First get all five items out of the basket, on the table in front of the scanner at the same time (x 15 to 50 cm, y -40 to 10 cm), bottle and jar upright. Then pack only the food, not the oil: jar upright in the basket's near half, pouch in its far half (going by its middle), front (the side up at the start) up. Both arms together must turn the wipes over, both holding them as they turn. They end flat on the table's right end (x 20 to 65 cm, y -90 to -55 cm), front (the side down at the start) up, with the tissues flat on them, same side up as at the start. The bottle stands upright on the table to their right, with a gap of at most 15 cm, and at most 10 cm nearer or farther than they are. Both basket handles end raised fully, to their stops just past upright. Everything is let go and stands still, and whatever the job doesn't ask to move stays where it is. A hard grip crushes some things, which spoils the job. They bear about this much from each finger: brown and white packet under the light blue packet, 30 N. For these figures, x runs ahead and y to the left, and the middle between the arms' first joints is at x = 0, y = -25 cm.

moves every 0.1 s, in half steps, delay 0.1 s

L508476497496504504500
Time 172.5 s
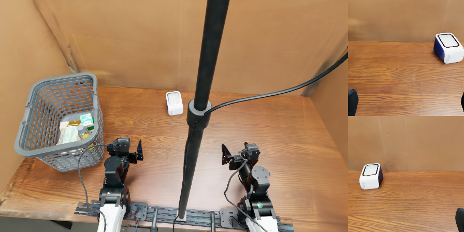C551 R565682357485504599598511515098 L454688367508513599600501492098

L515450492493508509500
L519400492491510513500
L519358494494512517500
L506350501490506517493
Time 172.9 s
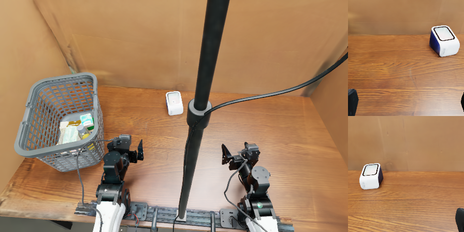C551 R565682357485504599598511515098 L456680365512524596599503487098

L495358509486500518493
L474372519483494514491
L455380527481488512494
L427394534477480508491
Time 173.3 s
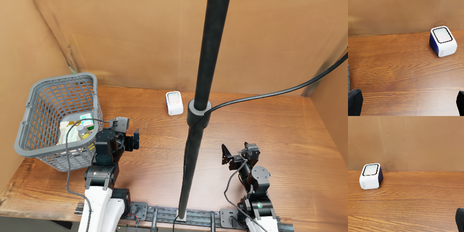C551 R565682357485504599598511515098 L452661367506540591599507491086

L416402539474478505493
L398420543474478499491
L388432544474480497494
L382450541473482495493
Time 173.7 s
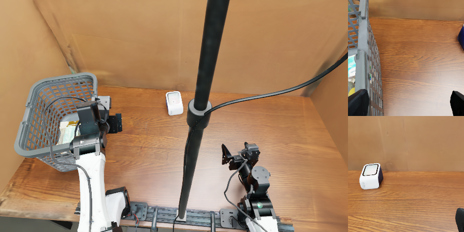C551 R565682357485504599598511515098 L433651373489560579599506509075

L380458541475486495500
L375472537477490492500
L373476535479492494500
L388482530483496496500
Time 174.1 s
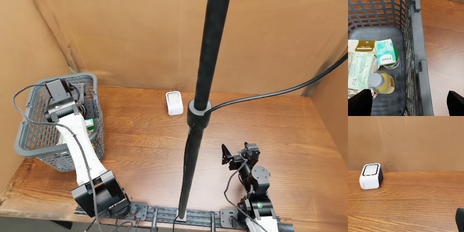C551 R565682357485504599598511515098 L410651379485577563598501522071

L402486526487500495500
L427486518492502499500
L445484516498504500500
L469484511
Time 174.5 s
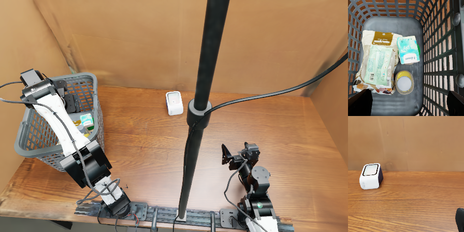C551 R565682357485504599598511515098 L396652381487583554597499526071

L481482510502506502500
L491484507502506502500
L495484509504504502500
L497486506506504501500
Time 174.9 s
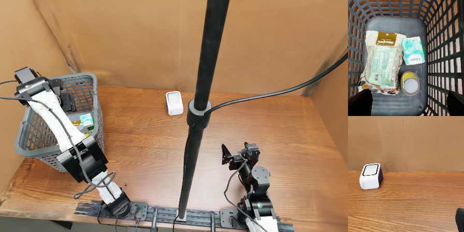C551 R565682357485504599598511515098 L394652382487584553597499525071

L496486504506504501500
L496486504504504502500
L496486504504504502500
L498490504
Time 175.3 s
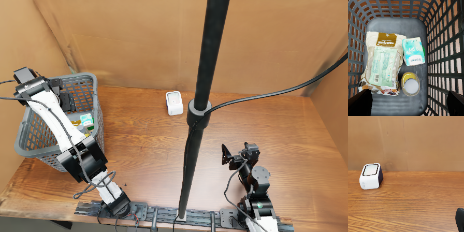C551 R565682357485504599598511515098 L393651382487583554597499524071

L500496504
hold
hold
hold
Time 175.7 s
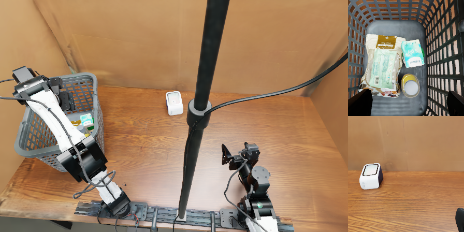C551 R565682357485504599598511515098 L393650382488583555597499523071

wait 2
L503520494498502500500
L505540489496502500500
L512582479490506497500
L519604468488508497500
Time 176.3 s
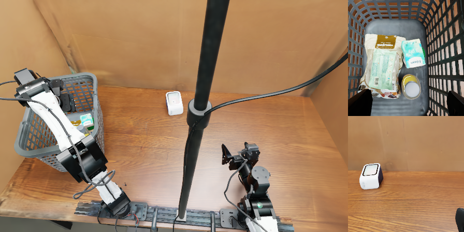C551 R565682357485504599598511515098 L393657382489584553598499522071

L519600470488508499500
L518588478492506501500
L512562485494504503500
L511546487
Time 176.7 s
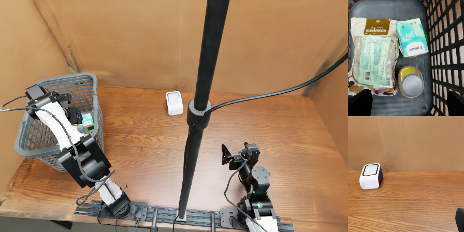C551 R565682357485504599598511515098 L395673380493587549598498518071

L509526491
L507516491
L507508489
L507504489
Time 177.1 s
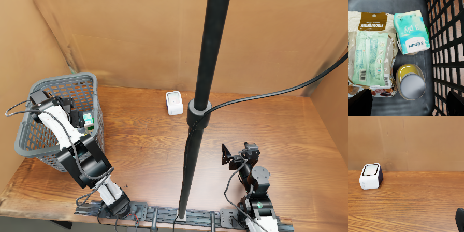C551 R565682357485504599598511515098 L395676380493587549598498518071

L507502489
L505502489
L505502489
L505500491
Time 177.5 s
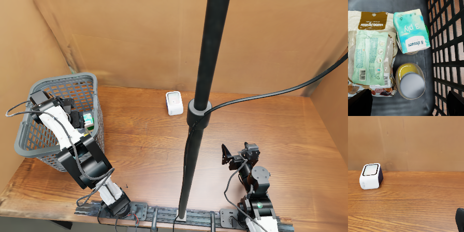C551 R565682357485504599598511515098 L395676379492587549598498518071

L504502496
hold
hold
hold
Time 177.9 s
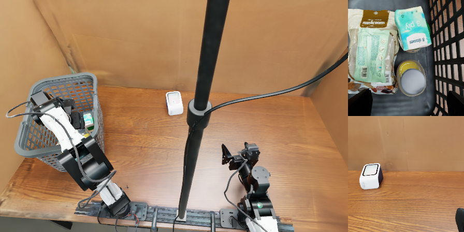C551 R565682357485504599598511515098 L395676378491587548598500519071

hold
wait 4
L502516504
L503532510500502498500
L507546511
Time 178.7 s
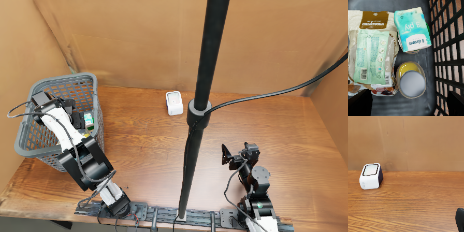C551 R565682357485504599598511515098 L396678379491587549598500518071

L507552511
L505554510
L501550508
L499540506497498494500
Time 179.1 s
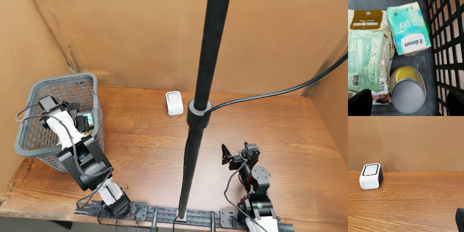C551 R565682357485504599598511515098 L396685381491586550599501516071

L499534506495498494500
L500528504495498494495
L500524502495498494495
L498520500495496494491
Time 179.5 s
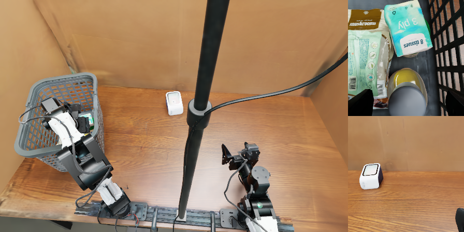C551 R565682357485504599598511515098 L397687382491586550599501515067

L498518500495496494491
L498518500495496494491
L498516502495498494491
L498514502498498496491
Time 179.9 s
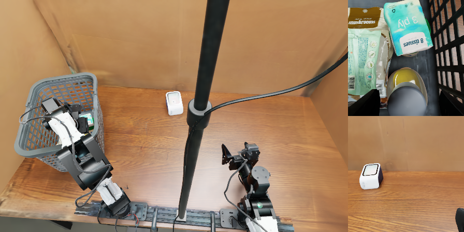C551 R565682357485504599598511515098 L396688382492587549599500516053

L498508500500498498491
L498500500500498498491
L500500500500500498491
L500500500500500500491
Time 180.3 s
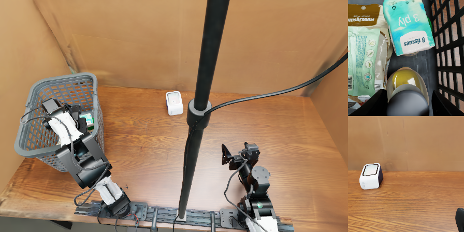C551 R565682357485504599598511515098 L396689382492587549599499517039

L500498500500500500491
L500498500500500500491
L500498500500500500491
L500498500500500500491
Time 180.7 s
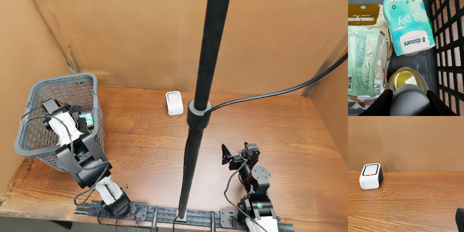C551 R565682357485504599598511515098 L396689382492587549599499517032

L500498500500500500495
L500498500500500500495
L500498500500500500495
L500498500500500500506
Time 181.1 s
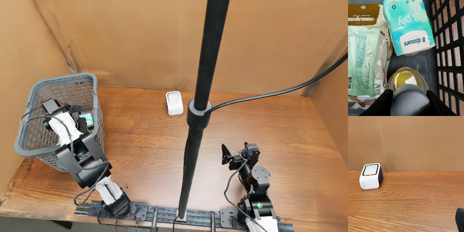C551 R565682357485504599598511515098 L396689382492587549599499517032

hold
hold
L504480496
L507462489502500502500
L513414489511496509500
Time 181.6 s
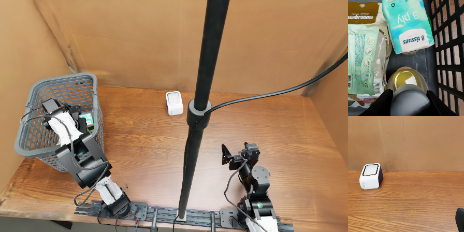C551 R565682357485504599598511515098 L398689381494588546598497517032

L519368490520494520500
L522320500536490532500
L521296512547488541500
L528302513551484545500
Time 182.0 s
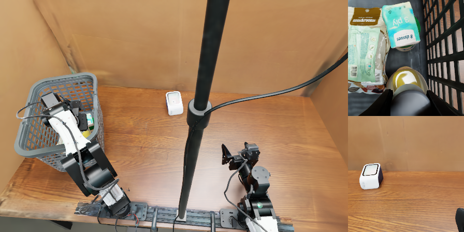C551 R565682357485504599598511515098 L402670379484582554598506520032

L531316513549482545500
L532322517551482547500
L530318519553482549500
L542320518549490549500
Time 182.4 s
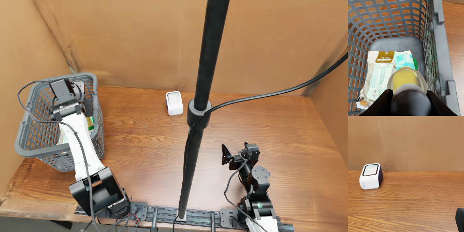C551 R565682357485504599598511515098 L411646385467562571594522525032

L554324514545496550500
L578358516531514543500
L600388516518528540500
L618434514501540530500
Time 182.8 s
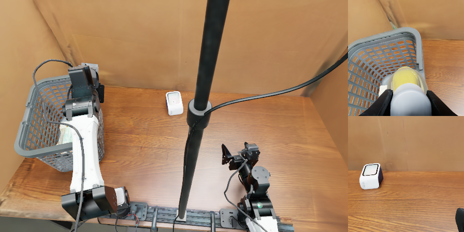C551 R565682357485504599598511515098 L426628391466544583591536519032

L626472517490546523500
L625504521484544516500
L627518523483544512500
L627524521485542506500
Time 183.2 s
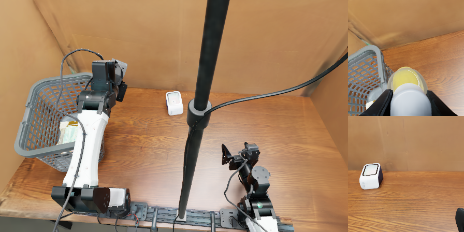C551 R565682357485504599598511515098 L450633394487555583589543486032

L627522521486540501500
L629526521486538497500
L633532522485538493500
L633536522483536492500
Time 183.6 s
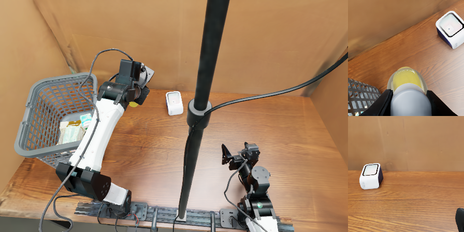C551 R565682357485504599598511515098 L473644397504567574582540460032

L633538520483534490500
L633540520483534488500
L635542520482534486500
L635546518482532486500
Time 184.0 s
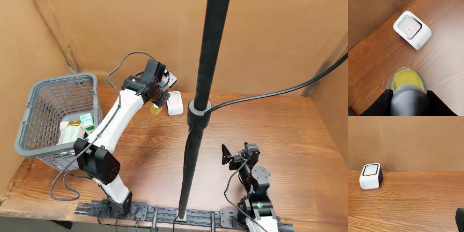C551 R565682357485504599598511515098 L494656400518578560573530439032

L635550518480532484500
L634554516480532484500
L633556518482532484500
L628558515482532484500
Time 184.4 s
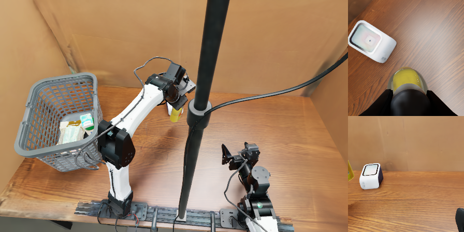C551 R565682357485504599598511515098 L515671403529585543563517424032

L624560515484532484500
L608552513486528483500
L594546512490524485500
L576534512496520484500
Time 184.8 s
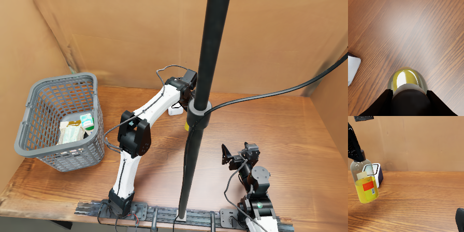C551 R565682357485504599598511515098 L531687404536589527554503416032

L564526511501518486500
L547516509503514488500
L537508508505512489500
L529498507505510489500
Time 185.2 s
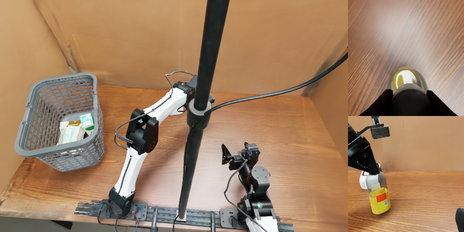C551 R565682357485504599598511515098 L537695405540589522550499413032

L523498504505508491500
L518498502505508491500
L514500501503506494500
L512502495502506496500
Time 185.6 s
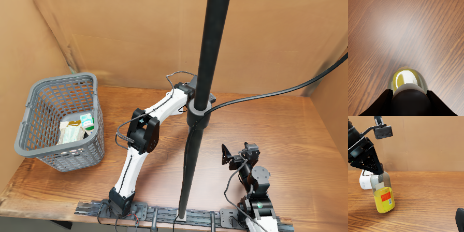C551 R565682357485504599598511515098 L539695406542588523549500413032

L512498497502506496500
L512498497502506496524
L512496497502506496524
L508498495502506498513
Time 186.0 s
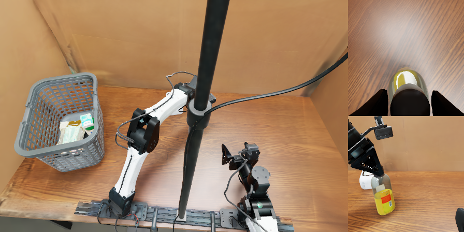C551 R565682357485504599598511515098 L540695406543587523549499413054

L504500496
hold
hold
hold
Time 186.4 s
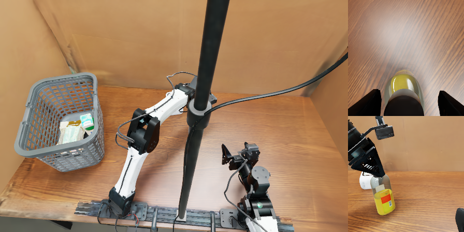C551 R565682357485504599598511515098 L540695405544587523547499412054

hold
hold
L500496502
hold
hold
L500496502
hold
hold
hold
L500496502
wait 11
L496484498
L492472497
L487450493
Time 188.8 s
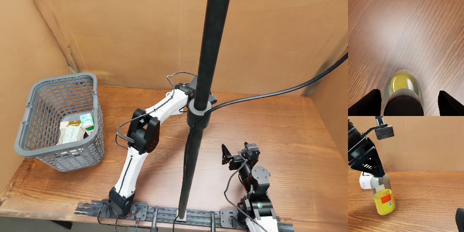C551 R565682357485504599598511515098 L540694405544587522547499411054

L483428492
L451404495500492496500
L417388497498484496500
L383390500495472494500
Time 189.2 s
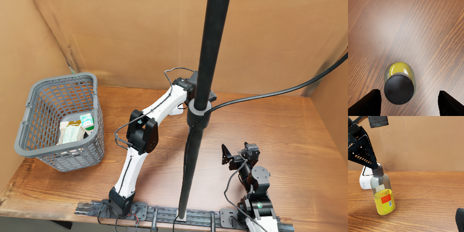C551 R565682357485504599598511515098 L535684401540589519548497412054

L362398510495464490500
L354422505491458491500
L353446497487458493500
L352466491483458496505
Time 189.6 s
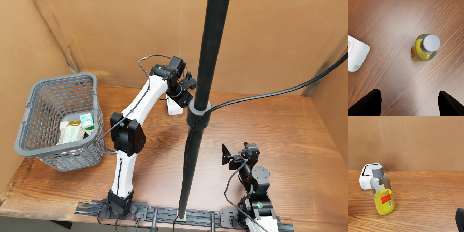C551 R565682357485504599598511515098 L511667404539588528565495424054

L350476490481458496505
L350480490483456494500
L350480488485456493500
L351480483489458493500
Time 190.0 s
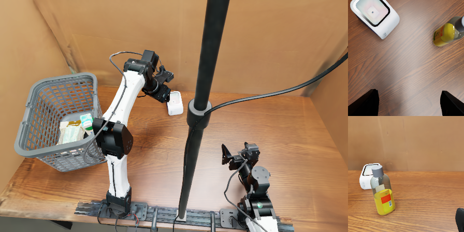C551 R565682357485504599598511515098 L486661404532589531581491442059

L351482483491458493500
L351484481493460493505
L353486479495460492505
L355488477501462492500
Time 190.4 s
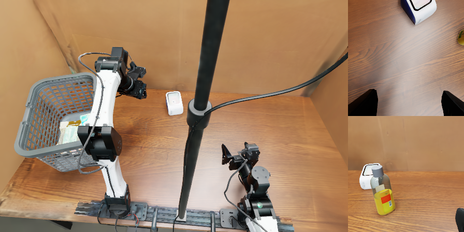C551 R565682357485504599598511515098 L459656403525589538593489465063

L356486473505464491500
L358488471509466493500
L358490473512468495500
L360500470514470497507
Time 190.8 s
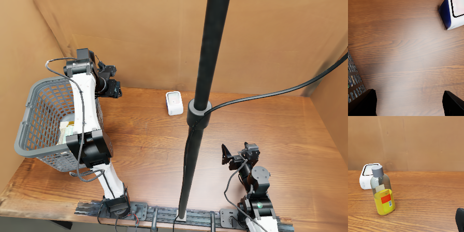C551 R565682357485504599598511515098 L433652400516586549598489487063

L358506471516470496507
L360520470514470497506
L364530470512468495500
L382566482489468491506
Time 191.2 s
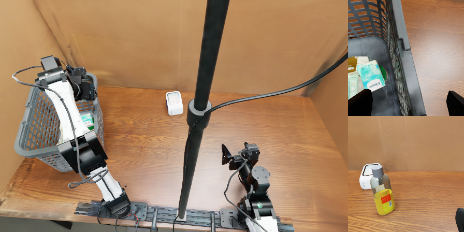C551 R565682357485504599598511515098 L406652397503580560599491507072

L399596492471468489505
L430634519448470483500
L453660529432472481500
L473646529436476487500
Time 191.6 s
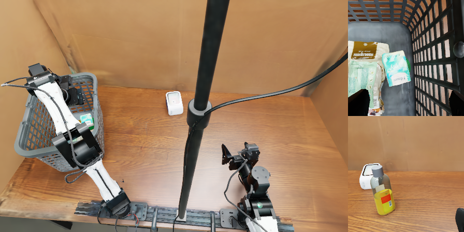C551 R565682357485504599598511515098 L394668398502591542596487523076

L489622527451482493500
L492584515470486499500
L490562505480488500500
L492544499486490499500
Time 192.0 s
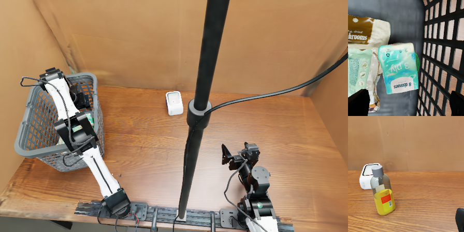C551 R565682357485504599598511515098 L394682402503597523595490530076

L494540501490494499500
L496536500492496497500
L498536498492496497500
L500536496489496495500
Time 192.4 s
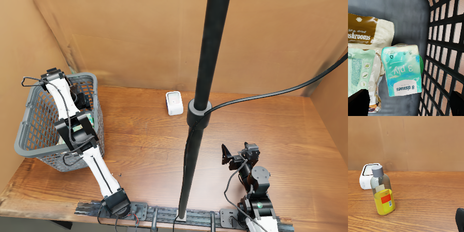C551 R565682357485504599598511515098 L393683402502597523594491532076

L500536496489498495500
L500536496489498495500
L502534496489498495500
L501528494492498497500
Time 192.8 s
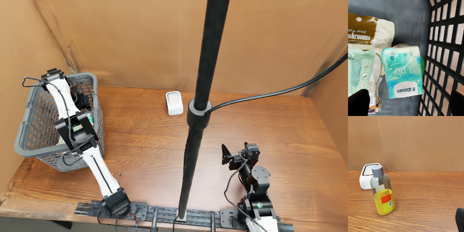C551 R565682357485504599598511515098 L393685403502598521594491533076

L501518494494498497500
L503512494
L502506498
L502504498
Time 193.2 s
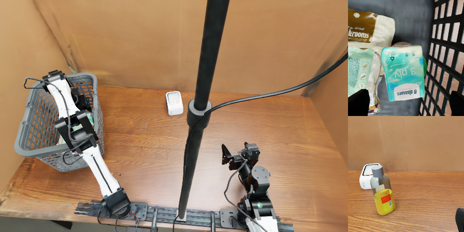C551 R565682357485504599598511515098 L393687402503598520594491534076

hold
hold
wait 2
L500516500502498502495
L502534498502496502495
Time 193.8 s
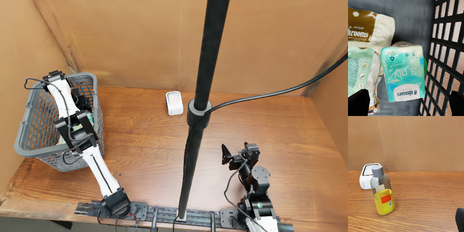C551 R565682357485504599598511515098 L393689402503598519594490534074

L503544494
L504528496504494504500
L502510500509496505500
L500502502509496505500
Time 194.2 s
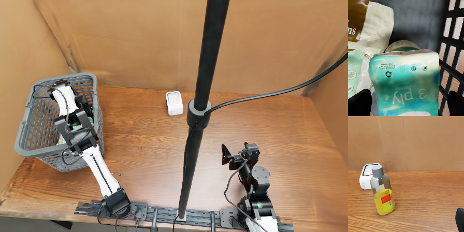C551 R565682357485504599598511515098 L394702401505599515593490536072

L500492504509498505500
L498486504509498507500
L498478504509500507495
L498470502509500507495
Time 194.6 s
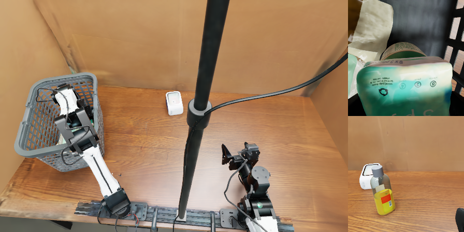C551 R565682357485504599598511515098 L394706401505599514592490537070

L496464504511500505491
L498464504511500505491
L498464504511500505491
L498464504511500505495
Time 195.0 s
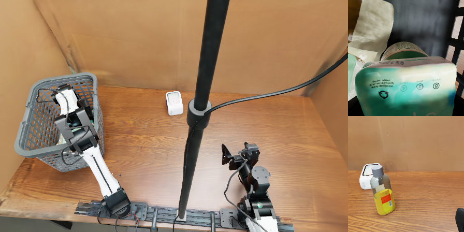C551 R565682357485504599598511515098 L394706401505599514592490537068

L497466506511500505495
L497470506509500505495
L498484504504500502506
L500496502
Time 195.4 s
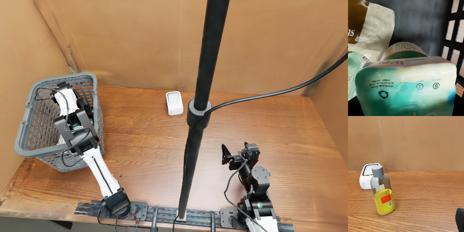C551 R565682357485504599598511515098 L394702402502598519593491537068

hold
hold
L500500502500500500514
L500500502500500500506
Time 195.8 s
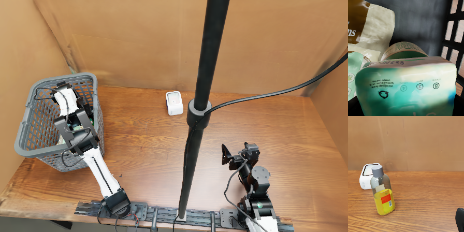C551 R565682357485504599598511515098 L394702402502598519593491537073

hold
hold
hold
hold
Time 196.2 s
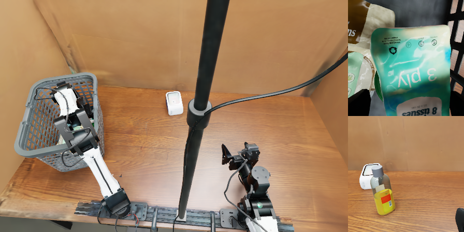C551 R565682357485504599598511515098 L394702402502598519592491537074

hold
L500494502
L500488502
L500492500
hold
L502504498
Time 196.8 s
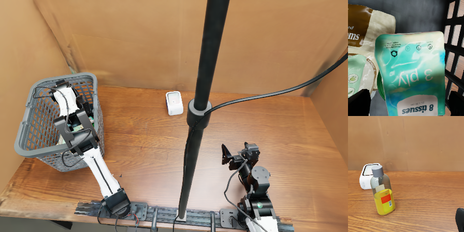C551 R565682357485504599598511515098 L393700403501598520593491537074

L502504498
L502506498498500498495
L500506498500500498495
L500506498500500498491
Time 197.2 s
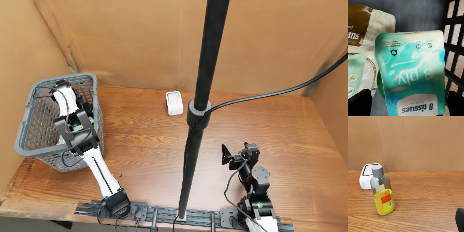C551 R565682357485504599598511515098 L393699402501598520593491537070

L502506498498500498491
L502506496498500498491
L500506498500500500491
L500504498500500500491
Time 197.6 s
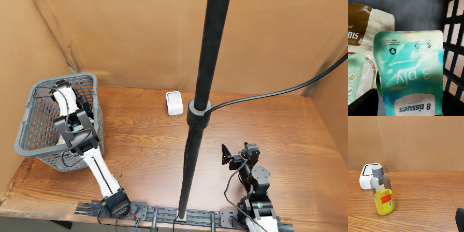C551 R565682357485504599598511515098 L394700402502598520593491537056

L500506496498500498491
L502506496498500498491
L500504498498500500491
L500504498498500500491
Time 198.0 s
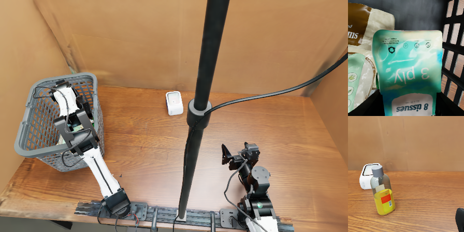C551 R565682357485504599598511515098 L394700402502598520593491537045

L500504498498500500491
L500504498498500500495
L500504498498500500495
L500504498498500500495
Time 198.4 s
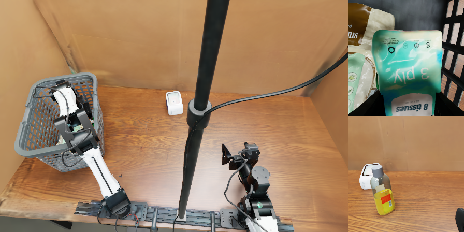C551 R565682357485504599598511515098 L394700402502598520593491537045

L500504498500500500506
L500504500
L500504498
L500504498
L500504498
L500504498
L500504498
L500504498
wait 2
L500502498498500500528
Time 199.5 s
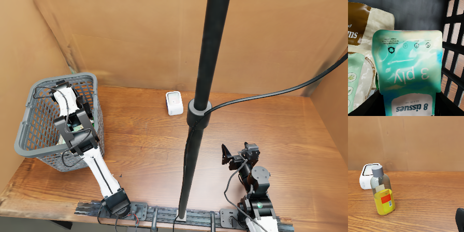C551 R565682357485504599598511515098 L394700402502598520593491537045

L500502498498500500528
L498498500500500500515
hold
hold
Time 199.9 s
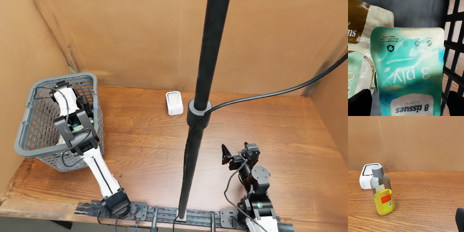C551 R565682357485504599598511515098 L394700402502598519592491537072

hold
L497498508
L493500515
L491500525502498502500
L489500529
L491496529
L493496527502496502500
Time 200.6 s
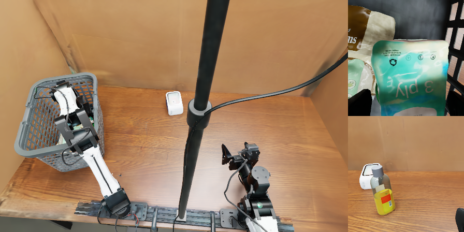C551 R565682357485504599598511515098 L393702404503598519592490537072

L496494521
L500494516
L501492514
L501492514
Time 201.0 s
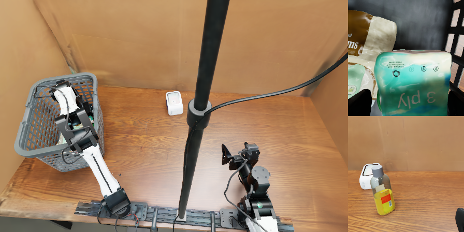C551 R565682357485504599598511515098 L392702405503598519592490539072

L501492514
L501492512
L501494510
L501498506
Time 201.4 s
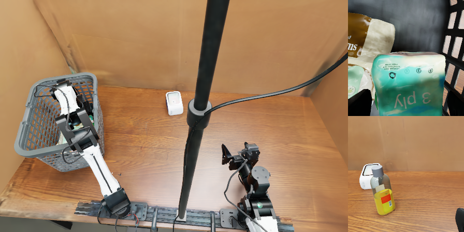C551 R565682357485504599598511515098 L392701406502598519592490539072

L498500502
hold
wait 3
L500500500500502500495
L500500500500502500495
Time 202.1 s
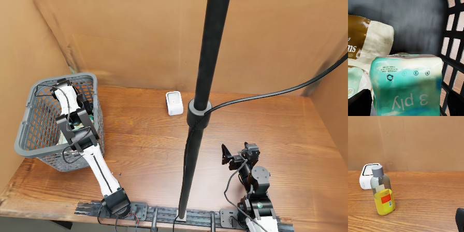C551 R565682357485504599598511515098 L392701407502598519592490539070

L500500500500500500491
L500500500500500500491
L500500500500500500491
L500500500500500500491
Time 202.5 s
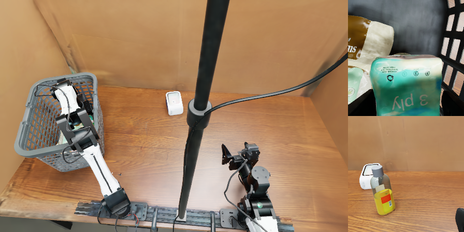C551 R565682357485504599598511515098 L392701407502598519592490539058

L500500500500500500491
L500500500500500500491
L500500500500500500491
L500498500500500500491
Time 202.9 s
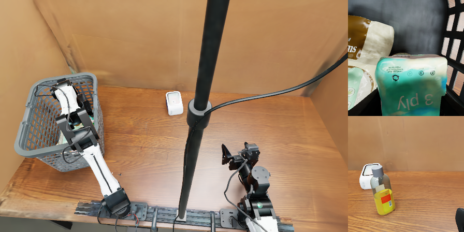C551 R565682357485504599598511515098 L392701407502598519592490539050

L500500500500500500495
L498498500500500500495
L500500500500500500495
L500500500500500500506
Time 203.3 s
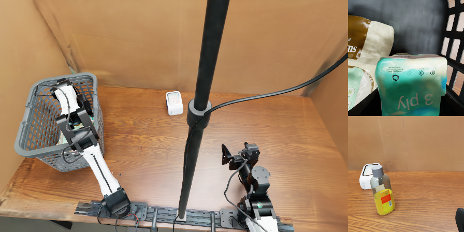C551 R565682357485504599598511515098 L392701407502598519592490539050

hold
hold
L502480496
L503462492502500502500
L503416486507500509500
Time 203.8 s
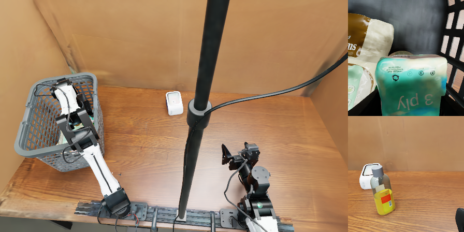C551 R565682357485504599598511515098 L393700406503598518592490539050

L503376476510498517500
L503332468519498528500
L502302466528496539500
L512298457531496545500
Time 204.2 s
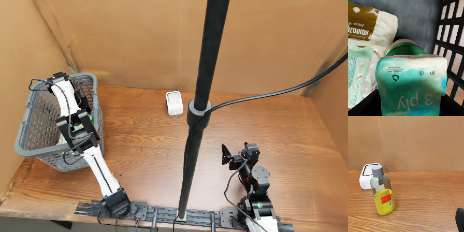C551 R565682357485504599598511515098 L394683401495598520592497539050

L519310452529494547500
L541334447527496545500
L559348446525496544500
L597394448517500528500
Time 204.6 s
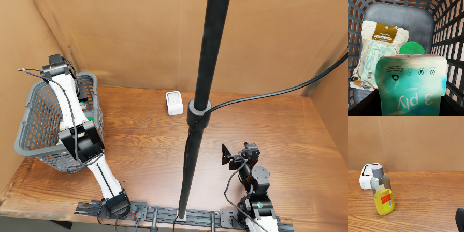C551 R565682357485504599598511515098 L400654395473589536591512539050

L622442453510502515500
L635498462500502502500
L635530468495502494500
L633552468493498489500
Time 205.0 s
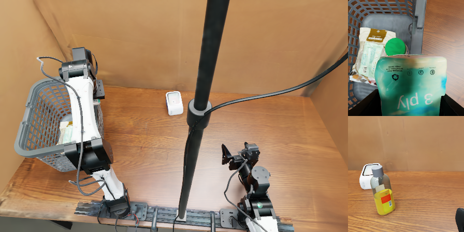C551 R565682357485504599598511515098 L425649391472587540594516531050

L629558466495498486500
L627562465494496485500
L625562467498494484500
L621568467498492484500
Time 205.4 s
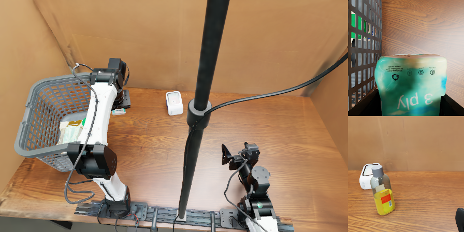C551 R565682357485504599598511515098 L449661386481592534596511524050

L619572465496492484500
L617576464496492484500
L617578464496492484500
L617582462494492485500
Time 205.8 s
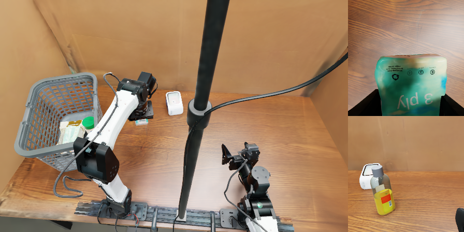C551 R565682357485504599598511515098 L471674382488594531598506521050

L616586460492492485500
L616598460488492485500
L614608458486492485500
L612612458486492485500
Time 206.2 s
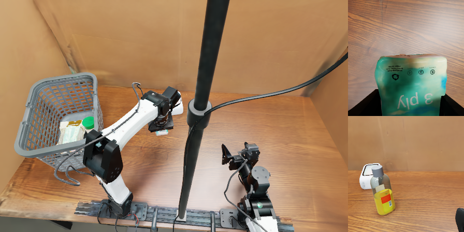C551 R565682357485504599598511515098 L493688377495596529598499519050

L610612456484492486500
L602614455485492488500
L594616456485494490500
L576610458485494493500
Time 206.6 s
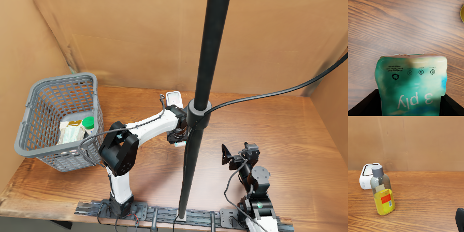C551 R565682357485504599598511515098 L513706372502597524598493519050

L560604462487494495500
L541590470489494495500
L527582473492496497500
L512568479492496499500
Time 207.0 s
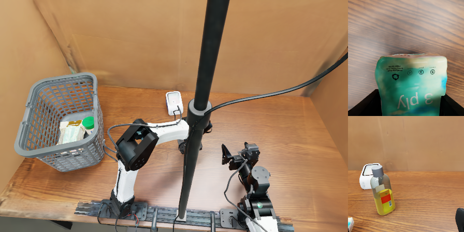C551 R565682357485504599598511515098 L524720369506598521597490520050

L502558480492498501500
L496542482494498501500
L494534485
L492526485
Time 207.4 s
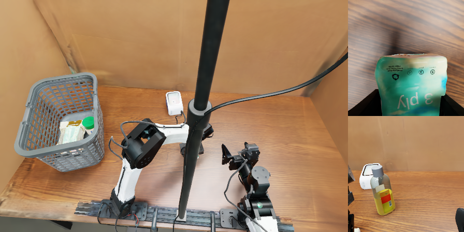C551 R565682357485504599598511515098 L525726368506598520597490521050

L492522485
L490518485
L492516485
L492516485496500500524
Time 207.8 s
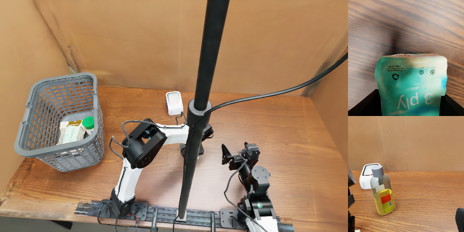C551 R565682357485504599598511515098 L525727368506598520597490521050

L492516485496500500524
L493510489496500502513
L495504494
hold
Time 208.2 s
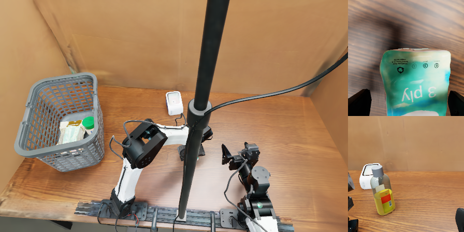C551 R565682357485504599598511515098 L524729367505598518597491522073

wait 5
L500486498
L498474496
L502446498
L508420501503500494500
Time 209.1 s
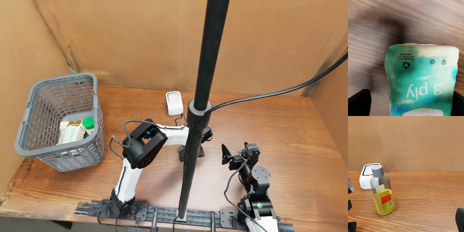C551 R565682357485504599598511515098 L521729364500599515598496522073

L498372518511492489500
L483336532519486486500
L457326547525478485500
L432336559529472487500
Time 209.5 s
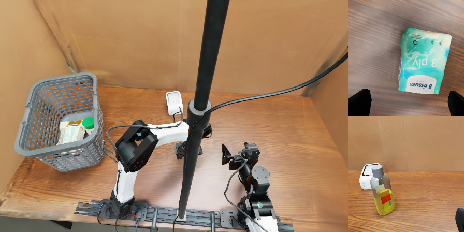C551 R565682357485504599598511515098 L517712362500599515597496525073

L406350564529466493500
L398358563530464495500
L392360564530464495500
L386362564530462497500
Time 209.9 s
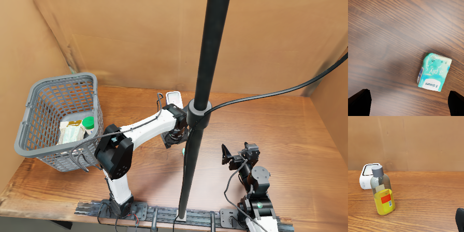C551 R565682357485504599598511515098 L500693369497597522591494541073

L380366561532462497500
L377370557532462497500
L371376552530462499505
L366378550530464499505
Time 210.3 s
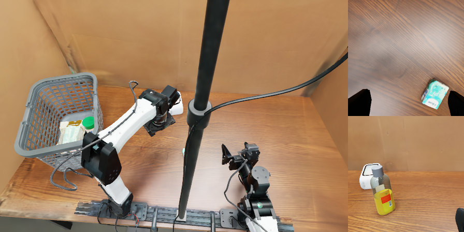C551 R565682357485504599598511515098 L481676377492595530579488560075

L362384545528464499500
L357388541526464499500
L353396535526464499500
L352404530524466498500
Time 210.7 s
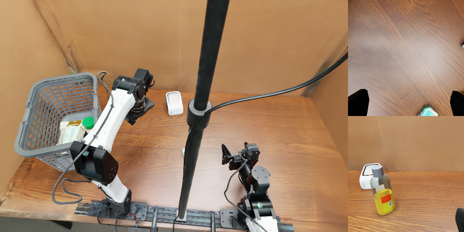C551 R565682357485504599598511515098 L458662384485592536562481576077

L352420524521466494500
L353434521519466490500
L353458519513466487505
L353474519510466483505
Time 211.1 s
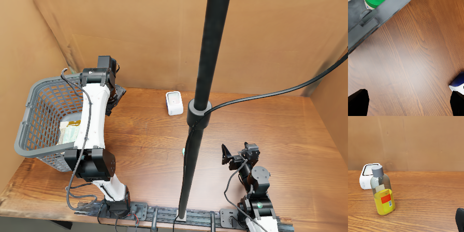C551 R565682357485504599598511515098 L431653388480590539540471587080

L355496517510464477505
L359510515509464475500
L371536517505466473500
L380554523501466472500
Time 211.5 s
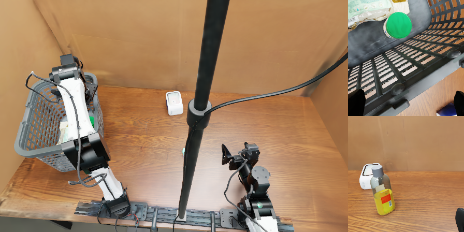C551 R565682357485504599598511515098 L406658390482592534513468594084

L407580536493468475505
L428596544488468479505
L459608551480472486500
L476612557477474492500
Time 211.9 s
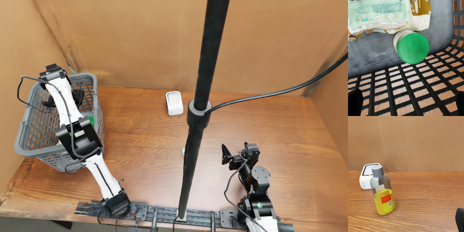C551 R565682357485504599598511515098 L394678395492598519494480598088

L489596549480480500500
L496580543485486506500
L491546527493490509500
L486528516497492508500
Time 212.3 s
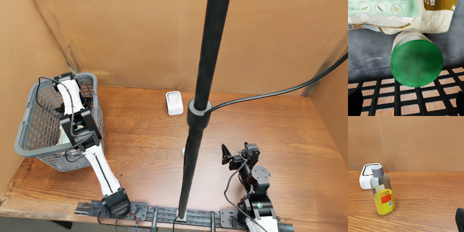C551 R565682357485504599598511515098 L395695402495600507487493599088

L485516508499494508500
L486514503499496506500
L490510499499496506500
L490506499
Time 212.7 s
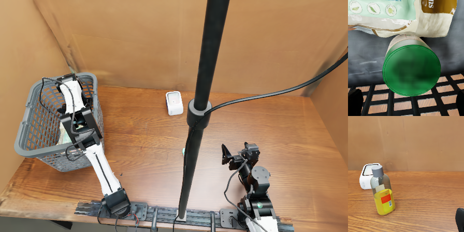C551 R565682357485504599598511515098 L394697403494600507485492599088

L492502499
L490498501
L490496501
L492498501
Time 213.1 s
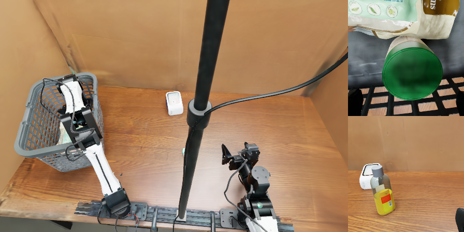C551 R565682357485504599598511515098 L394698403492600506484493598088

L494498501
hold
hold
hold
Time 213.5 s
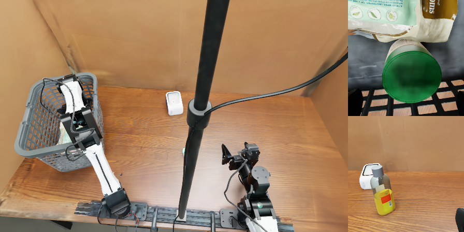C551 R565682357485504599598511515098 L393698403491599506484493598088

hold
L498514504
L497530506
L498548504
L498556504498502496500
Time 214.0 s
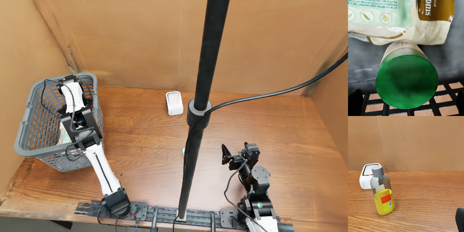C551 R565682357485504599598511515098 L392701405490599508484491598088

L500554500
L500552498
L502544496
L502534496
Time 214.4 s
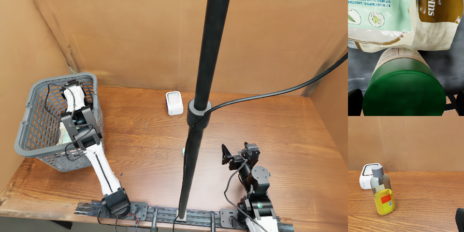C551 R565682357485504599598511515098 L392708405490599508484491598088

L500522496496502496495
L500516496498502498495
L500512496498502498491
L500510496498502498491
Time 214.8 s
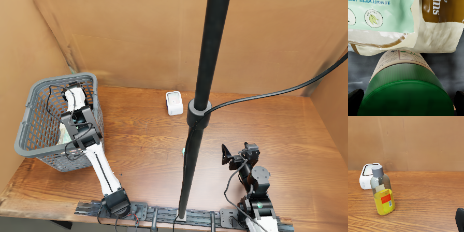C551 R565682357485504599598511515098 L392710405490599507484491598081

L500506496498502498491
L500506496498502498491
L500506496498502498491
L500506496498500498491
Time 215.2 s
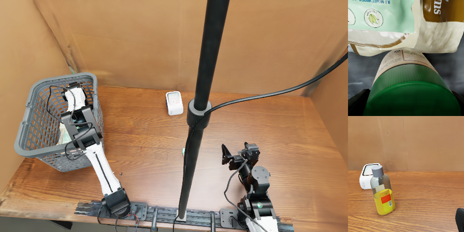C551 R565682357485504599598511515098 L392710405490599507484491598070

L500506498498500498491
L500506498498500498491
L500506498498500498495
L500506500500500498495
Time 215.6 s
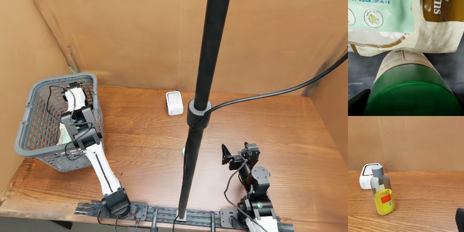C551 R565682357485504599598511515098 L392710405490599507485491598069

L500506502500500498495
L502506500500500498506
L502504502
L502504500
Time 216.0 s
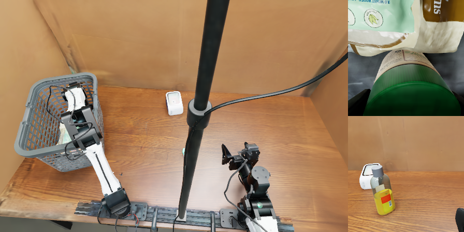C551 R565682357485504599598511515098 L392710405490599507485491598069

L502504500
L502504502
L502504502
L502504502
L504484498
L505466493500500500500
L508416483507496507500
L506368479516494516500
L503318474527488527500
L503278472536484540500
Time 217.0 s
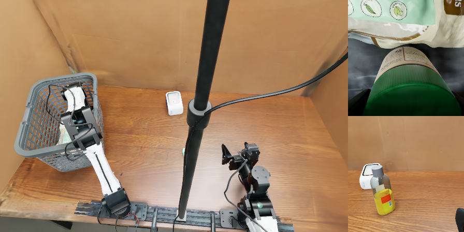C551 R565682357485504599598511515098 L394704400491600503484495599069

L509266467543482548500
L514276460543482548500
L521294452541482546500
L524304443539480546500
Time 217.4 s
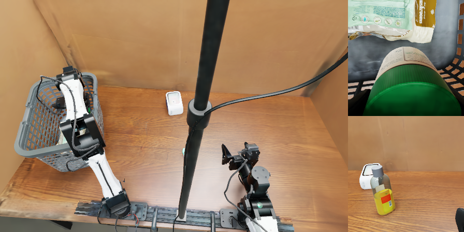C551 R565682357485504599598511515098 L397673395471594520482474595069

L538308442543484546500
L548308441545490548500
L578326440547504541500
L600350439542514536500
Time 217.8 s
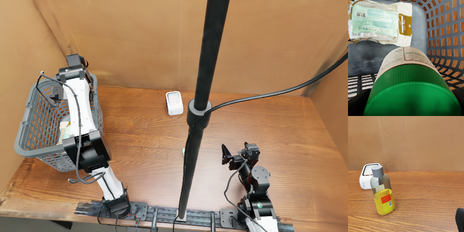C551 R565682357485504599598511515098 L406649390454581536490455589069

L625408443532530521500
L634454450521540512500
L632504452508546501500
L628530456502548496500
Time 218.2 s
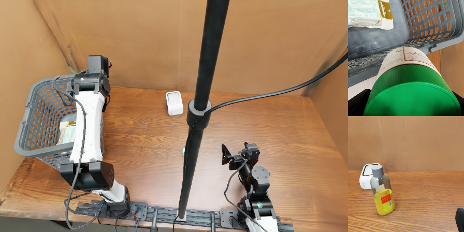C551 R565682357485504599598511515098 L430644384460575552515449585069

L620552453493546493500
L618564452489546489500
L607574447485542488500
L600580441482540486500
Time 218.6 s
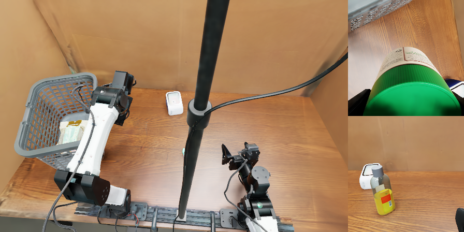C551 R565682357485504599598511515098 L451659377477584549536461585069

L592586436480534484500
L586592435478530484500
L580598435476526484500
L576602436474522485500
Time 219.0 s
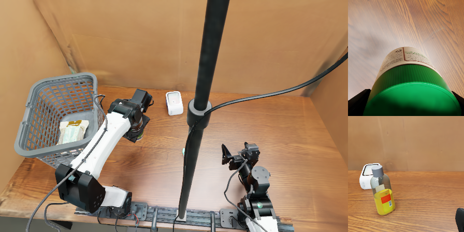C551 R565682357485504599598511515098 L465680366489593534552477582069

L568606439474518487500
L562612441475516489500
L551606448477512490500
L542594455481508490500
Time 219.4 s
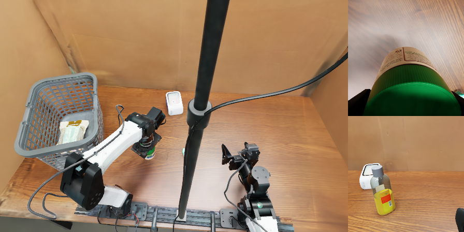C551 R565682357485504599598511515098 L475701357494598517562490578069

L531576469489504491500
L524564477493502493500
L516546484497498492500
L511534491499498494500
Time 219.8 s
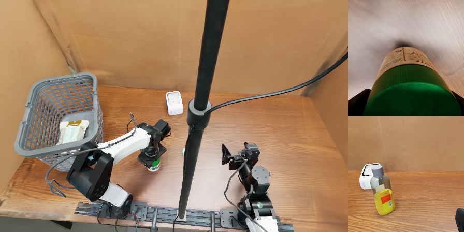C551 R565682357485504599598511515098 L478715352496600509564496576069

L510518495503498494500
L510510497505498493500
L508506497506498495500
L508506495504498496500
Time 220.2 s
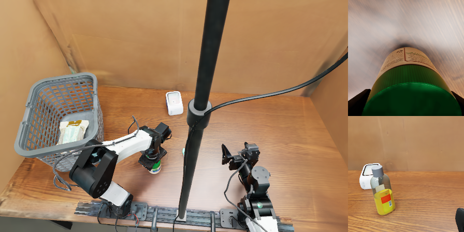C551 R565682357485504599598511515098 L478718352496600509564496577068

L508506495504498496500
L508506495504498496500
L508506495504498496525
L508506495504498496525
L506500495504496496513
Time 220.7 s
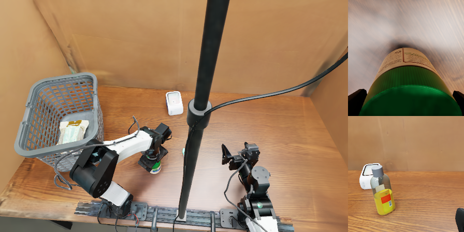C551 R565682357485504599598511515098 L479719352496600508565496576092

L506492501504496496500
L504490502504498496500
L504490504504498496500
L502492502
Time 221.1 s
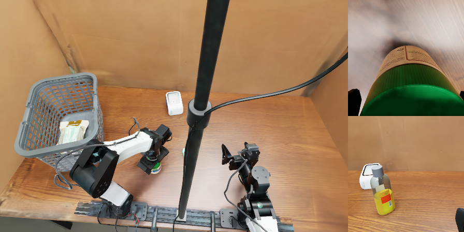C551 R565682357485504599598511515098 L479719352498600509563494577092

L500496502
hold
hold
hold
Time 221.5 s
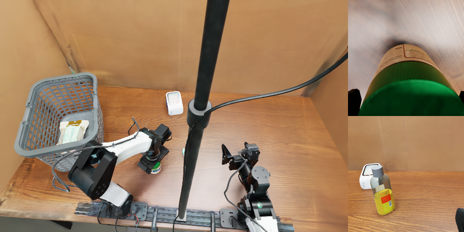C551 R565682357485504599598511515098 L480718352499599510563493577092

L500486500
L500472498
L502448500
L509426507
L500388522512504499500
L487362528516508500500
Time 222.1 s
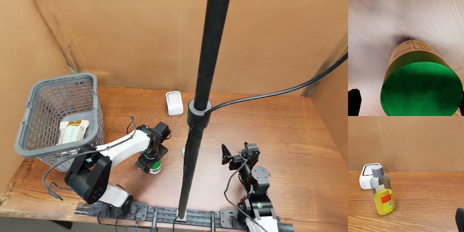C551 R565682357485504599598511515098 L478709349497600507563496578092

L464352542523512504500
L443354554529516509500
L422364558530518517500
L411368558530522521500
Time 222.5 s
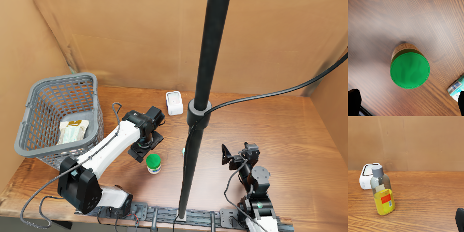C551 R565682357485504599598511515098 L471686354497598518566489574092

L401372557529524525500
L395376555527526527500
L387382552525526530500
L380388549521526532500
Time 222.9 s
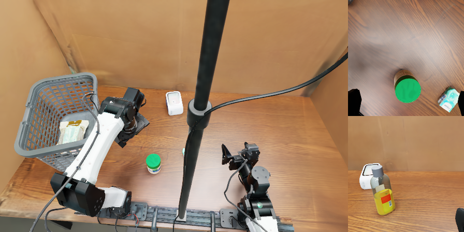C551 R565682357485504599598511515098 L455666363490594533571483569092

L372404544515524533500
L368416542511522533500
L361442539503520532500
L361456537501520530500
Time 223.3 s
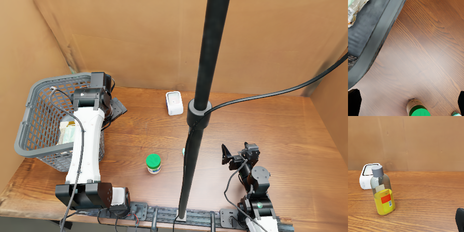C551 R565682357485504599598511515098 L432652369478588543574487566092

L359486535495520527500
L356506531490520523500
L364538530486526520500
L370556530484530518500
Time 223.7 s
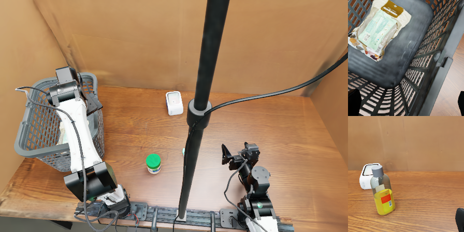C551 R565682357485504599598511515098 L407652374468585542576497565092

L386584528479538512500
L396610527475544507500
L409630530474552503500
L419636531474558501500
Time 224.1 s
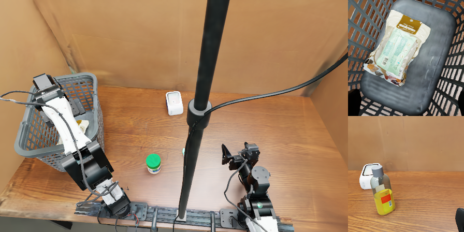C551 R565682357485504599598511515098 L387666379469587539585506552092

L431640529476562501500
L437644531478562498500
L454628525482554498500
L468614521486546497500
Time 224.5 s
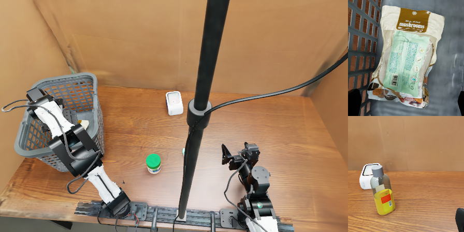C551 R565682357485504599598511515098 L376688384480591536596510527092

L481582514492534499500
L487562509496524498500
L490544503498514496500
L494536501498508496500
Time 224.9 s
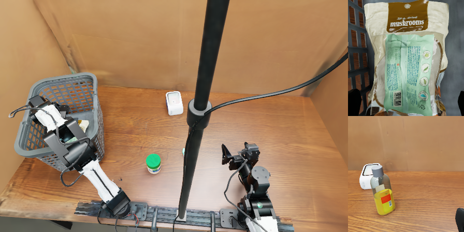C551 R565682357485504599598511515098 L374697386484592536598512514092

L494528499498504496500
L496524496498504496500
L496522498498504496500
L496522498
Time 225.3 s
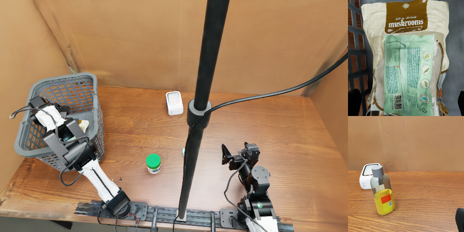C551 R565682357485504599598511515098 L374698387484592536598512513092

L496524496
L496518496
L496510496
hold
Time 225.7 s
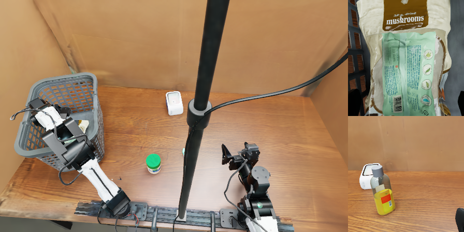C551 R565682357485504599598511515098 L373701386486592535599510512092

hold
hold
hold
L496516504500498500500
L495532507
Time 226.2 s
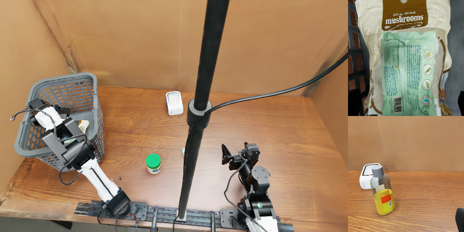C551 R565682357485504599598511515098 L373701387486592536599511512092

L495550507498496498500
L498560504498494496500
L498554504498496496500
L500546502498496496500
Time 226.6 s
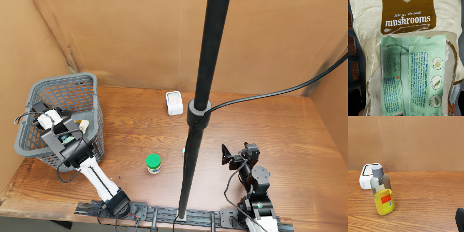C551 R565682357485504599598511515098 L372709388486592536599511512092

L502534502
L502524502
L504514502498496498495
L504508500500496498495
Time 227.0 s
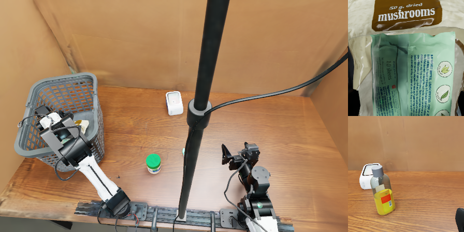C551 R565682357485504599598511515098 L371714389486592536599510512090

L504504500500496498491
L504504500500496498491
L504502500500496500491
L504502500500496500491
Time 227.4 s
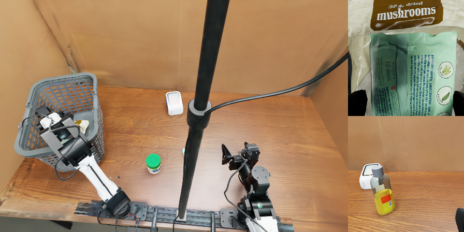C551 R565682357485504599598511515098 L371714389486592536599510512078

L504500500498496500491
L500496500500498500491
L498496500498498500491
L498496500498500502491
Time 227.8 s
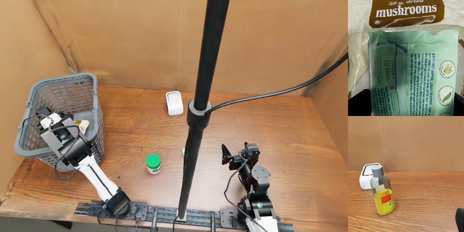C551 R565682357485504599598511515098 L372715388487592536599509514069

L498496500498500502495
L498496500498500502495
L498496500500500502495
L498496502500500502506
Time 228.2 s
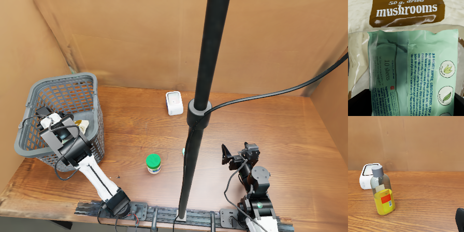C551 R565682357485504599598511515098 L372715388486592536599509514069

L498496502
L498496502
L500496502
L500496502
L500496502
L500496502
L500496502
L500496502
L500496502
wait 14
L500478500
L502460500
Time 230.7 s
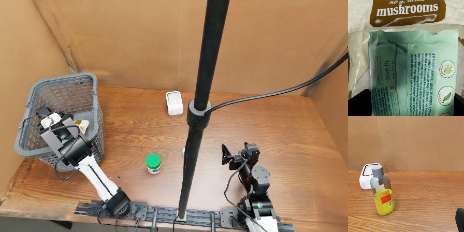C551 R565682357485504599598511515098 L372715388486593535599509514069

L508412501501500506500
L513372507505500512500
L523342512508500519500
L530336513510500523500
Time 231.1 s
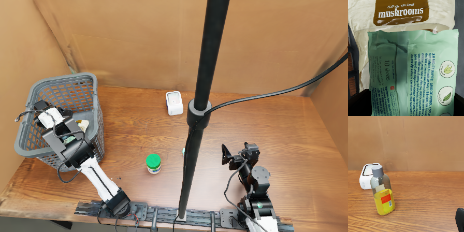C551 R565682357485504599598511515098 L375699387484593533598512513069

L543348510507500525500
L551358507505498526500
L559368504505500526500
L563370504505500528500
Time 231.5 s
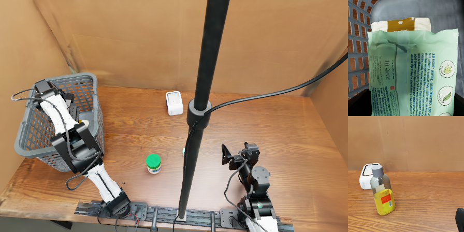C551 R565682357485504599598511515098 L386674389474589537596524511069

L573376504505502528500
L583384507505504526500
L598406512502508524500
L606424515502510520500
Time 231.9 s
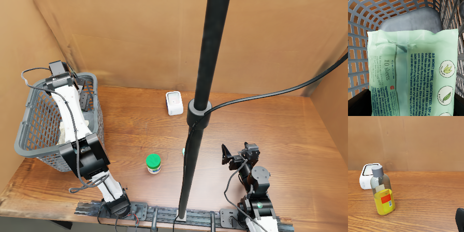C551 R565682357485504599598511515098 L403654390466584541593536504069

L617462520501514514500
L621488522501516510500
L623524519496516502500
L622556515492514497500
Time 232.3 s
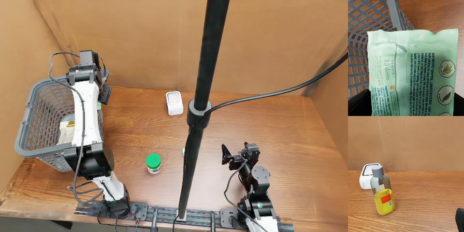C551 R565682357485504599598511515098 L427648395468581549590542491069

L614586514489512493500
L613598518491512491500
L606606513491510489500
L604610511489508487500
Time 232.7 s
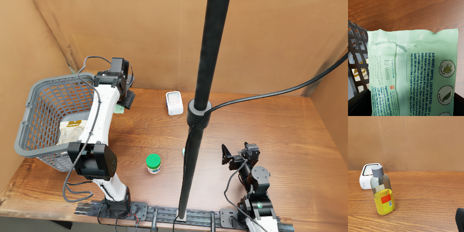C551 R565682357485504599598511515098 L448662398477584549590537479069

L601616508488506485500
L602624510486506483500
L601640508482506482500
L599652508480508482500
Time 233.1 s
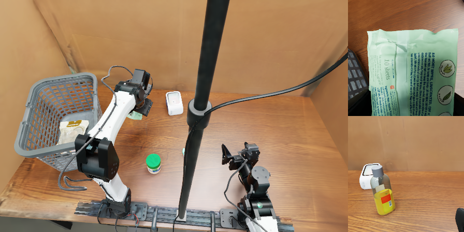C551 R565682357485504599598511515098 L466676400487586550591530473069

L595658504478508482500
L593660500478508482500
L586660497478506484500
L580662492478506486500
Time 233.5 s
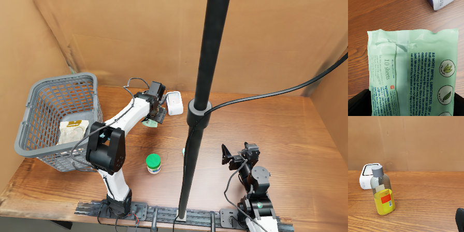C551 R565682357485504599598511515098 L482696404497588547592521467069

L563652487479504488500
L549642485479504490500
L532624483481502494500
L522614482483502496500
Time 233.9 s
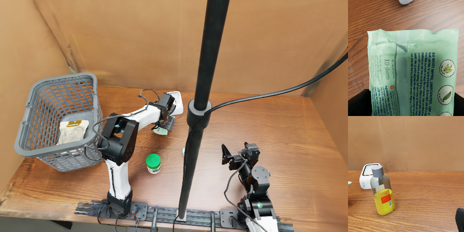C551 R565682357485504599598511515098 L492714405504590543592513464069

L514598478486502497500
L506586479486502499500
L500572478486502501500
L500562480488502501500
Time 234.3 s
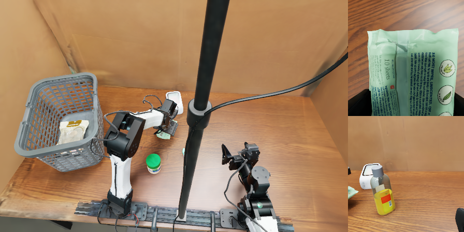C551 R565682357485504599598511515098 L494723405506590542592511463069

L498554478488500501500
L498550478488500501500
L498548478488502503500
L498546480488502503500
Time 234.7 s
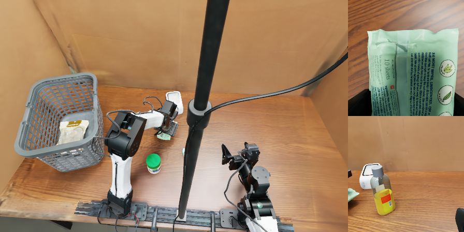C551 R565682357485504599598511515098 L494724405506590542592511464069

L496546480488502503524
L496544480488502503524
L496538482490502501513
L497522488494500501500
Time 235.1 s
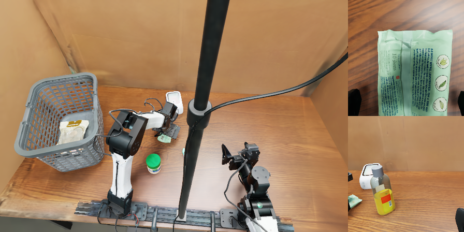C551 R565682357485504599598511515098 L494728403505592539592511463092

L499510494
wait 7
L500486498
L499472494
L499448490
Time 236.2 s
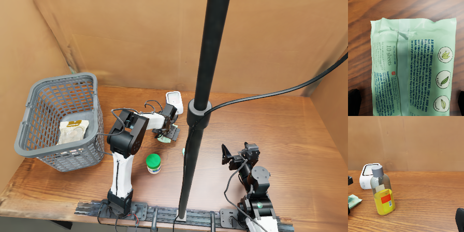C551 R565682357485504599598511515098 L493730402505592538592510463092

L499420488
L483374496510500499500
L469334507518498496500
L446312520526496495500
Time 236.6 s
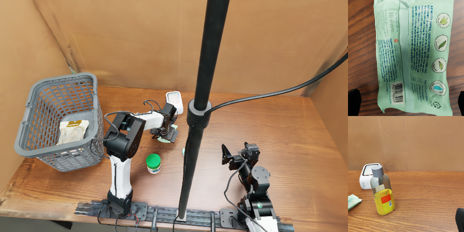C551 R565682357485504599598511515098 L490721394502595531592511462092

L424314526530496497500
L402330522528496501500
L393340517526496503500
L389346514527496505500
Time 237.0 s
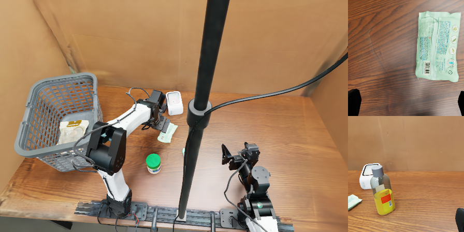C551 R565682357485504599598511515098 L476697395500592539594513468092

L387346512529496505500
L382350508527496505500
L380354503527496505500
L377358499526494503500
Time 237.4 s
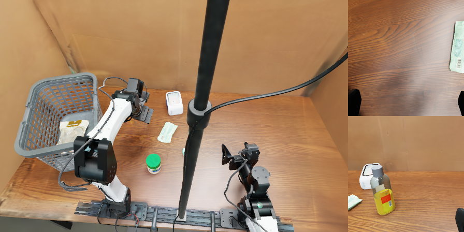C551 R565682357485504599598511515098 L456679397495588547596518477092

L377362493524494503500
L374370489524490501500
L372376485524490499500
L367390478522486498500
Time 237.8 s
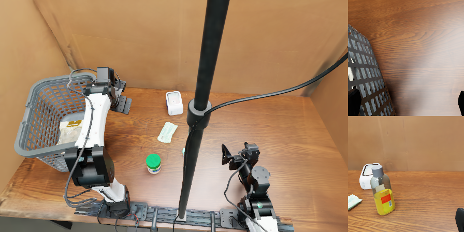C551 R565682357485504599598511515098 L434663396490584553598519489092

L365402474520484496500
L364438472513480493500
L362468472509478487500
L368508472501480486505
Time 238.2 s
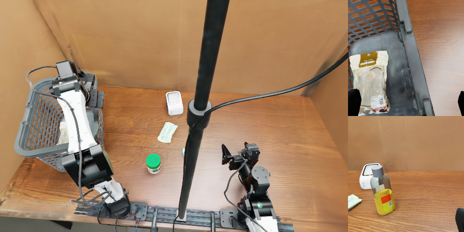C551 R565682357485504599598511515098 L408653391484582556599514507092

L374532471497484486505
L395564475491490489500
L405582478487496491500
L422602482483502494500
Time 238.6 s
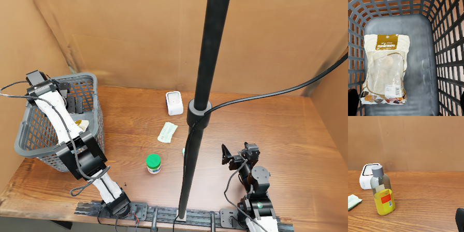C551 R565682357485504599598511515098 L388665387485586548598506519096

L430624481477504492500
L440636482475506495500
L442636484476508497500
L452618483478508500500
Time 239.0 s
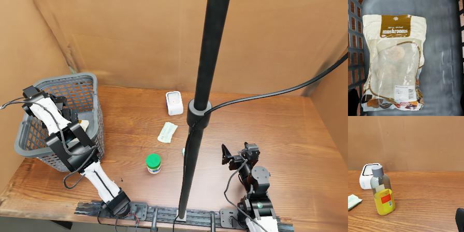C551 R565682357485504599598511515098 L378688386491592537599502517096

L460600484482506502500
L472568487488504503500
L479546488492504505500
L483524488494502505500
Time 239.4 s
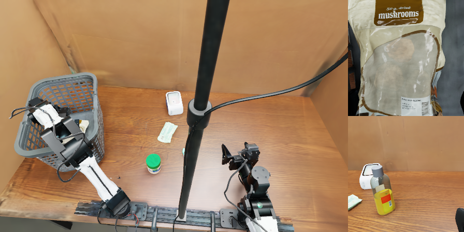C551 R565682357485504599598511515098 L375703386493595531599502514096

L485514488
L487506487
L487504487
L489502487
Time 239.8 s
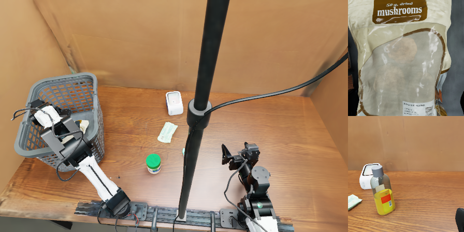C551 R565682357485504599598511515098 L374705386493595530599503514096

L489500487
L489500487
L487500487
L489500489
L493498495
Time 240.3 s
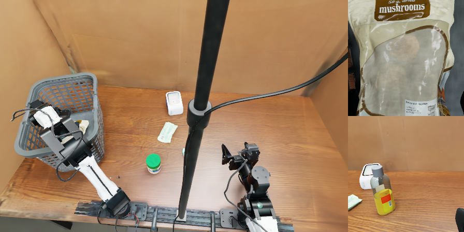C551 R565682357485504599598511515098 L373705385492595530599504514096

hold
hold
hold
L498514502
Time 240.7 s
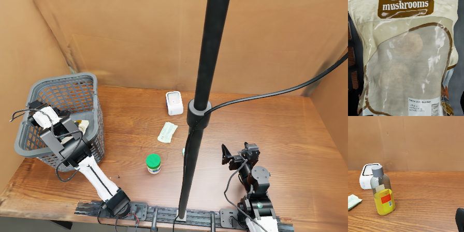C551 R565682357485504599598511515098 L373705385492595529599504514096

L496528504
L498546504
L502558504
L504554504
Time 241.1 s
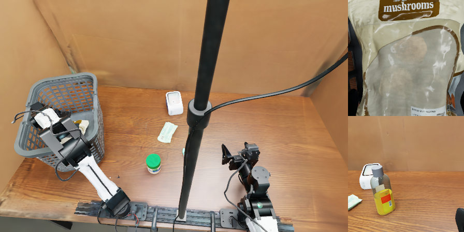C551 R565682357485504599598511515098 L372711386491595530599505514096

L504548504
L505534506
L504526504
L504524504
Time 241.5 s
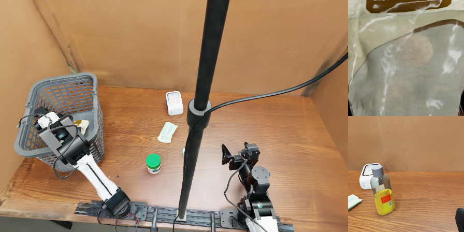C551 R565682357485504599598511515098 L371717386491595530599505514096

L504528504
L506530501
L506532501
L506528499
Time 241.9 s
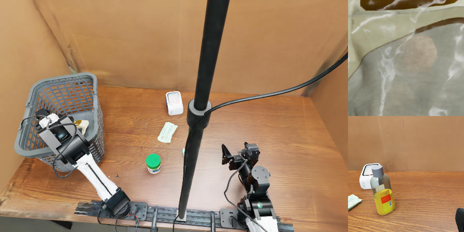C551 R565682357485504599598511515098 L371720386491595530599505514096

L506524499
L506520499
L506516499
L504516500
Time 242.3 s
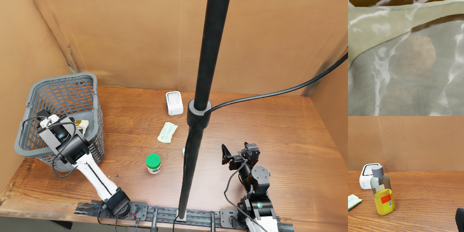C551 R565682357485504599598511515098 L371721386491595531599505513096

L504516500
L504514500
L504514500
L504514498
L504514498
L504514498498500498495
L504514498498500498495
L504514498498500498490
L502512498498498498490
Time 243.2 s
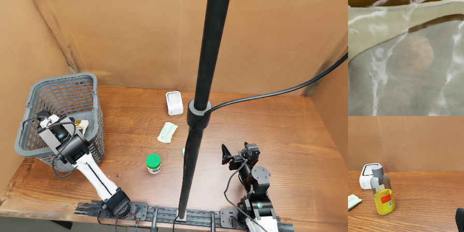C551 R565682357485504599598511515098 L372721387492595531599504513092

L502512496496498500490
L500512496496498500495
L502512496496498500495
L502512496496498500495
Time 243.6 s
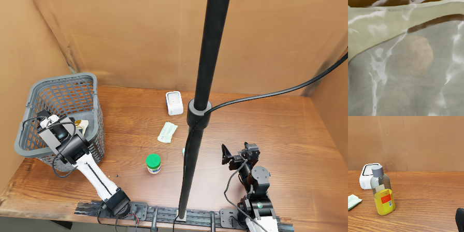C551 R565682357485504599598511515098 L372721387492595531599504513091

L502512496496498500505
L502512496
L502512496
L502512496
L502512496
L502512496
L502512496
L502508496
L503504494
L505492491
L509480487
L512458483
L514436478500498500500
L516396476504498504500
L510358483513498507500
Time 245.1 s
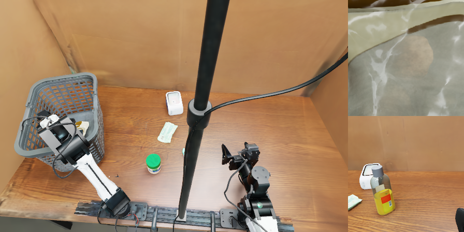C551 R565682357485504599598511515098 L376720382496597525599501514091

L500370496517498510500
L485396510520498514500
L486428516517500510500
L491442513513500507500
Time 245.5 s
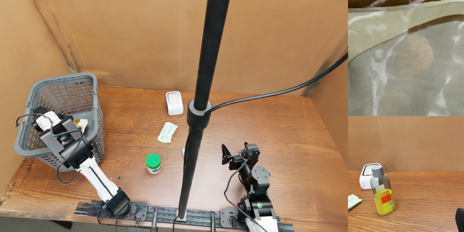C551 R565682357485504599598511515098 L376710380494596527599502514091

L491442513513500507500
L491442513513500507500
L491446513513500507500
L495458511511500505500
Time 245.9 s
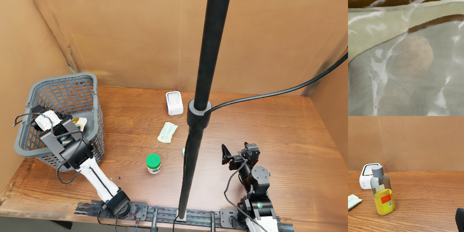C551 R565682357485504599598511515098 L375706381492595530599504515090

L499478506506500501500
L502496502
L502504500
hold
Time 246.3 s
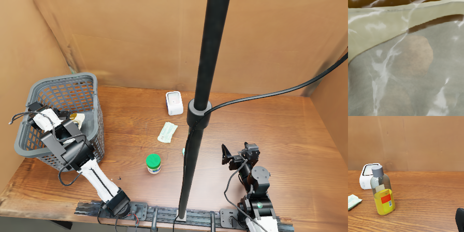C551 R565682357485504599598511515098 L375703382491594533599504514090

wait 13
L500482498
L502462498
L502414498506498503500
L504376498511498505500
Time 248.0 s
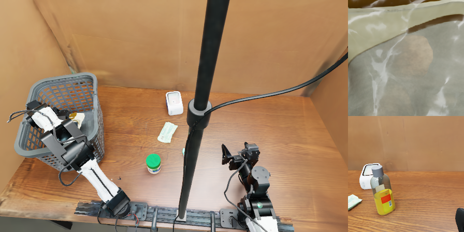C551 R565682357485504599598511515098 L376698381493595531599502514090

L510342495519496506500
L516320496525494511500
L532318495529492511500
L544326493531492509500
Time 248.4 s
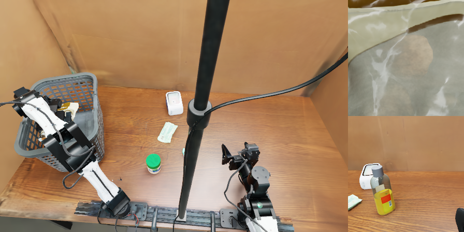C551 R565682357485504599598511515098 L378673379490592538598504517090

L566342497529490507500
L583354501529490505500
L611376508524490503500
L630392517521492504500
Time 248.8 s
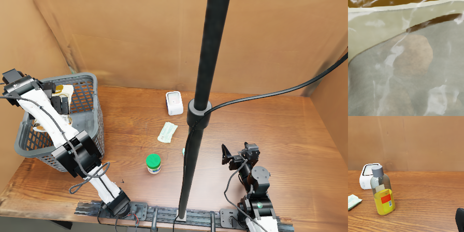C551 R565682357485504599598511515098 L389648379484586549597505523090

L647424519513490505500
L647450519509488505500
L644484515500484504505
L638512514494482503500
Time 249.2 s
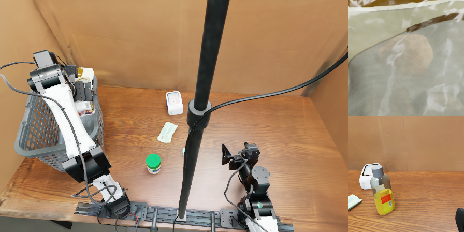C551 R565682357485504599598511515098 L418636384485581557598505519090

L628546517486482503500
L619564520484482504500
L607586519483484506500
L599600524483488506500
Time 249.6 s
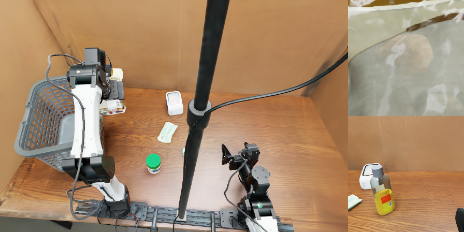C551 R565682357485504599598511515098 L443644388486585551598506517089

L579626524483494506500
L563644524481498506500
L540664514478504504500
L525670507478510504500
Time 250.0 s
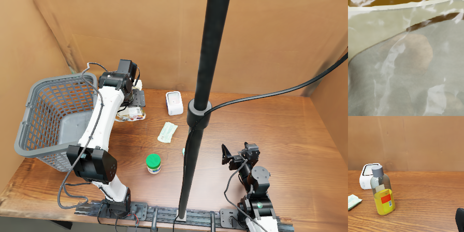C551 R565682357485504599598511515098 L457664393487588545599506515089

L510676499476516502500
L505676491476522501500
L497678488478524498500
L488682483476522499500
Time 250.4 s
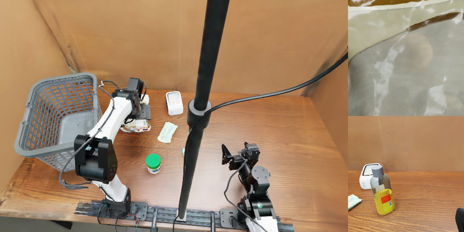C551 R565682357485504599598511515098 L458690395492591540600505508089

L486666479478520500500
L490650477480520500500
L492624477484516502500
L494608477486514501500
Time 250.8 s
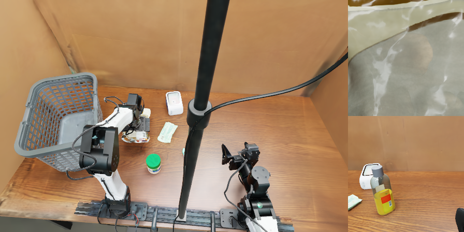C551 R565682357485504599598511515098 L456713395496594535600504501089

L496588476488510503500
L496574476490508503500
L496558476492506503500
L496546476492504503500
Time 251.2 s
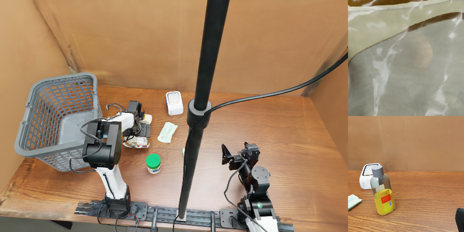C551 R565682357485504599598511515098 L456722395497594534600504498089

L496538476492504503500
L496534478492504503500
L496530478492504503500
L496530478492502503500
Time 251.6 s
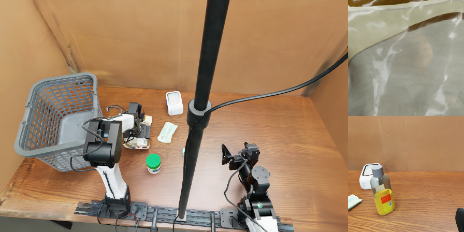C551 R565682357485504599598511515098 L456723395498594533600503497089

L496528478492502503514
L496528478492502503510
L496522480492502503506
L497514488
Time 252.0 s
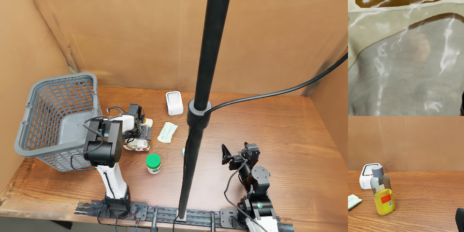C551 R565682357485504599598511515098 L456726393498595531600504496098

L497506494
L498504496
L498502498
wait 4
L500486498
L499472494
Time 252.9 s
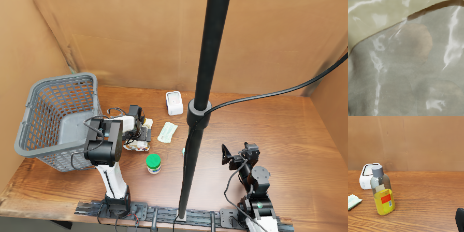C551 R565682357485504599598511515098 L456727392497595530600504496098

L501446494
L502418500506500501500
L504388516516500498500
L505372530524500498500
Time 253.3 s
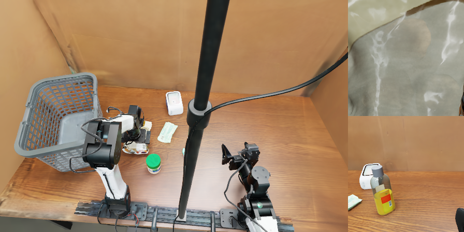C551 R565682357485504599598511515098 L455722387497597523600504495098

L506408534524498496500
L506450534520498496500
L505478526514498497500
L504484522512498497500
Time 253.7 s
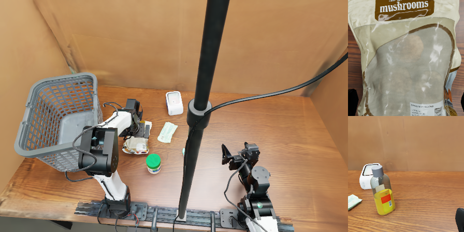C551 R565682357485504599598511515098 L455714390497595530600504496098

L504486516508498497500
L503488510
L503488508
L503488508
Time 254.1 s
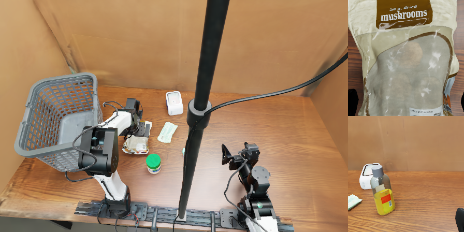C551 R565682357485504599598511515098 L455713391498595532600504496098

L503490508
L503488508
L503490508
L503490508
L503490506
L503490506
L501490506
L501490506
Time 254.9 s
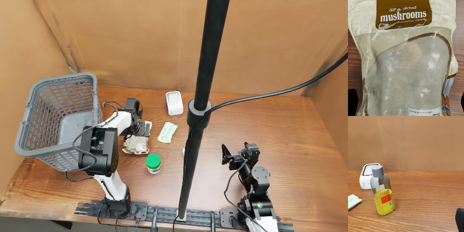C551 R565682357485504599598511515098 L456713391498595532600503497098

L501490506
L500492504
L500494504
hold
hold
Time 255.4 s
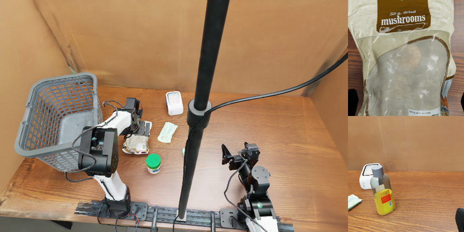C551 R565682357485504599598511515098 L456712392498594533600503497098

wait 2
L499502492
L499502486
L500510480
L499522472
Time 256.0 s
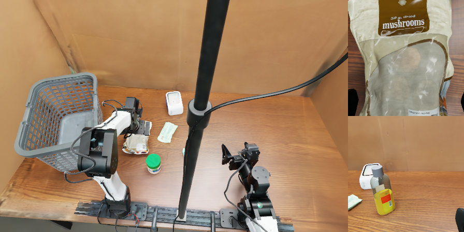C551 R565682357485504599598511515098 L456710393499593537600503497098

L498542464492500501500
L498554462490500501500
L497564470490500501500
L498568478490500501500
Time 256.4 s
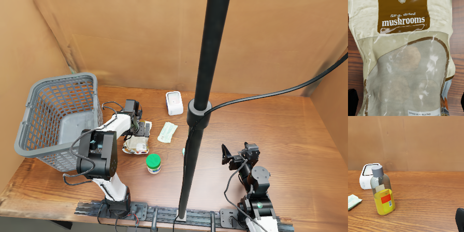C551 R565682357485504599598511515098 L456713391499592538600503497098

L498572480488500501500
L497580474484500502500
L497574470482500502500
L497562470484500502500
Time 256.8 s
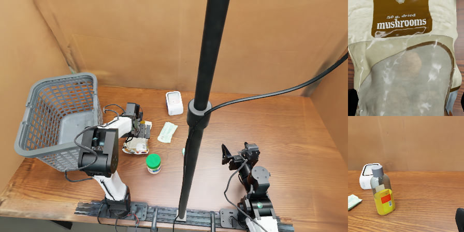C551 R565682357485504599598511515098 L456718393499592539600502497098

L495560470484500502500
L495566470484500502500
L494568466484500502500
L496566464484500502500
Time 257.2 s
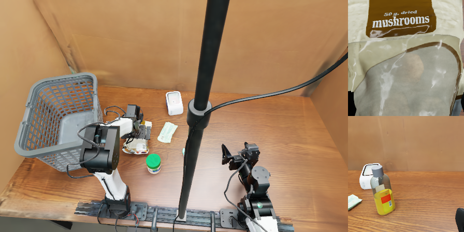C551 R565682357485504599598511515098 L456722394499592539600502497098

L496558466484500502500
L496554466484500502500
L496550466484500502500
L496546466486500501500
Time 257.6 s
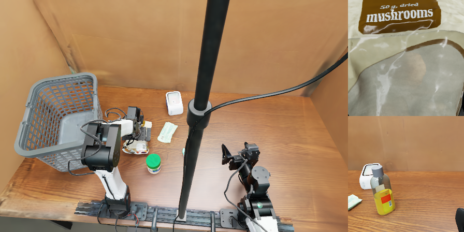C551 R565682357485504599598511515098 L456724394499592539600502497098

L496542466486500501500
L496542466484500502500
L496540466484500502500
L496540466486500501500
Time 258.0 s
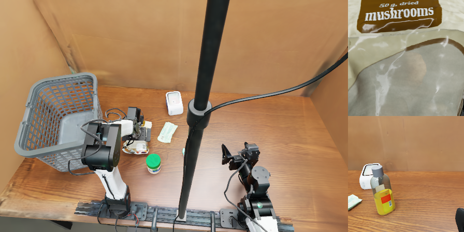C551 R565682357485504599598511515098 L456725393499592539600502497098

L497534470488500501500
L498524480490500501500
L499516488494500501500
L499512490
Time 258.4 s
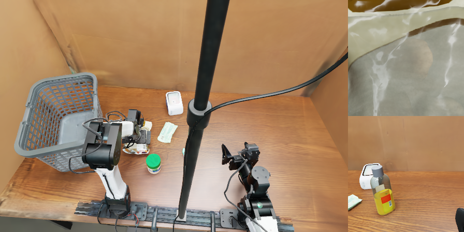C551 R565682357485504599598511515098 L455728391499593536600502498098

L499512490
L499510490
L499510490494500503495
L499510490494500503495
L499510490496502502490
L499510492496502502490
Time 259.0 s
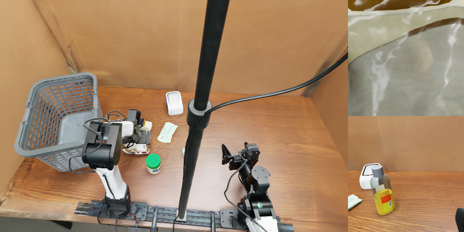C551 R565682357485504599598511515098 L455728391499593535600502498093

L499510490496502502490
L501510490496502502495
L501510490496502502495
L501510490496502502495
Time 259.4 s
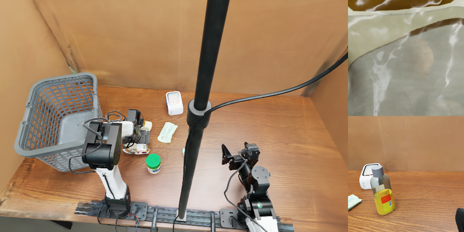C551 R565682357485504599598511515098 L455728391499593535600502498093

L499510490496502502505
L499510490
L499510490
L501510490
L501510490
L501510490
L499510490
L499506490
L501502490
L501488490
L501474492
L502450496
L505428506502500502500
L504430524510500501500
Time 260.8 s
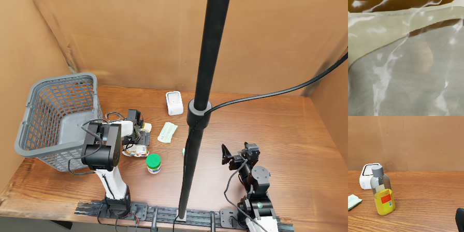C551 R565682357485504599598511515098 L455728384498597525600502498091

L506434540520500500505
L507440546522500500500
L506442542522500500500
L506444542520500500500
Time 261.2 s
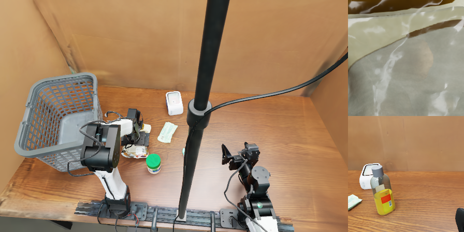C551 R565682357485504599598511515098 L455727384498597525600503498091

L506444542520500500500
L506452536518500502500
L504474518510500501500
L501492506
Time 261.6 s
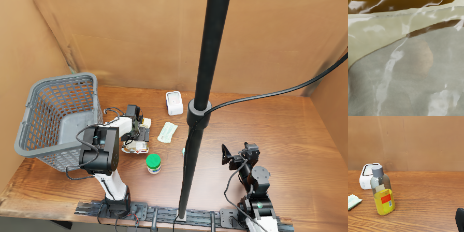C551 R565682357485504599598511515098 L456720389498594533600502498091

L498498504
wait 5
L500482502
L500466502
L502422504502498502500
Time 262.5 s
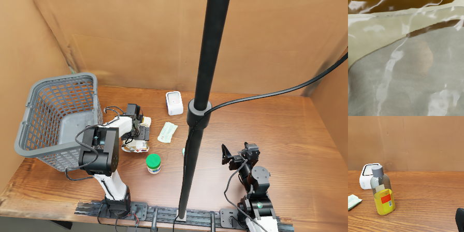C551 R565682357485504599598511515098 L455718390498594533600503498091

L505384506506496501500
L508352517512492503500
L506340521517488504500
L502342522517484506500
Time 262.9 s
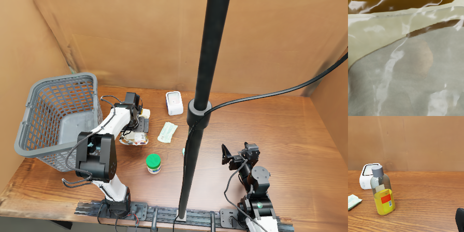C551 R565682357485504599598511515098 L457695391496593535600504501091

L496346519515482507500
L484346516517478506500
L473350515517478508500
L450366507515478508500
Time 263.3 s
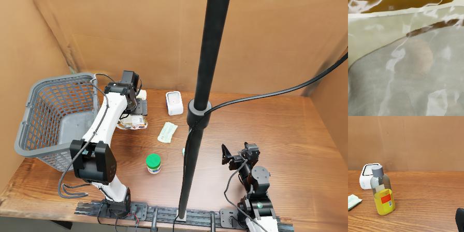C551 R565682357485504599598511515098 L455666393489589544599507510090

L432380503513480509500
L400406490509482507500
L376424483507484505500
L362454470500494504500
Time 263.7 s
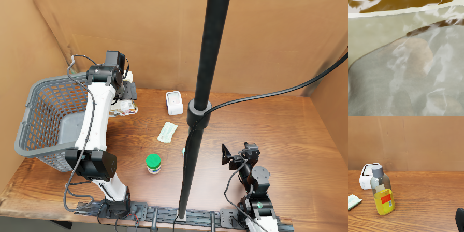C551 R565682357485504599598511515098 L440644391480583552597507524090

L362472466498504502500
L365496462494512499500
L369506463496518496500
L372528469493524495500
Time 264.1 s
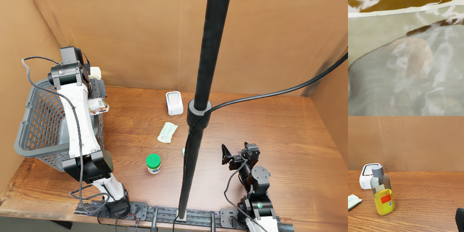C551 R565682357485504599598511515098 L413638383474582552594509533090

L373548479491526491500
L379574495489528489500
L382590506491528489500
L402614526491526489500
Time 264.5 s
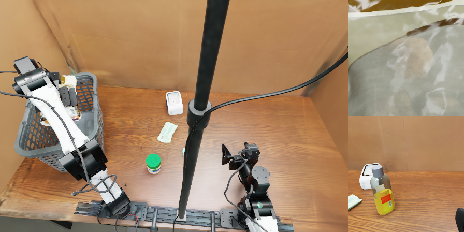C551 R565682357485504599598511515098 L389645379478584549595508530090

L419636537487524487500
L451664547482520482500
L465678554480516482500
L483682552480510482500
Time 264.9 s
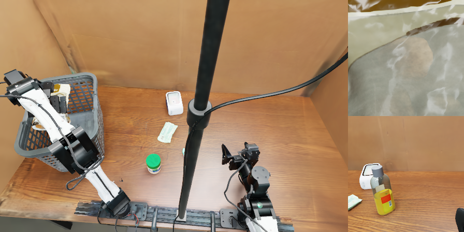C551 R565682357485504599598511515098 L376664386482587546597508522090

L497682553478508484500
L511684551478506484505
L517686546478504486500
L519676530478500486500
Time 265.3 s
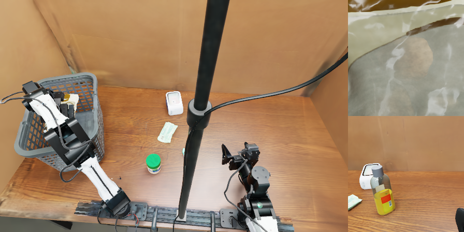C551 R565682357485504599598511515098 L373689397486590541598507518090

L520662518480500486500
L519640506485498488500
L518624500487498489500
L521606494487500487500
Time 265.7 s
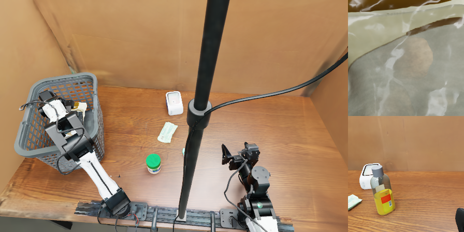C551 R565682357485504599598511515098 L374707402486592538598507518089

L521594490487500487500
L521578488489500489500
L521568486491500489500
L521560486491502489500
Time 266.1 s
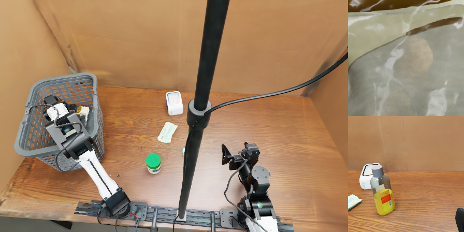C551 R565682357485504599598511515098 L374713402487592536598507519089

L521556486491502489500
L521554486491502489500
L521552486491502489500
L521550486491502491514
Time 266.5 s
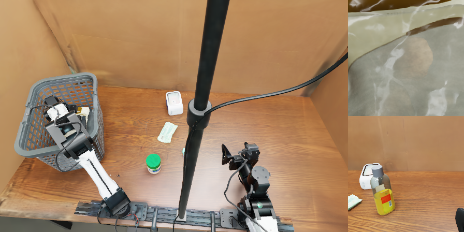C551 R565682357485504599598511515098 L374714402487592536598507519089

L521550486491502491510
L519542488493502491506
L514526495495502494500
L508512499
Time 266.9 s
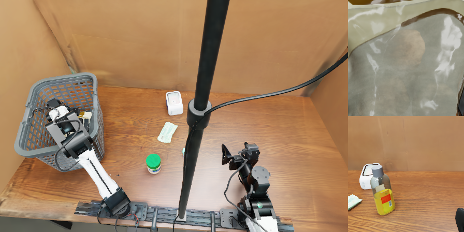C551 R565682357485504599598511515098 L376719400490594533598504518098

L506506499
L506504499
L504502500
hold
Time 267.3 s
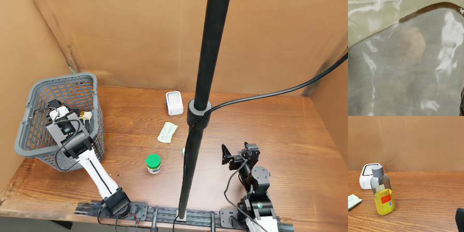C551 R565682357485504599598511515098 L376720400490594532598504518098

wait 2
L500494502
L500488502
L498472502
L494456505
L491426509
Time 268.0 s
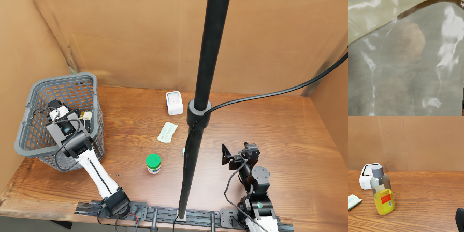C551 R565682357485504599598511515098 L378720399493595530598501518098

L485402514507500505500
L487388509509500507500
L489380507511500509500
L489400507513498511500
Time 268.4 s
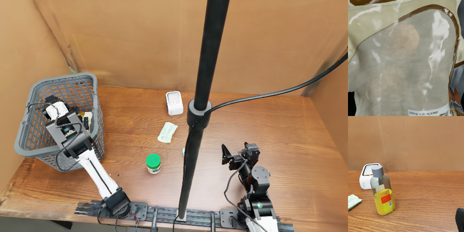C551 R565682357485504599598511515098 L379712398497596526598498517098

L483414512516498514500
L483430512513498513500
L485438510511498511500
L485440510511500511500
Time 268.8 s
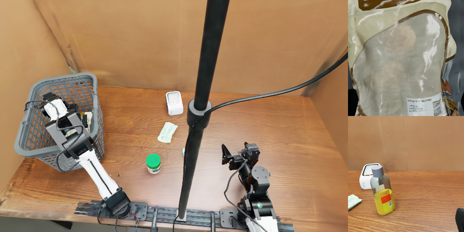C551 R565682357485504599598511515098 L379709398496596528598499517098

L485440510511500511500
L487448507509498509500
L490464503507498507500
L494486499
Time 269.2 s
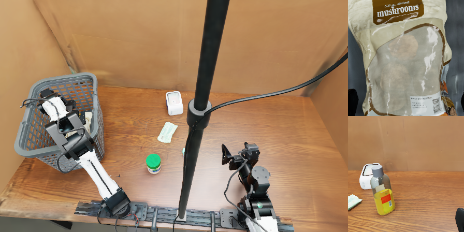C551 R565682357485504599598511515098 L377701400492594533598503517098

L498502496
L498508496
L498508496
L498508496
L498508496
L498508496
L498508496
L500508496
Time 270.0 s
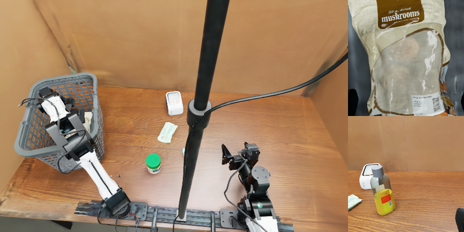C551 R565682357485504599598511515098 L377700400491594534598503518098

L502508496
L502508498
L502506498
hold
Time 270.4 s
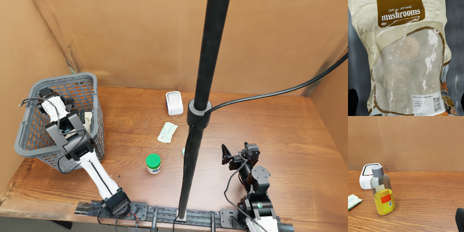C551 R565682357485504599598511515098 L377701400491594533598503518098

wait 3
L503474494500502500500
L507446487
L518396476507510505500
L518344478518516514500
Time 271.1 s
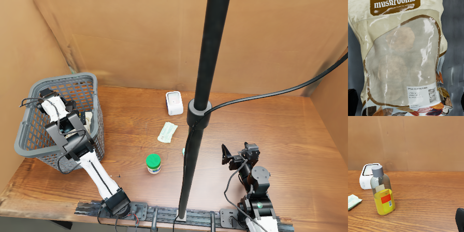C551 R565682357485504599598511515098 L380700396495596528598500517098

L527314471524524522500
L535310468529530523500
L555330464524536522500
L569348465522540520500
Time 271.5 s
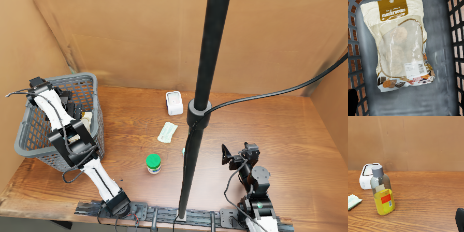C551 R565682357485504599598511515098 L386672389489592538599509507098

L589368467518546520500
L607378469518550522500
L634408476512556523500
L651436478506558521500
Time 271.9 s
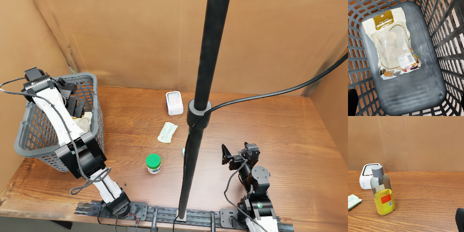C551 R565682357485504599598511515098 L401654382488587547597520488098

L656484474496556517500
L650524470485550514500
L639554465477546512496
L631568460475542513500
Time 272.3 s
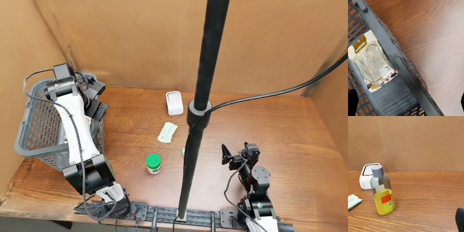C551 R565682357485504599598511515098 L429654378497588547587525458097

L620578451473538511500
L613582450473534509500
L607586449473532507500
L603590449475530507500
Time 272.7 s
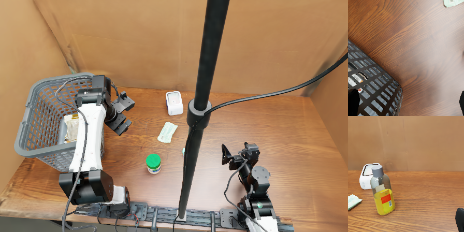C551 R565682357485504599598511515098 L450668368503595531573520434095

L599596447474528505500
L595598444474528503500
L590602442472526503500
L589606442472526501500
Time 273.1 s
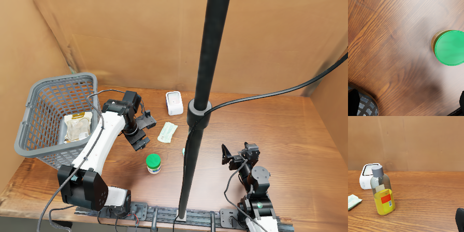C551 R565682357485504599598511515098 L467685359505599516558510419095

L574598454476520501500
L558592460476516501500
L539568472482510500500
L528552477486506497500
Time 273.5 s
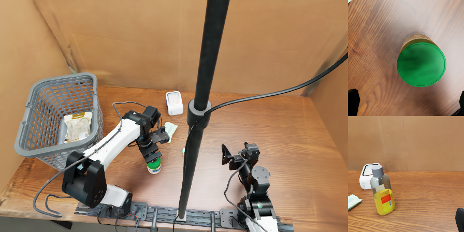C551 R565682357485504599598511515098 L477700353505600506548503413095

L519532486492502497500
L515522488492502499500
L511514491494502499500
L509510491494502499500
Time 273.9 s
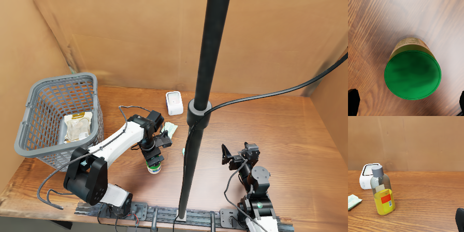C551 R565682357485504599598511515098 L478704352505600505548502412095

L509508491494502499500
L509506493494502499500
L509506493494502499500
L509506493494504499500
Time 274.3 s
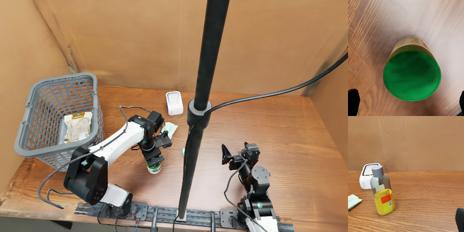C551 R565682357485504599598511515098 L478704352505600504548502413095

L508504495496502498500
L506502495
L504502498
hold
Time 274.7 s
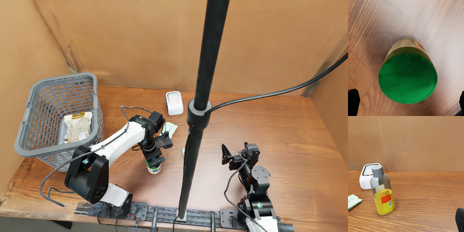C551 R565682357485504599598511515098 L479704351505600503548500412095

hold
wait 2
L498516500
L496532500
L496548498
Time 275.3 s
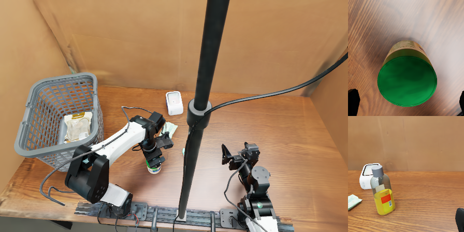C551 R565682357485504599598511515098 L479707351506600503548500412095

L494554497
L494550497
L494544499
L494532501
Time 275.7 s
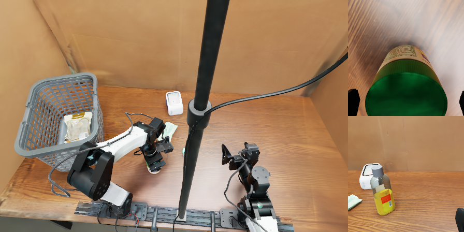C551 R565682357485504599598511515098 L479715351506600503548500412095

L494524501
L494512501498498500495
L496506502500498500495
L496502502500498500491
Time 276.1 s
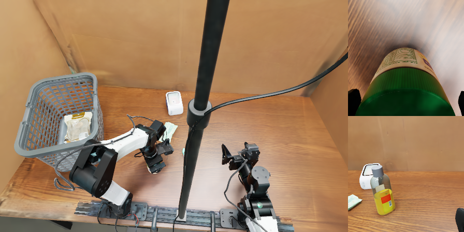C551 R565682357485504599598511515098 L479718350506600502548499412090

L496502502500498500491
L494502503500498500491
L494502503500498500491
L496502500500500500491
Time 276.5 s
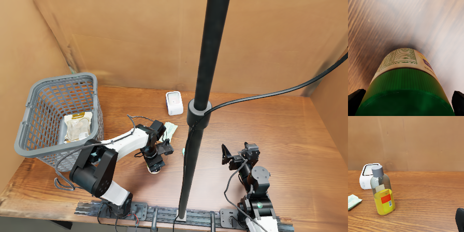C551 R565682357485504599598511515098 L479718350506600502548499412077

L496500502500500500491
L498500500500500500491
L498500500500500500491
L498500500500500500491
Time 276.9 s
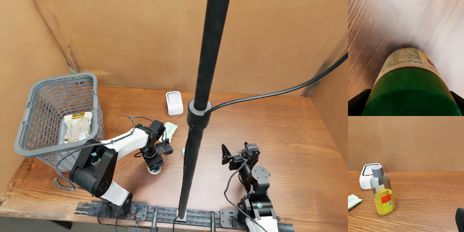C551 R565682357485504599598511515098 L479718351506600502548499412068

L500500500500500500495
L500500498500500500495
L500500498500500500495
L500500500500500500506
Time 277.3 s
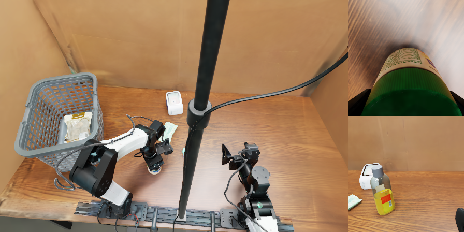C551 R565682357485504599598511515098 L479718351506600502548499412067

L500500500
L500500500
L498482500
L496462500
L489412513510492497500
L489364533523486492500
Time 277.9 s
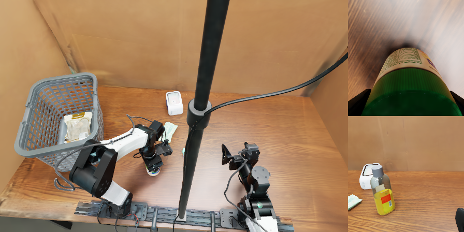C551 R565682357485504599598511515098 L476716347502600496549495413068

L486330560541476484500
L477324565546468483500
L460332558545462487500
L450334558545458489500
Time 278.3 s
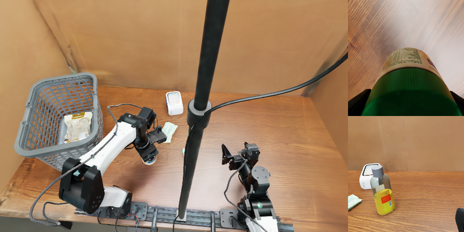C551 R565682357485504599598511515098 L473691354510598514561505421068

L436336557547452491500
L427336556549450491500
L417340549548446493500
L410344544546444495500
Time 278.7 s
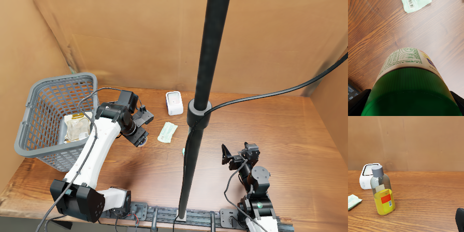C551 R565682357485504599598511515098 L462668363509593537580516442068

L399352539542442500500
L391358534540440502500
L376376529531436507500
L366390522525434507500
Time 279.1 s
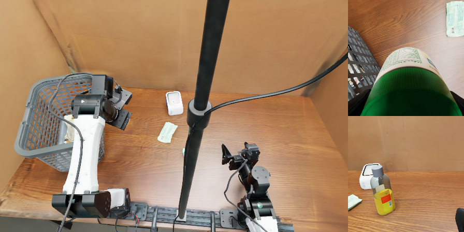C551 R565682357485504599598511515098 L445648370495584554594523473068

L353414515515432510500
L344432508509432511500
L345476500499438508500
L349508494490444503500
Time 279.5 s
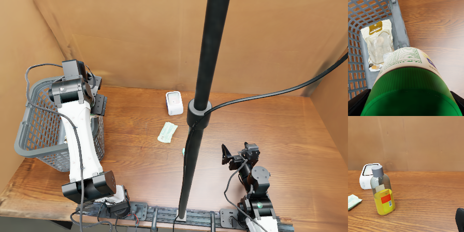C551 R565682357485504599598511515098 L419641373473583549596526509068

L374552487481458496500
L398580489477470490500
L428608487474484485500
L447628491474492479500
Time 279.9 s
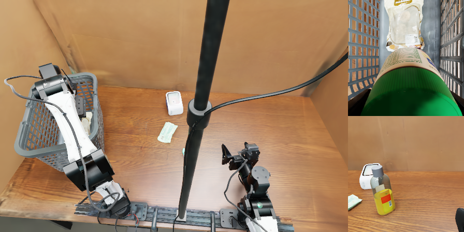C551 R565682357485504599598511515098 L400655370470591530594522526068

L467638493473502475500
L477640496477506472500
L488638497481508474500
L492636499483510476500
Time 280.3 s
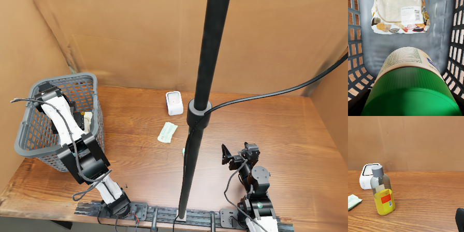C551 R565682357485504599598511515098 L395681368485598514596511524068

L498622498486510479500
L498606500490510483500
L498584502493508489500
L498572502495506492500
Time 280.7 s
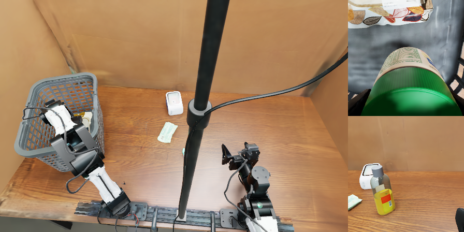C551 R565682357485504599598511515098 L395702367497600507598502521068

L498554502497504494500
L500540502
L498524502
L496516504
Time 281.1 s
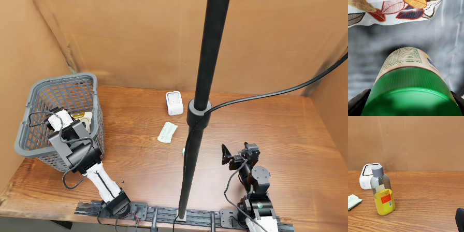C551 R565682357485504599598511515098 L395710367500600505598499520068

L496508504
L496506504
L496504504
L496504504
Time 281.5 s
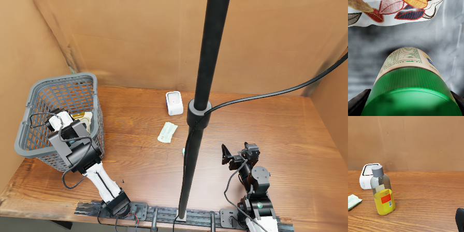C551 R565682357485504599598511515098 L395711367500600505598499519068

L496504504502502500520
L496504504502502500520
L500502500500502500511
L500502500
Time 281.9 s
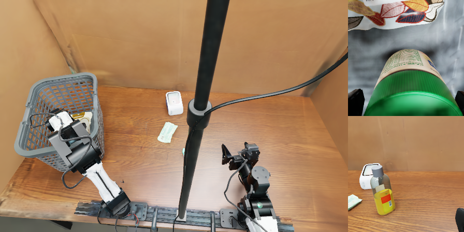C551 R565682357485504599598511515098 L395712367500600506598499519086

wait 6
L500484500
L500470500
L498446500
L493420507
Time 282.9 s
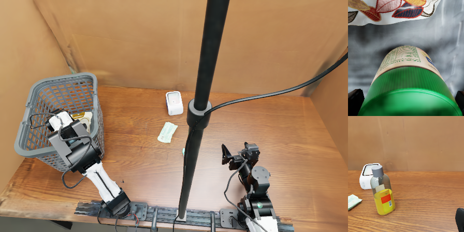C551 R565682357485504599598511515098 L396711366502600503598497518086

L485376514515498510500
L484342516524498516500
L484314522539496524500
L487306526549496529500
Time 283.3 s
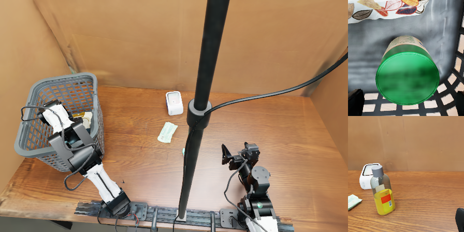C551 R565682357485504599598511515098 L395692367498600509598500519086

L503310528557496530500
L517316532561498528500
L549332543563506526500
L572344557565512525500
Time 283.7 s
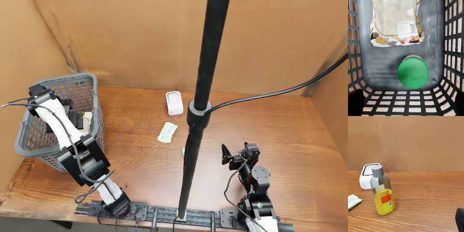C551 R565682357485504599598511515098 L395666372482591537597511521086

L614384567556524516500
L639424564547530509500
L653480556530532499500
L654512548522530496500
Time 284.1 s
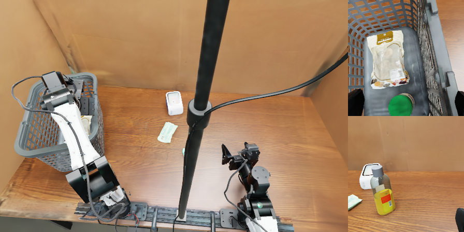C551 R565682357485504599598511515098 L415651386483574565598518506086

L647536539513526493505
L640548530509522493505
L631558523507518493500
L624566517505516491500
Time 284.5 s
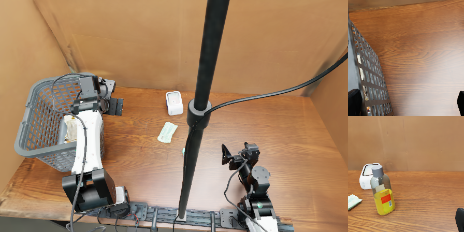C551 R565682357485504599598511515098 L441661394500570572598514486090

L618572512503514490500
L616576510503514490500
L613584508501512490500
L611594508497512488500
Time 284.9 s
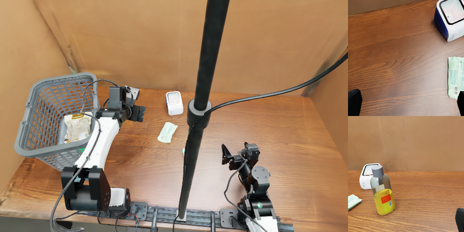C551 R565682357485504599598511515098 L463674398514567573595511472090

L608606509493510489500
L606610509493510489500
L602612510493508489500
L596616510493508489500
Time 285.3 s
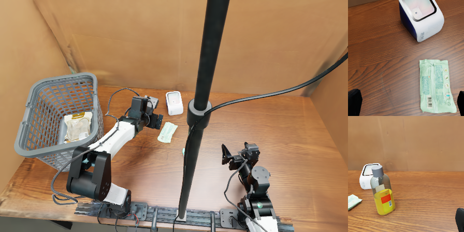C551 R565682357485504599598511515098 L482692401525567570592505462090

L575606508491504491500
L557594506491502495500
L537562508496498496500
L523544508
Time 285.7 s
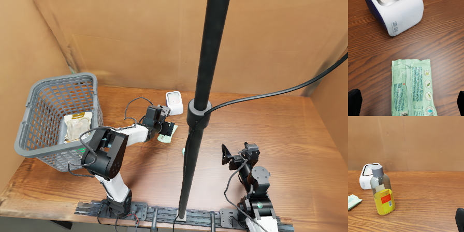C551 R565682357485504599598511515098 L494709403531568567591500458090

L513524505
L506514501
L506506499
L504502500
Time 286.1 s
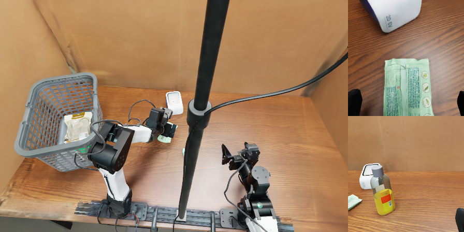C551 R565682357485504599598511515098 L495713404531568566591500458090

L504502498
L504500498
L504500498
L504500498
hold
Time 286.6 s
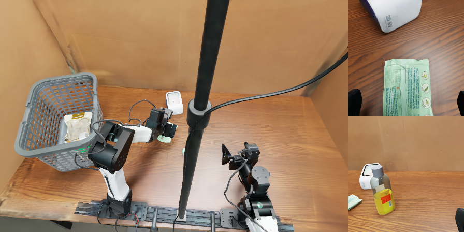C551 R565682357485504599598511515098 L495713404531568567591500459090

hold
hold
hold
hold
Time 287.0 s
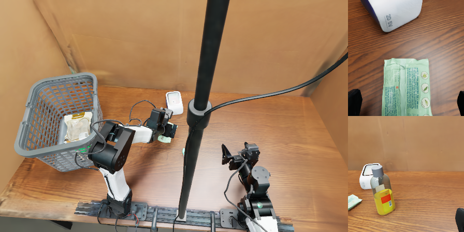C551 R565682357485504599598511515098 L495713404530568567592500460090

L505520512500504498500
L510542523
L513566529498508500500
L514570535498508500500
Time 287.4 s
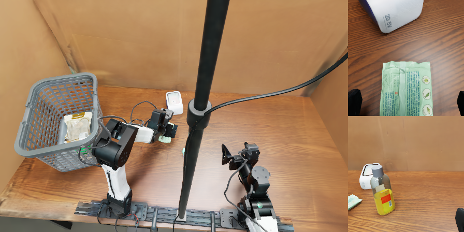C551 R565682357485504599598511515098 L496720406530568567592499460090

L516556539500508500500
L518542540504508498500
L516520539506506497500
L511510533506506497500
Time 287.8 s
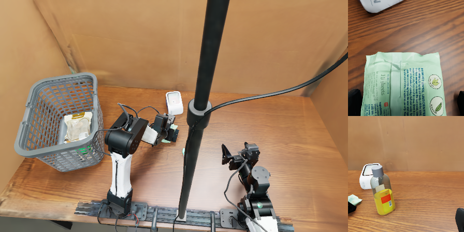C551 R565682357485504599598511515098 L499730410531568566591500458090

L506506519502504498495
L503506512498504500495
L501506508498504500491
L501506508498504500491
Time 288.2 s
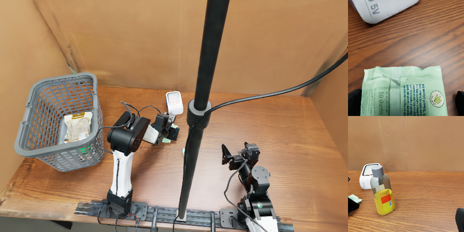C551 R565682357485504599598511515098 L499730412531567567591500458083

L501506508498504500491
L499506508496504500491
L498506504496504500491
L498506502498502500491
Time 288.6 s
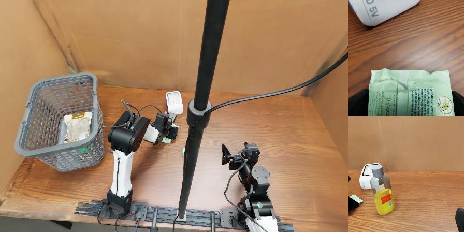C551 R565682357485504599598511515098 L500730413532567567590500457072

L498506500498502498491
L498506498498500500495
L498506498498500500495
L498506498498500500495
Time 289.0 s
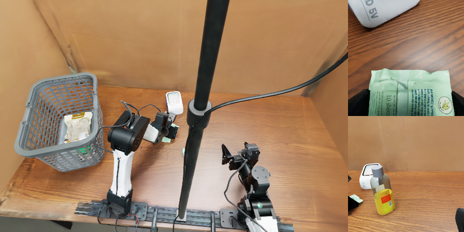C551 R565682357485504599598511515098 L500730413533567567590500456071

L498506498498500500506
L498506496
L498504496
L498506496
L498506496
L498506496
L498504496
R488480505497498512500 L498486498
R475460511493498527500 L496468498
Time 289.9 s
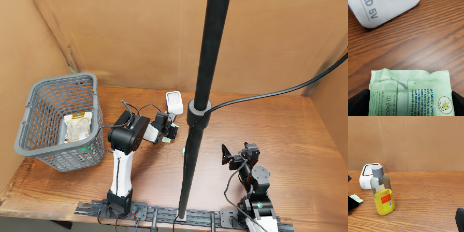C551 R564682357484504599598512515098 L500730413533567566590500455071

R452418523491496549500 L489418507498498496500
R439376536495498565500 L479372512499498492500
R435386549482508574500 L473326529505496487500
R436416557464518578500 L479284552518496480500
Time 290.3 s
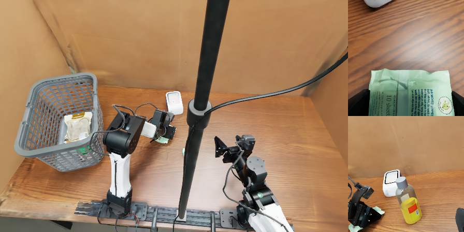C551 R551668361474507596590536522098 L494726409530578554590495457071

R432436561456530577500 L480262558524496477500
R430440566458538575500 L475268549522496478500
R423424570471540573500 L470280535520496478500
R415412573486540574500 L469282529520496480500
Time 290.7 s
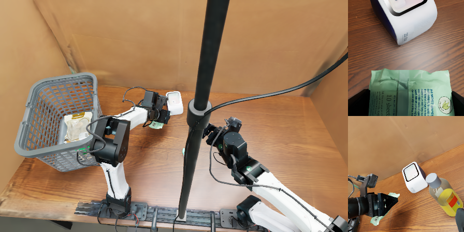C551 R534660372477525594575566501098 L488699415534576555591488461071

R407404570500536576500 L466282520522496480500
R402406567506530576500 L463278514524496479500
R400402561514524577500 L458278504524494481500
R395404557518518579500 L457278496526494481500
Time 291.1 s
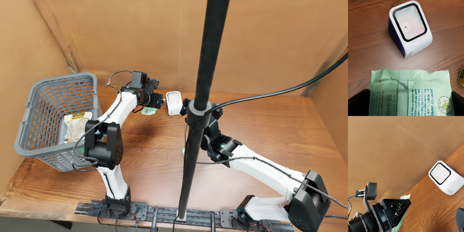C551 R514647384480516597546589494098 L480675418537575555592481465071

R391410550520512580500 L456280486528494483500
R388416546522508580500 L455284477530492483500
R391424536523504582500 L454290467533490485500
R394434529523500582500 L453298457533490487500
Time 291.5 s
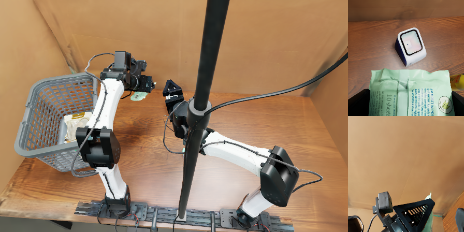C551 R494632392480492598503600509098 L471649416539569561592476469071

R404446520520496580500 L459318452531490489500
R409456514520492578500 L463336452531490491500
R418466505522490578500 L475374456525492493500
R423476498522488578500 L482400464522494496500
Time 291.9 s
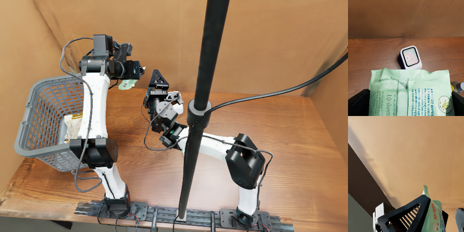C551 R478622395486468594457587524098 L464626411537561570593475473071

R429492493520486574500 L489426471518496496500
R434502489522482574500 L492442479516498498500
R442512484524482574500 L498458482512498499500
R444524482524480572500 L501462486512500499500
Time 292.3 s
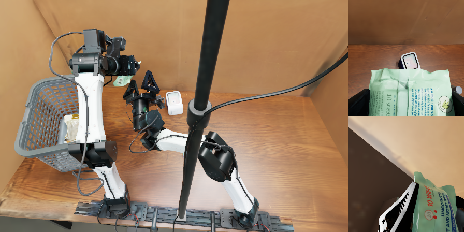C551 R469619393498449586422555531098 L462621409537559572593474473071

R448528485518482558500 L503464486512500499500
R453526491515484545500 L503462486512500499500
R465512496509490529500 L503462486512498501500
R476504499506492519500 L503462486512498501500
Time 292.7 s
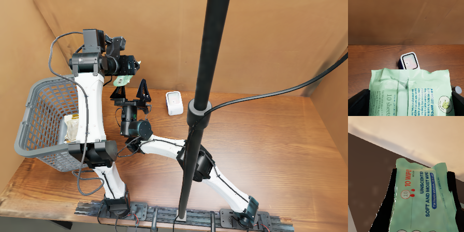C551 R462623392508442581408528529098 L462621409537558572593474473071

R482500498503494510500 L501468486510498501500
R484502498502496504500 L501472486508498501500
R484508498 L501474488508500501500
R482512500 L501478488506500501500
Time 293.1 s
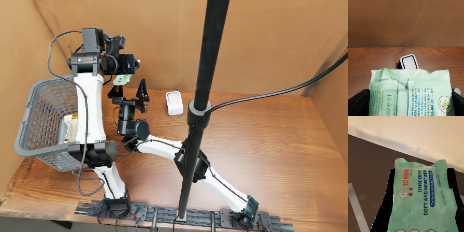C551 R462622392511440580407521529098 L462618408537556574593474473071

R482514498 L499488492
R484512498 L500498496
R486508497 L500504500
R492504497 L500506502
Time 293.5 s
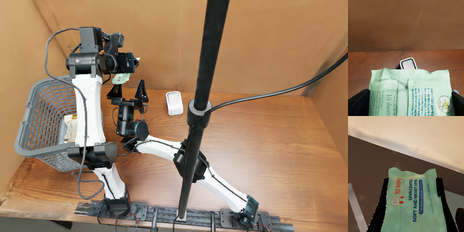C551 R460623392510441580407523528098 L462616407537554575593475472071

R496500498 L498506502
L498506502
L498506502
L500506502
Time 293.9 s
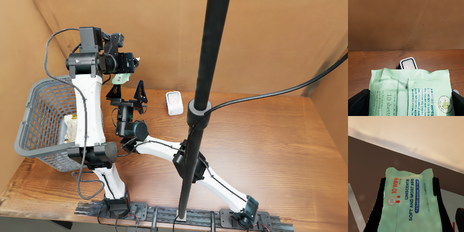C551 R460623392509441580407522528098 L462616407537555575593475472071

L500506502
L500504504
L498504504
L498504502
L500504504
L500504504
L500504504
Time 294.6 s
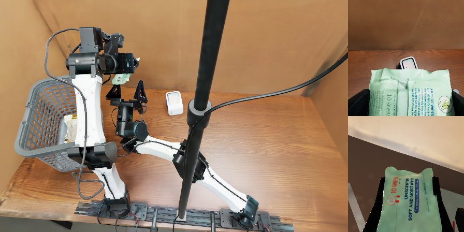C551 R460623392509440580407523527098 L462616407537555575593475473071

L500504504
L500504504
L500504504
L500504502
L500504502
L500504502
L500504502
L500504502
R492502501 L500504504
R484504502 L500506504
R484498502504498498500 L503514506
R488492497508498497500 L505518506
R491480495512498497500 L508518499
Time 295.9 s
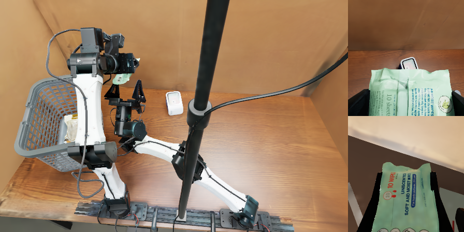C551 R457624392508439579406522527098 L462620409537556574593475473071

R493472495514498497500 L511506491
R494478497510498495500 L512494485
R496486498508500495500 L512484479508500499500
R498494498504500496500 L510478479508500499500
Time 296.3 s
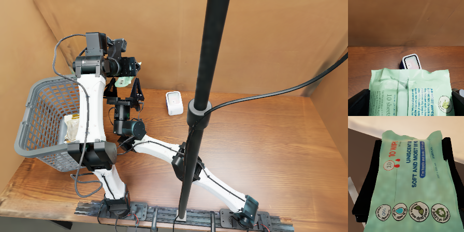C551 R456620391507435576406521526098 L462624411536557574593475473071

L510478479
L510478481
R498502504 L510478481
R498502504 L510478481
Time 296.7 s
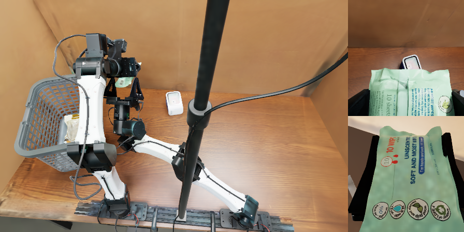C551 R456619391506434575406521526098 L462624411536556574593475473071

L508480483
L503488490
hold
R504494500 L500504502
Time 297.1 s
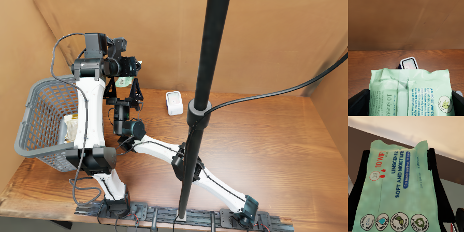C551 R455621391505435575406523526098 L463621408537554576593476472071

R504492500 L500504502
R506490499 L500504502
R508488497 L500504502
R508488497 L500504502
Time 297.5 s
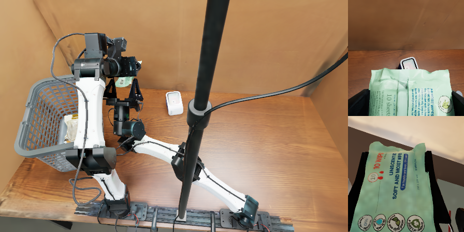C551 R455621391504435576406524526098 L463621408537554576593476473071

R506488499 L500504502
R506488499
R508488497 L500504502
R508488497 L500504502
R506490499 L500504502
R504494500
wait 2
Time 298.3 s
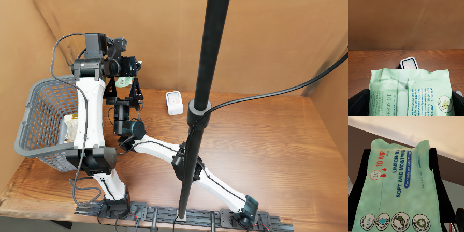C551 R455620391505434575406523526098 L463621408537554576593475473071

hold
hold
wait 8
R502498500
R504498500
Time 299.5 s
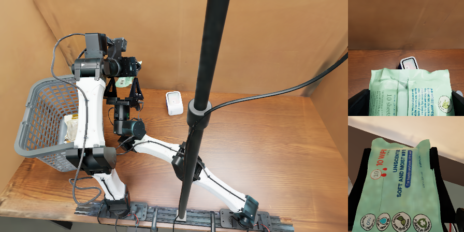C551 R455620391505435576406524526098 L463621408537554575593475473071

R504498500500500500495
R504496498502500502495
R506496497502500504491
R504496498502500504491
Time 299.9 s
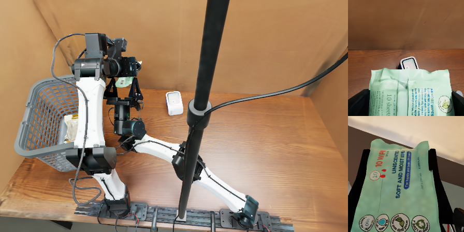C551 R455620391504435576407525526090 L463621408537555575593475473071

R504496498502500502491
R502496498502500502491
R502498498500500502491
R500498498500500500491
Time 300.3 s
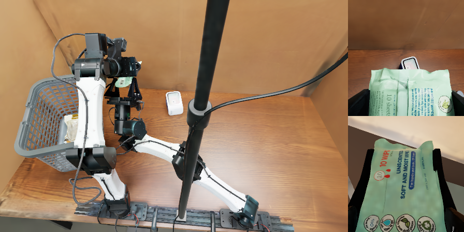C551 R456620391505435575406523527076 L462622409535555576593476474071

R498498498500500500491 L504498498
R496498498500500500491 L504498498
R498498496500500500495 L504498498
R500498496502498502495 L504498498
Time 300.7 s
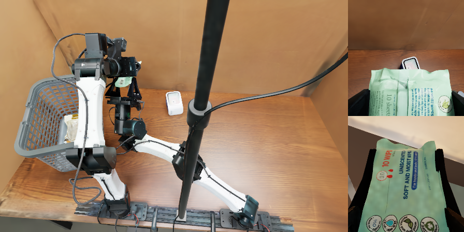C551 R456620391506435576407523527074 L463621409536555576593476473071

R496500498502498500495 L504498498
R496500498502498500506 L504498498
R496500496
R498500498
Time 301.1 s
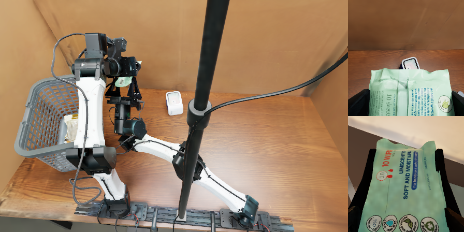C551 R456619391506435576407523527074 L463621409536554576593476473071

hold
hold
R496500498
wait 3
R496502498
R496502498
R498504500
R498504500
R498504500
R496504500
R496504500
R498504500
R498504500
R498504500
R496504500
R498504500
R498504500
R498504500
R496504500
R509494513503502488500 L513488511501502488500
R521484524505504475500 L527474523506504477500
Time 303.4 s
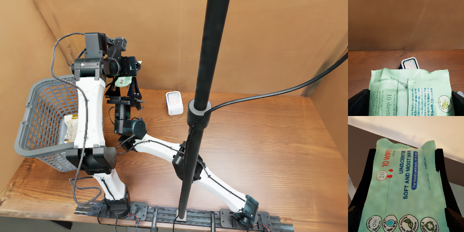C551 R457620391505433574407523527074 L463621409536555575593476473071

R540464540508508457500 L546446539512506457500
R557438546512510444500 L563416542518506442500
R569428543516512438500 L572402539521508435500
R572430539515514436500 L574404535519510432500
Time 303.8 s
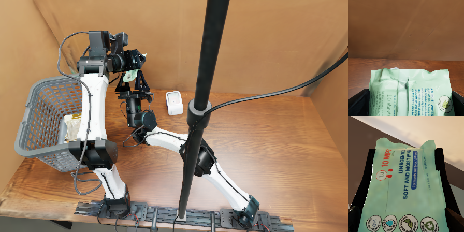C551 R465616401489430571416545531074 L471614418551538577583454468071

R570442533515516434500 L571422529513510432500
R570458535513518432500 L567440527507510431500
R570466531513518430500 L565452523503508431500
R573466525513518430500 L564452517503508431500
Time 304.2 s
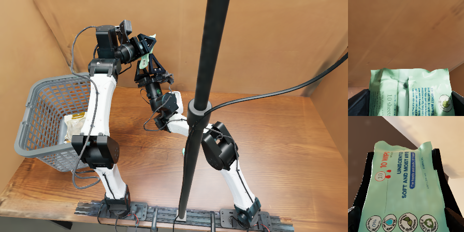C551 R477608409468433567438569538074 L484603426565508575559431457071

R574468516515518430500 L566454511501508432500
R576472512515516428500 L565456507501510430500
R577480510515516428500 L567466509498510428500
R582490512513518428500 L567476509495508428500
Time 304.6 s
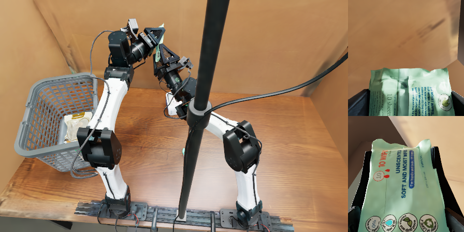C551 R489603413447447566469584544073 L495595428569479570528419448071

R583498509513520428500 L565484507493508428500
R585498505515520428500 L565484503494508426500
R588498499517520428500 L564486497494508424500
R588500497517520428500 L562488496494508424500
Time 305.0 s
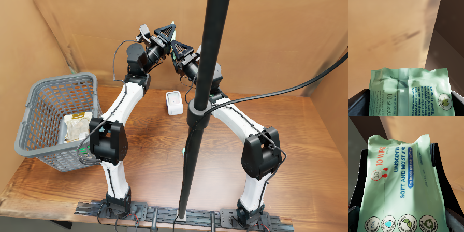C551 R503604415433469568504590544073 L508595430563456564494415448071

R588498493519518428500 L557488490494506422500
R585492489523518427500 L551484485496502420500
R585494483524516425500 L548488479493502418500
R584496481524514423500 L546490477493502416500
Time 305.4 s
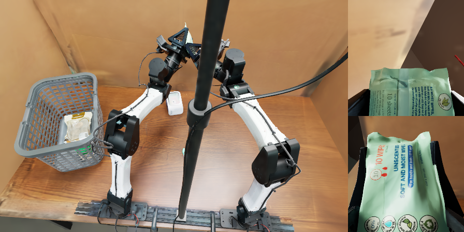C551 R519608414430496571537583541073 L521598429549438562462421451071

R586496475524512423500 L547490471495502416500
R585492467528510421500 L546488463495502414500
R582494461526506419500 L544492457495502414500
R580498457526504417500 L541500453493502412500
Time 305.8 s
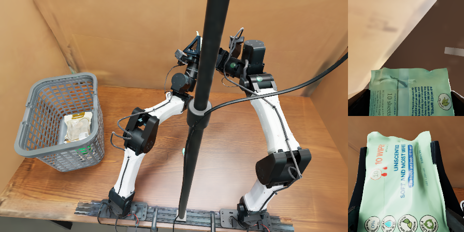C551 R536611409437522575567565536073 L536602425527426561434439456071

R568504461522502423500 L534508456489500419500
R559512466519500430500 L524516463486500425500
R543510471518498440500 L513512470487500437500
R532508477515494448500 L503510474491500449500
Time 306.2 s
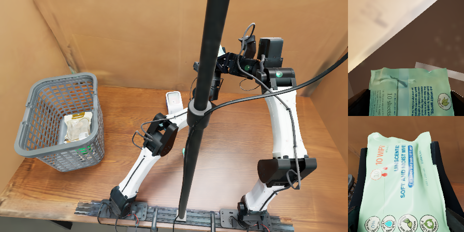C551 R549614404449539577584543533073 L546606419504422563417462459071

R516504480514492458500 L492502479492500461500
R508498485515492466500 L486496481495500468500
R501496492515492472500 L481490488495500474500
R499496492513492474500 L481488488498500478500
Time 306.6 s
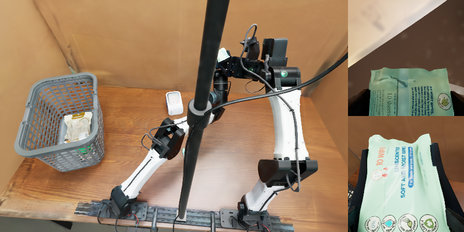C551 R551615402453543577587535534073 L547608418496424565414469459071

R499496492512492477500 L481488488498500480500
R499496492512492477500 L481486488498502482500
R499496492512492477500 L481486488498502482500
R497496492512492479500 L481486490498502484500
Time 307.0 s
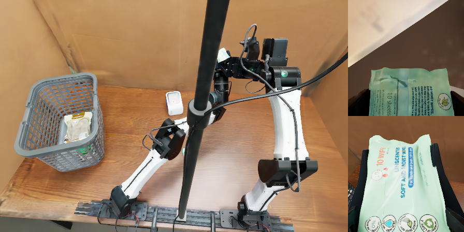C551 R551615401453543577588534534073 L547608417495424565413471459071

R497496494512494479500 L481486492500502484500
R498494496512494481500 L483486492501502488500
R500496496510494483500 L485484493503502490500
R504498498508496485500 L491486495503502494500
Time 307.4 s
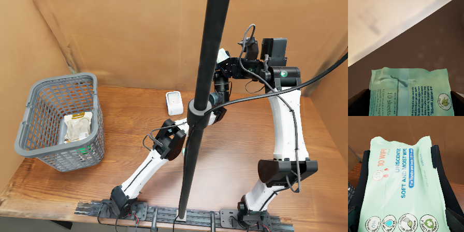C551 R550615401453544577588530536073 L546609417491426566412474459071

R506498497507496487500 L491486495
R506502499505498489500 L494490497
R506504503503500494500 L494494501
R506504503 L494494501
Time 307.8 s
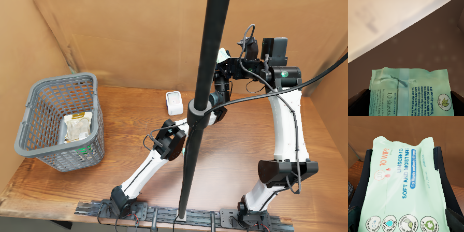C551 R550614400453543577588526539074 L546608416490425566411476460071

R506506503 L494494501
R506506503 L494494501500498502528
R506506503 L496494502500498502528
R506506503494506505500 L496496502500496504515
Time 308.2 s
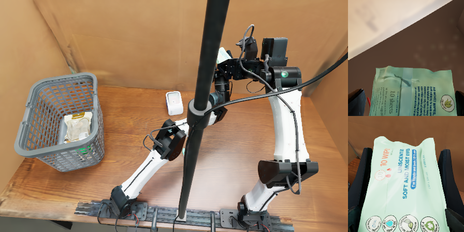C551 R550615400453543577588519543074 L546607416491425565410479463097

R506504503491510511500 L494496503498492504500
R506504503491510511500 L494496503498492504500
R506504503491510511500 L494496503498492504500
R512498503492510515500 L500498502499494508500
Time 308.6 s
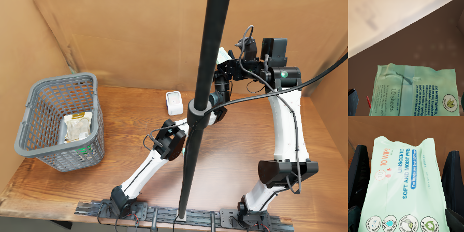C551 R550614401454543577589519543074 L546607415491425565410478462098

R520492500494508519500 L508498499499496512500
R530478499497508524500 L522500498502500518500
R540466496499506532500 L532504497501502526500
R544454493502506536500 L536510498501504530500
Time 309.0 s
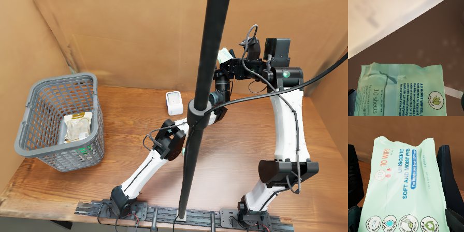C551 R554614401453541578588527539074 L549606415496423564412471461098

R547448489504506536500 L536510498501504530500
R567490485502506524500 L498504536492492543500
R588532481501508512500 L461500572486480558500
R584578481500508500500 L417496589483472566500
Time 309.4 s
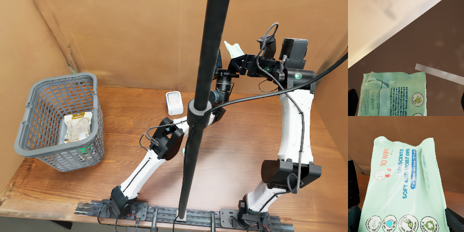C551 R567614401455535582587537533074 L553607419515428567422449463098

R567598485503506492500 L391498592485470568500
R555614484503508486500 L391514576483472570495
R555620484504510483500 L402532563481476572495
R557624486504514481500 L401552551480480575491
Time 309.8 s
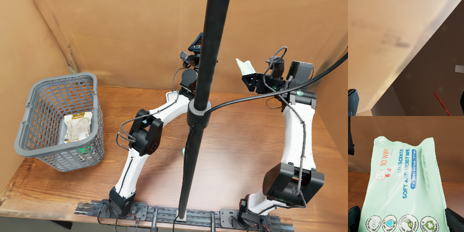C551 R579635399462538584591532527074 L532604433527443578454421459094

R559628488502518480500 L394562541478480577491
R561634488498520480500 L383568530478482579491
R561634488498522480500 L378570521480482578491
R563634483498524478500 L374574511480484577491
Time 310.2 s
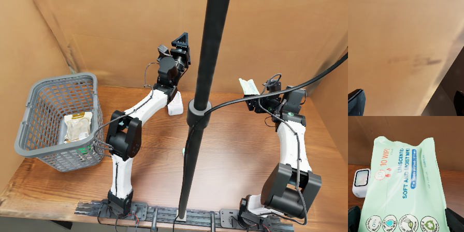C551 R588660398473541587596522519074 L511611440536469588494405469080

R562634479496526478500 L374582505478486577491
R564634473494528479500 L371586501478486577491
R565634469494530481500 L371586497478486577491
R566638457490534483500 L369586498478486575491
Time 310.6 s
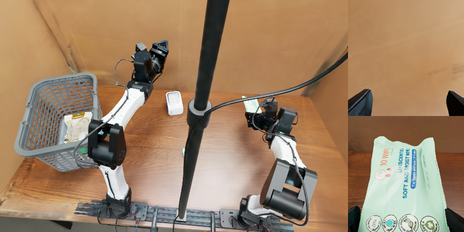C551 R596682394489543589599510507074 L488621439536497593533407484067

R567646447484536486500 L367584496478488575491
R565644433479540490500 L363582496475486573491
R565634425479540492500 L359574497475486573492
R553618428481536494500 L358556493477488573491
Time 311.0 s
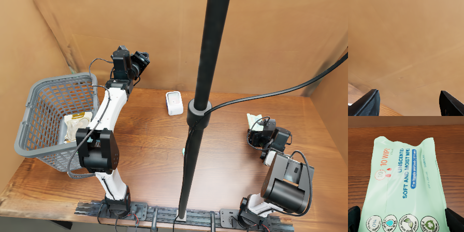C551 R604706383508550586599504489074 L465635437525526593565424503054

R543608433483532496500 L354538491479490573492
R531594451486524499500 L352538487477492573491
R524586463488520501500 L350546488473492571491
R518566478494514503500 L350562488465494570491
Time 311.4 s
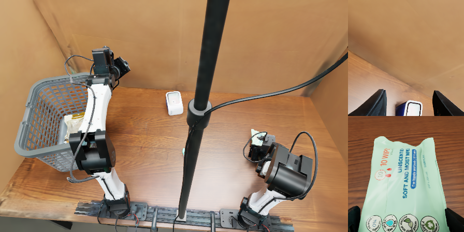C551 R609722374519556581597500477074 L441637432510543590586451515041

R512554485494510503500 L346576490459494571492
R511538491496508502500 L356582493458494563495
R510526495498506502500 L367578494460496556500
R510516497500506502500 L394570501467496546500
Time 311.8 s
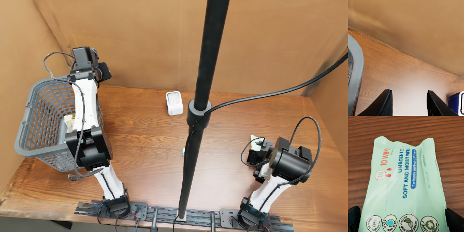C551 R609729373521557579597499475074 L421645427494560580596480522033

R508512497 L412566509472496537500
R508510497 L439562514478496524500
R508510495498504504500 L455558515484494516500
R508510495498504504522 L465550512487494509500
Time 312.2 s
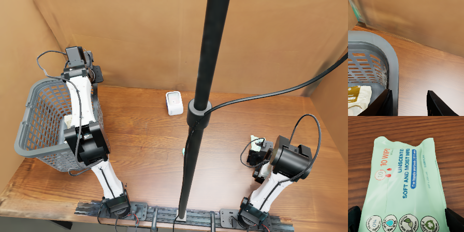C551 R609729373522556580597499474074 L413648428487564576598495521033

R508508495498504504522 L471544511488492505500
R504510496498504504512 L471544511488492505500
R502508498 L473544511488490503500
R502508498 L473544509488490503500
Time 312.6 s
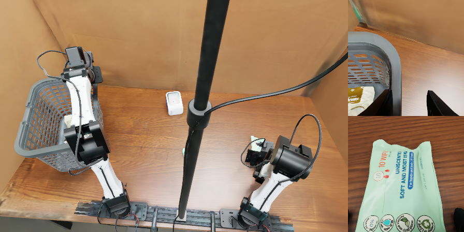C551 R610729373522556580596499473095 L412648428487564576598497520033

R500508498 L473542509488490503500
R500508498 L479538506490492501500
R500506498 L484524502494494501500
R500506498 L492506499
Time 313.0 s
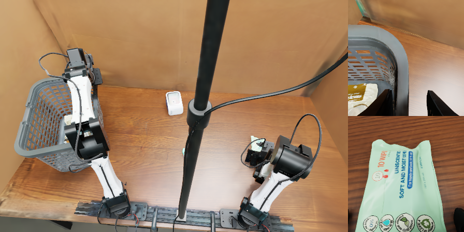C551 R610729373522556580596501473095 L409654429484568572597499523033

R500506498
R500506498
R500506498
R500506498
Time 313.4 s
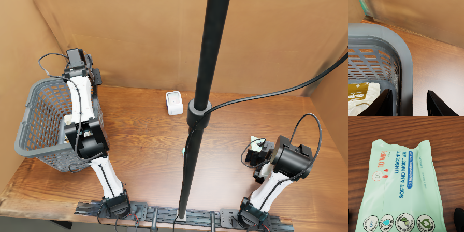C551 R610729373522556580596501472095 L409654429483568572597499524033

R500506498
R499492492
R497480486
R496454476
R493436471
R484414482508496495500
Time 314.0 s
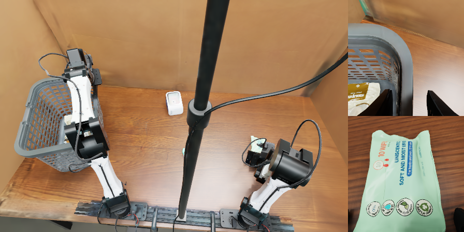C551 R609728367521563575596502471095 L409654429483568572597499524033

R478400498511492493500
R442408526506484497500
R413412555502476500500
R392418582498474502495
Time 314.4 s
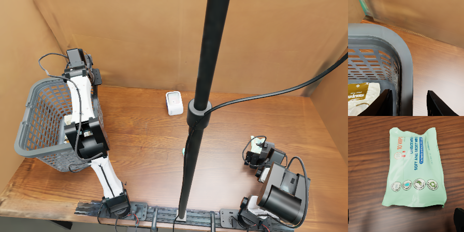C551 R598721365512569571598504480095 L409654429483568572597499524033

R387422588496478502495
R375436577490482503493
R370448566484486504495
R366454546478490502495
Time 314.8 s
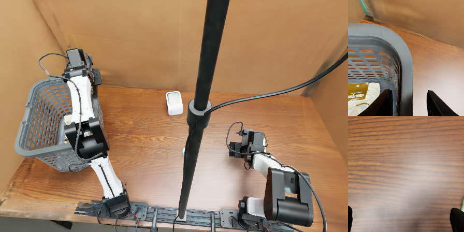C551 R575716374497580560600505498086 L409654429483568572597499524033

R363450534478492500500
R359448521478494498500
R356450511478494498500
R353456499477496496495
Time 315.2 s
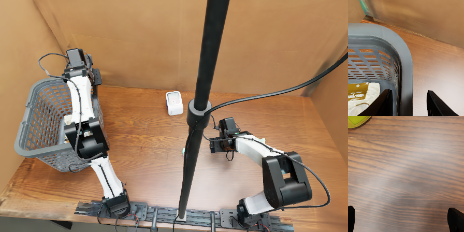C551 R551714372495593537600502509084 L409654429483568572597499524033

R350462492476498497495
R368474492482500498500
R387484496488504501500
R424494502494506503500
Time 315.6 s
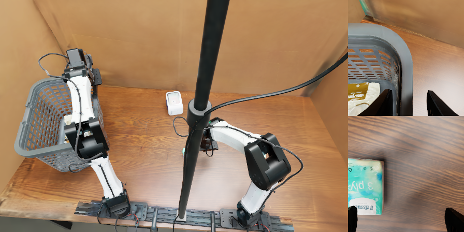C551 R530714366499599517599498516079 L409654429483568572597499524033

R445498508500506504500
R465494512505506506500
R471488513507504507500
R476480517509502507500
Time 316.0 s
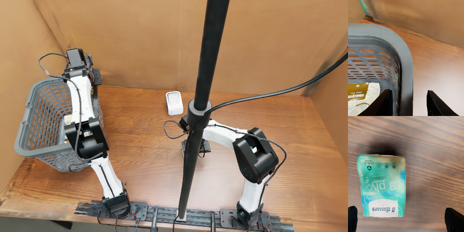C551 R526717365501599513599497514079 L409654429483568572597499524033

R476478517509500507500
R476478517509500507500
R476478517509500507500
R476476517509500507500
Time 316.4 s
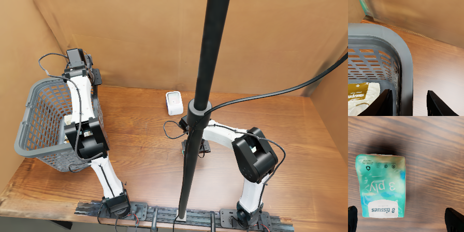C551 R526718365501599513599497514079 L409654429483568572597499524033

R476476517509500509500
R481480514509500507500
R489486509507502505500
R492488505
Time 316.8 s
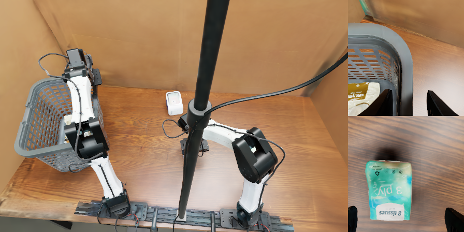C551 R524716367499599515599499514079 L409654429483568571597499524033

R494488505
R496490504
R498490502
R498490502
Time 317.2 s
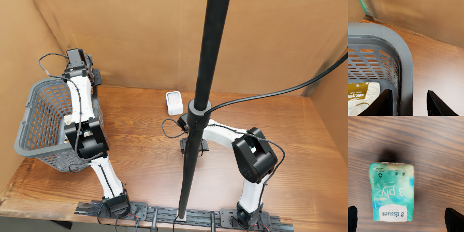C551 R523716367499599516599499513079 L409654429483568571597499524033

R500492500
hold
hold
hold
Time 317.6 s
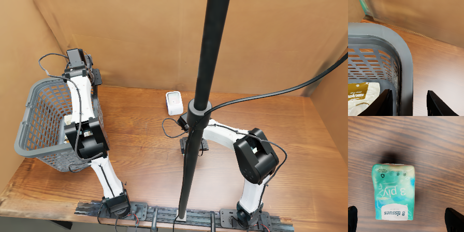C551 R523715367498598517599500513079 L409654429483568571597499524033

hold
R496520498
R490536499498498498500
R489556493496498496500
R497578486491498493500
R508590481487500491500
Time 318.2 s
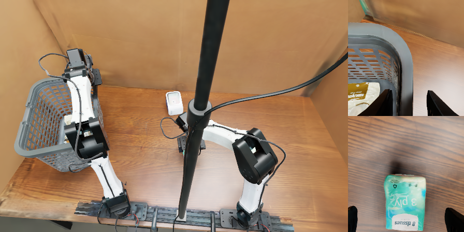C551 R518716371493597523599504515079 L409654429483568571597499524033

R520592476485500488500
R522578476487500489500
R522566478487500489500
R522554476487500489495
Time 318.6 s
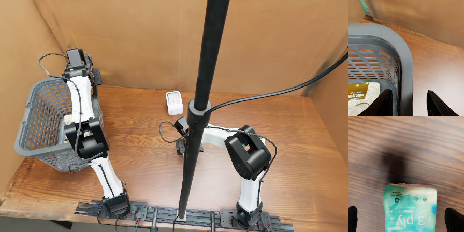C551 R518723370494597522599503515079 L409654429483568571597499524033

R522548476489500491495
R520542478489500491491
R522540476489500491491
R522540476489500491491
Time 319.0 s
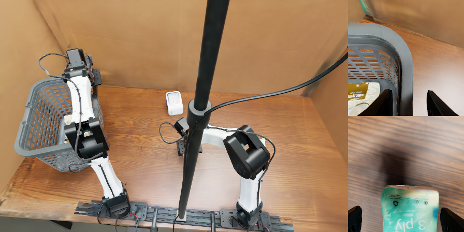C551 R518724370494597522599503515067 L409654429483568571597499524033

R522540476489500491491
R518534482491500491491
R511520491493500495491
R506508495498500498491
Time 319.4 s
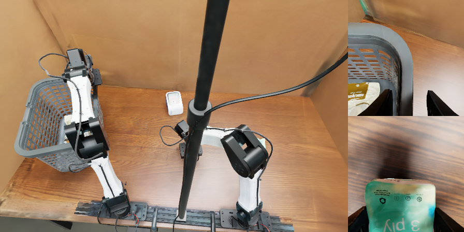C551 R520728368497598517599500515054 L409654429483568571597499524033

R504504498498500498491
R504504498498500498491
R504504498498500498491
R504502498498500498495
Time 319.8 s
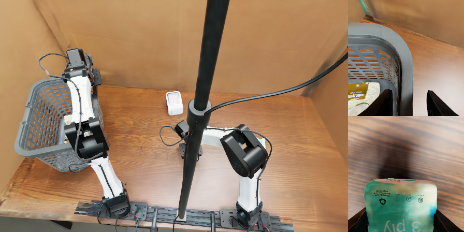C551 R520728368497598517599500515051 L409654429483568571597499524033

R504502498500500498495
R502502500500500500495
R504502500500500498506
R502502498
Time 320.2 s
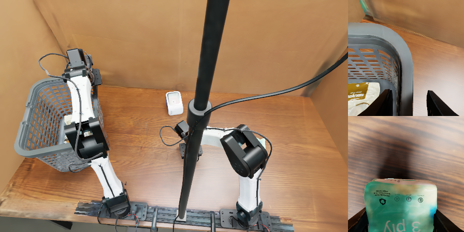C551 R520728368497598517599500515051 L409654429483568571597499524033

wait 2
R504484500
R508466501
R537434506502504500500
R560404514504508504500
R590398535513514509500
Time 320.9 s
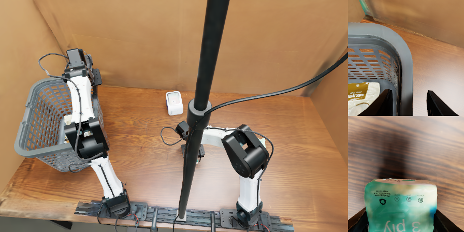C551 R527725364504599509599495512051 L409654429483568571597499524033

R605404545519514512500
R622432535515512508500
R631456523511510505500
R631466521509508505500
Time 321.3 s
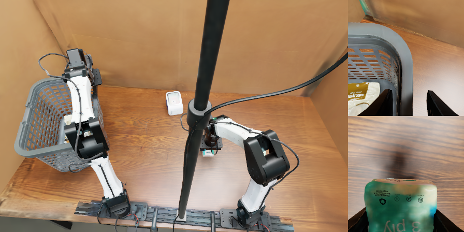C551 R549716370504599515600496498051 L409654429483568571597499524033

R629466521509508505500
R627464525509508507500
R627464525509506507500
R628462531511506505500
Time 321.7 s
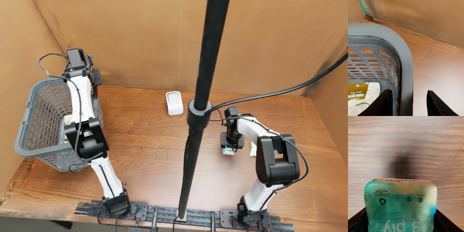C551 R575715371506599512599496485051 L409654429483568571597499524033

R627458541513504505500
R626462551515504505500
R624472551513504505500
R605488547512502503500
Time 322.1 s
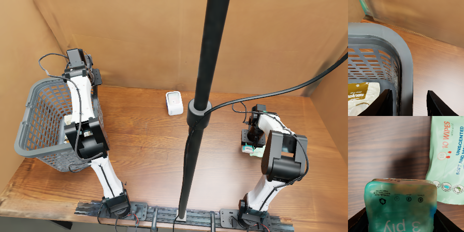C551 R598714374507599511597496476051 L409654429483568571597499524033

R591498545512500503500
R565510542514498503500
R551516543516498502500
R528512539514496501500
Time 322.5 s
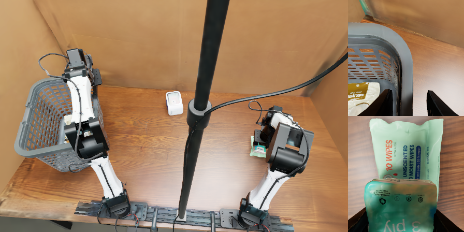C551 R611721376506599510596497472051 L409654429483568571597499524033

R515508533514496501500
R509500529512496501500
R506500521510496503500
R502498516508498503500
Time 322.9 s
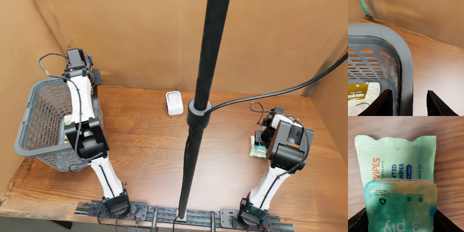C551 R612723378507599512596497473051 L409654429483568571597499524033

R501498514508498503500
R501498512506498503500
R499498510506498503500
R499498510506498503500
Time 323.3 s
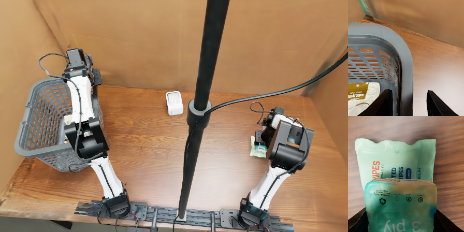C551 R613724379507599513596497473051 L409654429483568571597499524033

R499498510506498503500
R499498506
R498498504
R498498504
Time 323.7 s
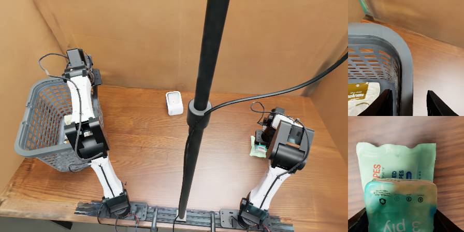C551 R613724380506599515596498474051 L409654429483568571597499524033

hold
hold
hold
hold
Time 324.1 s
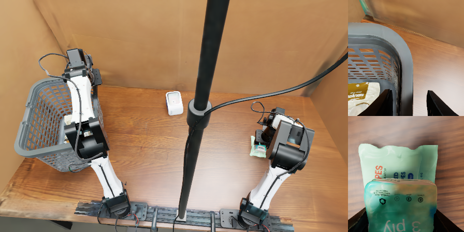C551 R613724380505599516597499474051 L409654429483568571597499524033

R500498500500500500520
R500498500500500500520
R502498500500500500511
hold
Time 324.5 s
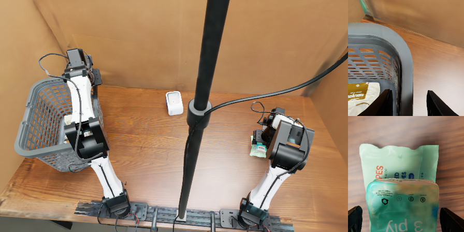C551 R612724380505599516597499474071 L409654429483568571597499524033

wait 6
R500484500
R498470498
R500444502
R505416512508500495500
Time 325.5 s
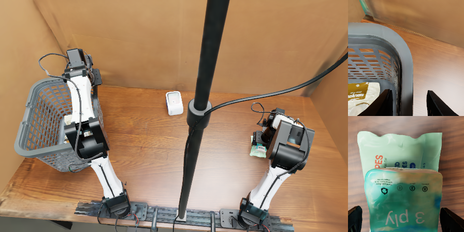C551 R611724376502600510597501474071 L409654429483568571597499524033

R481382532517494494500
R453358547523488494500
R410372564530478495500
R377398575532472499500
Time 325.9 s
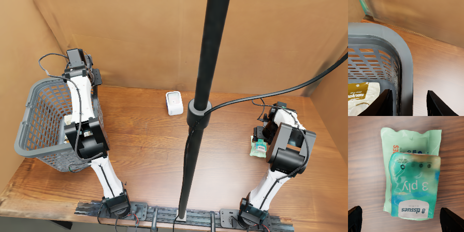C551 R605709379502599514598500481071 L409654429483568571597499524033

R361424571528470501500
R358432567528472503500
R358424565530474503500
R360412565534476502500
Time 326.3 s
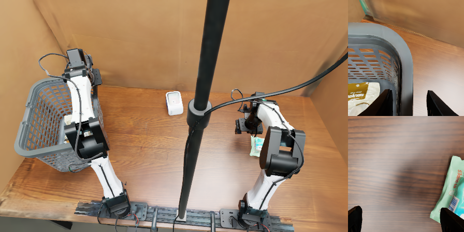C551 R581704387497598522600502502071 L409654429483568571597499524033

R362398563535476504500
R363390559535478504500
R365384552535478504495
R364388544532480503495
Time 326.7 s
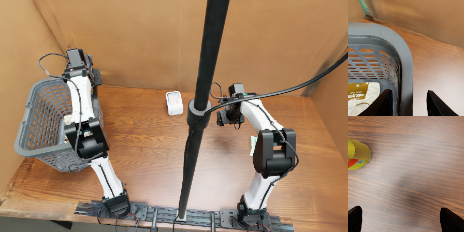C551 R558692396491593535598503520069 L409654429483568571597499524033

R383408538528484501500
R403430536524488501500
R439468531516496498500
R459490526512500499500
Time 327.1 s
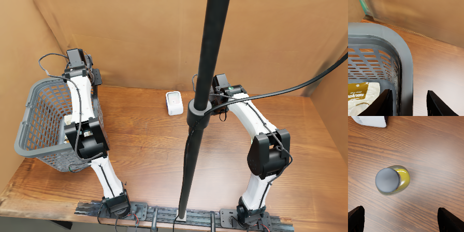C551 R540682401484589543595502532066 L409654429483568571597499524033

R476492523510502499500
R486490518508504499500
R492488515508504499500
R493486513508504499500
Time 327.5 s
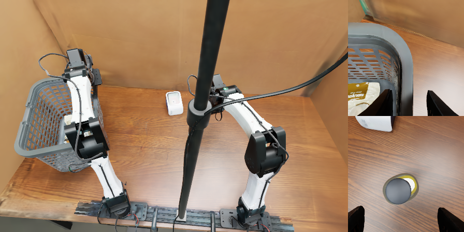C551 R538683402484588544594501533066 L409654429483568571597499524033

R493484511508504499500
R493486509506504499500
R493486509506504499500
R493486509506504499500
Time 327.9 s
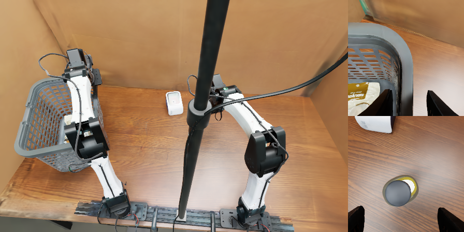C551 R538683402484588544595501533066 L409654429483568571597499524033

R495486509506504499500
R497486508506504499500
R499488506
R500492504
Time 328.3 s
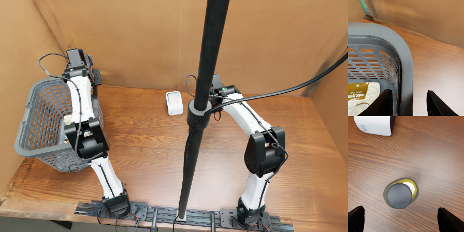C551 R537682403485587547595500531066 L409654429483568571597499524033

R500494502
R500494502
R500496500
hold
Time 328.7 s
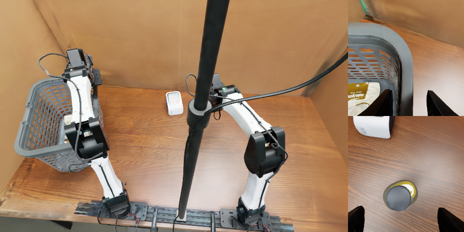C551 R537681404485587547595500530066 L409654429483568571597499524033

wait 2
R496516502
R493532507
R491554507496498500500
R492578501490498497500
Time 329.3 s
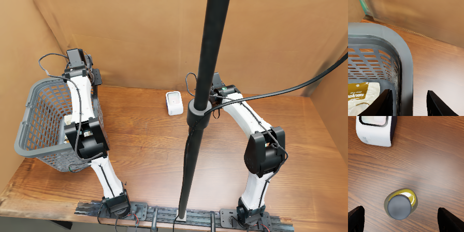C551 R536680407483584552595500531066 L409654429483568571597499524033

R496588496485498495500
R497586492485498495500
R499570490490498497500
R501558488490498497500
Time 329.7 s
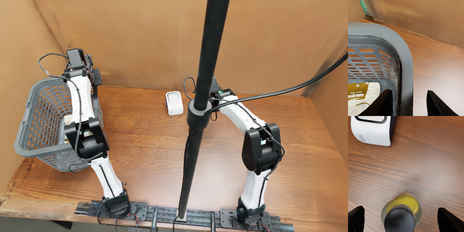C551 R535688409484584551595500531066 L409654429483568571597499524033

R503548486490498497495
R503542486490498497495
R502540484490498497491
R502538484490498497491
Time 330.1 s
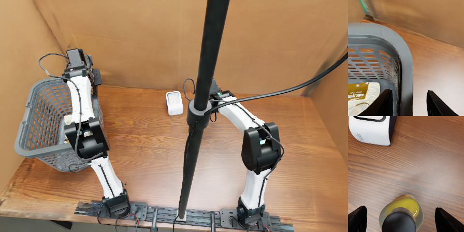C551 R535690409484584551595500531058 L409654429483568571597499524033

R503538486490498497491
R503538486490498497491
R501532488492498497491
R501518492494498499491
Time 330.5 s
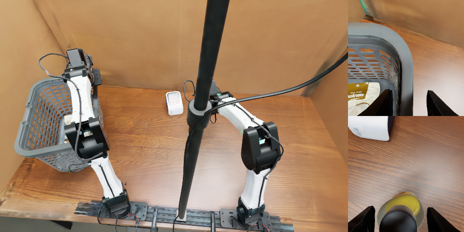C551 R535694408485586548595500531044 L409654429483568571597499524033

R500506496498498500491
R498500496500500500491
R500500496500500500491
R500500498500500500491
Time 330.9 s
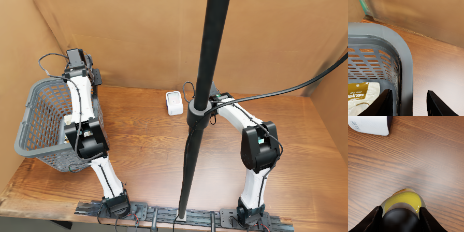C551 R535694407485587547595500531033 L409654429483568571597499524033

R500498498500500500491
R500498498500500500495
R500498500500500500495
R500498500500500500495
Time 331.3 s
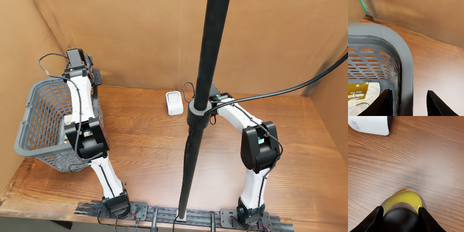C551 R535694407485587547595500531032 L409654429483568571597499524033

R500498500500500500506
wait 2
R506480497
R510462497500502500500
R547430491504512500500
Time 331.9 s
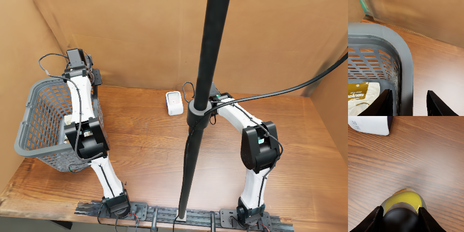C551 R535694406485588546595500531032 L409654429483568571597499524033

R583398489512522499500
R623386487520532500500
R648376491528540499500
R661396479526544497500
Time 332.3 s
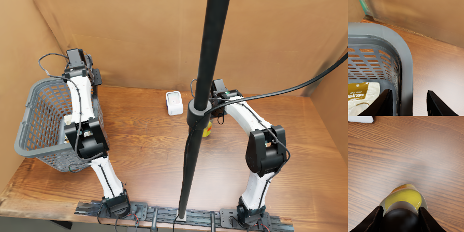C551 R550685402492588547598499520032 L409654429483568571597499524033

R664424469519546494500
R663448465515546494500
R665454463515548494500
R665454463517548494500
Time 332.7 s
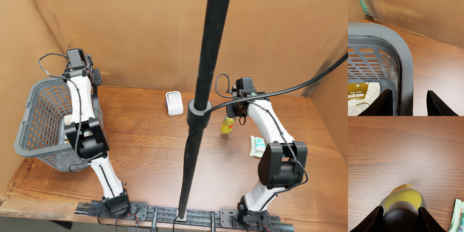C551 R577679396505586551600496496032 L409654429483568571597499524033

R663454463517546494500
R661456463517546494500
R661460461515544494500
R659466459512544495500
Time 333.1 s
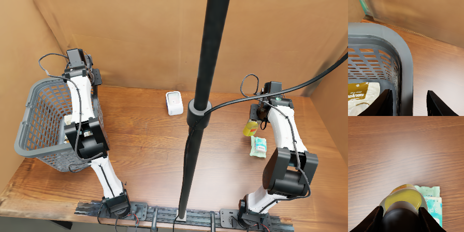C551 R604678389520584550595496469032 L409654429483568571597499524033

R656470458510542497500
R653482460506542499500
R651494464504540504500
R628510477503534506500
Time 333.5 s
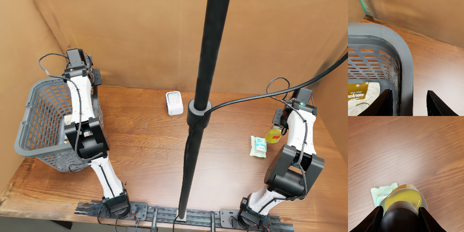C551 R629681379531586541584496446032 L409654429483568571597499524033

R605520483505528506500
R570526497506518503500
R551528507510514501500
R531526507508508499500
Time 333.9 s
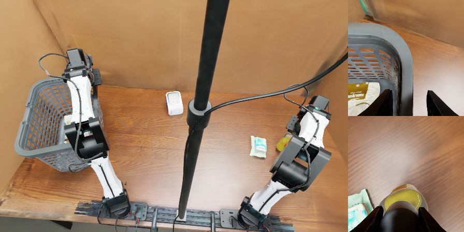C551 R642688376533587536577497436032 L409654429483568571597499524033

R516532500504506502500
R512524499504506502500
R514512501506506501500
R514500503506506499500
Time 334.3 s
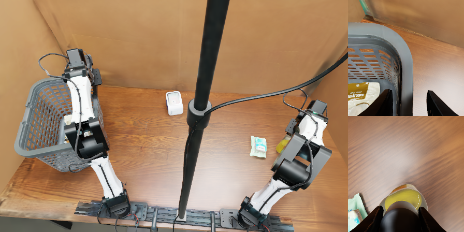C551 R642695376532588535577497436032 L409654429483568571597499524033

R514496503506506499500
R514496503506506499500
R514496503506506499500
R512496501506506499526
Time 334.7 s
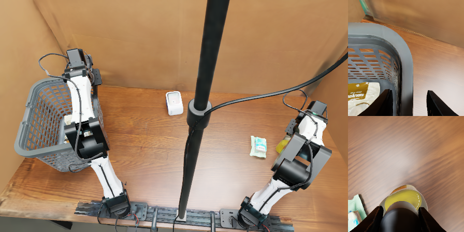C551 R643695376533588535577498436032 L409654429483568571597499524033

R512496501506506499526
R508500497502504502514
hold
hold
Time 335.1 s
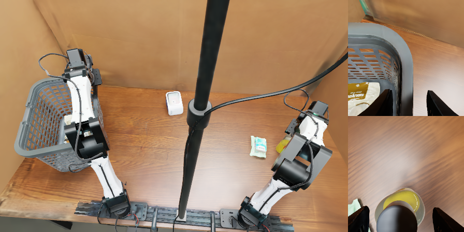C551 R644694376534587536575499434058 L409654429483568571597499524033

hold
hold
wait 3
R496478496 L497508510
R493458491 L492516523
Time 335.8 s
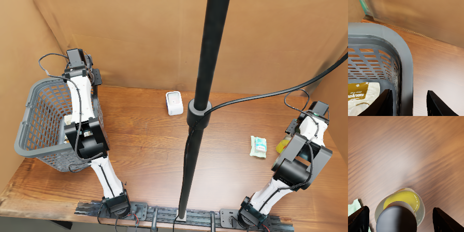C551 R644695376532588535575499434058 L409654429483568571597499524033

R486416485 L489528533
R486374485509500491500 L486538544
R482362482515500488500 L488538541
R480364480517500486500 L490528539
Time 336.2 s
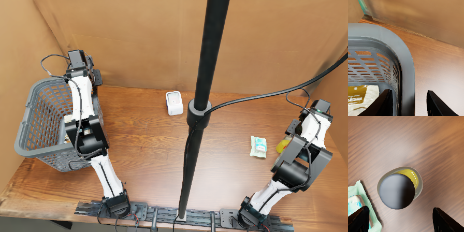C551 R639686370529591531575499434058 L407660433483569571597499524033

R482394480513500489500 L493514533
R486416485511500491500 L495506529
R491436493509500491500 L496502523
R496444496509500491500 L498498518
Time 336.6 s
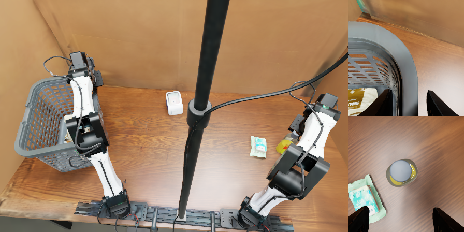C551 R636677367530590532575499434058 L406662435483569570597499524033

R500450500511500491500 L498496516504500502495
R500452502511500491500 L498496516504500502495
R500454504509500491500 L497498514502500502495
R502456504509500491500 L497500514502500502495
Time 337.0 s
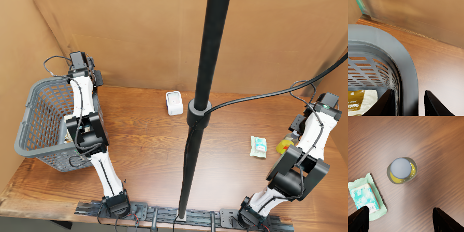C551 R636676366530590533575499434058 L406662436483568571597499524027

R502456504509500491500 L497500512502500502495
R502458504509500491500 L499502506500500500495
R500464502507500493500 L500500504500500500495
R500478500506500495500 L500498502500500500495
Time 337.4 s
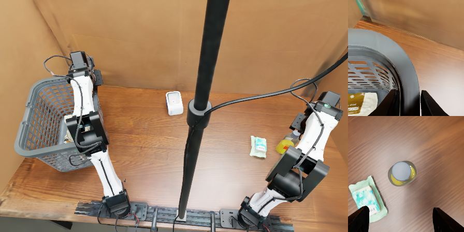C551 R636672367533587536575499434058 L406662437483568572597499524020

R500492500 L502500500500500500495
L502502500500500500495
L500502500500500500495
L500502498500500500495
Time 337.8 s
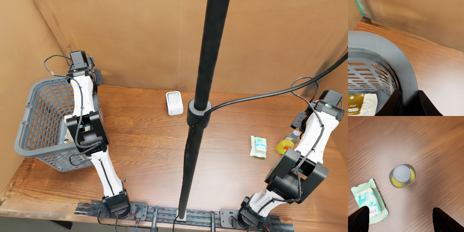C551 R636670367533587537575499434058 L406662438483567572597499524015

L500502498500500500495
hold
L500502498498500500508
hold
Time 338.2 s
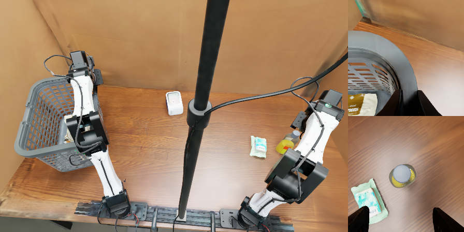C551 R636670367533587537575499434058 L406662438483567572597499524014

hold
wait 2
L500494498508500503500
L500486498519500504500
L503474492531500507500
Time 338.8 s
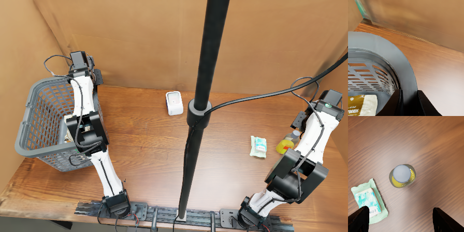C551 R636670367533587537575499434058 L405661439481563575597500525014

L508464481537500508500
L511452475545500509500
L513444470549500511500
L515446468545502507500
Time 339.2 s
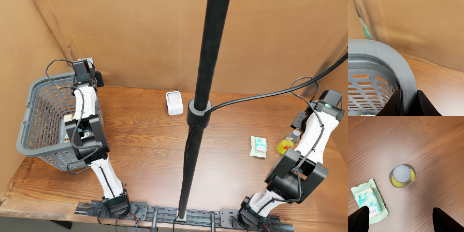C551 R636670367533587537575499434058 L405657439476541588597502525014

L515452466539502506500
L513460469530502503500
L511466471522502502500
L507474475514502499500
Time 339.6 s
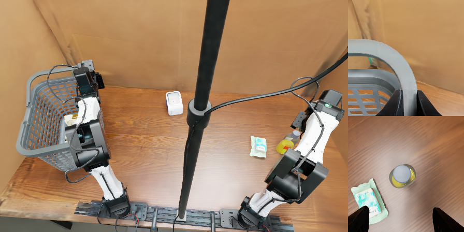C551 R636670367533587537575499434058 L406653437475524594597501525014

L506478479508502499500
L504478481506502497500
L502478482
L502478482506500497500
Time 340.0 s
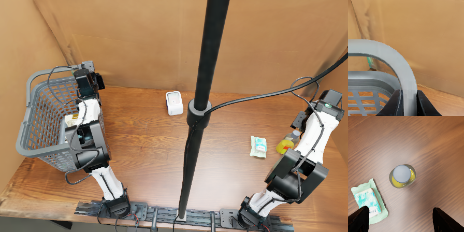C551 R636670367533587537575499434058 L407653436476523594597501524014

L500478484
L497480490
L495484492
L495486494
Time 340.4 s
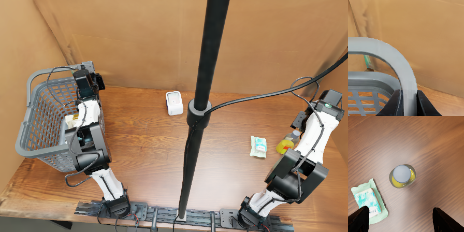C551 R636670367533587537575499434058 L408651435478522595597499523014

L496488496
L494492499
L494494499
L496496498
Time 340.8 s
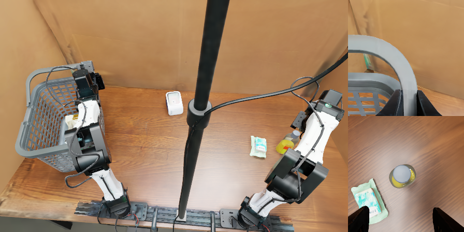C551 R636670367533587537575499434058 L408651435478521595597499523014

L496496498
L496498500
hold
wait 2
L498500500500500502539
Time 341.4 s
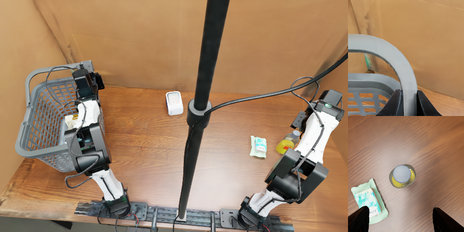C551 R636670367533587537575499434058 L408650434477521595597499524014

L498500500500500502539
L504504504498502500519
L515516510496506498500
L515516510496508498500
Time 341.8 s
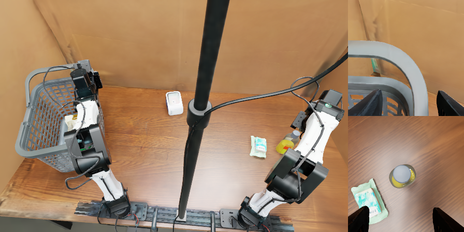C551 R636670367533587537575499434058 L405648433473518595596500527052

L513516509496506498500
L504528524479496510500
L500540536462486520500
L492530541456472541500
L481518534456460559500
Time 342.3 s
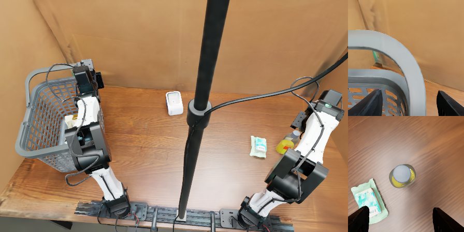C551 R636670367533587537575499434058 L406653437469532589595510530052

L466506518451444573500
L454502505446432582500
L448494487444420584500
L451482477447416586500
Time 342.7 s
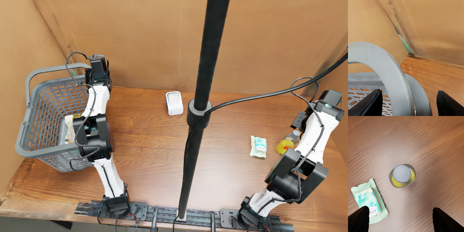C551 R636671367533587537575499434058 L403654441435534568573551545052

L461478470458438561500
L466482465468460536500
L474474464490472517500
L487468473511478509500
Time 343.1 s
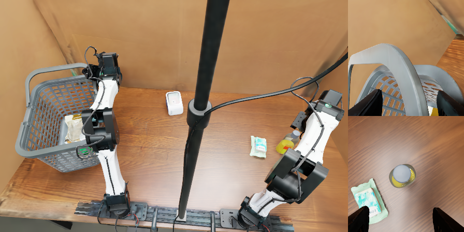C551 R636671367533587537575499434058 L398651437414525545547574549052

L494466466526472501500
L504460457538468496500
L511454449549466489500
L512444438557464486500
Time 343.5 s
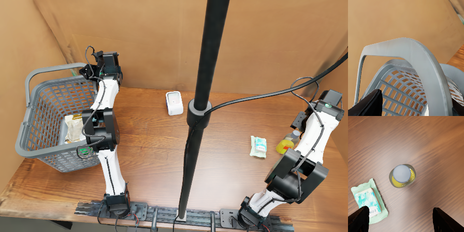C551 R636671367533587537575499434058 L398650434410522537542568560052

L511432429567462483496
L510424423574464480500
L512422420580466480500
L510428419584468477500
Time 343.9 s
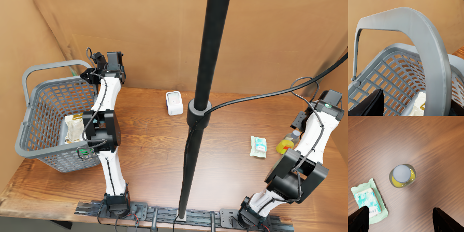C551 R636671367533587537575499434058 L401646425408526530539548578049

L510442423582472475500
L510452425582474475500
L509466433574480476500
L512482438564486477500
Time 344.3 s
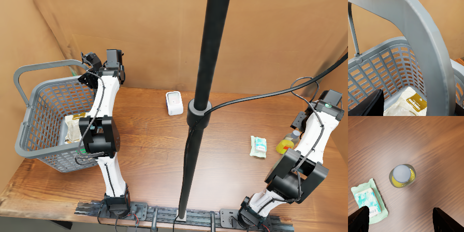C551 R636671367533587537575499434058 L403640415409528529534512593049

L511496453546492481495
L511504467537496486500
L508504477525498491500
L506504483515498494500
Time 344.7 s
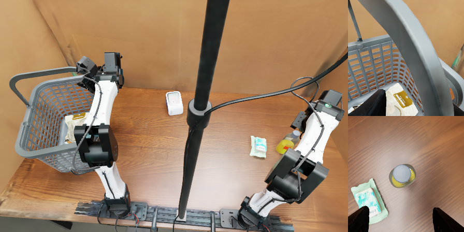C551 R636671367533587537575499434058 L404639410410529533531490594045

L507504487508500495500
L505502491
L505502491
L505502491
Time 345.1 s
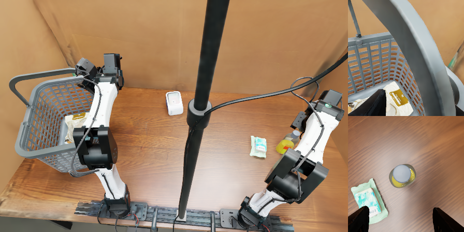C551 R636671367533587537575499434058 L404639409411530534531486594045

L505502491
L503502494
L504502496
L502502498
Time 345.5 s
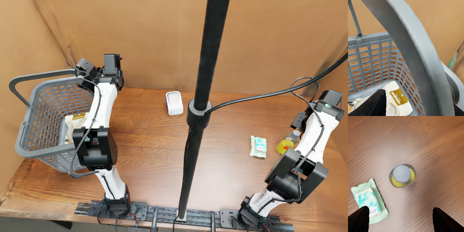C551 R636671367533587537575499434058 L405639408411530534531485594045

hold
hold
hold
L504500504498500502522
L507498507500498502522
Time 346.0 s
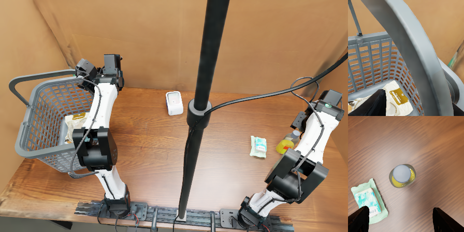C551 R636671367533587537575499434058 L405639408411530534531485594056

L522492500500498502511
L536486494
L549474491506498501500
L555462488512496501500
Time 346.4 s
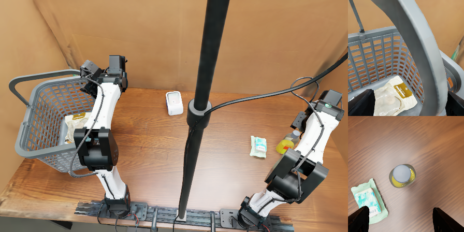C551 R636671367533587537575499434058 L411640406412532534533492594066

L529472451512494495495
L501486417509492487495
L458504390504484481495
L433514382503480476495
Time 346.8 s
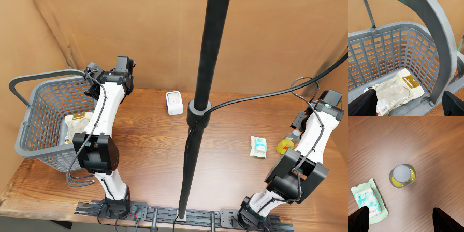C551 R636671367533587537575499434058 L415638393412536531531493595061

L419532382499472474495
L422544386495470472495
L428548387495466472495
L429546383495462474495
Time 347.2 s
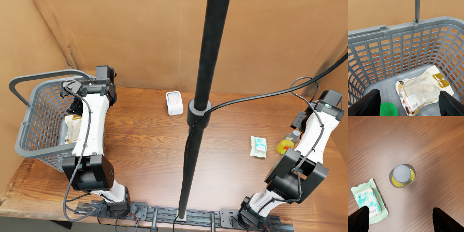C551 R636671367533587537575499434058 L401642370413548514513494599054

L431544380496458476495
L431544380496456478495
L435544396496462480495
L440544410494468483495
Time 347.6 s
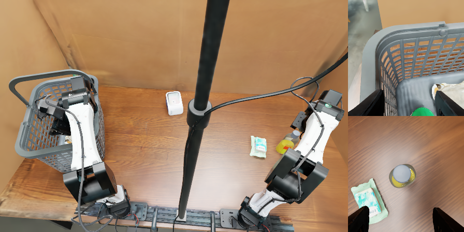C551 R636671367533587537575499434058 L389648348418557490486497599047

L451538439495480486495
L458534462495488490495
L470526481495496492500
L477520490495500494500
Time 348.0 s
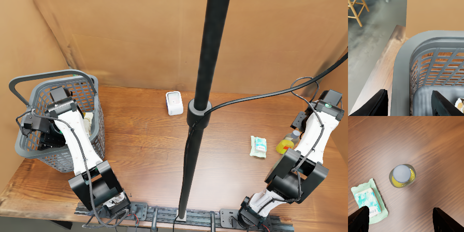C551 R636671367533587537575499434058 L382654339423560481475499597041

L486510497
L490506499
L490504501
L490504501
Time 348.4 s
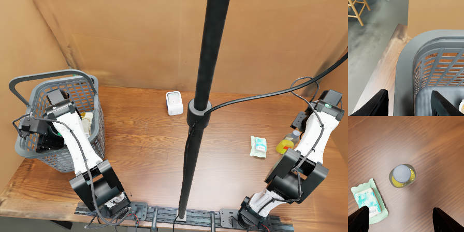C551 R636671367533587537575499434058 L381654338423561481476500597041

L490504501
L490504501
L492504501
L494504503
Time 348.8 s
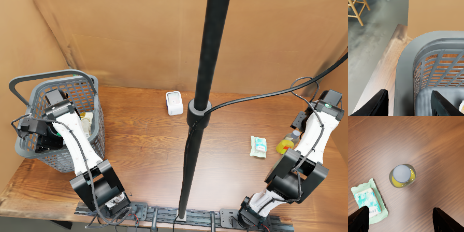C551 R636671367533587537575499434058 L381654338423561481476499597041

L496506504
L498504504
L498504502
hold
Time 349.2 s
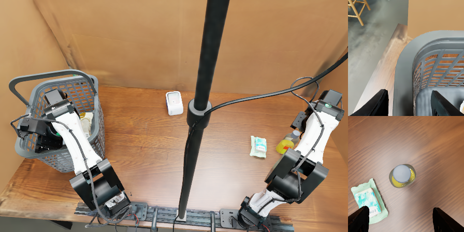C551 R636671367533587537575499434058 L380655338423561481476500597041

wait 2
L489508491
L478514480
L469524477
L470524479
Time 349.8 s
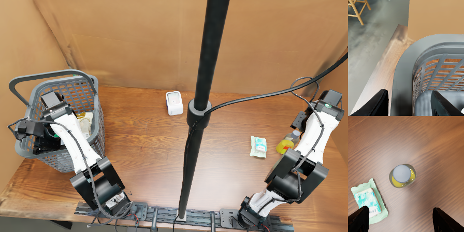C551 R636671367533587537575499434058 L376658337423561480474499596041

L476522484
L481520488496504496500
L487514491
L489510493
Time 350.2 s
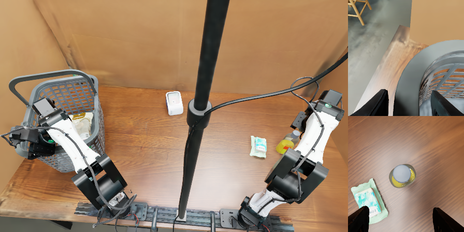C551 R636671367533587537575499434058 L371661335423561479474500596041

L496508496
hold
L502500500500502500495
L502500498500502500495
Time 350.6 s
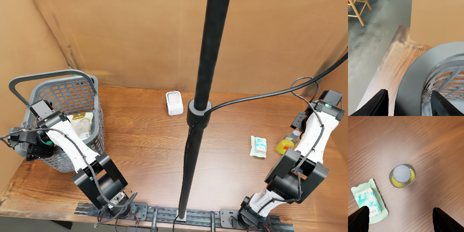C551 R636671367533587537575499434058 L370662334424561480475501597038

L502500498500500500495
L504498498502500500495
L502496500502500502495
L502496500502500502495
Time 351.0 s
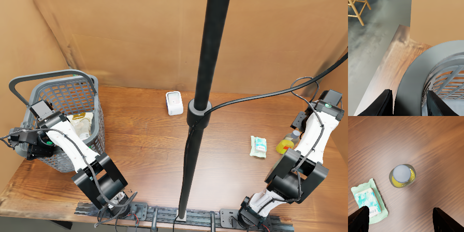C551 R636671367533587537575499434058 L370663334424562480475501597032

L502496498502500502495
L502496498502500502495
L502496498500500502495
L500498498498500500495
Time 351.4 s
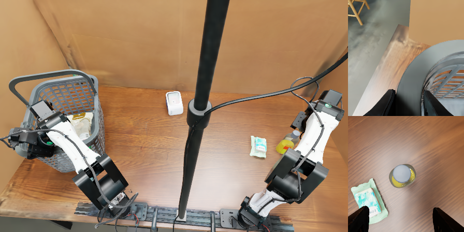C551 R636671367533587537575499434058 L371663335424562481476500597026

L500498498498498500495
L500498498498498502495
L498498498500498502508
hold
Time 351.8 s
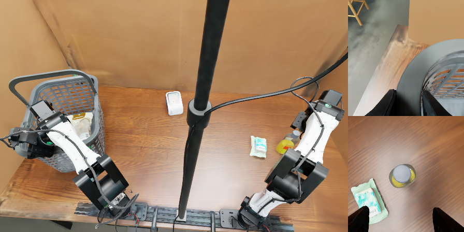C551 R636671367533587537575499434058 L371663335424562481477500597025

hold
hold
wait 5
L500498498500498500515
L500498498500498500515
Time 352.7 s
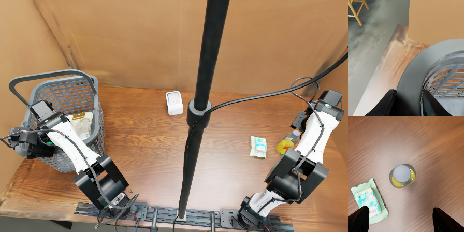C551 R636671367533587537575499434058 L370662334423561480475500597032

L500500500500500500508
L500504504
L501504506
L503504506
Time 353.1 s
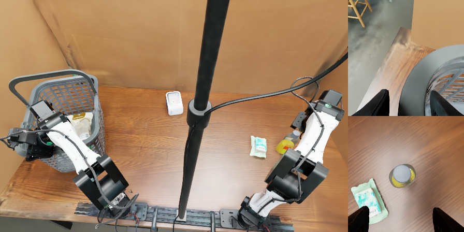C551 R636671367533587537575499434058 L370662334423560479474500596039

L503500506
L501498506
L501498506
L501498506
L501498506
L501498506
L500498504500502498495
L500496504500502498495
L498496504500502500495
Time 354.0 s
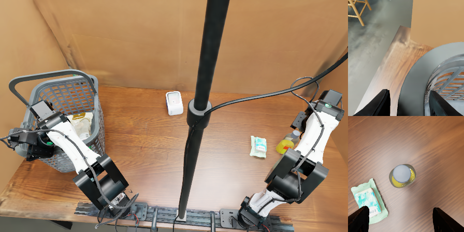C551 R636671367533587537575499434058 L371662334424561480474500597035

L498496502500502500495
L500498502500500500495
L500498502500500500495
L500498500500500500495
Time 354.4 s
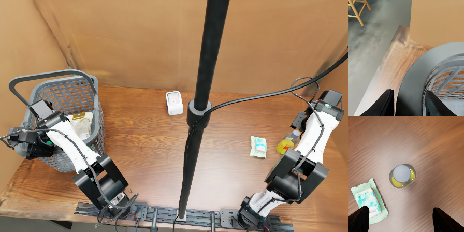C551 R636671367533587537575499434058 L370662334424561480475500597029

L500500500500500500495
L500500500500500500495
L500500498500500500495
L500500498500500500495
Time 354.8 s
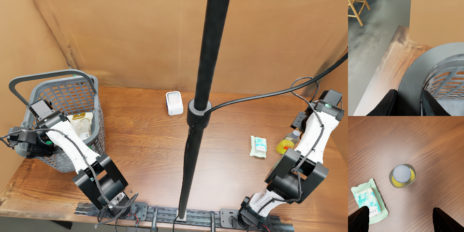C551 R636671367533587537575499434058 L370662334424562481475500597023

L500500498500500500495
L500500498500498502495
L500500498500498502508
hold
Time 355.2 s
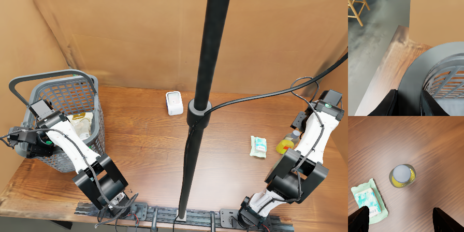C551 R636671367533587537575499434058 L370662335424562481476501597023

hold
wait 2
L500484500490498497500
L500468500477498494500
L496446504469498495500
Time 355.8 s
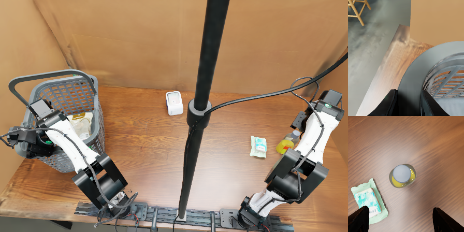C551 R636671367533587537575499434058 L371661334426563477476506597023

L493434509466498498500
L491430513468498499500
L490430517474500503500
L490442517485500506500
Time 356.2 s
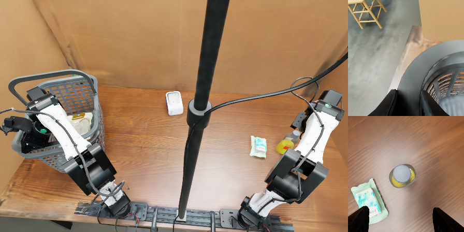C551 R636671367533587537575499434058 L371652335430563465477527594022

L490450517493500509500
L491468511497498508500
L493478509499498508500
L494486505499498506500
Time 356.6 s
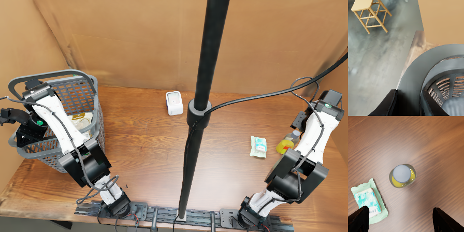C551 R636671367533587537575499434058 L370648337430561463477529593022

L496488504499500506500
L496488504501500506500
L496488504499500506500
L496490504
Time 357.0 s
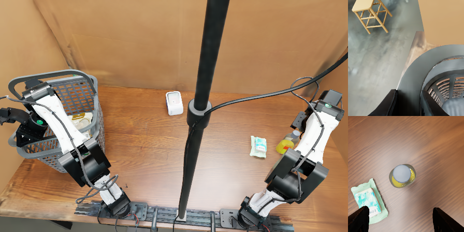C551 R636671367533587537575499434058 L370647337429560463477529593022

L496492502
L498496502
hold
hold
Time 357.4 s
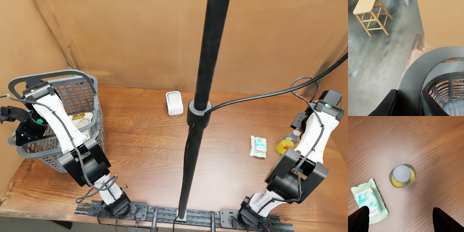C551 R636671367533587537575499434058 L370646337428559463476529593022

hold
L498500500502500500540
L498500500502500500540
L502506500500500496528
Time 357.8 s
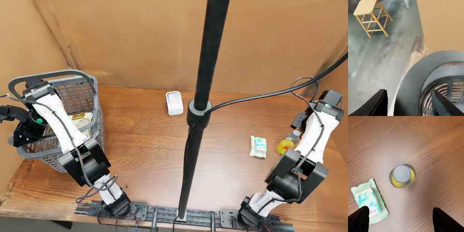C551 R636671367533587537575499434058 L369645337427557463475528593061

L504508500499502494509
L504508500
L504508500
L504508500
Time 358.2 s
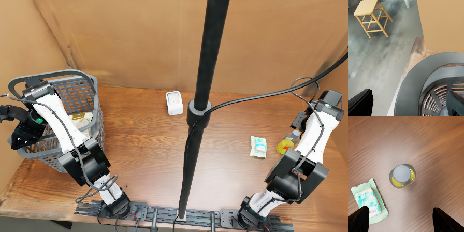C551 R636671367533587537575499434058 L369645337427557463475528593070

L504508500
L504506498526502503500
L506502495554502513500
L514504482589502521500
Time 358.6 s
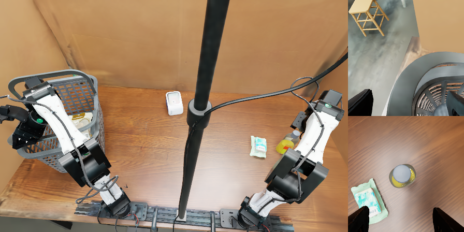C551 R636671367533587537575499434058 L368646339425559471474514596070

L521504472609504525500
L522516484615506522500
L519532506615512520500
L510546535608516515500
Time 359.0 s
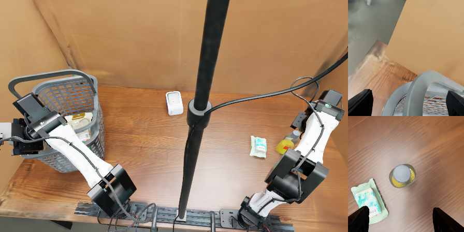C551 R636671367533587537575499434058 L368642334411546505478449583070

L505550550602516511500
L504534556583514505500
L505520552568512501500
L503474546542514494500
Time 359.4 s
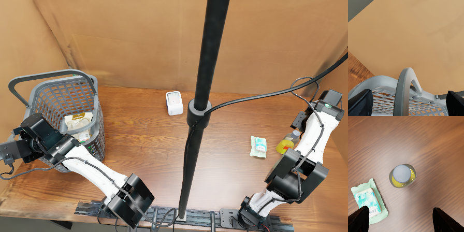C551 R636671367533587537575499434058 L367643339407527525489415551070

L503442546521516488500
L499412546509516493500
L499394548510516501500
L497410551506516499500
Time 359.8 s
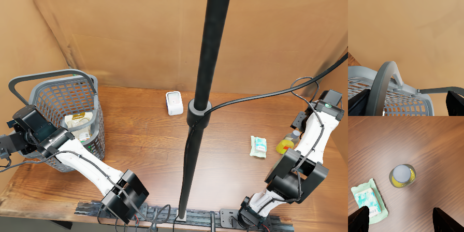C551 R636671367533587537575499434058 L366635345411533532485413548070

L496420555504516498500
L494424561504516498500
L493426565504516500500
L493432569510516501500
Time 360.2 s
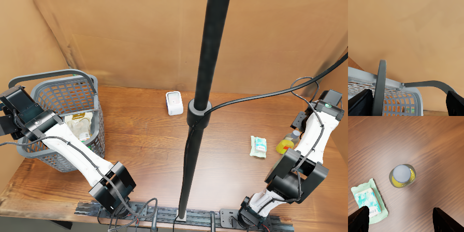C551 R636671367533587537575499434058 L364625353415538536484415550070

L493436571516514502500
L494446573520514500500
L492454575522514500500
L492464579522516500500
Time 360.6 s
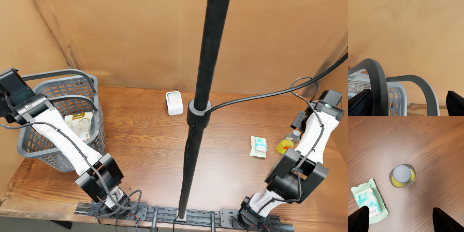C551 R636671367533587537575499434058 L361617364417535543487412545070

L491470583522516500500
L492478581520516500500
L494482573518514500500
L498486559516512500500
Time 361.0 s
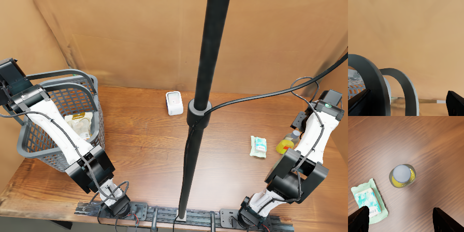C551 R636671367533587537575499434058 L358615375419531550489409539070

L501488548514512501500
L506488536512510501500
L507488529510508501500
L508488523508508501500
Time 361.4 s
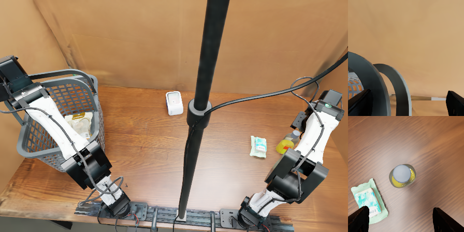C551 R636671367533587537575499434058 L356615379420530553489407536070

L508488519506508501500
L510488517506506501500
L510488517506506501500
L510488517506506501500
L510488517506506501500
L508488517504506502500
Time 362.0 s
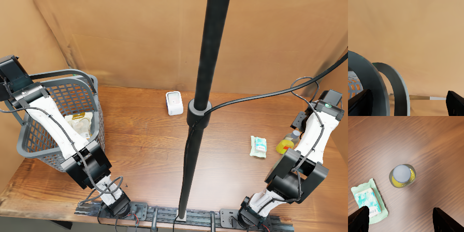C551 R636671367533587537575499434058 L357614380420529553489407535070

L508490515504506502500
L505498510
L503504508
L503506506
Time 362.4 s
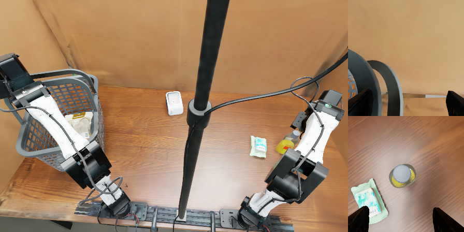C551 R636671367533587537575499434058 L357612381421527555491406533070

L502506504
L502506504
L502506504
L502506502
L502506502
L500506502
L500506502
L500506502
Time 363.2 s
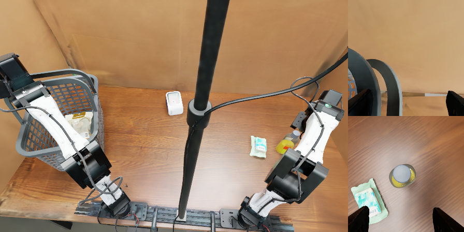C551 R636671367533587537575499434058 L357612382421527556491406533070

L500506500
L500506500
L500506500
L500506500
L500506500
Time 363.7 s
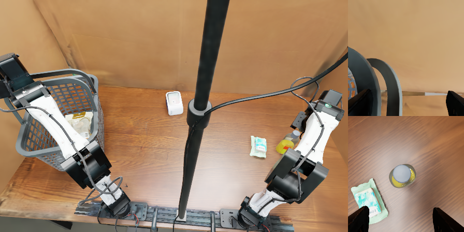C551 R636671367533587537575499434058 L358612382422527556491406533070

L500506498
L510506483
L521506466
L542496435
L556478404
L562460383505492508500
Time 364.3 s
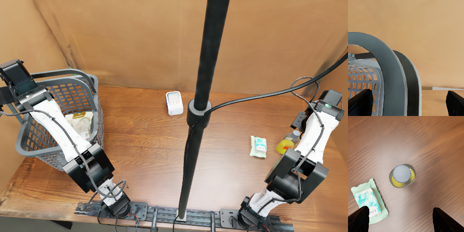C551 R636671367533587537575499434058 L364619379426532559488407536070

L558456377505490510500
L540468397501490508500
L524482421499490506500
L505490447497490506500
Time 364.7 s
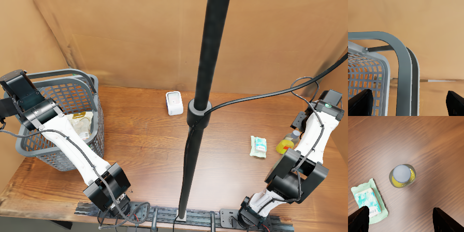C551 R636671367533587537575499434058 L374614365425529560490406532070

L496492462497490506500
L492490467497490506500
L491486467497490508500
L490482465497488508500
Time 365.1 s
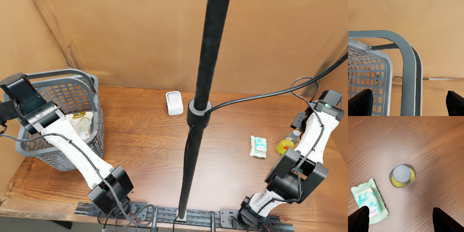C551 R636671367533587537575499434058 L374616364426530561489406533070

L492480465497488508500
L495480470499490508500
L496484478499492506500
L495490486498494504500
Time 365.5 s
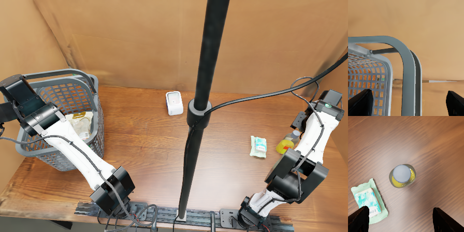C551 R636671367533587537575499434058 L374614361424528558491406533070

L495494494
L498494496
L498494498
L500494500
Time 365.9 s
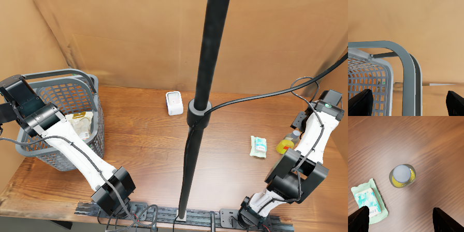C551 R636671367533587537575499434058 L373614360423528557491406534070

L500494502
hold
hold
hold
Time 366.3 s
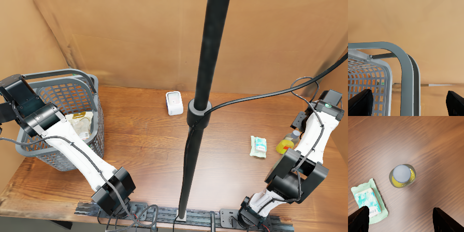C551 R636671367533587537575499434058 L374613360422527557491406533070

hold
hold
hold
hold
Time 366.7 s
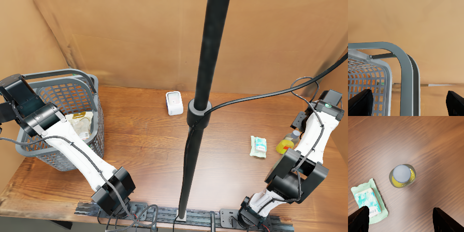C551 R636671367533587537575499434058 L373613360422528557491406533070

hold
hold
hold
hold
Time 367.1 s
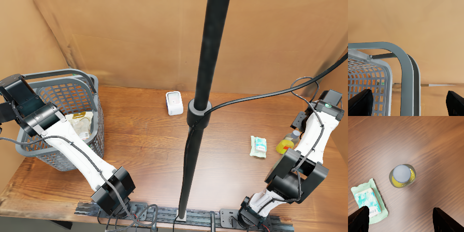C551 R636671367533587537575499434058 L373613360422528557491406534070

hold
hold
hold
hold
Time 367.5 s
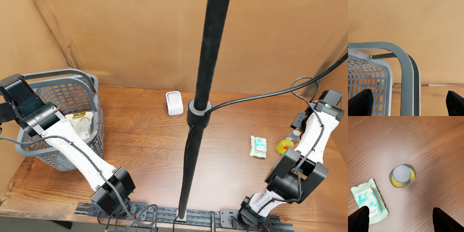C551 R636671367533587537575499434058 L373613360422528557491406534070

done
